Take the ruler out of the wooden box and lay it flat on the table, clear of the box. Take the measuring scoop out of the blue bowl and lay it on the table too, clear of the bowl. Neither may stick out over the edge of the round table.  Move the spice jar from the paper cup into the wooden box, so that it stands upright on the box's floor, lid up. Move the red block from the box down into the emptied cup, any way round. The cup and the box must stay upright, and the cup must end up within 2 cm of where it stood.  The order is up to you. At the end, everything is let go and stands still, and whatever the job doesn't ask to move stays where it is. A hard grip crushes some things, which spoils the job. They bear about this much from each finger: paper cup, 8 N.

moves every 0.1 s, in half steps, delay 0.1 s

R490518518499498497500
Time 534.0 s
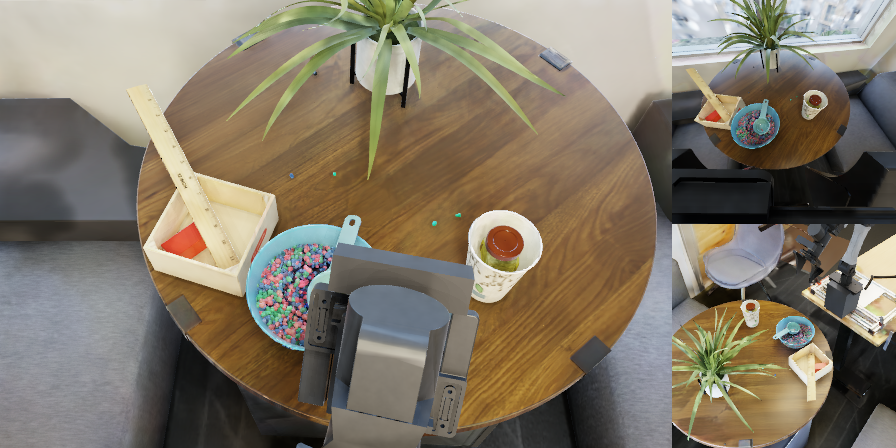C559 R509638296516565574598500479074

R482538533498496496500
R468572560497494491500
R461610577489492488500
R455634578486492485467
R456634577488490482467
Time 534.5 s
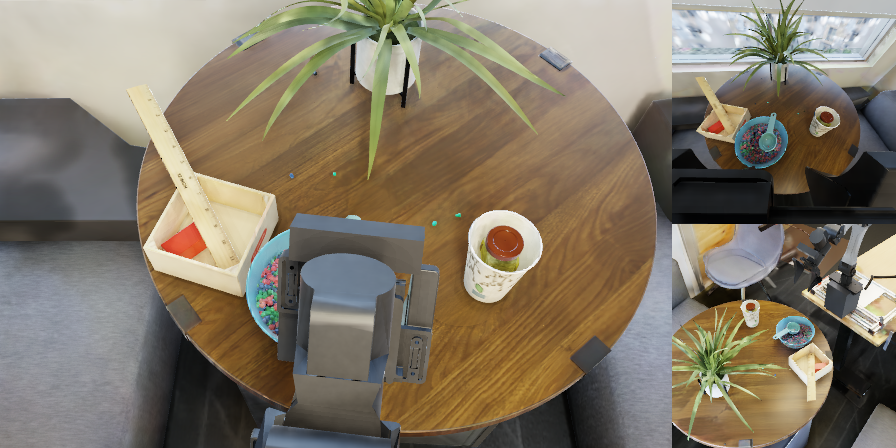C559 R503642310515557581599496485067

R456624570493492478469
R458622564496490478491
R466618549493492478500
R471616538493496478500
R481600523492498480500
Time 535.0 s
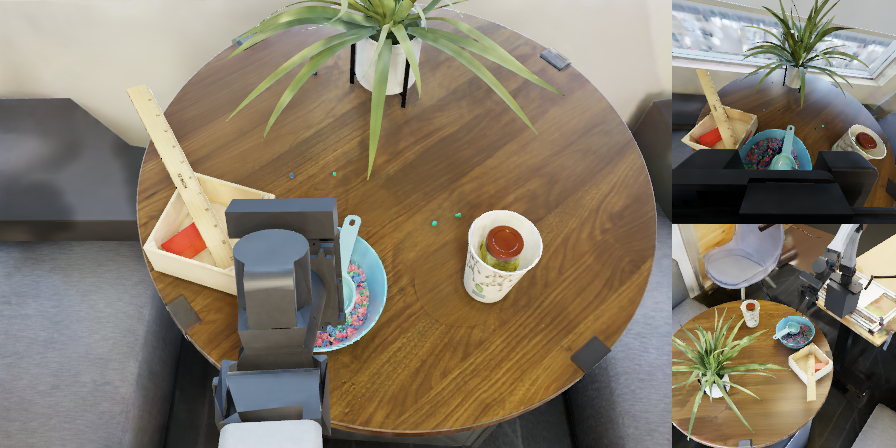C559 R492660331514548587599486492030

R486586510490500483500
R499564504492502487500
R504544508495502489500
R506540499494502491500
R503542492490502493500
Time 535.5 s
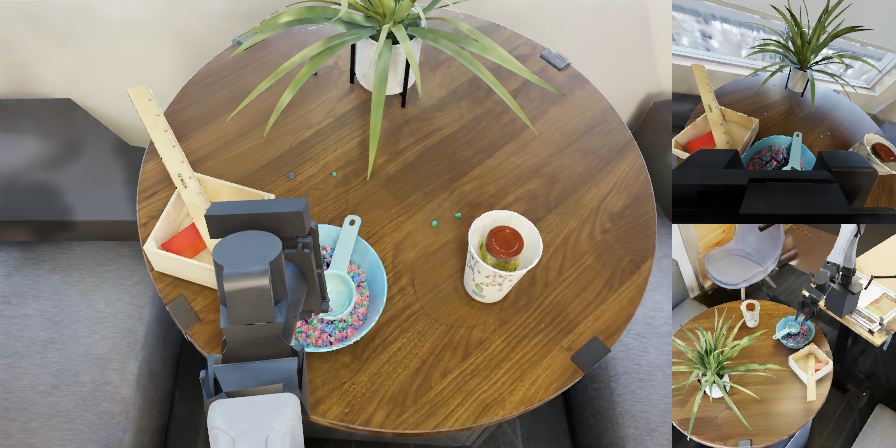C559 R490665336516544588598481492030

R502540490489500495500
R500540490489500495500
R500540490489500495500
R500540490489500495500
R500536490491500496500
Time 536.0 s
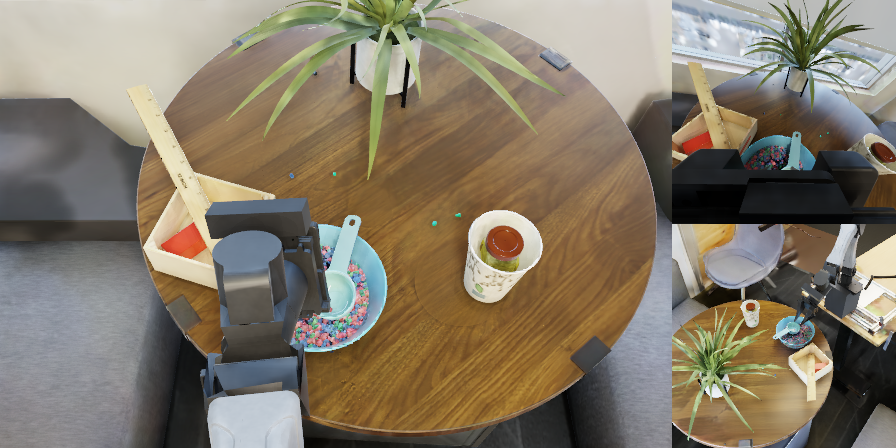C559 R490666336517545588598480491030

R500526490492500497500
R501516491
R502510494
R501506496
R499504497
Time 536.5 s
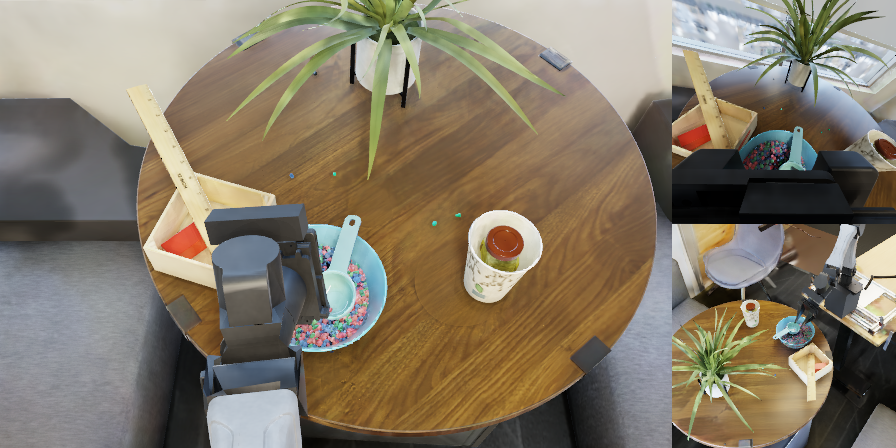C559 R490669335518547586597478492030

hold
hold
hold
R501520498496500499500
R501540498491500499500
R504554498488500499500
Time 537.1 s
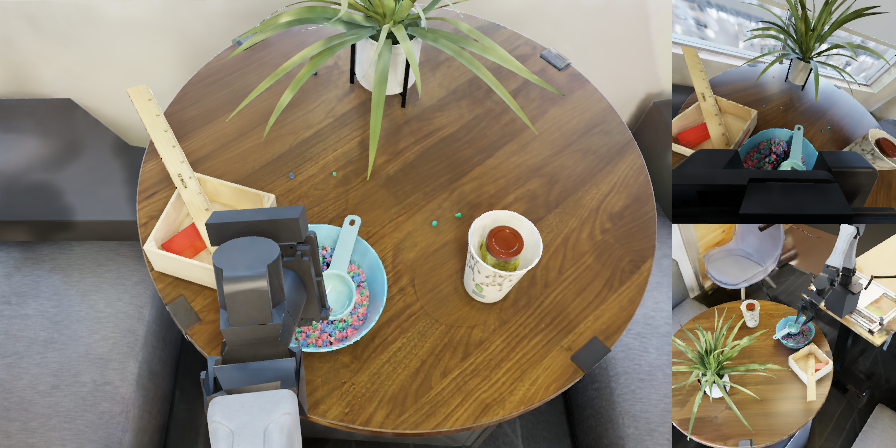C559 R490672334518549585597478493030

R504556498488502499500
R504540501493502500500
R503526502
R504510505
R504500505
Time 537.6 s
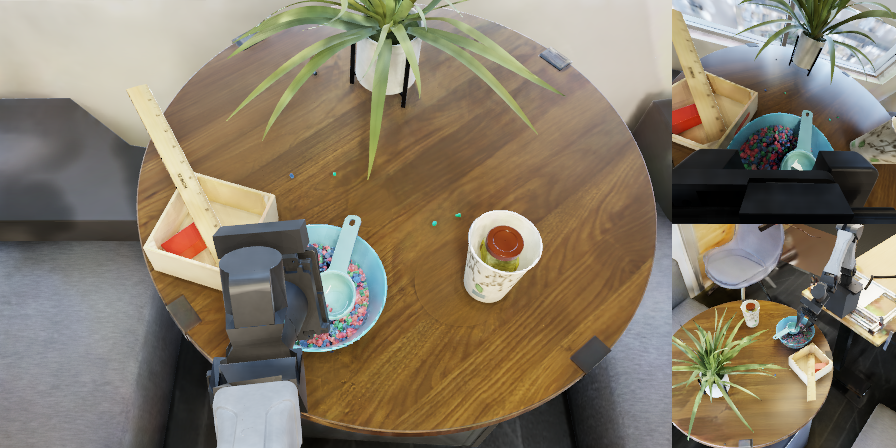C559 R491681333518555582597477494030

R503500502
hold
R503500502
R503500502
hold
hold
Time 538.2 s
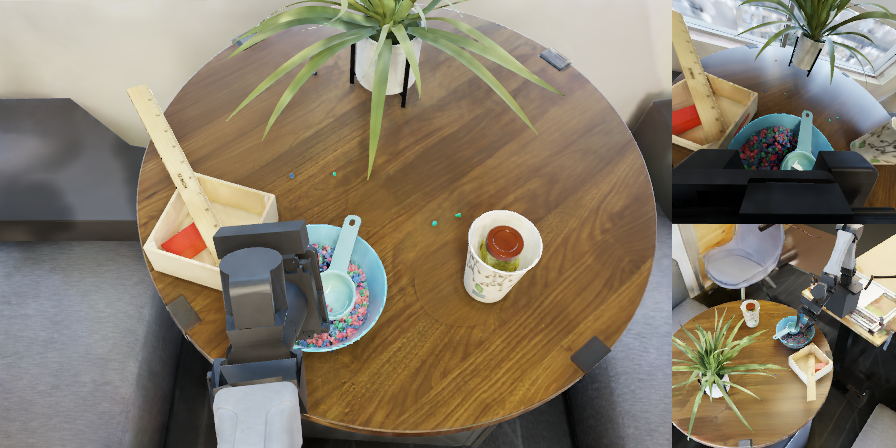C559 R491681334518554582597477494030

hold
R502500501498500499470
R502500501498500499470
R502498501500500500485
R502496501
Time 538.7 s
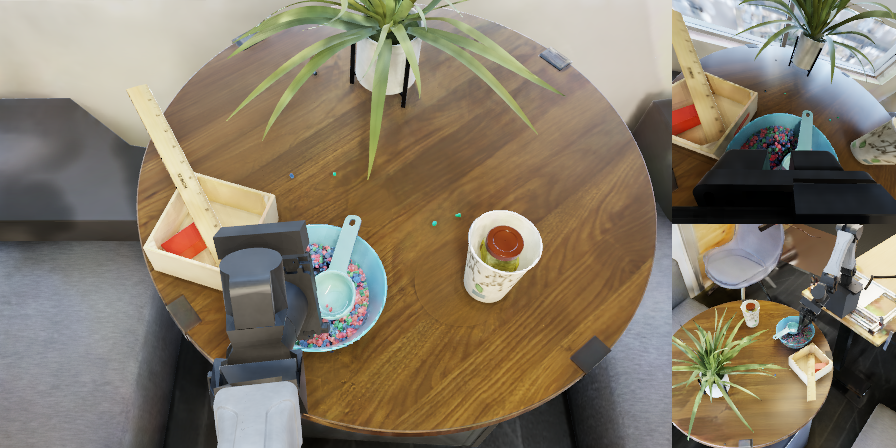C559 R491681334519554582597477494002

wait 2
R499488502
R499482502502500501498
R499466502506500502498
R499452502509500501498
R499426502516500501498
R498400506523500502498
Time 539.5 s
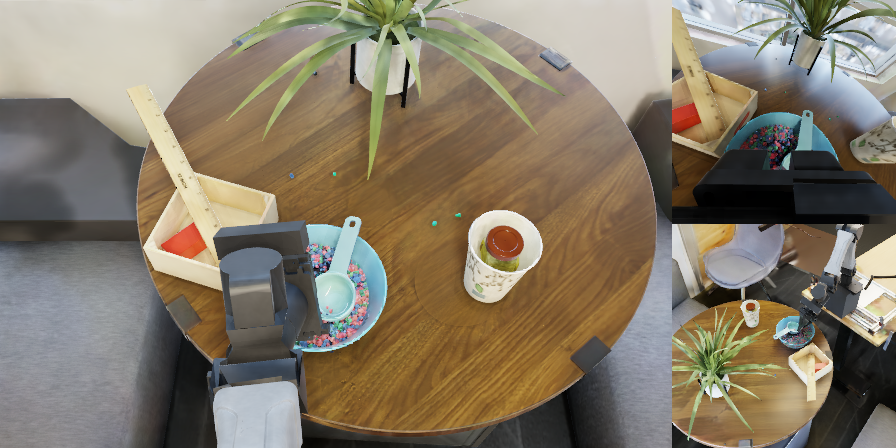C559 R491680333519555581597476494002

R499386509528500502498
R500390507527500504498
R499420504520500502498
R499444504513500502498
R499458504510500502498
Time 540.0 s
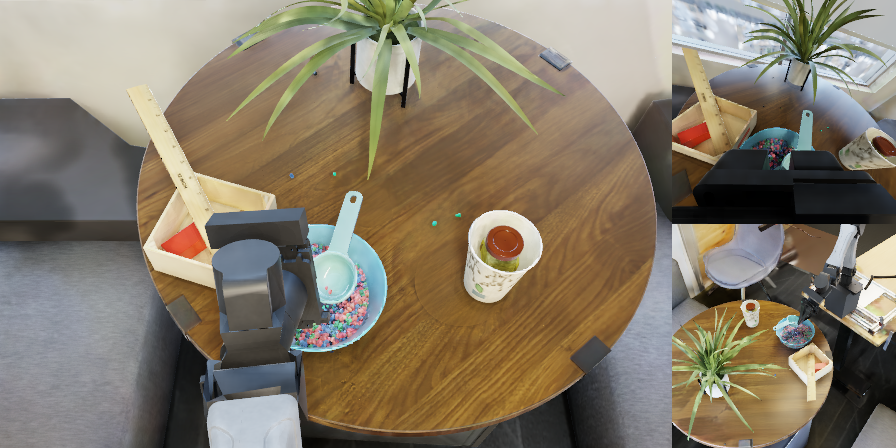C559 R491669334518547586597478492002

R499460504510500502498
R499460504510500502498
R498460503510500502498
R498464503509500501498
R499472504507500500498
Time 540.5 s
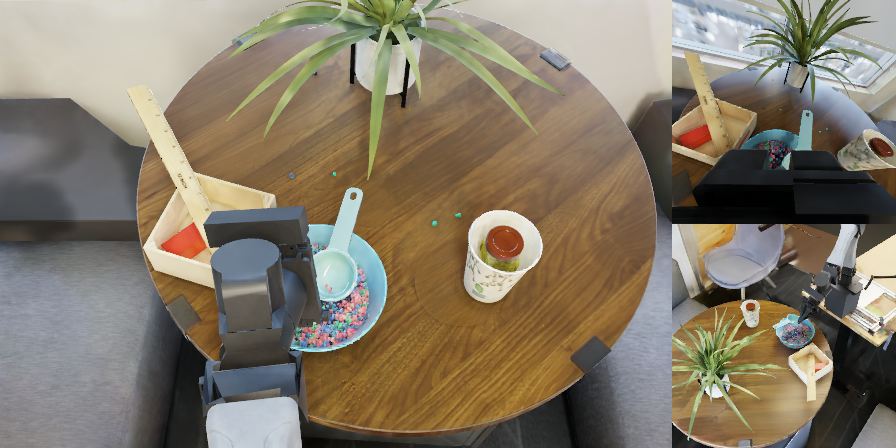C559 R491666334518545587597478491002

R499486504
R499492504
R499494504
R499494504
R499494504
R501494503
R501496503
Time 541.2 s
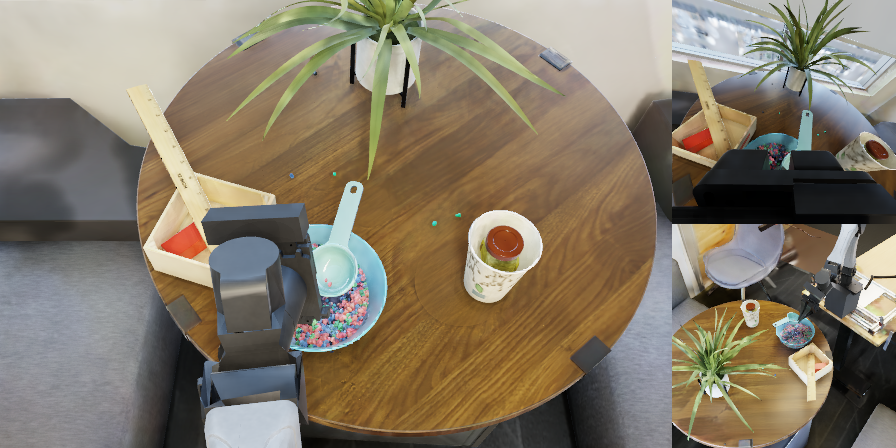C559 R491664334518544588597479491002

hold
hold
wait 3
R513474499
R526446498
R544434486490494500498
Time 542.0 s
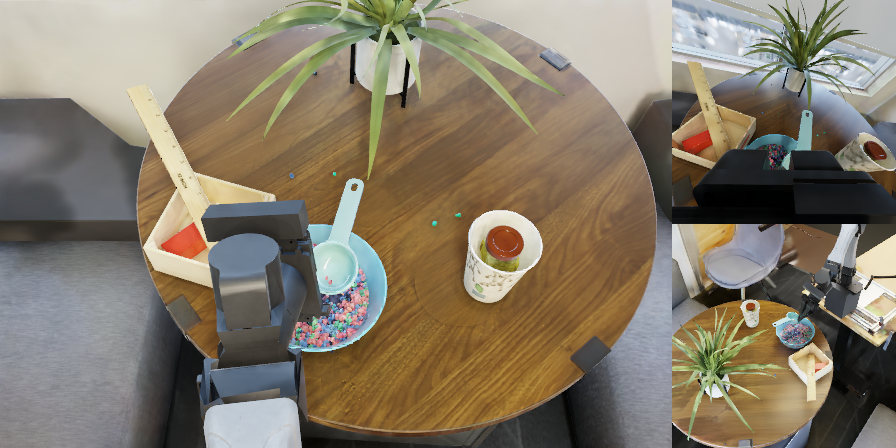C559 R492662334519545587597478490002

R558432477484490499498
R583468479471478497498
R595508486460466494498
R604552494461452497498
R598590502461438500498
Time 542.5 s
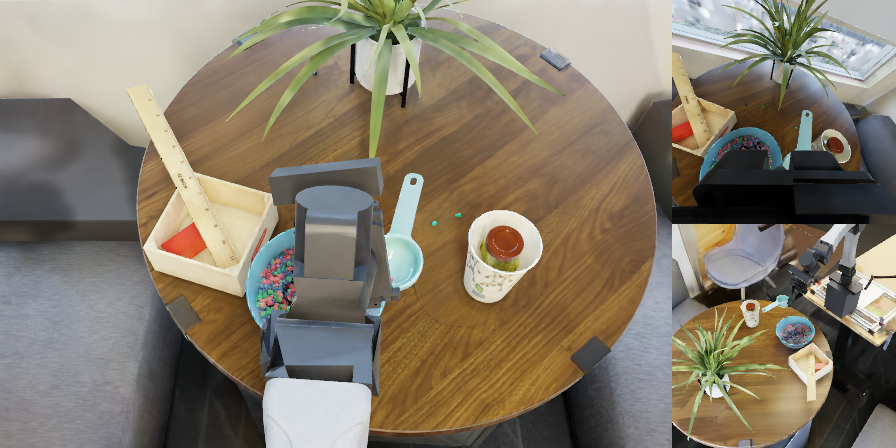C559 R513651329517559579597475498002

R567628491464426507498
R543638484471420514498
R509628484480430518498
R490616493487442518498
R478594500491460516498
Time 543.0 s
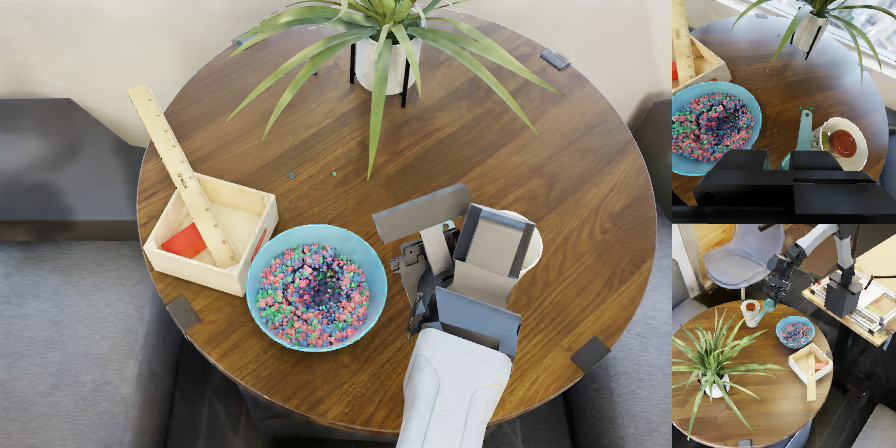C559 R529673326489574566593484534002

R477580498491472513498
R477574491489482512498
R476572486488488511498
R480562484489490509498
R481554482489492509498
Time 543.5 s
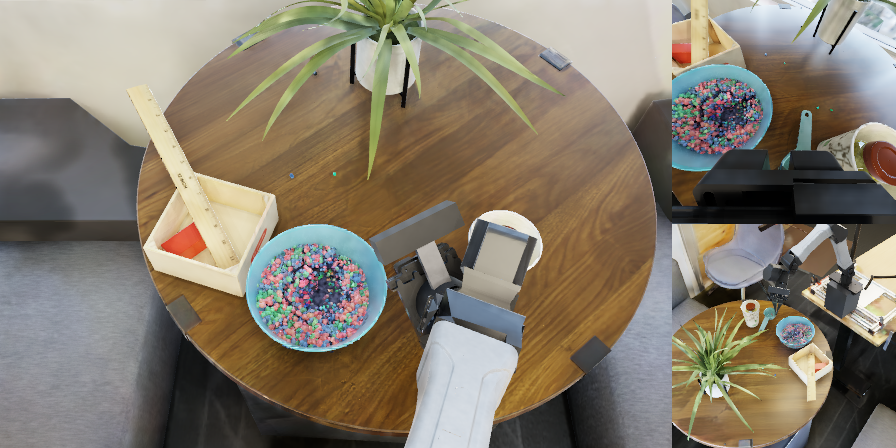C559 R527680326480575563589488543002

R481552482489494509498
R481550482489494509498
R481550482489494509498
R482550480489494509498
R484544481490494508498
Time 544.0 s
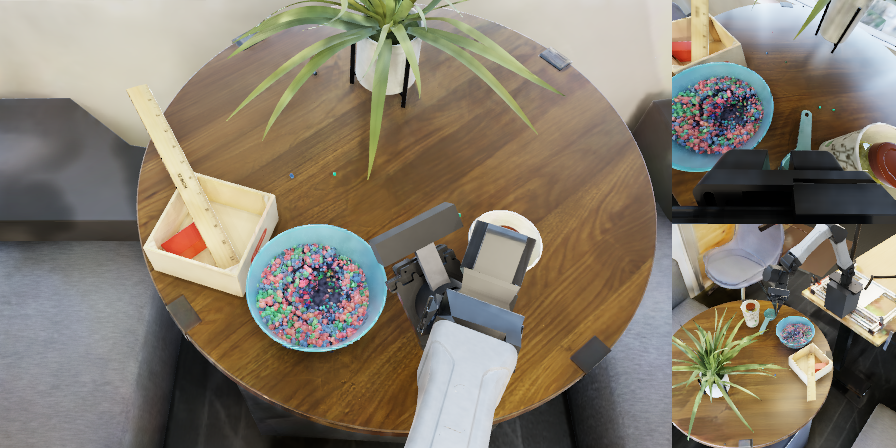C559 R526683326478576561589490545002

R489530488494496505498
R493510495
hold
hold
hold
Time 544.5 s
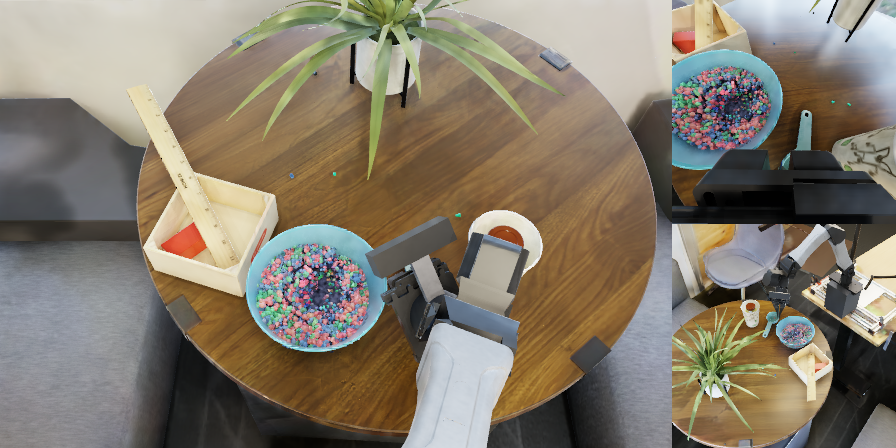C559 R524687324475577558588494546002

hold
R501500498500500500519
R501500498500500500519
R500500500500500500516
hold
hold
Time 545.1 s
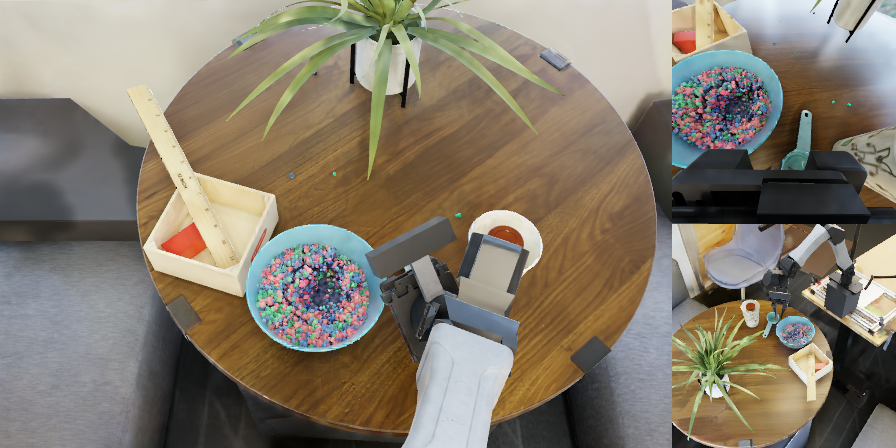C559 R524687324475577558588494547021

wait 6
R500484500503500499500
R502468501506502499500
R501444506511502495500
R502420508516502494500
R499376540529502493500
R496344573541504494500
R472354607544504504509
R442368625543502515509
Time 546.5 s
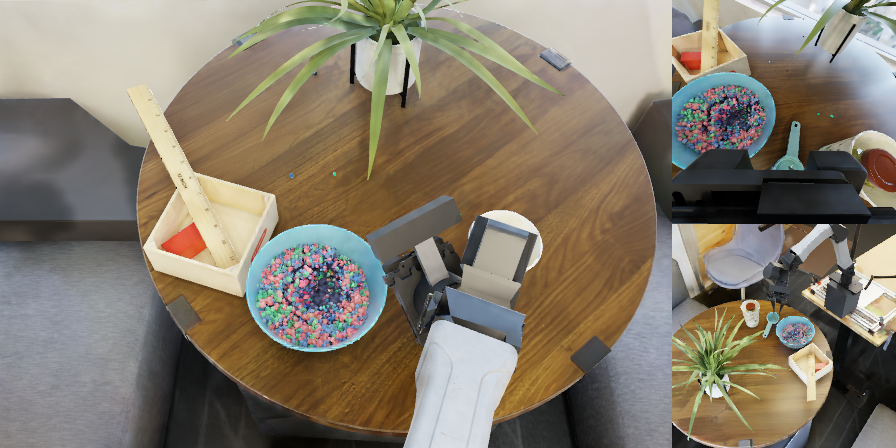C559 R525673332478569569589484544024

R402408620532496527515
R380454609518492537509
R366496594505490542515
R359510587500488542508
R357498583501490540510
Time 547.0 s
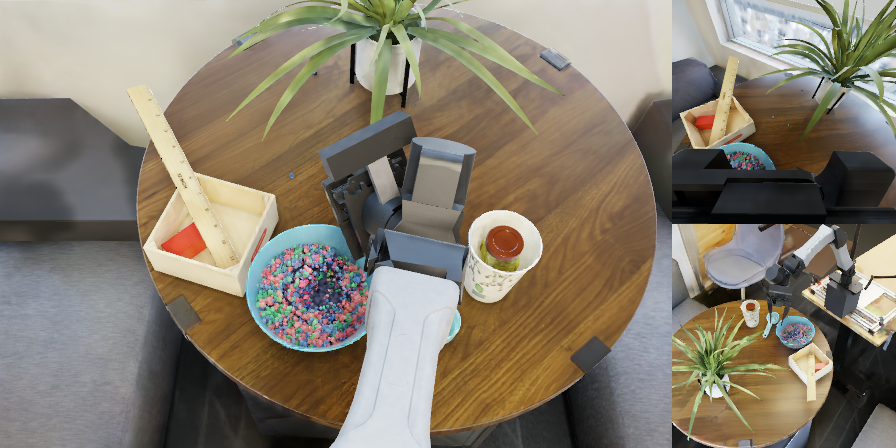C559 R503665355463553576588493548050

R354484584505490538500
R352474580508490537500
R351476574508490537500
R353480568507492539500
R353482564505494538500
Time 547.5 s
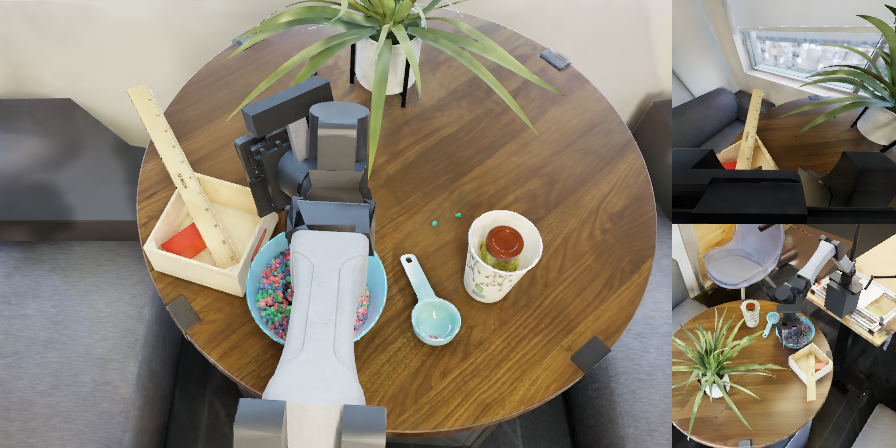C559 R476664370448539576584506555053

R360486561507498536500
R367486558508500535500
R394488548504502529500
R421492540502506526500
R457502534500510517500
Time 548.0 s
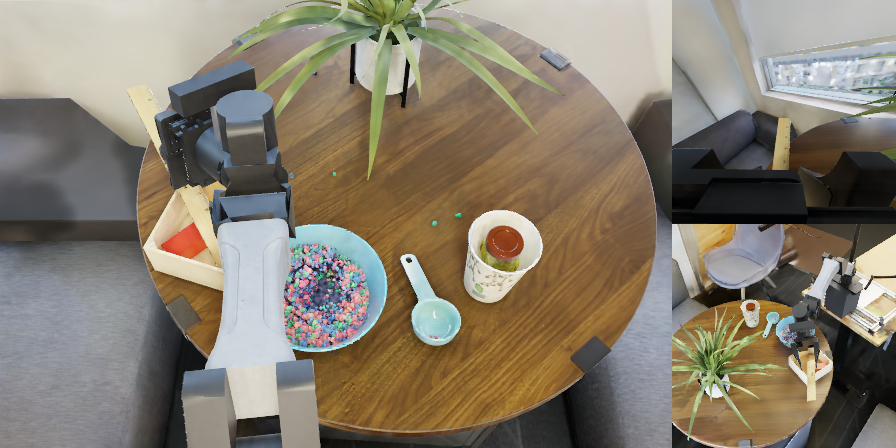C559 R446664381436522574577519561053

R481512528498512513500
R495508521499510509500
R499500516500508507500
R496490512502506504500
R496486512503506502500
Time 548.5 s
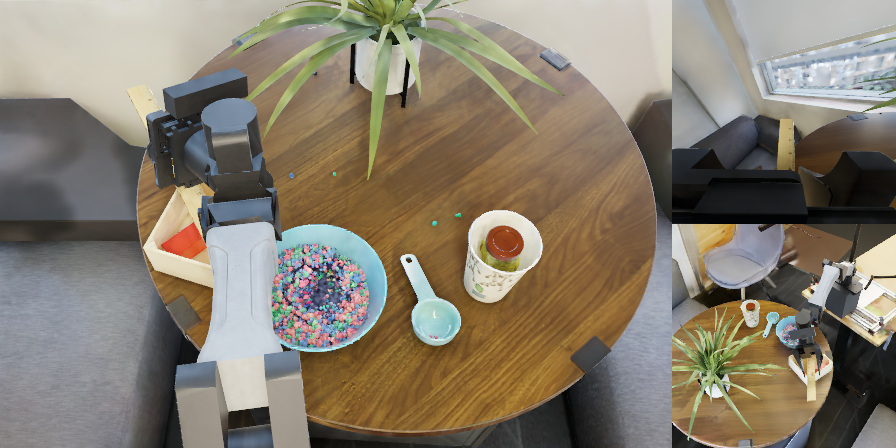C559 R444668383437520575578524558053

R496486512503506502500
R496486512503504502500
R496488509
R495494507
R498502503
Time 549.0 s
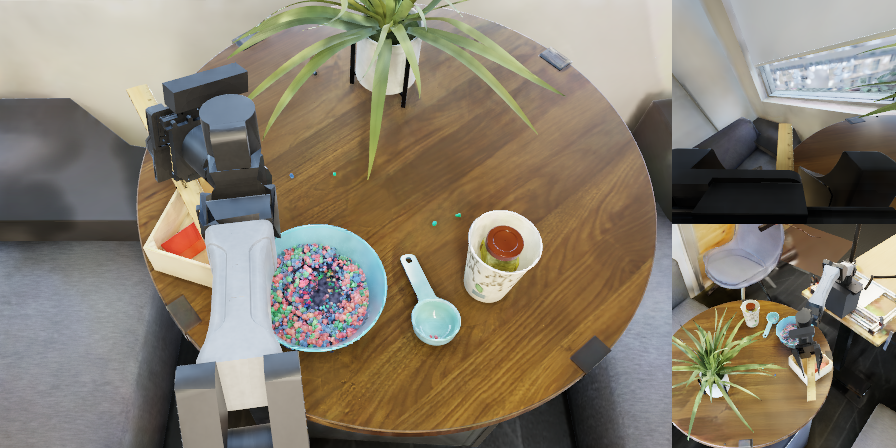C559 R444665384439518577579524557053

R499504502
hold
hold
hold
hold
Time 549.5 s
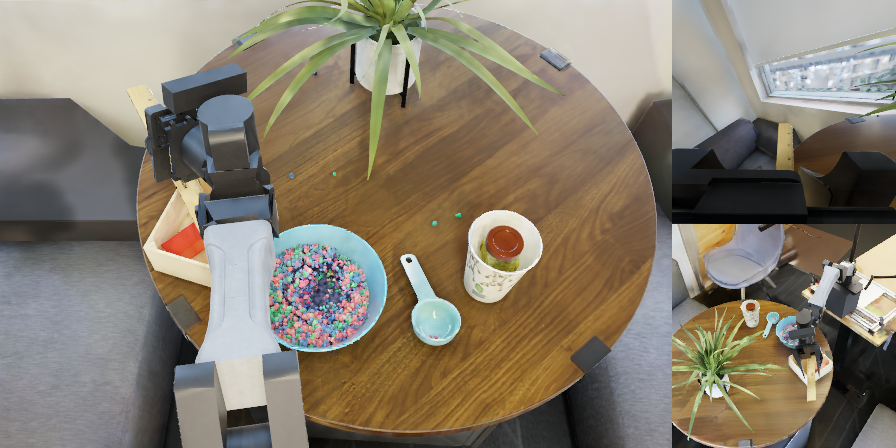C559 R444666384439518577579524557053

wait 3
R498518499498500499500
R499536497494500498500
R498550496491500499500
R498560496491498499500
R498556496491498499500
R499546494494498498500
R499528494
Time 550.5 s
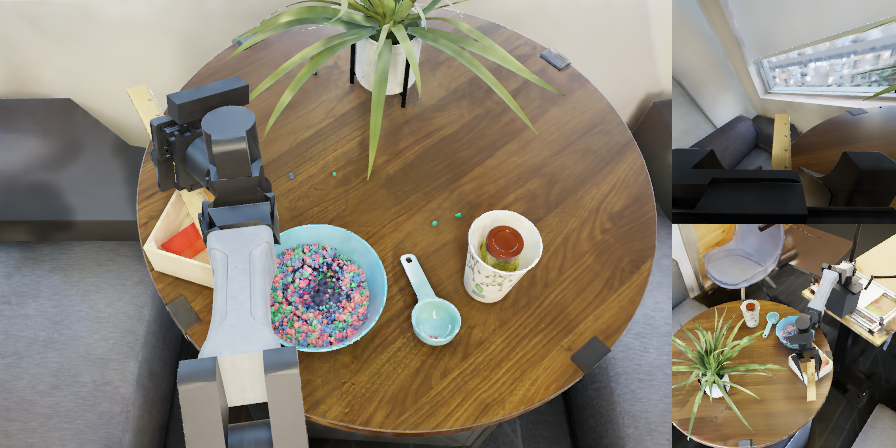C559 R444674384439522576579526556053

R499514494
R499514494
R499514494
R499514494
R499514494
R499514494
R499514494
R499510494
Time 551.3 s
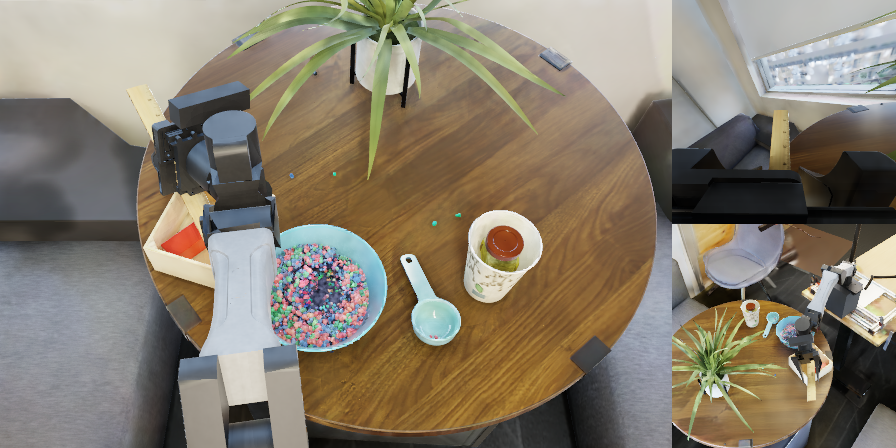C559 R444676384439522576579526556053

R499504497
hold
R500494500
R500494500
R500496500
R500494500
R500494500
R500494500
R500494500
R500496500
R500496500500500500463
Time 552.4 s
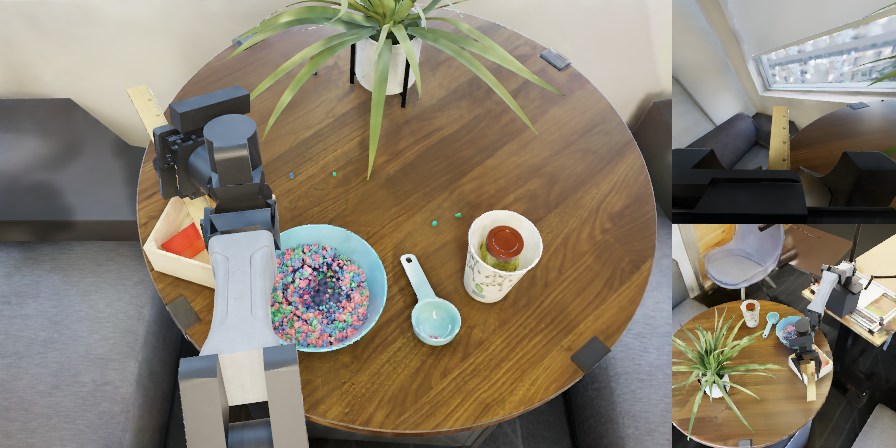C559 R444677384439523576579526556053

R500496500500500500463
R500496500500500500477
R502496501500502500490
R502496501500502500490
R502496501500502500490
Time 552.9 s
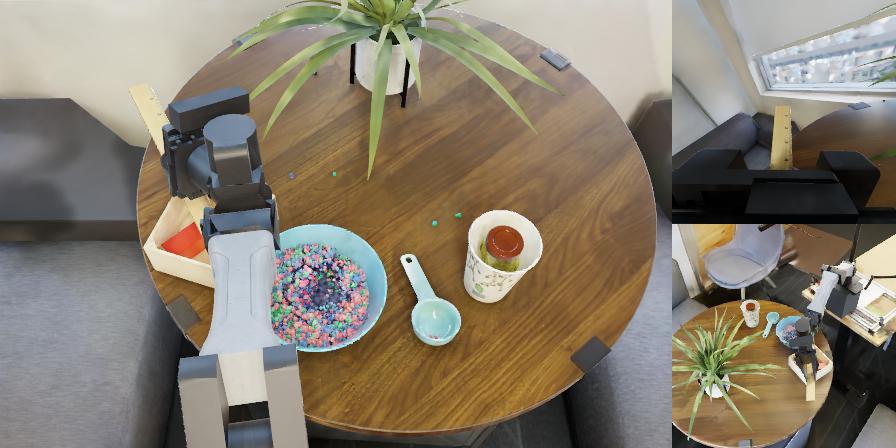C559 R444677384439523576579526556027

R501490503
R501484503502502501490
R502470504506502502490
R501460506508502503490
R502440508509504504490
R503420509514506505490
R507384515523510506490
R511350520530514506490
R521322522537518506490
R528312522542522502490
R530338516536522501490
R531372512527520499490
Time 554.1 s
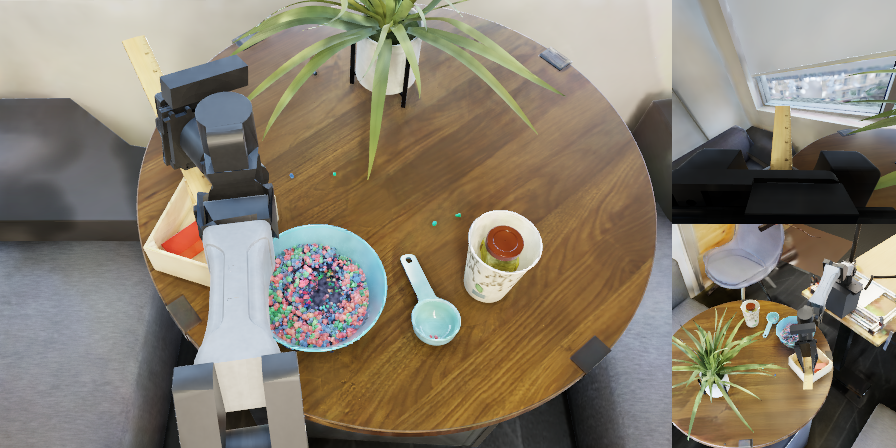C559 R446655388445507583583517554027

R523414509517516500490
R515442506513510499490
R512450504512508501490
R509450501512506501490
R507450500509504501490
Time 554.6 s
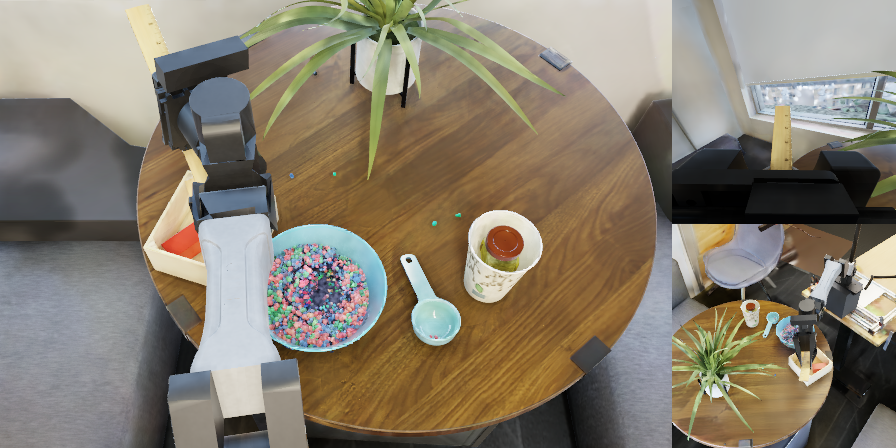C559 R448650389449504586585514550027

R507454500509504501490
R506454499509502501490
R504458498507502500490
R504468498506502502490
R503482499
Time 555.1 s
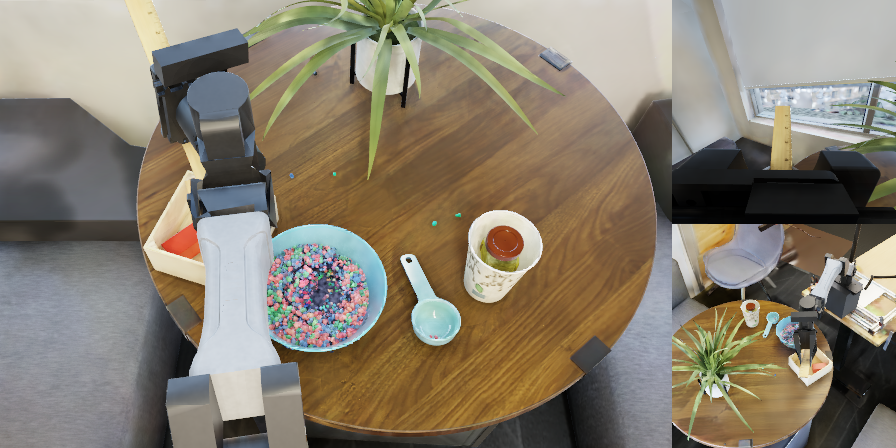C559 R449645389450501587586512549027

hold
R499512502
R499512502
R499512502
R499512502
R499512502
R499512502
R499512502
R499512502
R499512502
R518496495493496495490
R536480486491494492490
R552464471489488488490
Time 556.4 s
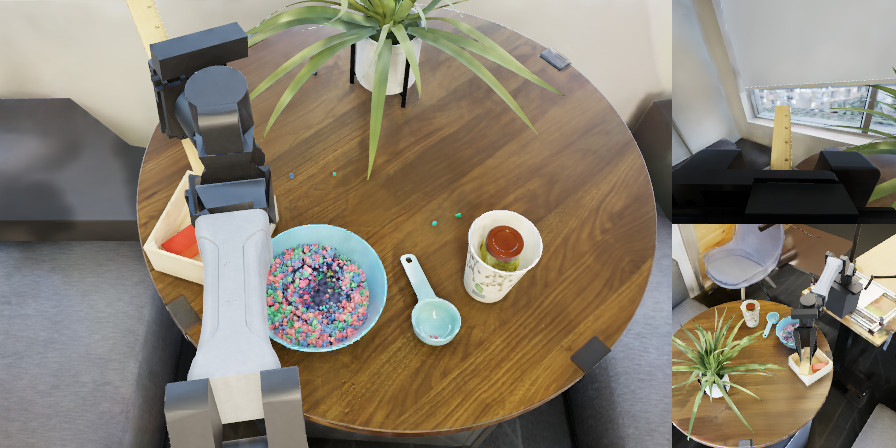C559 R449647388450507586586514548027

R575440459490484483490
R588418444491480484490
R591398436496478485490
R587396427497478486490
R586408421496478488490
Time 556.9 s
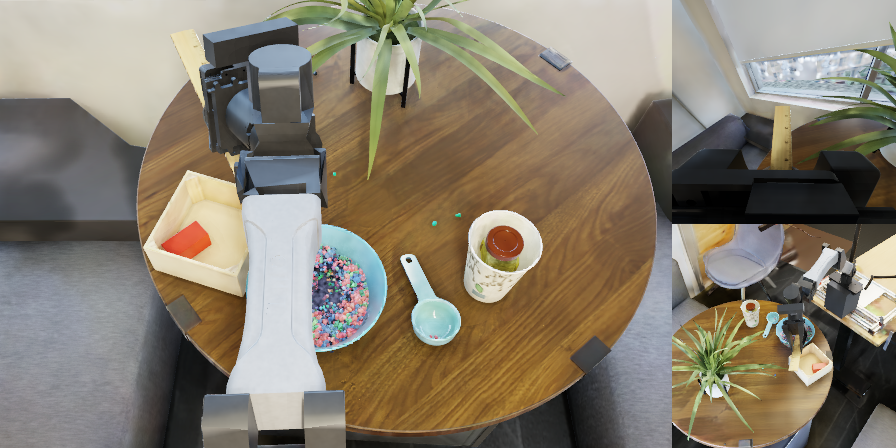C559 R465648378447530579585520549027

R595426415494484488490
R607438413492488490490
R619446410491494492490
R626446410494498491490
R631448413495504489490
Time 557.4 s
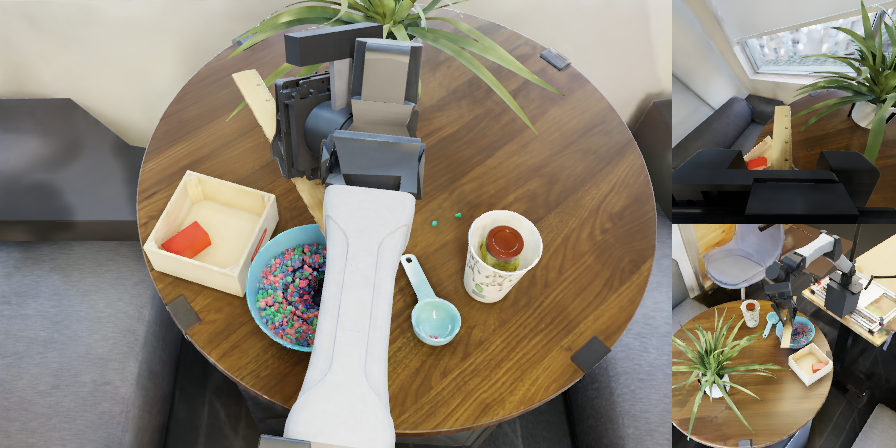C559 R491644357447550568585528545027

R633452417496508488490
R638460431497516486490
R644470440500522483490
R655484456502528480490
R662496467502534477490
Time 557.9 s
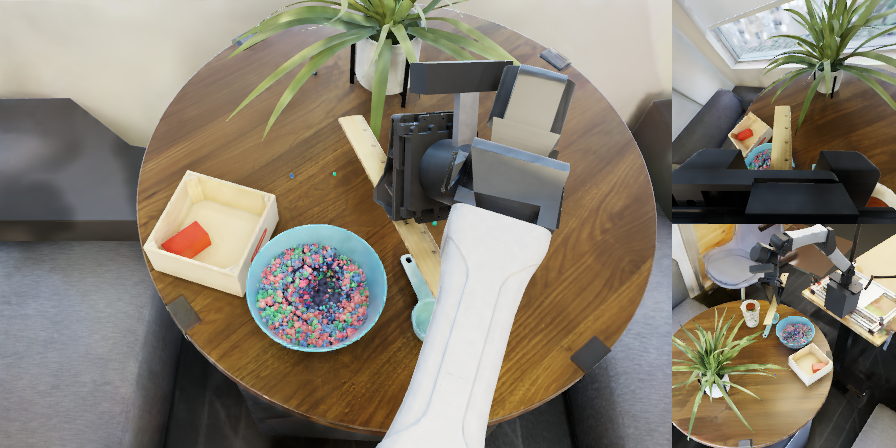C559 R516643344458560569591529531027

R666504474501540474490
R668510483501544471490
R671520489501546471490
R671532492499550473490
R674552495497554476490
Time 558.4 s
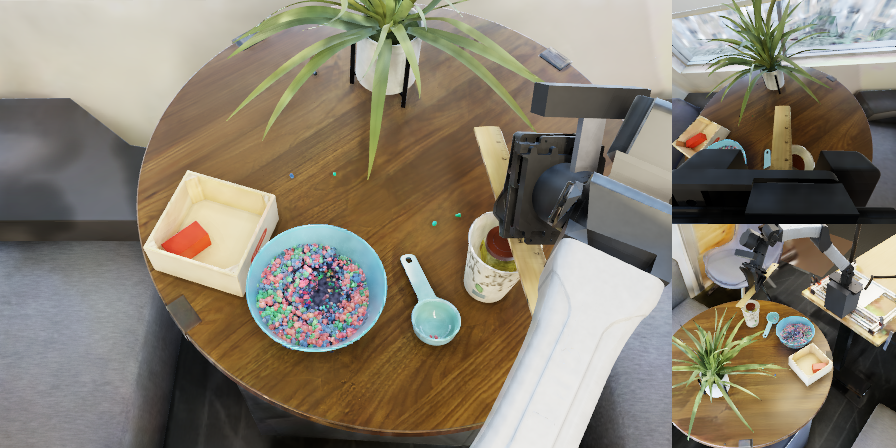C559 R552643340493561579600509502027

R673572493495558479490
R668592493494560484490
R665602490495564487490
R634636503495566497490
R607668518497566505490
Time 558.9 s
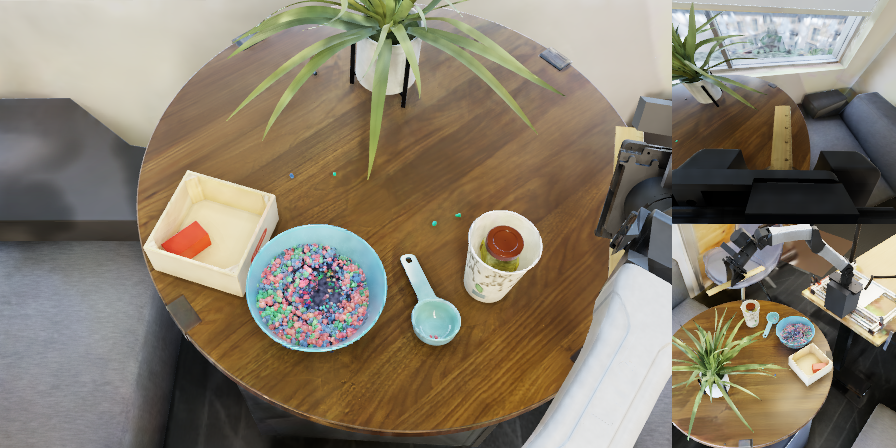C559 R584651343532553578594494465027

R543692540497554518490
R492702553499544526490
R459678549498528528490
R451648539496518524490
R471612517496512517490
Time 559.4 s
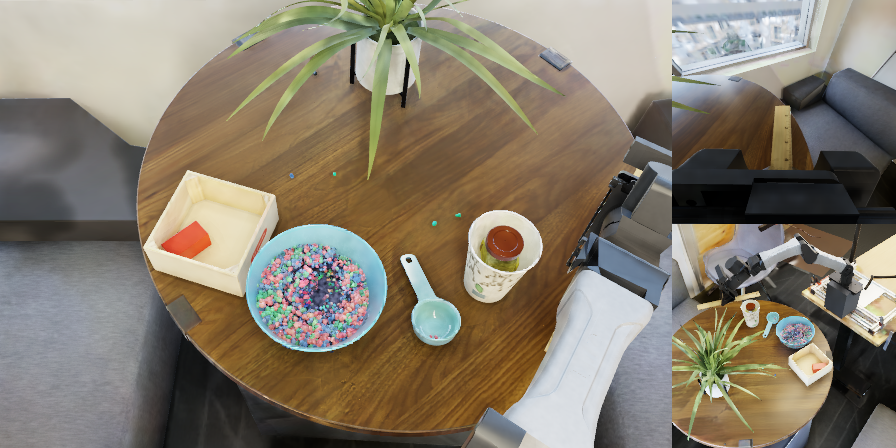C559 R585681354546556569582503443027

R493588500495510511490
R510568490495508507490
R517556490497508505490
R515550489495506504490
R512546486495504504490
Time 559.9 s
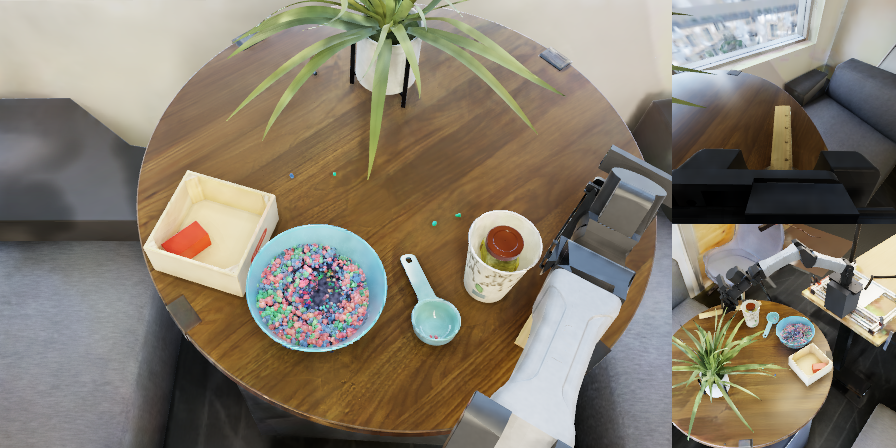C559 R584687356547556568580505441027

R512540489495504504490
R512534489
R511534488
R512532489
R510526490
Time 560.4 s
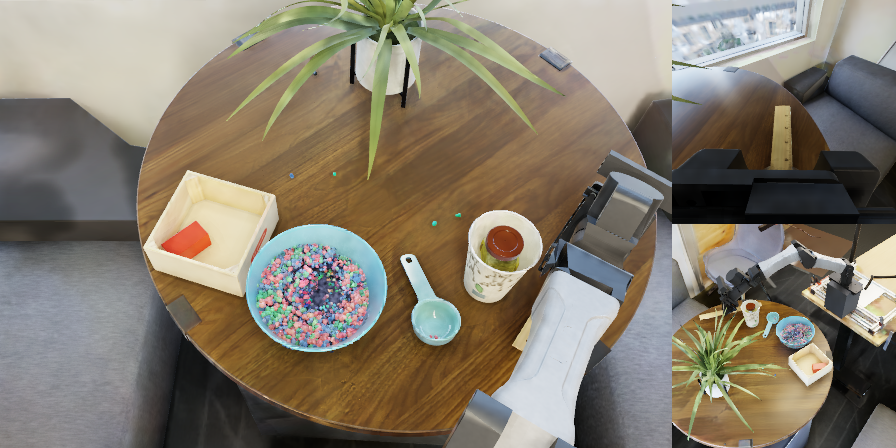C559 R585689355547557567580505440027

R506516495
R503502499
R499496502
R499494502
R499496502
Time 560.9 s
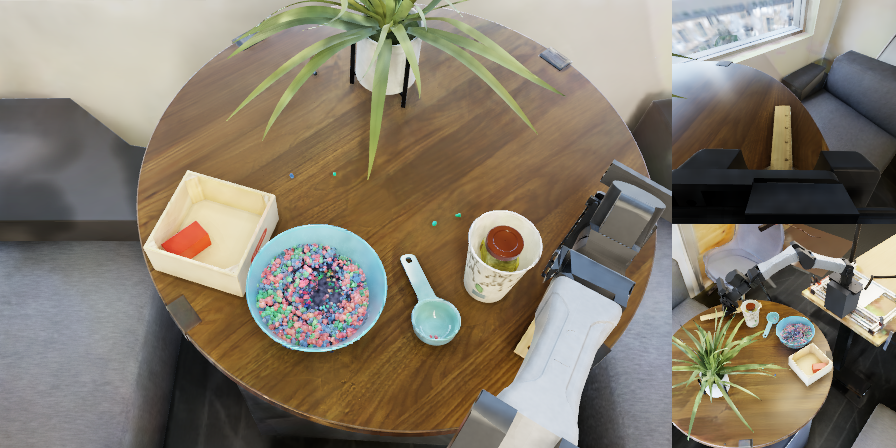C559 R586692354547559566579505439027

R499496502
R499496502
R499496502
hold
R499496502
hold
R499498502500498500520
R499496502500498500520
R499498502500498500515
hold
R497504501
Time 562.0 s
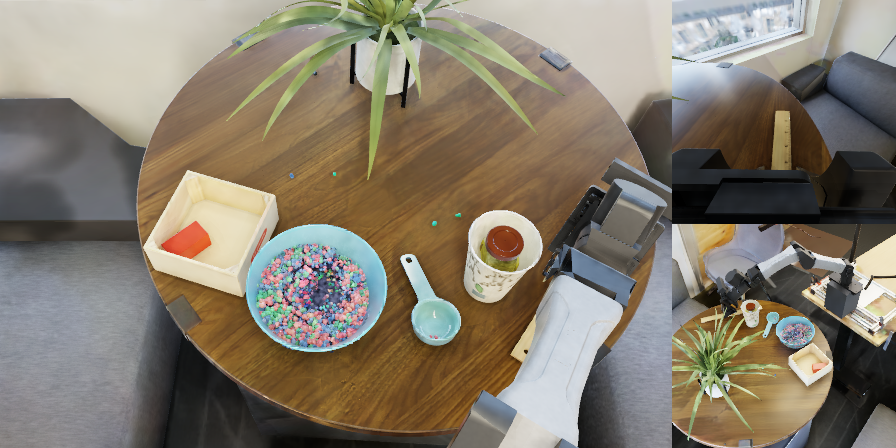C559 R586691354547558566579505439047

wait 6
R498504499
hold
R500504500
R498504499
hold
hold
R498504499
hold
hold
R500486500501500498500
R500468500504500498500
R504444498506502495500
R507420497509504494500
R528368491515512489500
R551316482523520482500
R516274501530518485500
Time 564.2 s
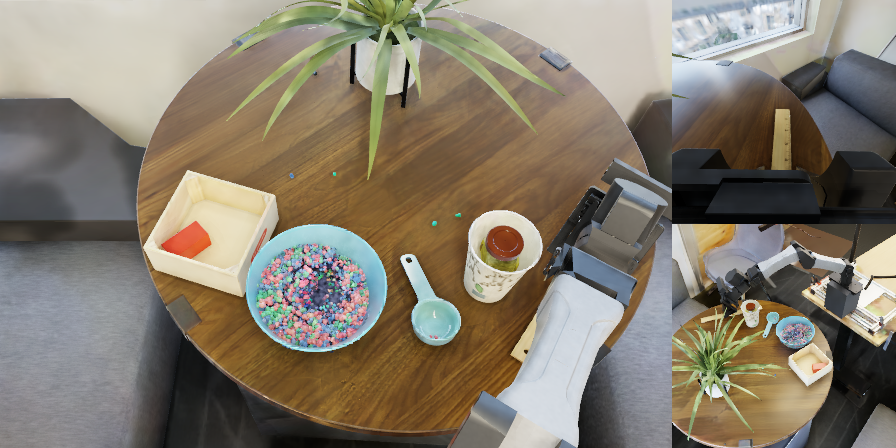C559 R586689353547559565579505438047

R474250521535516488500
R416270537533506498500
R374304549527496507500
R343350547520488516500
R339378539514486522500
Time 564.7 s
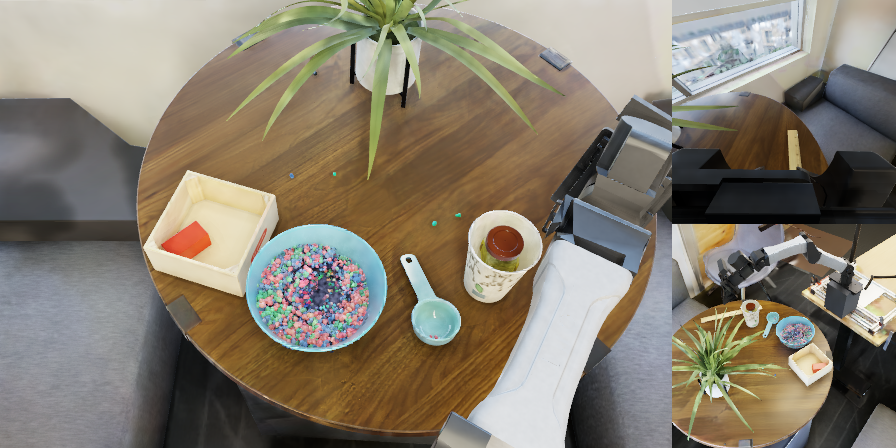C559 R576662357548554569577511438047

R341394521510488524504
R346392515511488522500
R341398501507488525505
R335400495506488523500
R333404491506488523500
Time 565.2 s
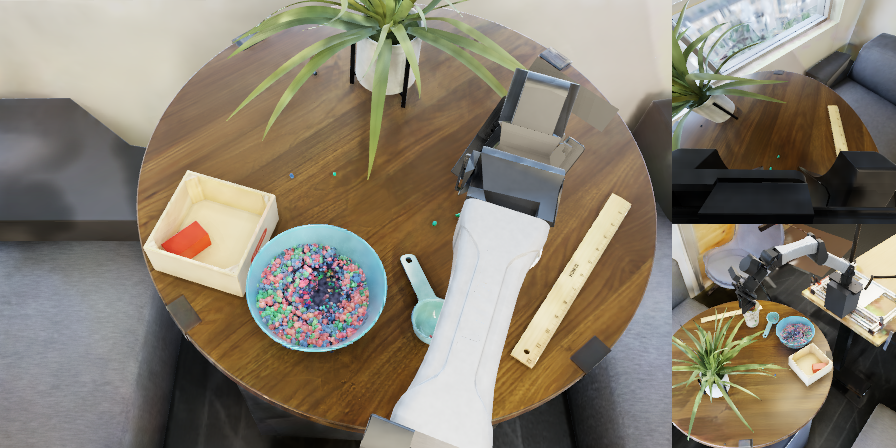C559 R544657359530567568580521444051

R332412486503490524500
R334426482500492522500
R336436483500492522500
R338450487499494519500
R340458491500496517500
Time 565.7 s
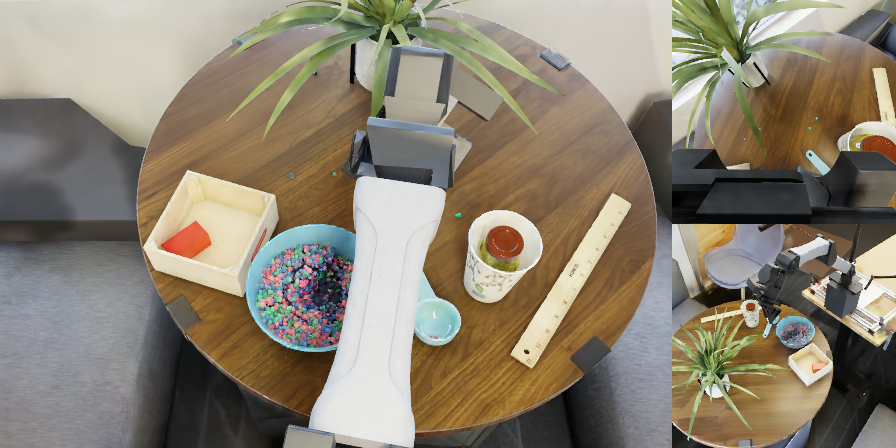C559 R510656356512579561582526449051

R342462502505498513500
R345474509506498512500
R349488514509500508500
R354506520508504506500
R366530524507508500500
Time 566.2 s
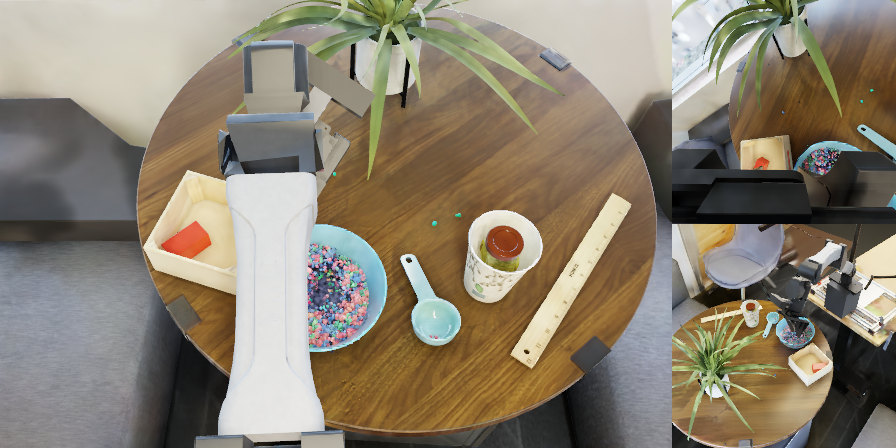C559 R473655357499579562584534458051

R376554524504510498500
R406552520503512495500
R433540516505512496500
R466526513506514495500
R487522508503514495500
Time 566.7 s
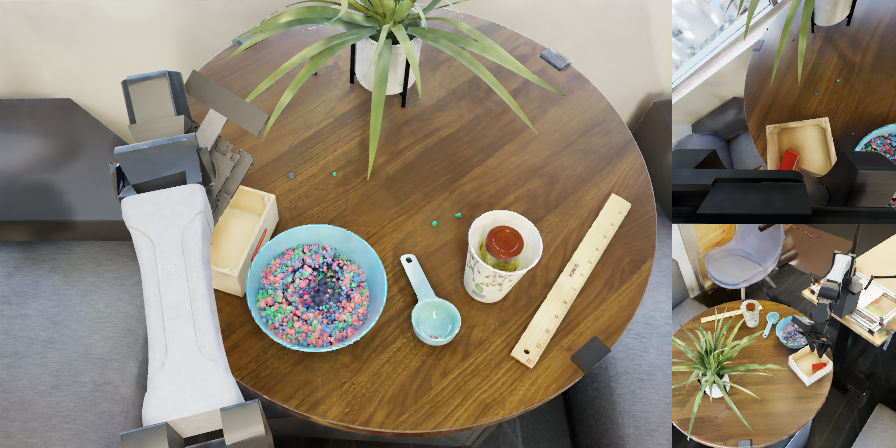C559 R450666360499578563585534459051

R503522499497512493500
R507516500498510496500
R504510501498508496500
R503502499499508497500
R503496502502508497500
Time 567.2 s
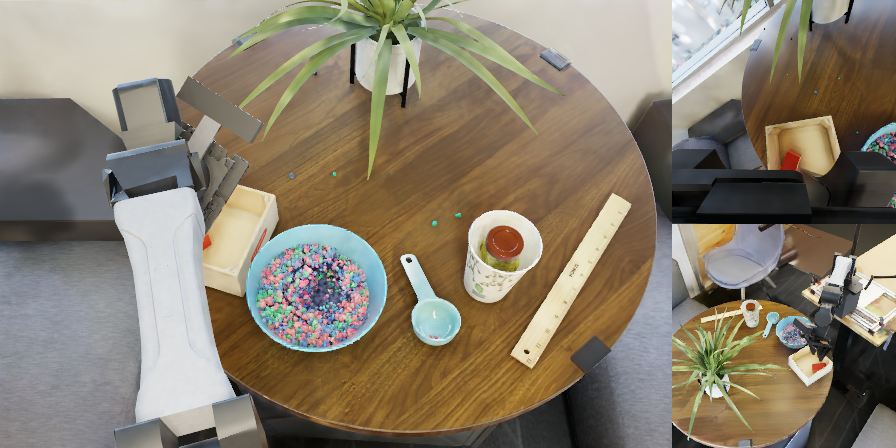C559 R451670360502580560584531456051

R502492504504506498500
R501492503504504498500
R497492501
R496492499
R497494498
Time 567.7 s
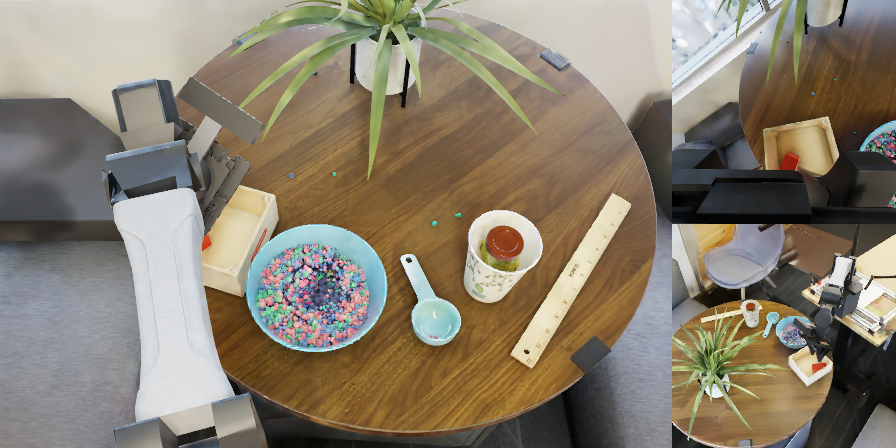C559 R452670360505579561583531454051

R499494497
R501496498
R501496498
R501490498
R500488500
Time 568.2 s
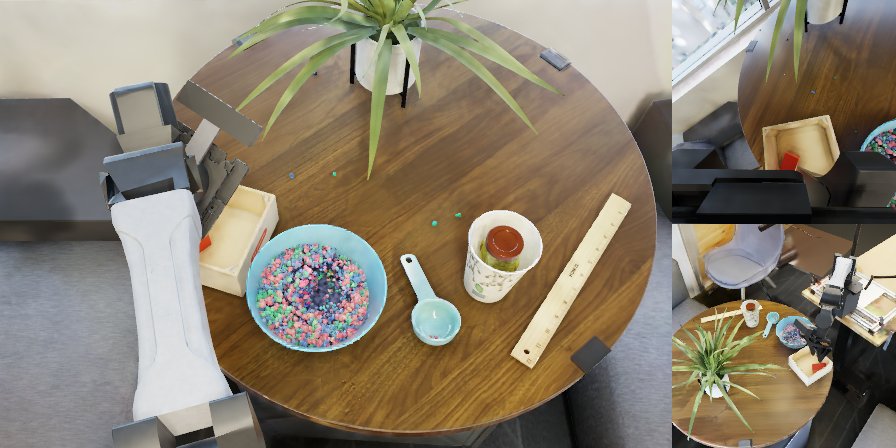C559 R451671360505579561583530454051

R500488500
R502508501497500501500
R502528501496500499500
R502558504491500499500
R502588504487500498500
R504602501483498496500
R504614498481498496500
R505606496481500496500
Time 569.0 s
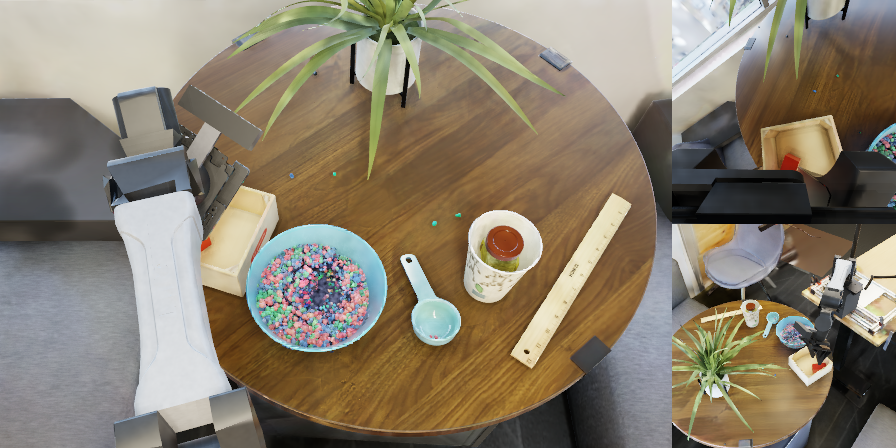C559 R451677361506580559583529453051

R505590496485500497500
R504568498488500499500
R506550499491500499500
R504546498491500499500
R504544498491500499500
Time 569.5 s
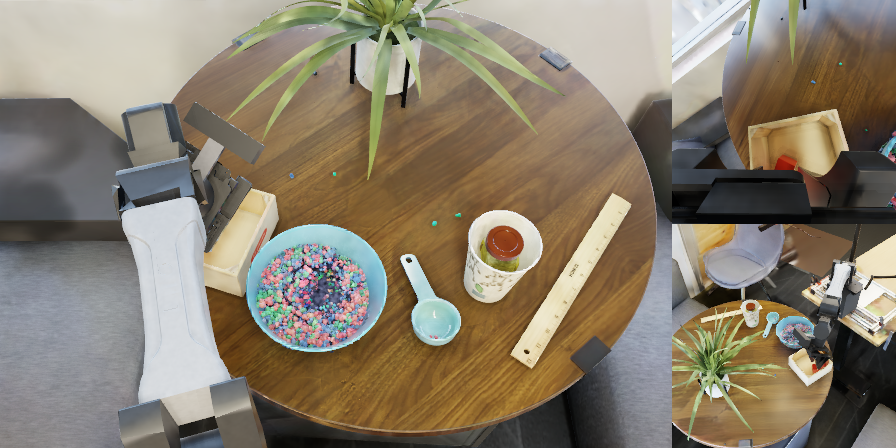C559 R451682361506582557584527452051

R506544499491500499500
R506542499493500500500
R503534499
R501518498
R498510499
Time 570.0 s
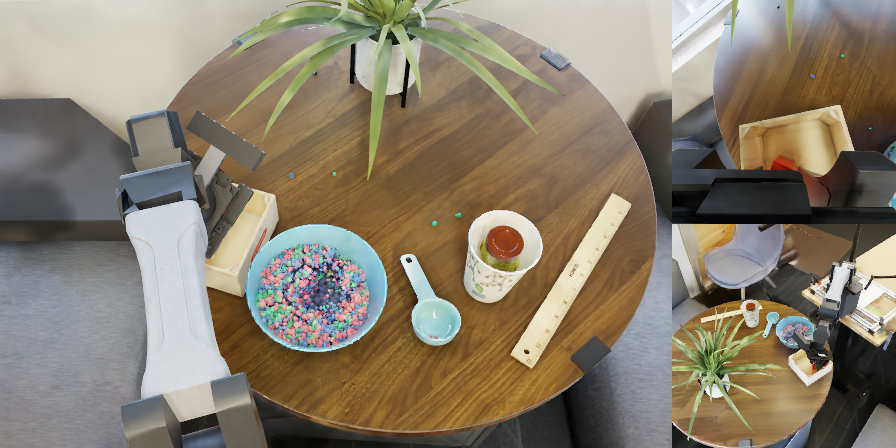C559 R451687360507584554584524451051

R498506499
R500506500
R501508498
R502508497
R502506497
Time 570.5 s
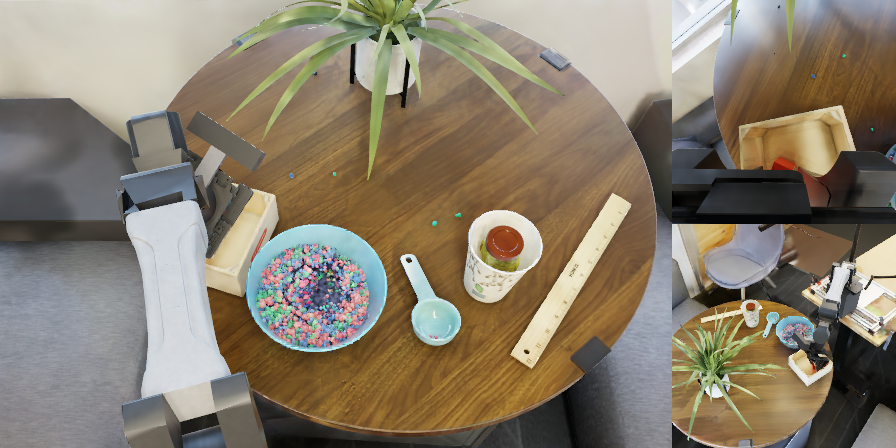C559 R451687360507584554584525451051

R501504498
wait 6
R502496501
R502496501
R502496501500500500465
R500494500500500500465
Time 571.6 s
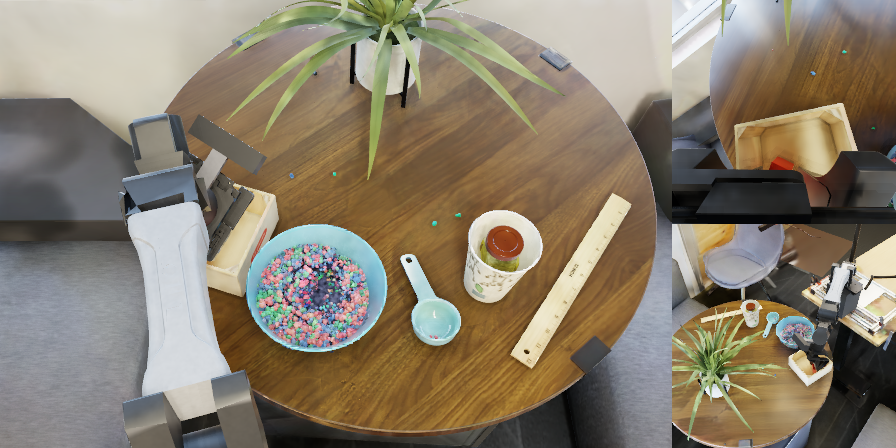C559 R451688360507584554584524451045

R499494502500500500477
R501496503503500499482
R499496504503500499482
R500498500500500500482
R501492496500500500490
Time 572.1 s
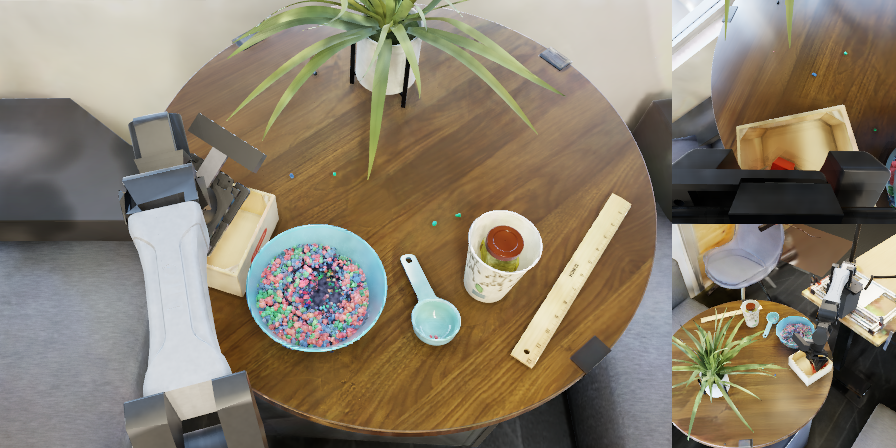C559 R451688361506584554584525451035

R499482497
R500470500504500501490
R500458500506500502490
R501434498509500501490
R501412498512500504490
R500376500519500504490
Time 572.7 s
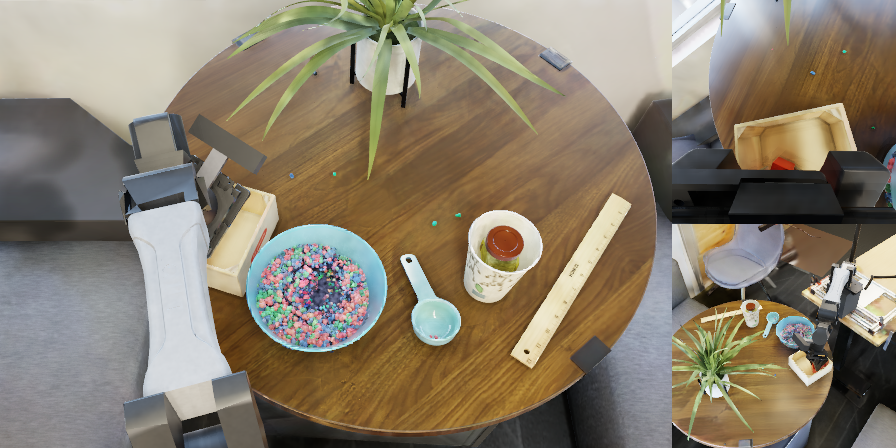C559 R451688359507585552584524451035

R498344503527500507490
R499344502527500507490
R499364497523498506490
R501412496515498503490
R502448494509500501490
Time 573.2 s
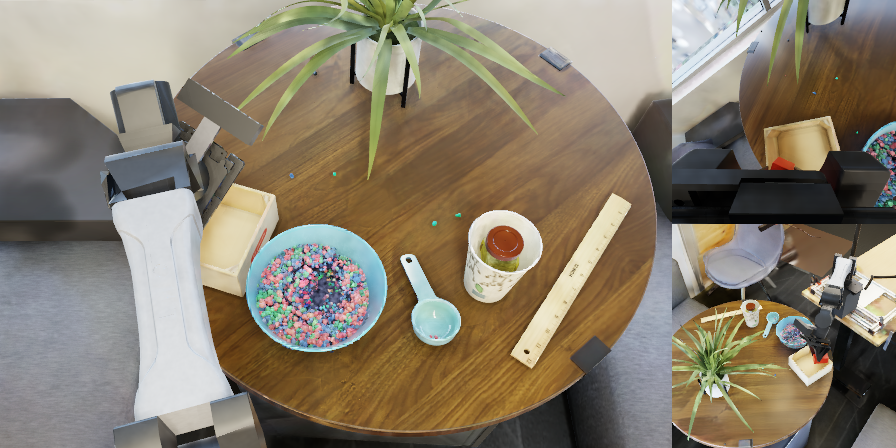C559 R451669361504578562583532454035

R502462494
R501462496
R499454497508500503490
R499454497508500503490
R499456497508500503490
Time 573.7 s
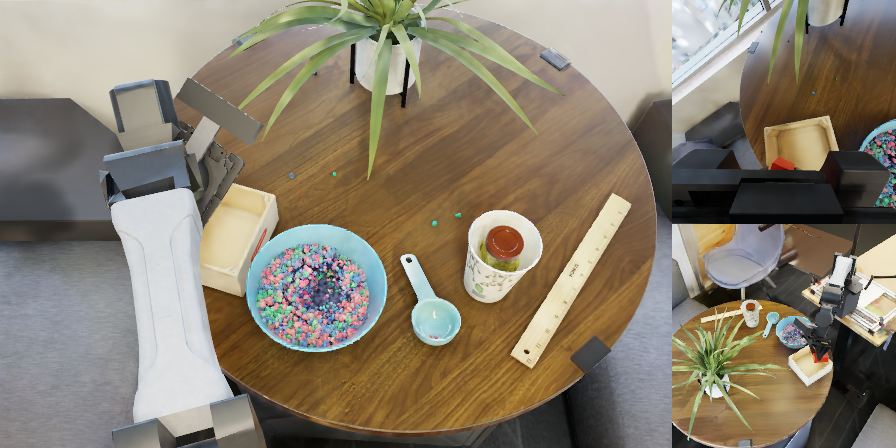C559 R451669360504579562583531454035

R501466498
R500486500
R500506500
R500514500
R500514500
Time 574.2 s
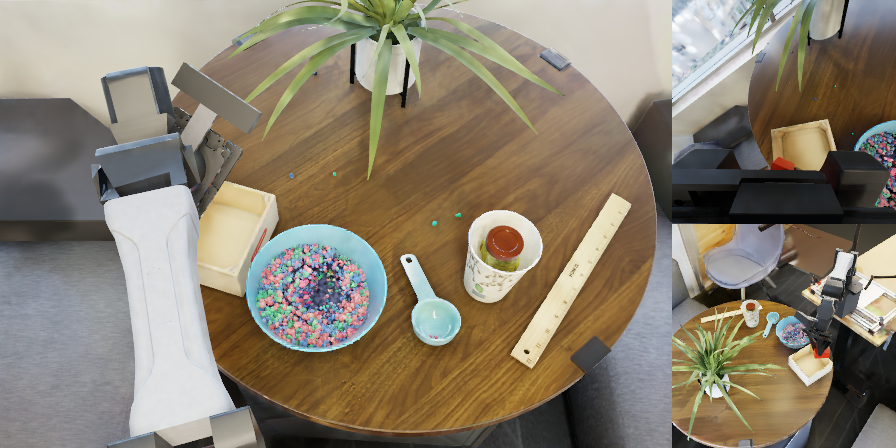C559 R451663360504576565583534455035

R499510502
R499510502
R499510502
R499508502
R499510502
R499508502
R499508502
R519504494497500501490
R540500484494502501490
R570492466493506503490
R590460455499508504490
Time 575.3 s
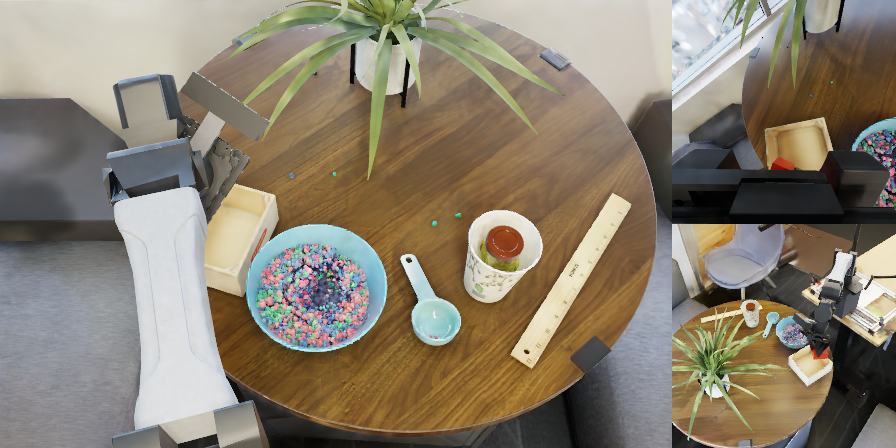C559 R456669358505580559582531452035

R604428445508508506490
R608414439511510505490
R616428425509512501490
R621450421506514499489
R627470413503518495490
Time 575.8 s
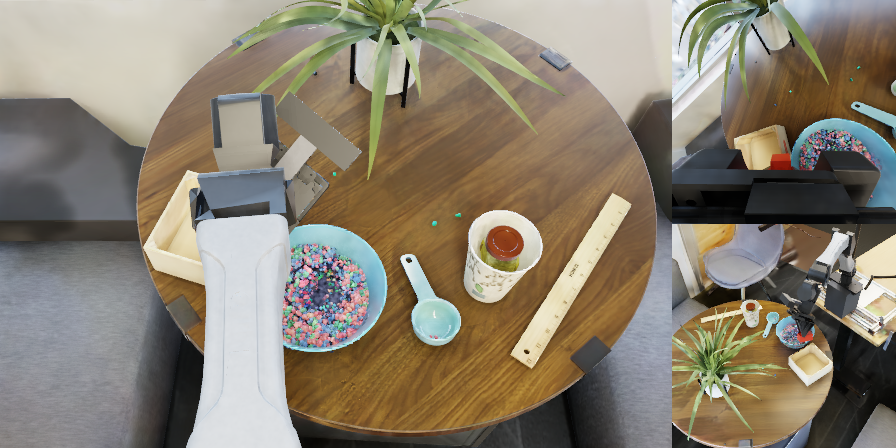C559 R481660346511579560574534443027

R629476412506520492490
R629478409505522489490
R629478409507526486490
R626488407507528486490
R627502401506532485490
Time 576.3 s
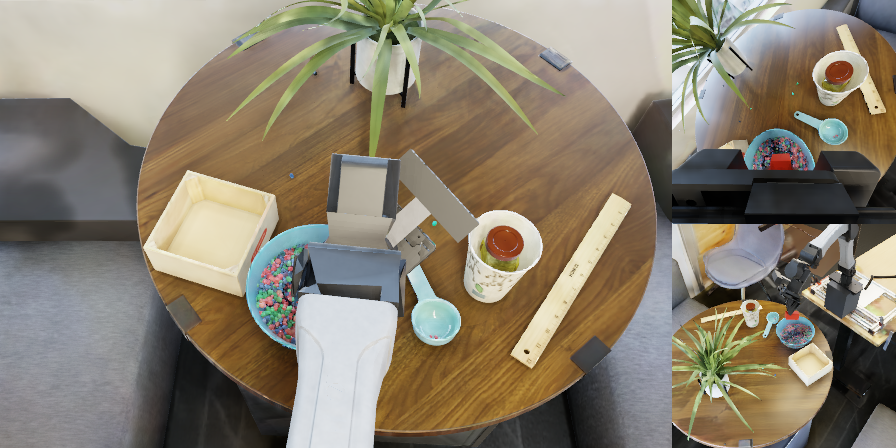C559 R508659329525576560564534431027

R614534399501536488490
R601560397496540492490
R565594406489536502490
R539616415483532510490
R515604440485524511490
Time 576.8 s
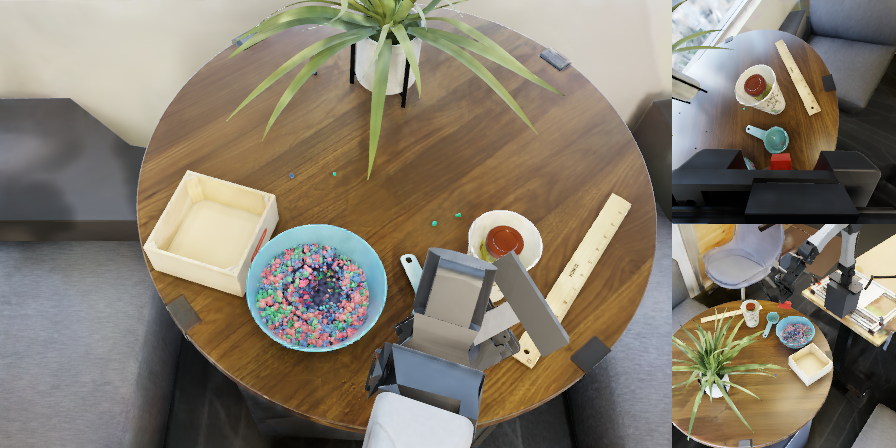C559 R526674310538578549546530416027

R506590460486516510490
R502574477487510508490
R500566478487508505490
R501542491491504503490
R500526500494502501490
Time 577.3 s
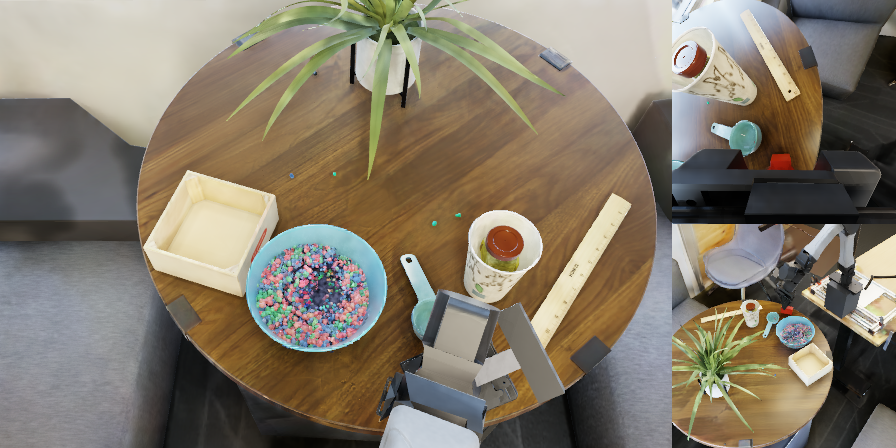C559 R527686307537583542539527412027

R498526499494502501490
R498524499494502501490
R497522498494500501490
R497522498494500501490
R495522497494500501490
R495520497494500501490
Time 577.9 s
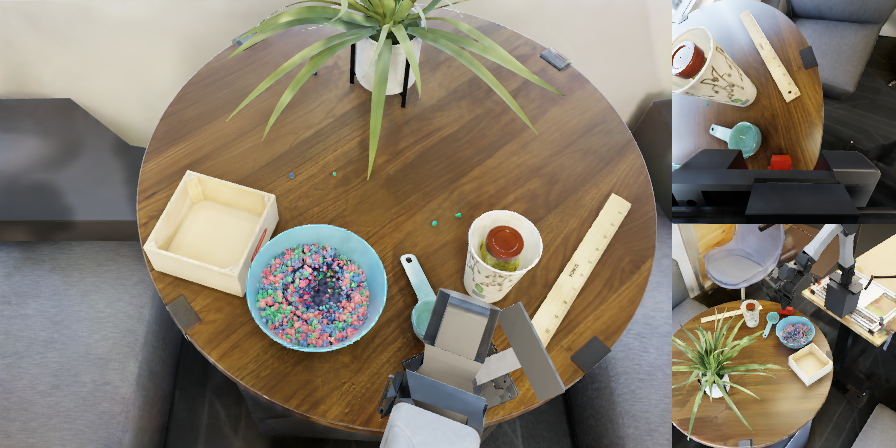C559 R527686307538583542539527412027

R496518495494502501490
R497518493494502501490
R497518493494502501490
R498518492494500501490
R498518492494500501490
R496518492494500501490
R496518492494500501490
R496518492494500501490
R498490503494506498490
R498462513496514495490
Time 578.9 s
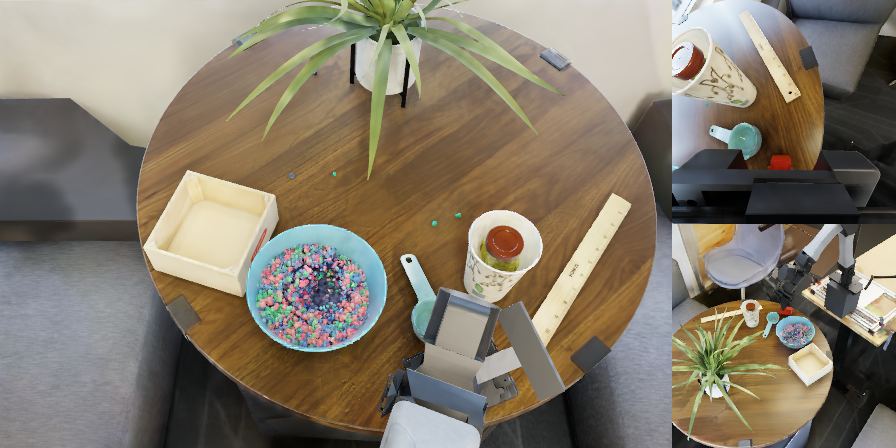C559 R528686308538583541538527411027

R498464510487528491490
R499468512481538485490
R506482512477548481490
R510496507476552478490
R516504501485544480490
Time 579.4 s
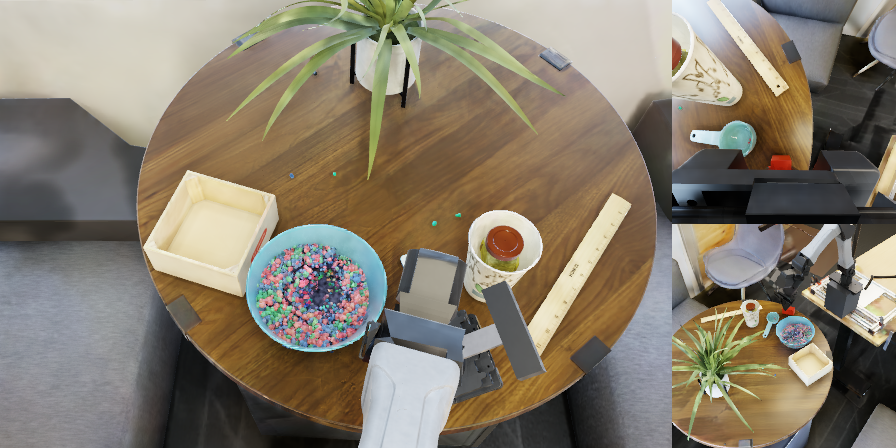C559 R524686307546588513520503402027

R518506498494534481490
R517500497499522487490
R512498496498512492490
R507498497497506493490
R507498497497502493490
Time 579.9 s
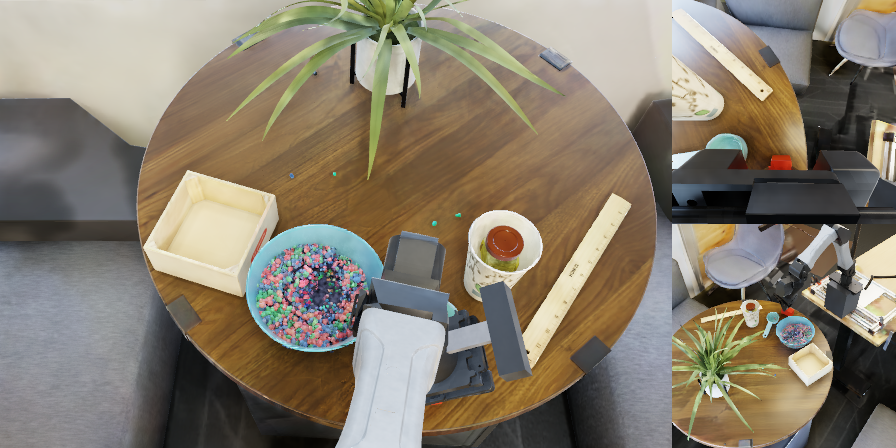C559 R526687307552586504507500400027

R507498497499502494490
R507498497499502494490
R505498496
R504500498
hold
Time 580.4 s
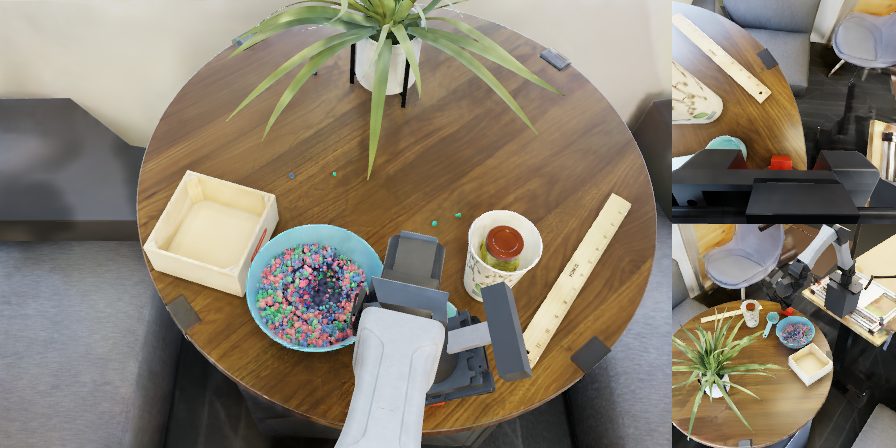C559 R526687307553585503506500400027

hold
hold
hold
R498500499499498502522
R498500499499498502522
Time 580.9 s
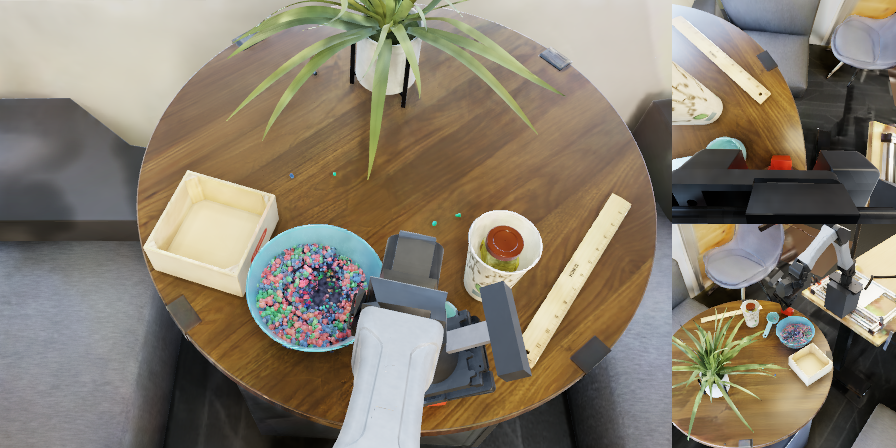C559 R527687307554584502505499400031

R497500501499498502516
R497496501
R497496501
R497496501
R499496502
R499496502
R498496503
R498496503
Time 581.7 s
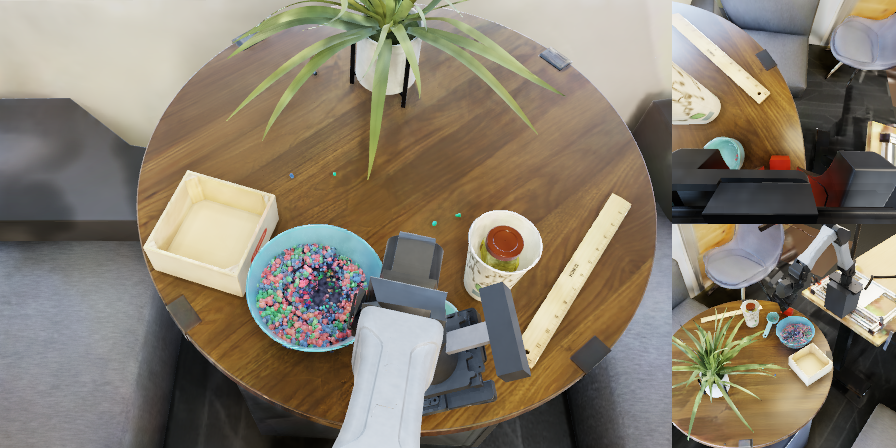C559 R527688306554584502506498400048

R498496503
R499496504
R498496503
R498496503
R499496504
R499496504
R501496503
R501496503
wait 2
R502482501506502499500
R502466501508502498500
R502440504515498496500
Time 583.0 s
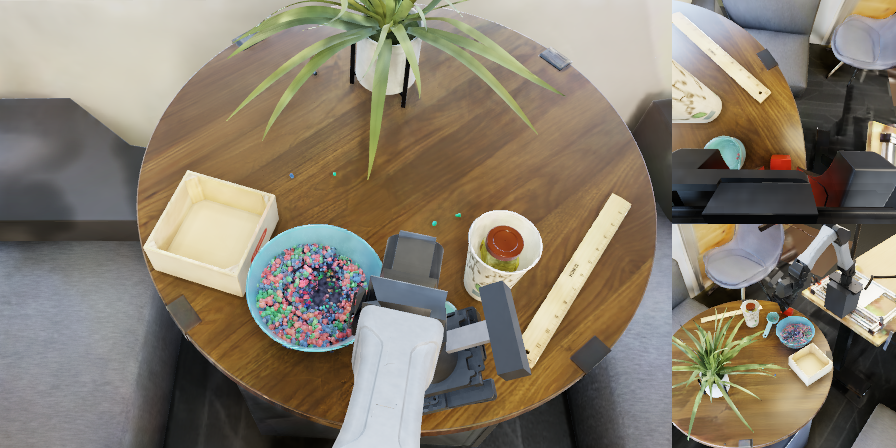C559 R526687306554584502506498400048

R504418508521496495500
R517392529525480488500
R531380546526466484500
R541386560522452479500
R547398559514444476500
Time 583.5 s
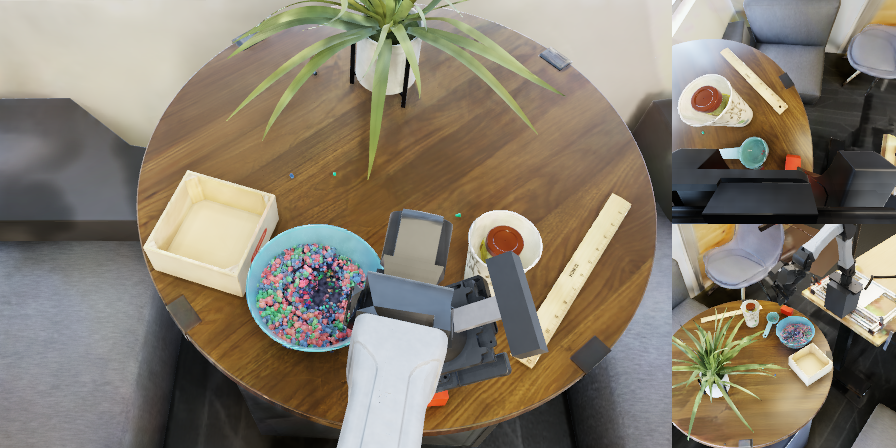C559 R529668315557578525521515403048

R551414553506440470505
R551426553503438468505
R552432558501434464500
R555436565500434461500
R558458574499434460500
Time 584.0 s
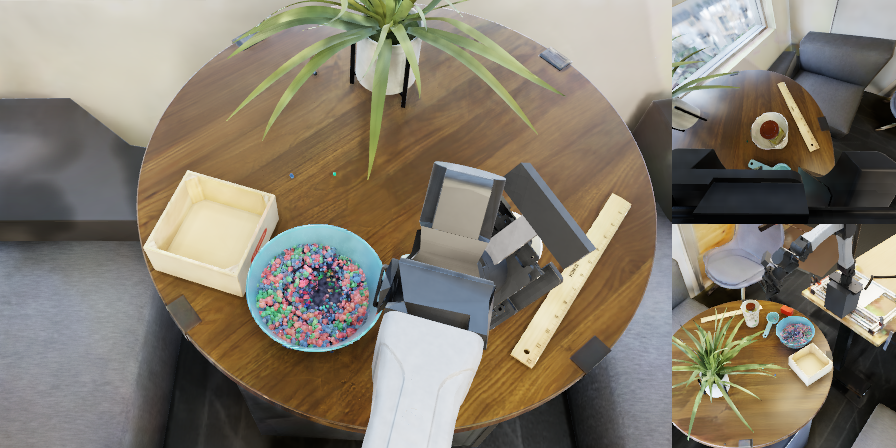C559 R538653327557564551554517418053

R561488581496434461500
R553532571490444469500
R541558560487454476500
R522568542486466485500
R508568530489474492500
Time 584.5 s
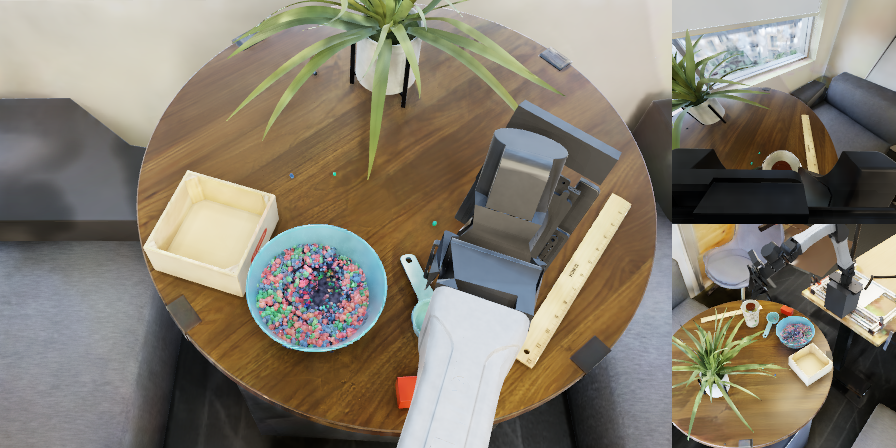C559 R549651343547551572583504444053

R506546516491484496500
R508532506494492498500
R512524501
R512520501
R513522499
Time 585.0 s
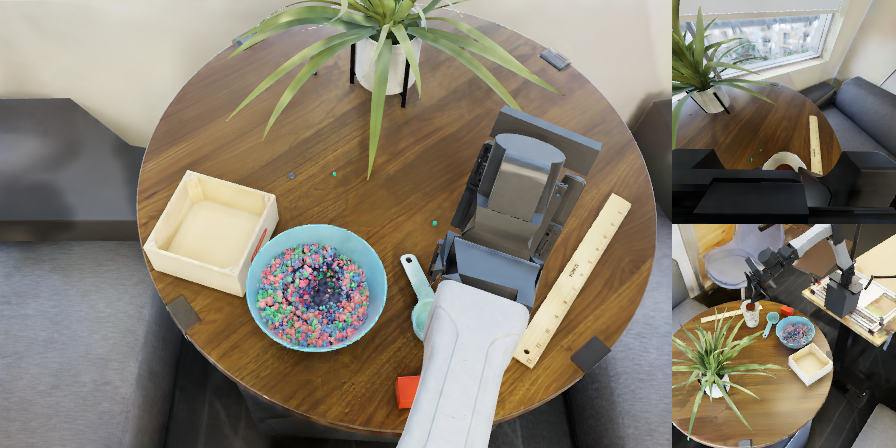C559 R548654345542551575587501450053

R514520500
R513518499
R508514498
R504504501
hold
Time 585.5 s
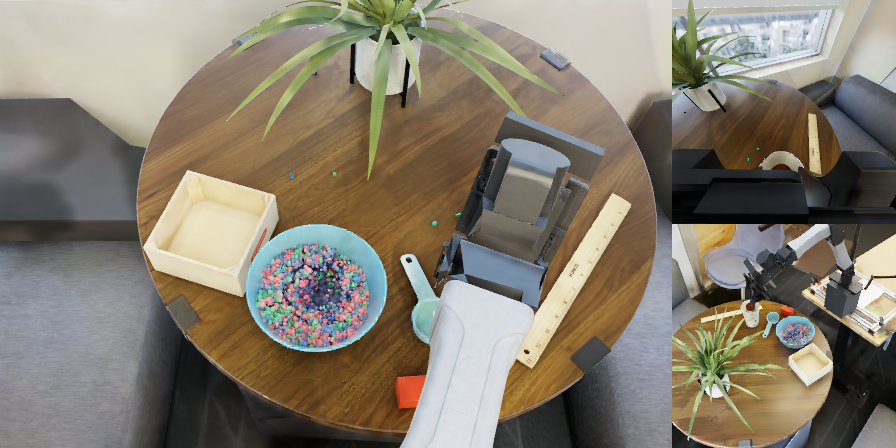C559 R550657345543552574586500450053

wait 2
R500518500496500502500
R500536500493500503500
R500548500489500505500
R501552498489502505500
R501542498492502504500
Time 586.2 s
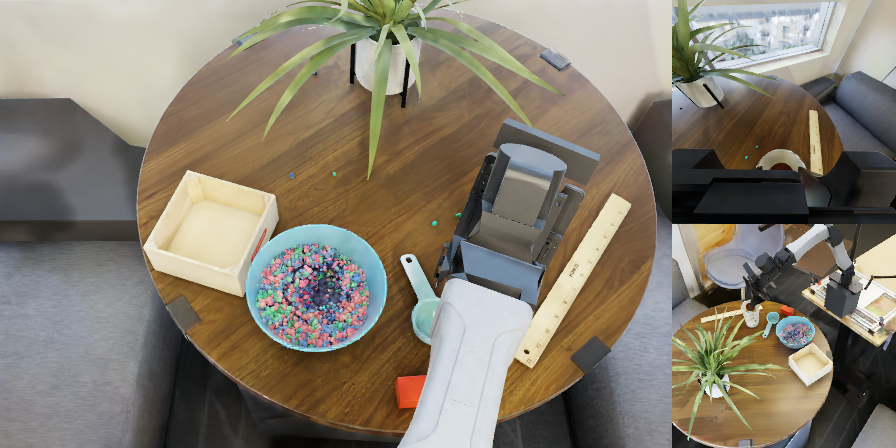C559 R550662345542555572586500450053

R499530497493502503500
R499516497
R501508496
R499504497
R501504496
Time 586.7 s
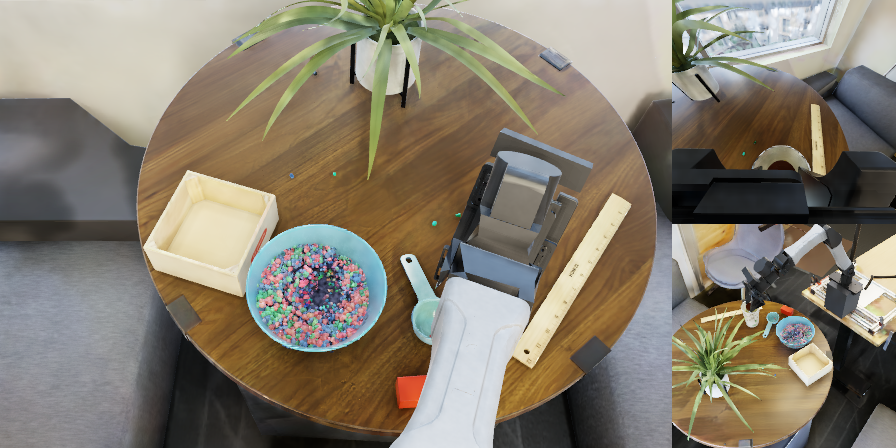C559 R550667345541558570586500450053

R501504496
R499504497
R499504497
R499504497
hold
R499502497499500502478
R500502500500500500478
R500500500500500500489
R500502500500500500491
R500500500500500500491
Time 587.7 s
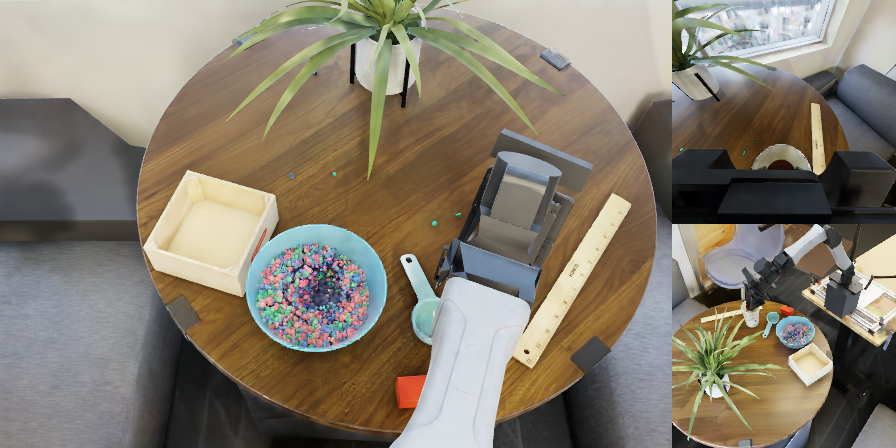C559 R550667345541559570586500450041

R500500500500500500491
R500494500
R500488500503500499490
R500474500504500498490
R501462498507500497490
R499440494511500495490
R497418491513500495490
R494380484518500491490
R492340480525500488490
R492304477536500484490
R491288474541500483490
R490316476536500484490
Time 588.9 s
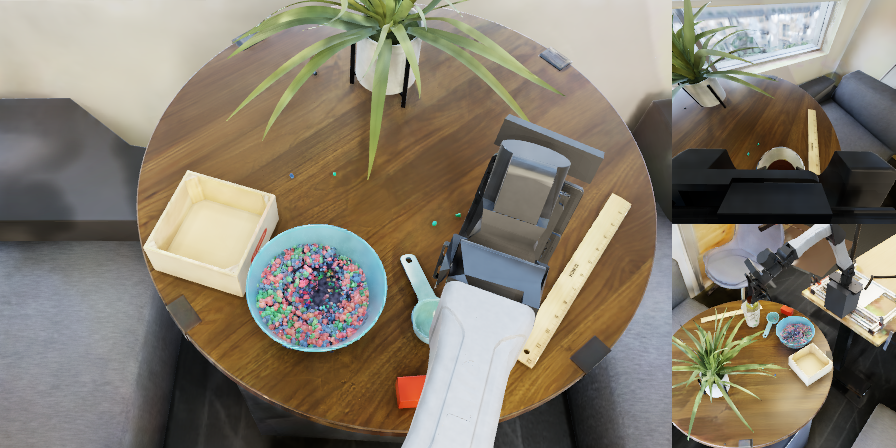C559 R549650342543551574586501450041

R490354476528500488490
R494404484520500492490
R495432489515500493490
R497438491513500495490
R497438491513500495490
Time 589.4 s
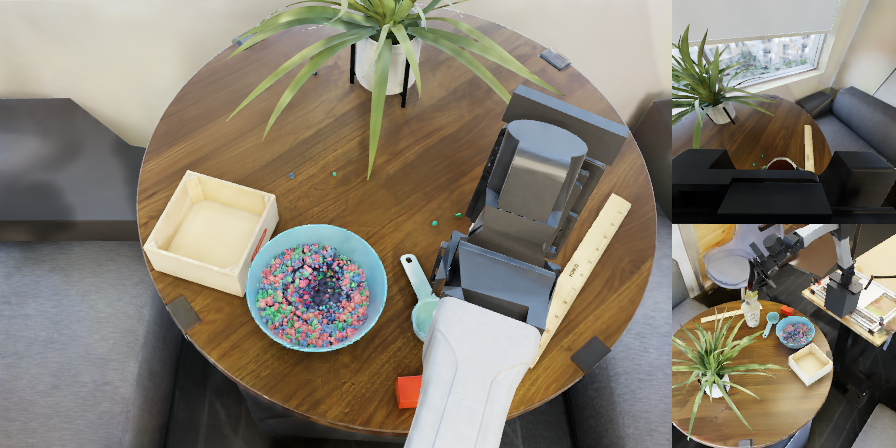C559 R548640341544545578586502450041

R497438491513500495490
R497438491513500495490
R497442491513500495490
R497452493511500495490
R499474497507500497490
hold
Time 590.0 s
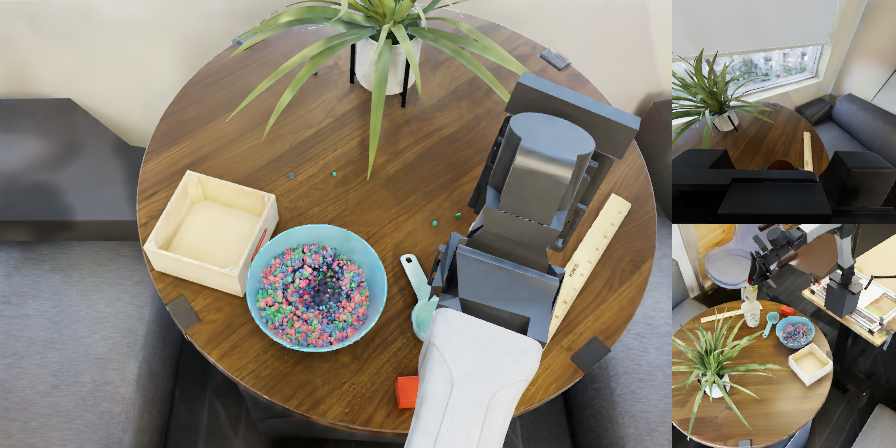C559 R548632339545539580586503450041

R502512501
R501512503
R502512501
R502512501
R502512501
R501512503
R499512502
R499512502
R499512502
R474478506502500501490
R447442510506498499490
R402438515503496502490
R361426525507494505490
R339452532503492509490
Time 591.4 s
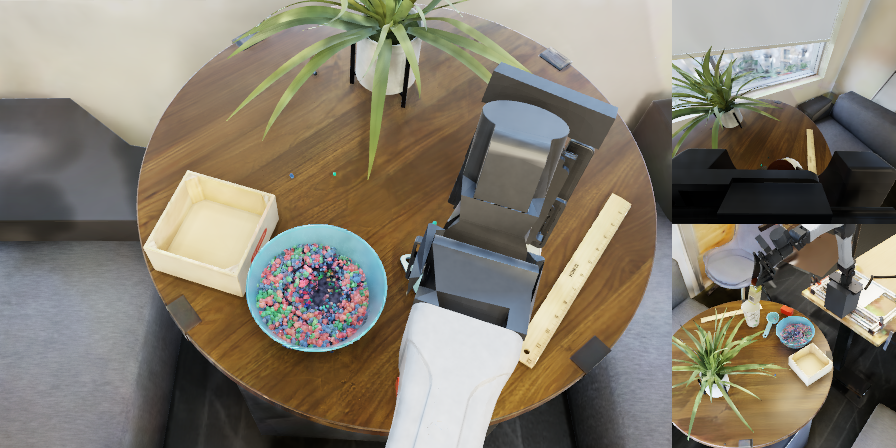C559 R539630340543542580587502451041

R340480530498492513490
R349492529499494512490
R355504533499496512490
R353516536499494512490
R349522539502492511490
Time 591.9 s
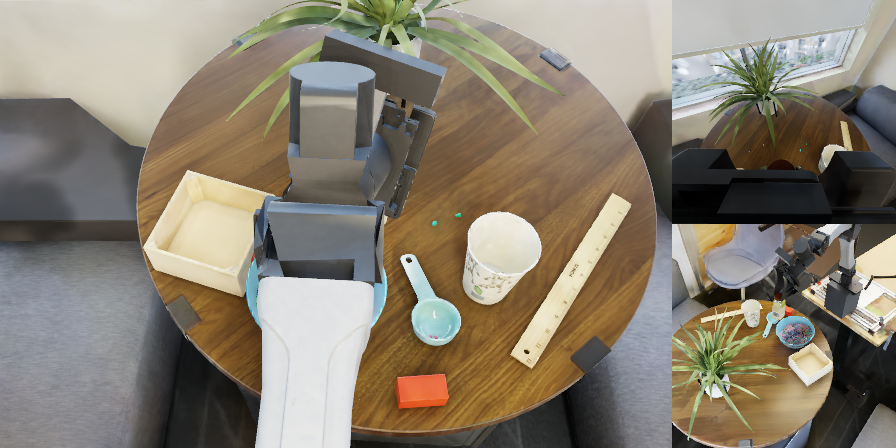C559 R505630346531548582592508461041

R349520539505490511490
R346514539509490511490
R351520540508488506490
R353530536507488500490
R390568536498490489490
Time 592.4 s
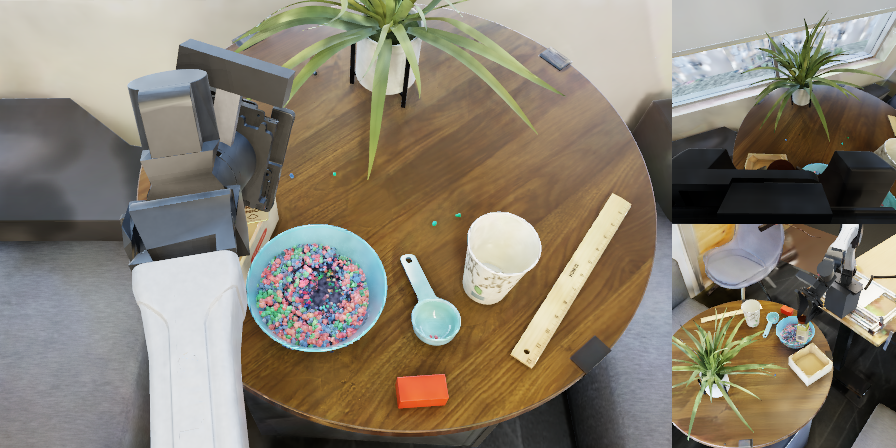C559 R469639354516549586596513474041

R424602535489494480490
R468608529485500483490
R490596525487502484490
R501560520494504488490
R500536514497502491490
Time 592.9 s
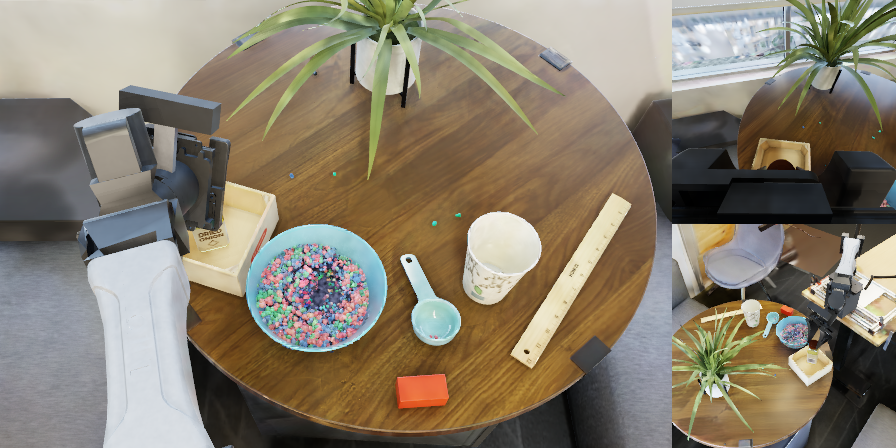C559 R459661358516556581597504478041

R504534508496502492490
R510542502491502492490
R509534501493502493490
R507526500495502494490
R507516500497502493490
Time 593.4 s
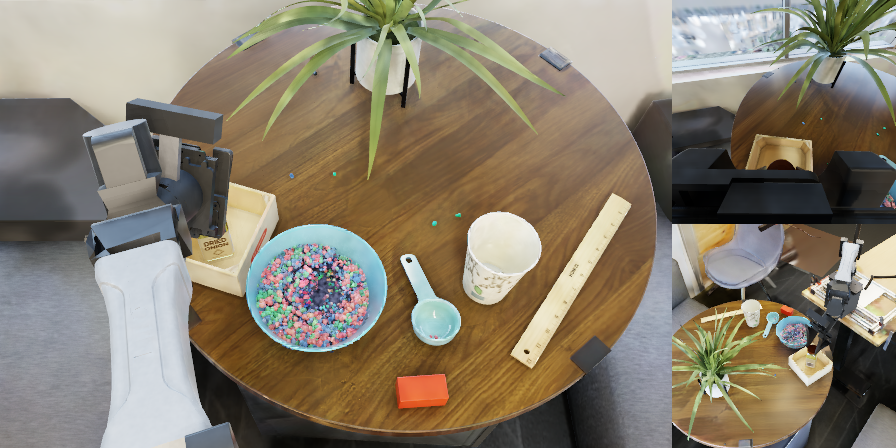C559 R459666358517558579597502477041

R508512498497502493490
R508512498497502493490
R508512498497502493490
R507512500496502495490
R506512499
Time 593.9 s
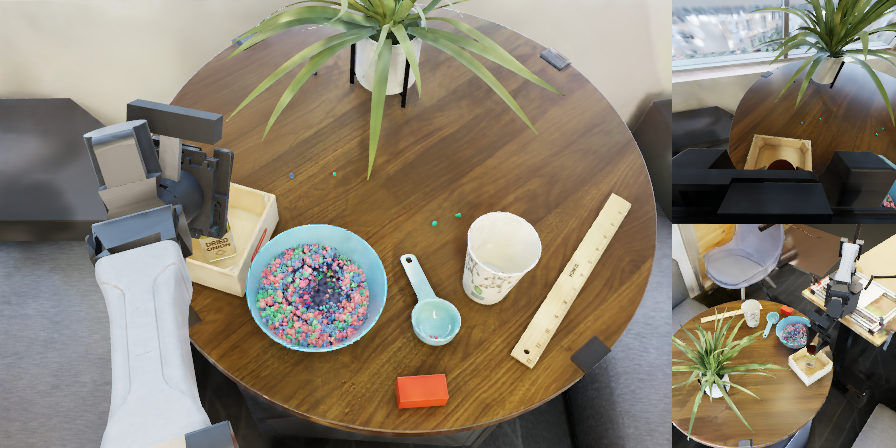C559 R459666358519558579597501476041

R503508499
hold
hold
R500500500498500499522
R500500500500500500522
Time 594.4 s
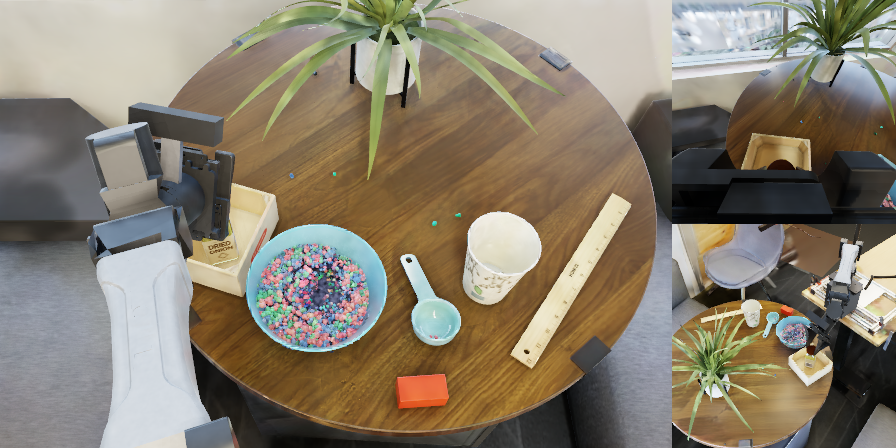C559 R460668358519559579597500476043

R499500502500500500516
hold
R496500502
hold
hold
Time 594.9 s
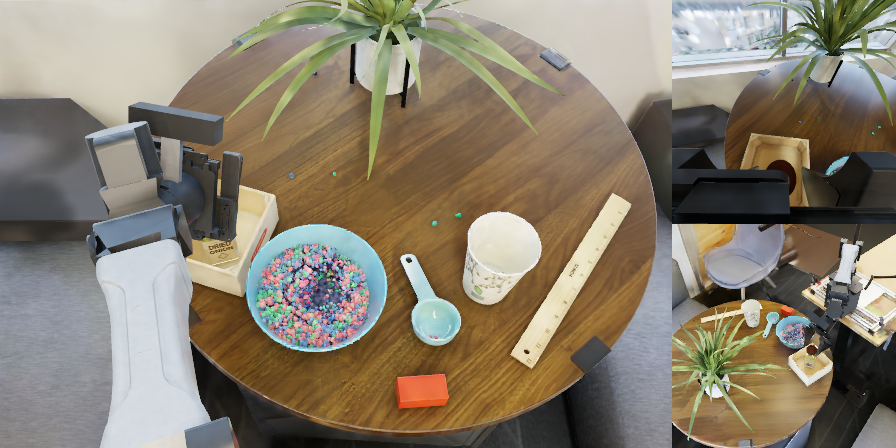C559 R460667358520559579597499476062

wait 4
R497482501503498502500
R497466501508498503500
R502444501513502506500
R509422501516504511500
R531400504520516524500
R555378509524526539500
R580380507523538550500
R589392501520544558500
R590430482508544559500
R586464467496544558500
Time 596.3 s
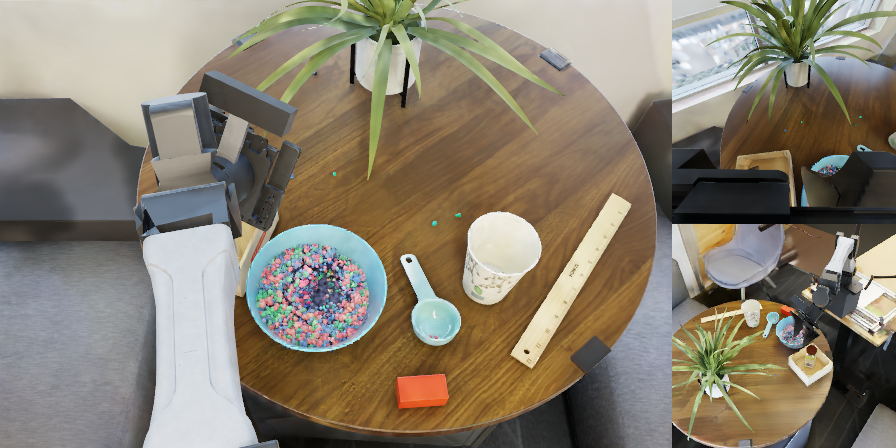C559 R475658359526560576587519455062

R584482449487542557495
R583484441486542556495
R580476431485540553500
R574468425485540550500
R569458419484540547500
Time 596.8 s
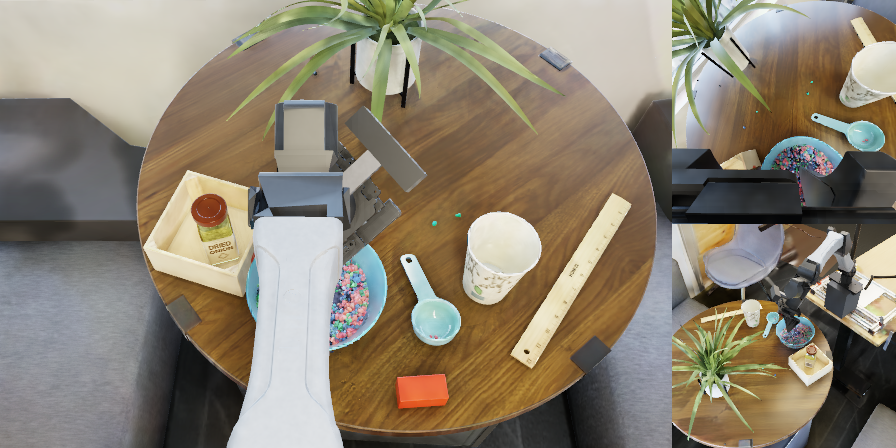C559 R499666343526585547557526422056

R567452415484540547500
R563462412484540547500
R563472412482538546500
R559486412480536547500
R557496415480532547500
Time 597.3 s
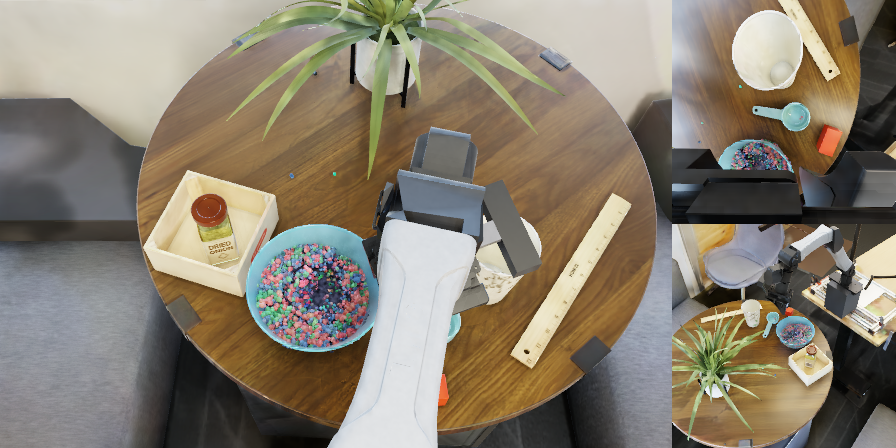C559 R516666321509598518525515404056

R555522431482526551500
R553550442482520553500
R537562460489512548500
R524554473496506541500
R504536483500500532500
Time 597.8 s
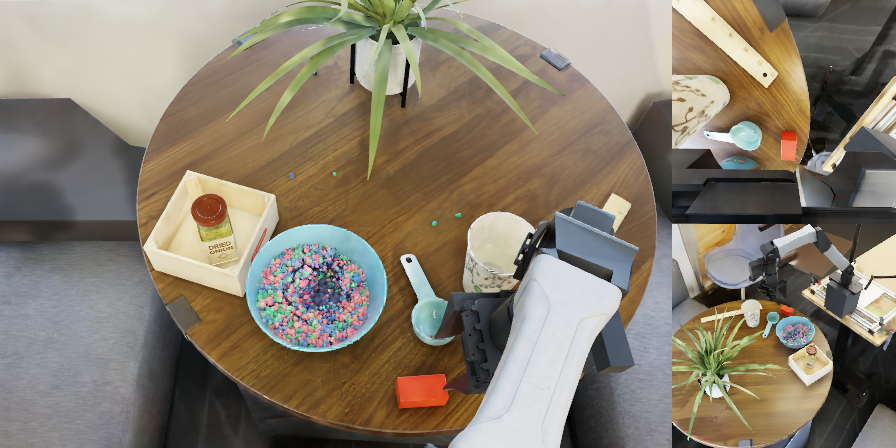C559 R530675308482598504504505400056

R490528486501498527500
R486516493502496518500
R489506495502498511500
R492502494502498508500
R492502494500498507500
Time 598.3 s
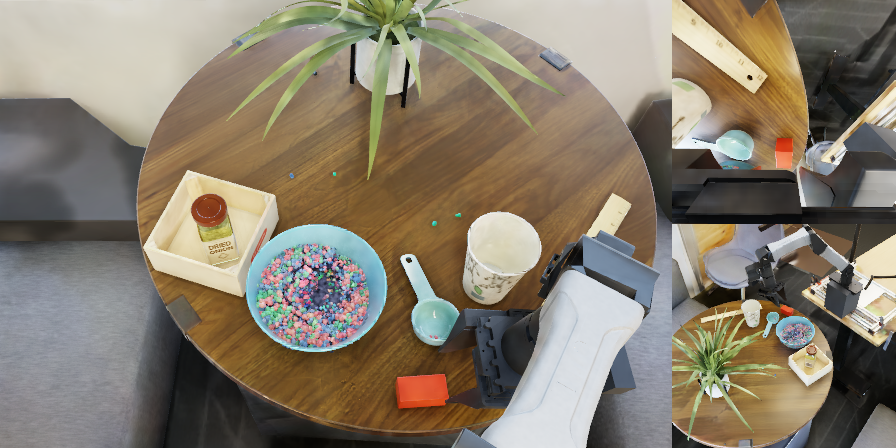C559 R530679308474596504504505400056

R492502494500500507500
R493502495
R495502497
R496502495
R496504495
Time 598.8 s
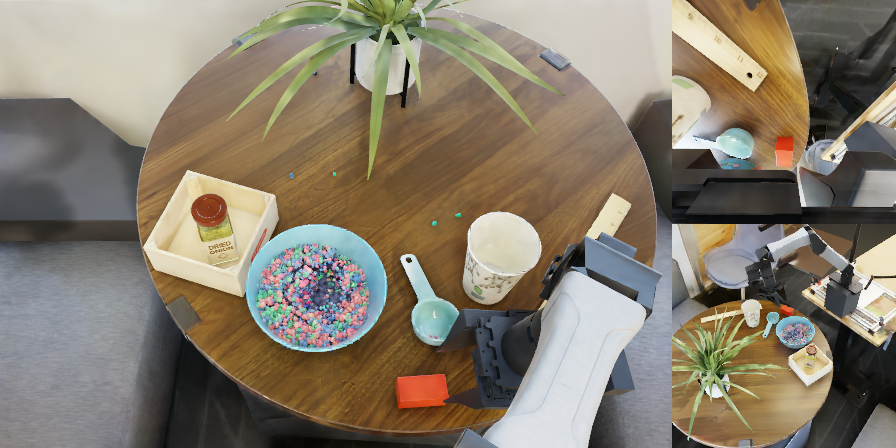C559 R529678307472596504504506400056

R496502495
hold
hold
hold
hold
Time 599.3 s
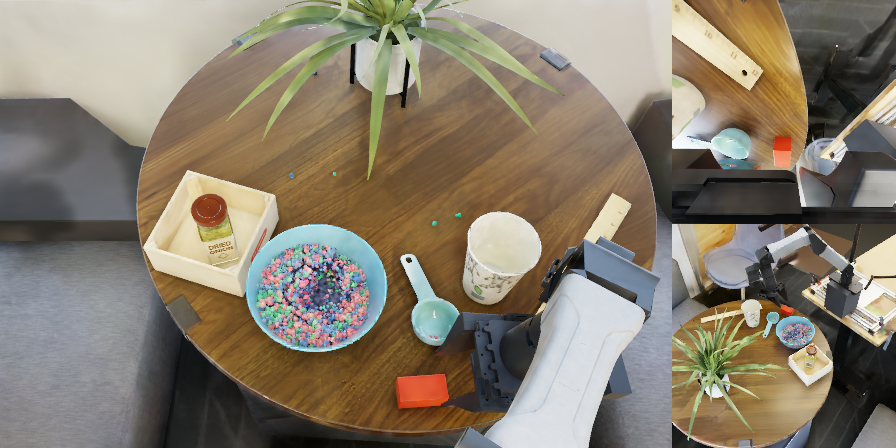C559 R529679307470595503504505400056

R500514500497500501495
R500532500495498504495
R499546497492498504500
R499556497491500506500
R500548500492500504500
R500536500495500504500
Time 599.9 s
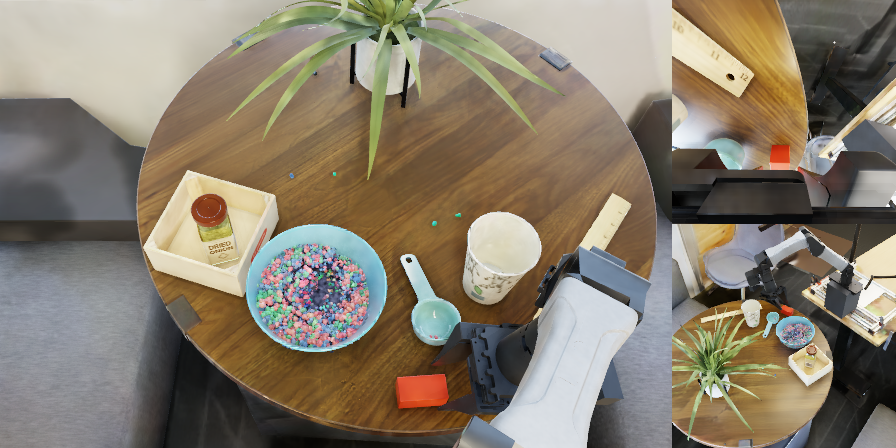C559 R528686306467594499504501400051

R502522501
R503514502
R503510502
R501510503
R501510503
R501510503
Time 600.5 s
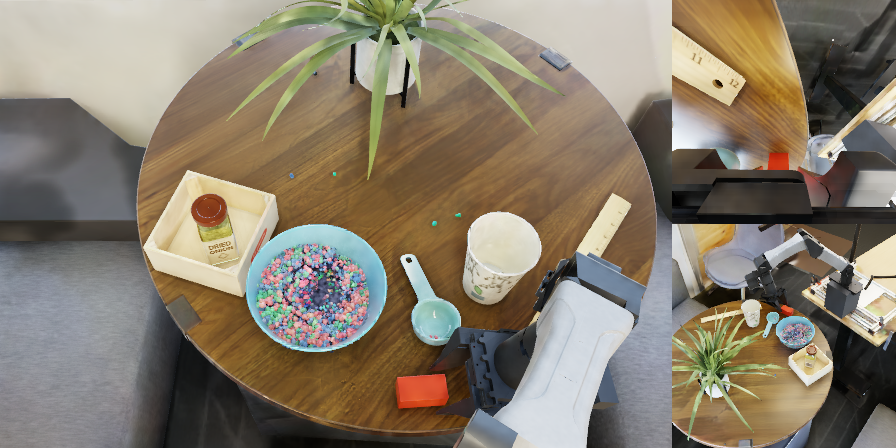C559 R529687306467594498504500400051

R500508500
R500504500
R500502500
R500500500500500500465
R500500500500500500465
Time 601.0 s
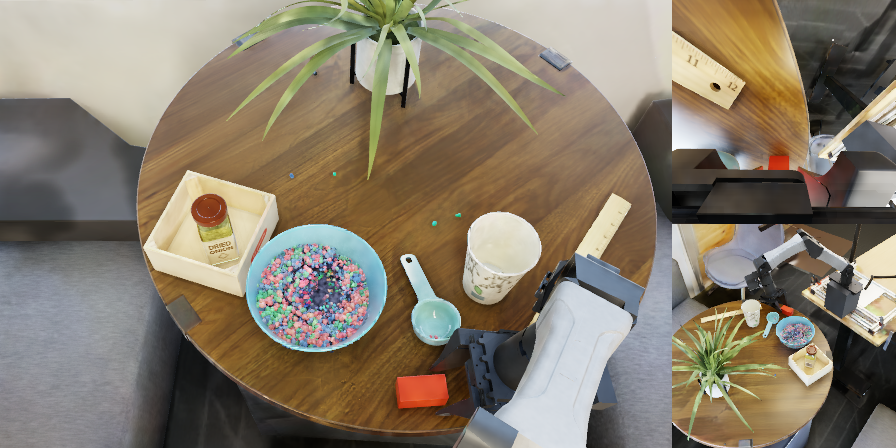C559 R529689306466594498504500400044

R500500500498500499479
R500500500498500499490
R500500500498500499490
R500500500500500500490
R502492501
R500484500501500498490
R501470503505500496490
R501456503506500495490
R501438503510500492490
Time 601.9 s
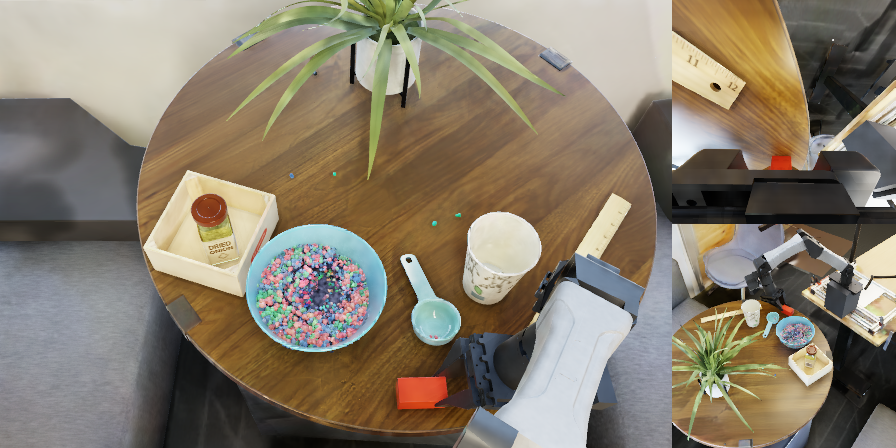C559 R529688306466594498504499400027

R502422504512500489490
R505424506515500489490
R504434508514500490490
R503448507511500491490
R504458505507500493490
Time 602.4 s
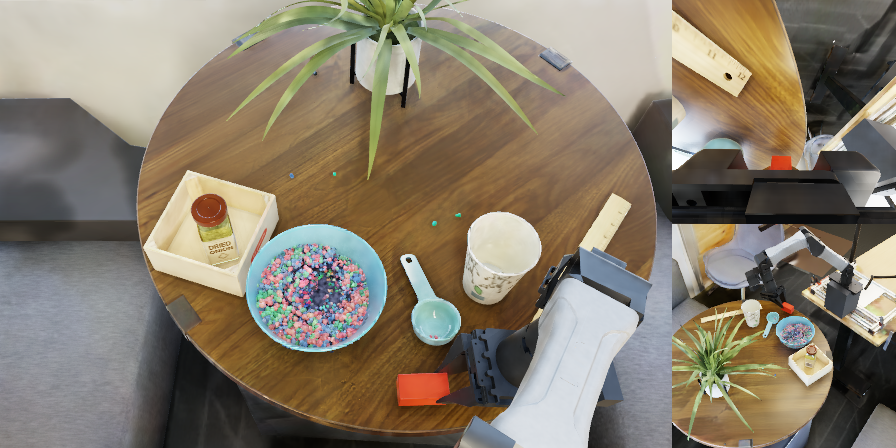C559 R528684306468595500504501400027

R504458505507500493490
R504460505507500493490
R506462509510500492490
R504470508507500493490
R504484505
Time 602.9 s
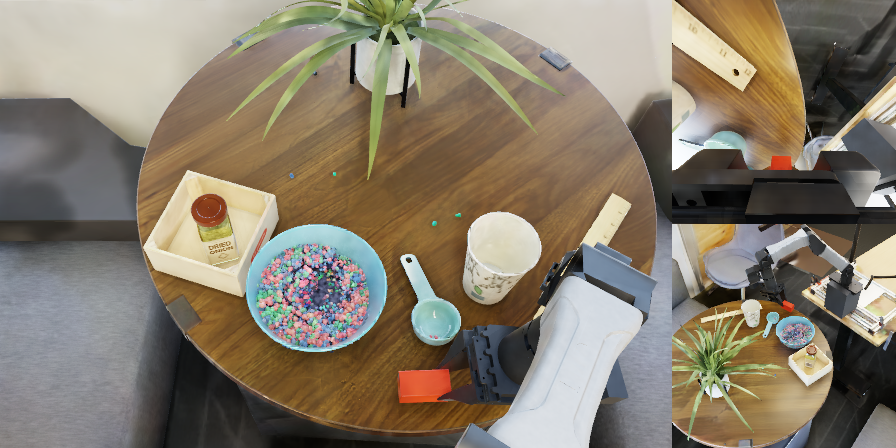C559 R529680306469595502504504400027

hold
R499506497
R499506497
R499506497
R499506497
R498504499
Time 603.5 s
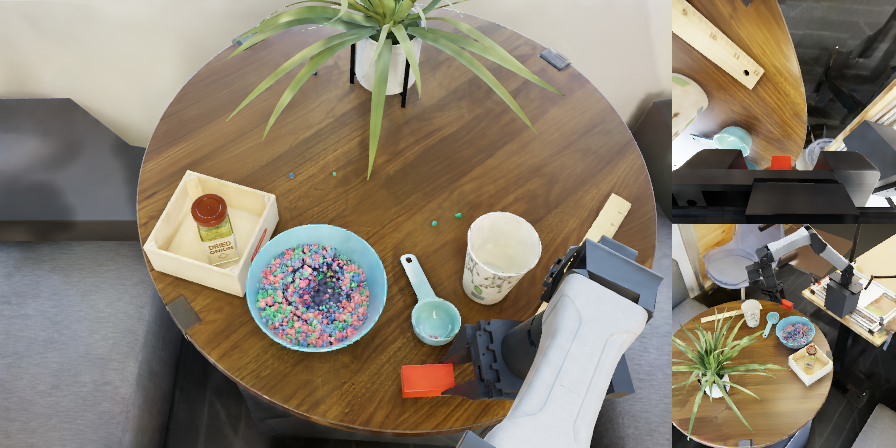C559 R529678306471596504505505400027

R498504499
R498504499
R500504500
R500504500
R504482512507492490490
R509460526514484480490
R519436540524472466490
R520418548531462456490
R523410548534456451490
R527402545537452447490
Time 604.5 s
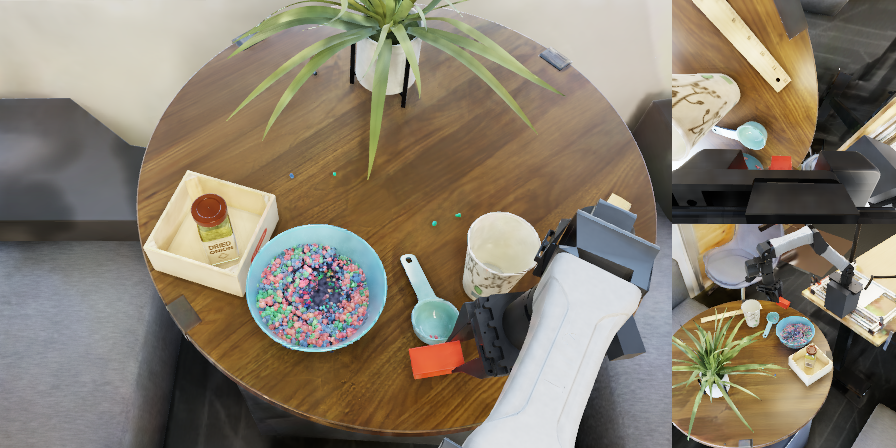C559 R531671312485598511517513402027

R534402546537452447490
R534404543535452446490
R532406544535452446490
R531406543533452445490
R530404545532452444490
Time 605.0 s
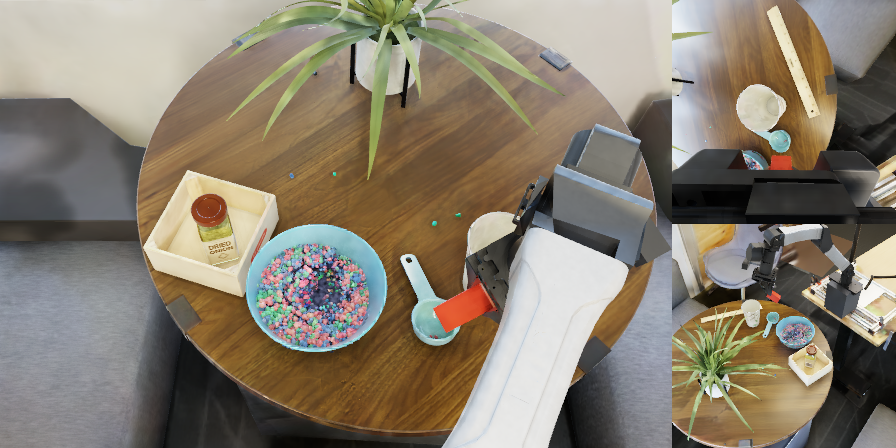C559 R537655322510594534549525416027

R527402545530452443490
R529408549528452442490
R528412554527454441490
R529452557517454444490
R528490558510456446490
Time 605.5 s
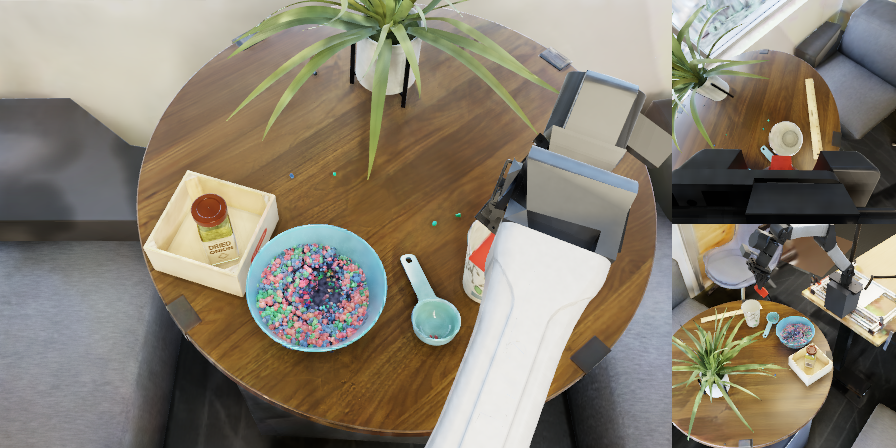C559 R544641334527577557577519439027

R523528548500464458490
R513564531488470472490
R514554522489480480490
R517544521494486484490
R511542515494490491490
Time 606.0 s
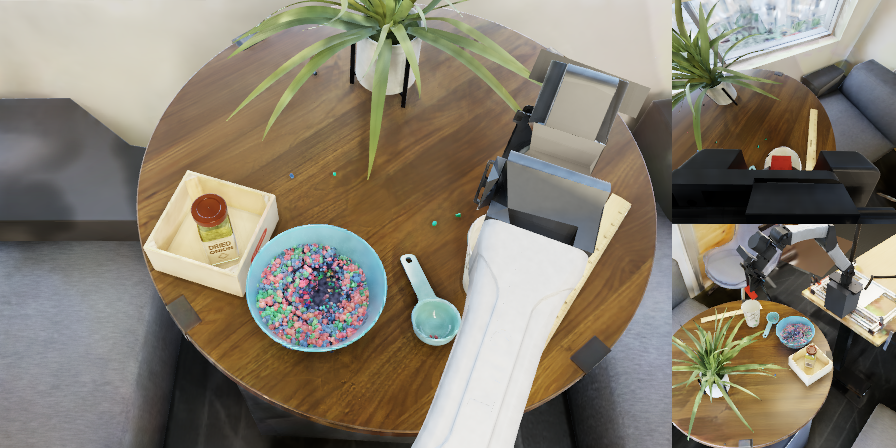C559 R549641342532566568589503455027

R504546508491492496490
R501542506491494499490
R501540506491496499490
R501540506492496502490
R501540506492496502490
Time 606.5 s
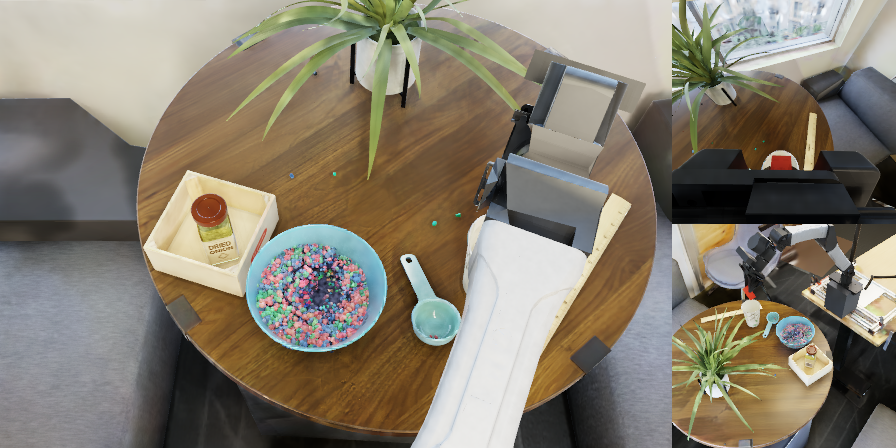C559 R550642343532565568590500457027

R501536506493498500490
R499524504
R499510502
hold
hold
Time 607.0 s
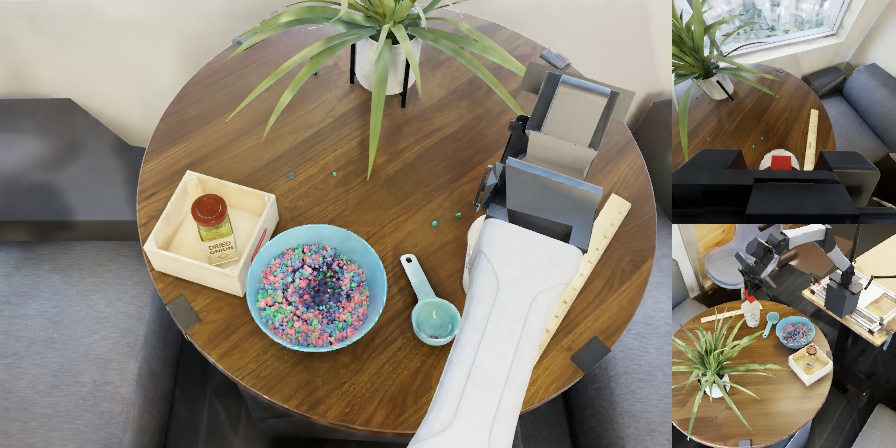C559 R550647344532568566591499458027

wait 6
R499524502495500504490
R501550503491500506490
R499580504484498509490
R499604504480498511490
R499606504480498511490
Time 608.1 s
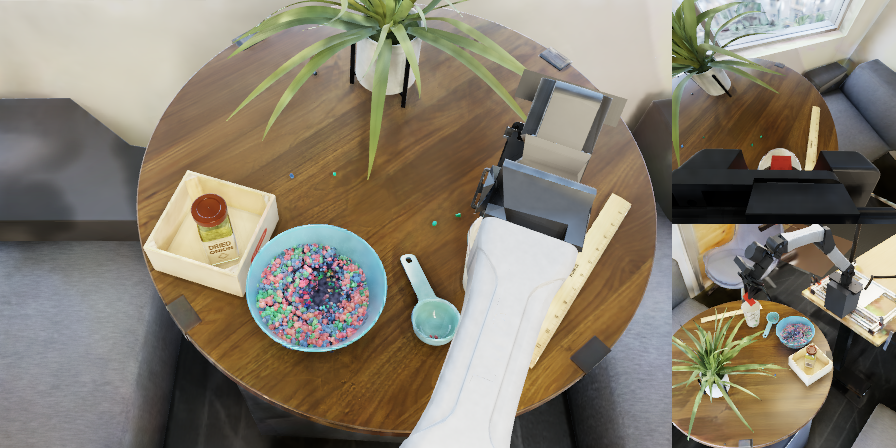C559 R550653344531571564591499458027

R498594503483500510490
R498568503487498508490
R498550503491498506490
R498534503495498504490
R498524503
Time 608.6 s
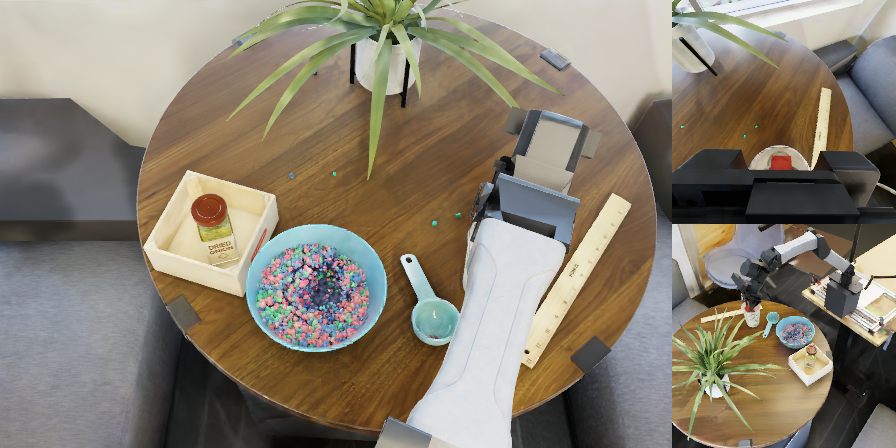C559 R550670344527579555591499458027

R498514503
R496512499
R497506501
R496504502
R496504502
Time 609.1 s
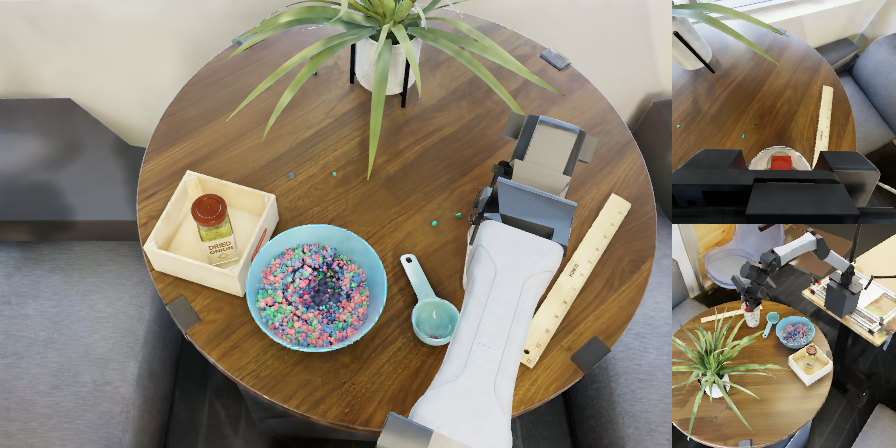C559 R550671345527579555591498458027

R496504502
R497504501
R497504501
R499504502
R499504502
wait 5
R499496502499500502514
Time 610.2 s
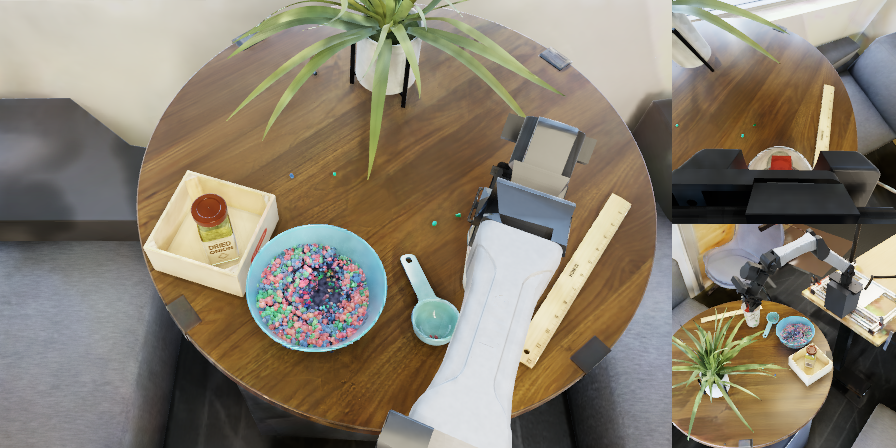C559 R550672345526579555591499458027

R500496500499500502509
R501494503502500501506
R501492503503500499495
R502492501
R502492501
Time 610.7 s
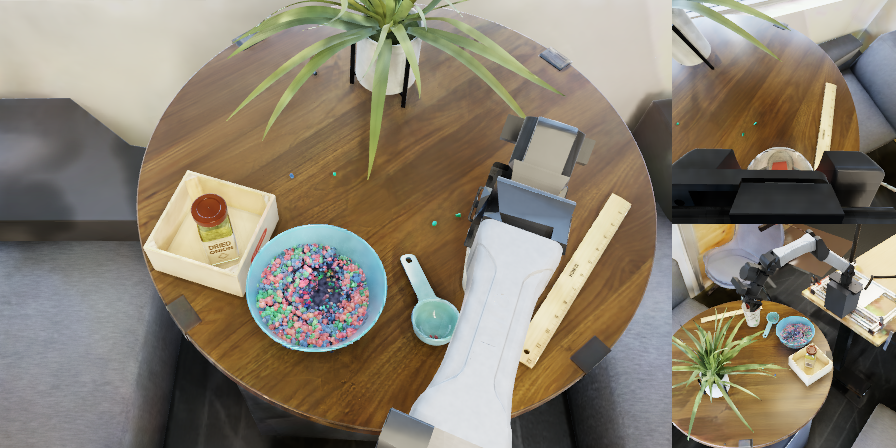C559 R550673344525580554591499459035

R502492501
R502492501
R502488501
R502484501
R502478501504502498500
R501478498
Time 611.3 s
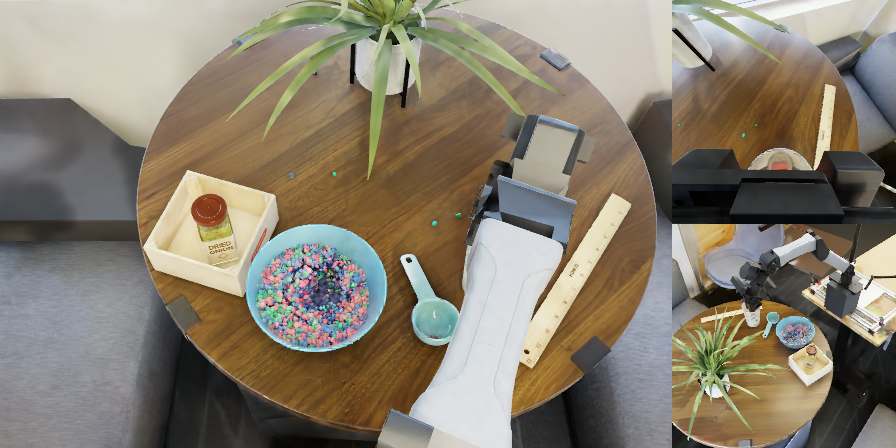C559 R550671345526579555591499459035

R499474497504502498500
R499464497507502497500
R499452497508502496500
R501438496511502495500
R499418494515502493500
R499400494518502491500
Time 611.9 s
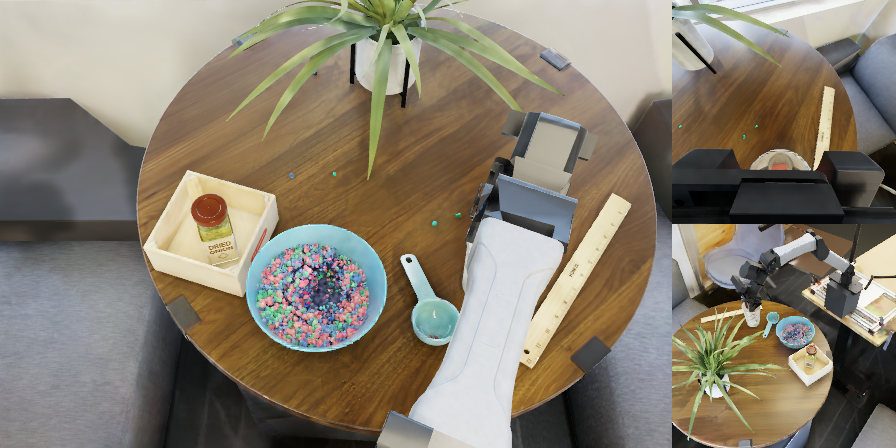C559 R550669345526578556591499459035

R499392494521502490500
R498396492518502491500
R496430488511502495500
R495460489
R497474491
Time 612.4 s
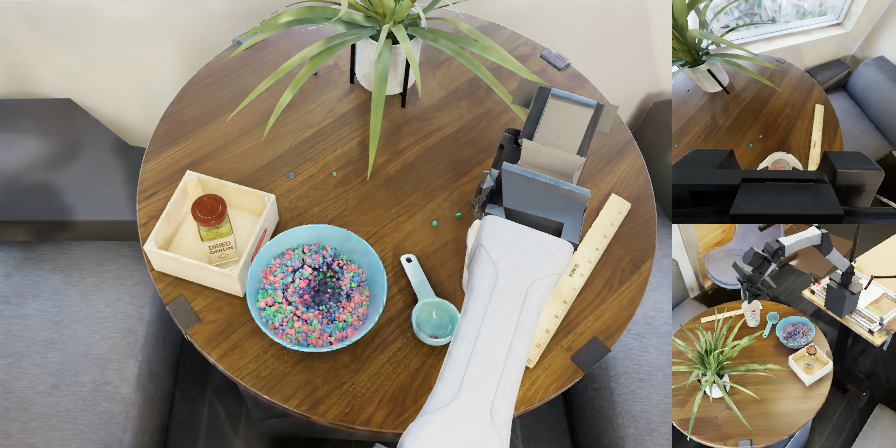C559 R551656346530571564591499459035

R497476491
R497476491
R497476491
R498476492
R499478494
R499486494
R499496497
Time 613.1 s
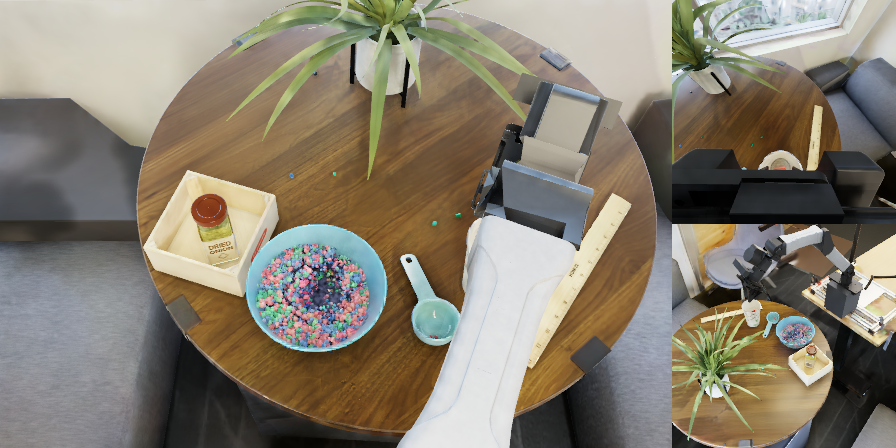C559 R550653345530570565591499459035

R499506497
R498510499
R498510499
R501510498
R501510498
R500508500
R500510500
R500508500
R500508500
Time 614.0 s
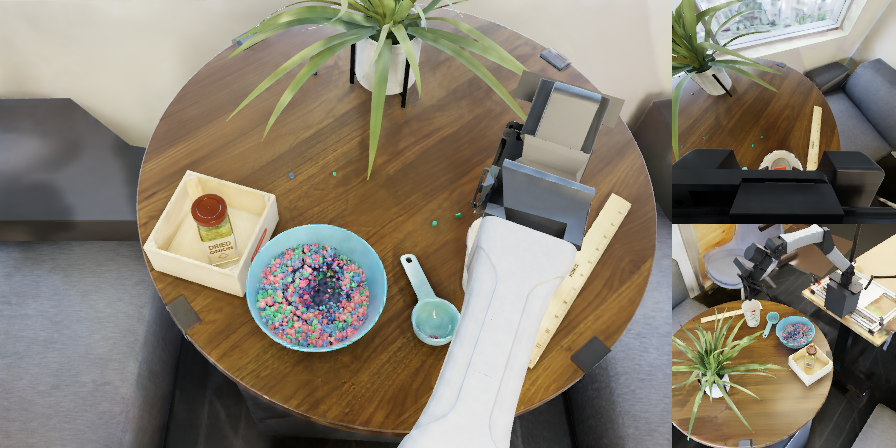C559 R550652345530570565591499458035

R502506501
hold
hold
hold
hold
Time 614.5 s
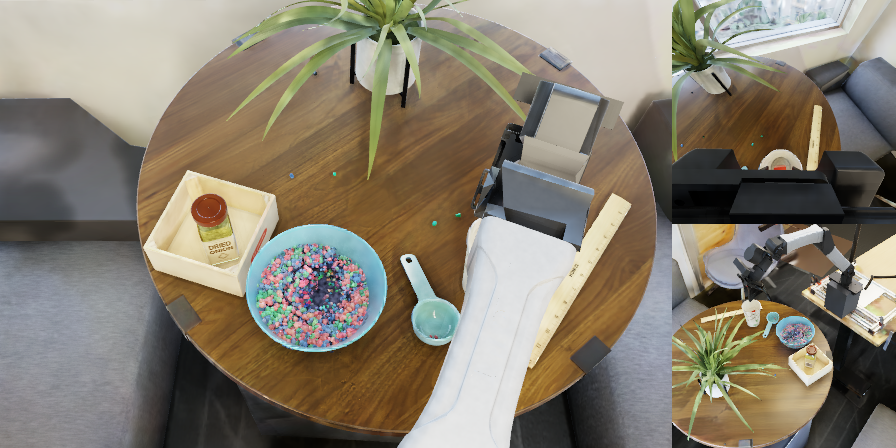C559 R550653345530570564591499458035

hold
hold
hold
hold
hold
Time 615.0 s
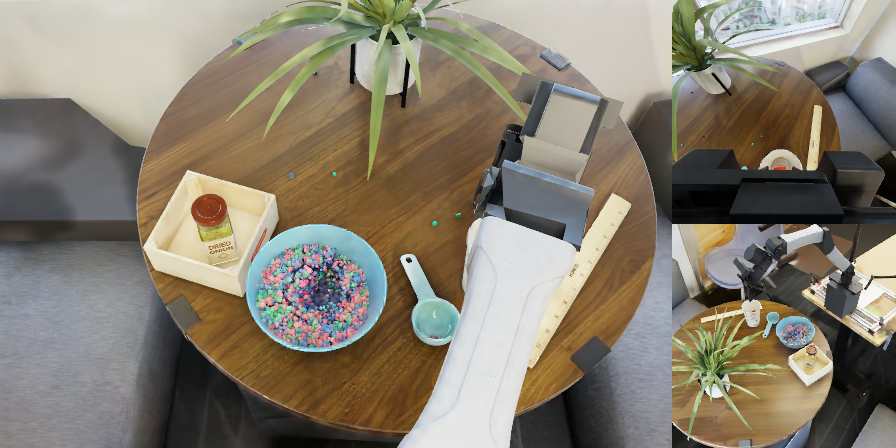C559 R550653345530570564591499458035

hold
hold
hold
hold
hold
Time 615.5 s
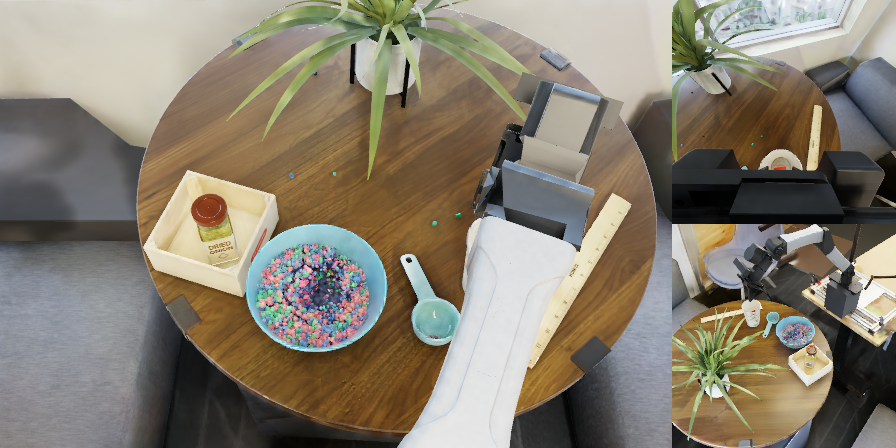C559 R550653345530570564591499458035

done
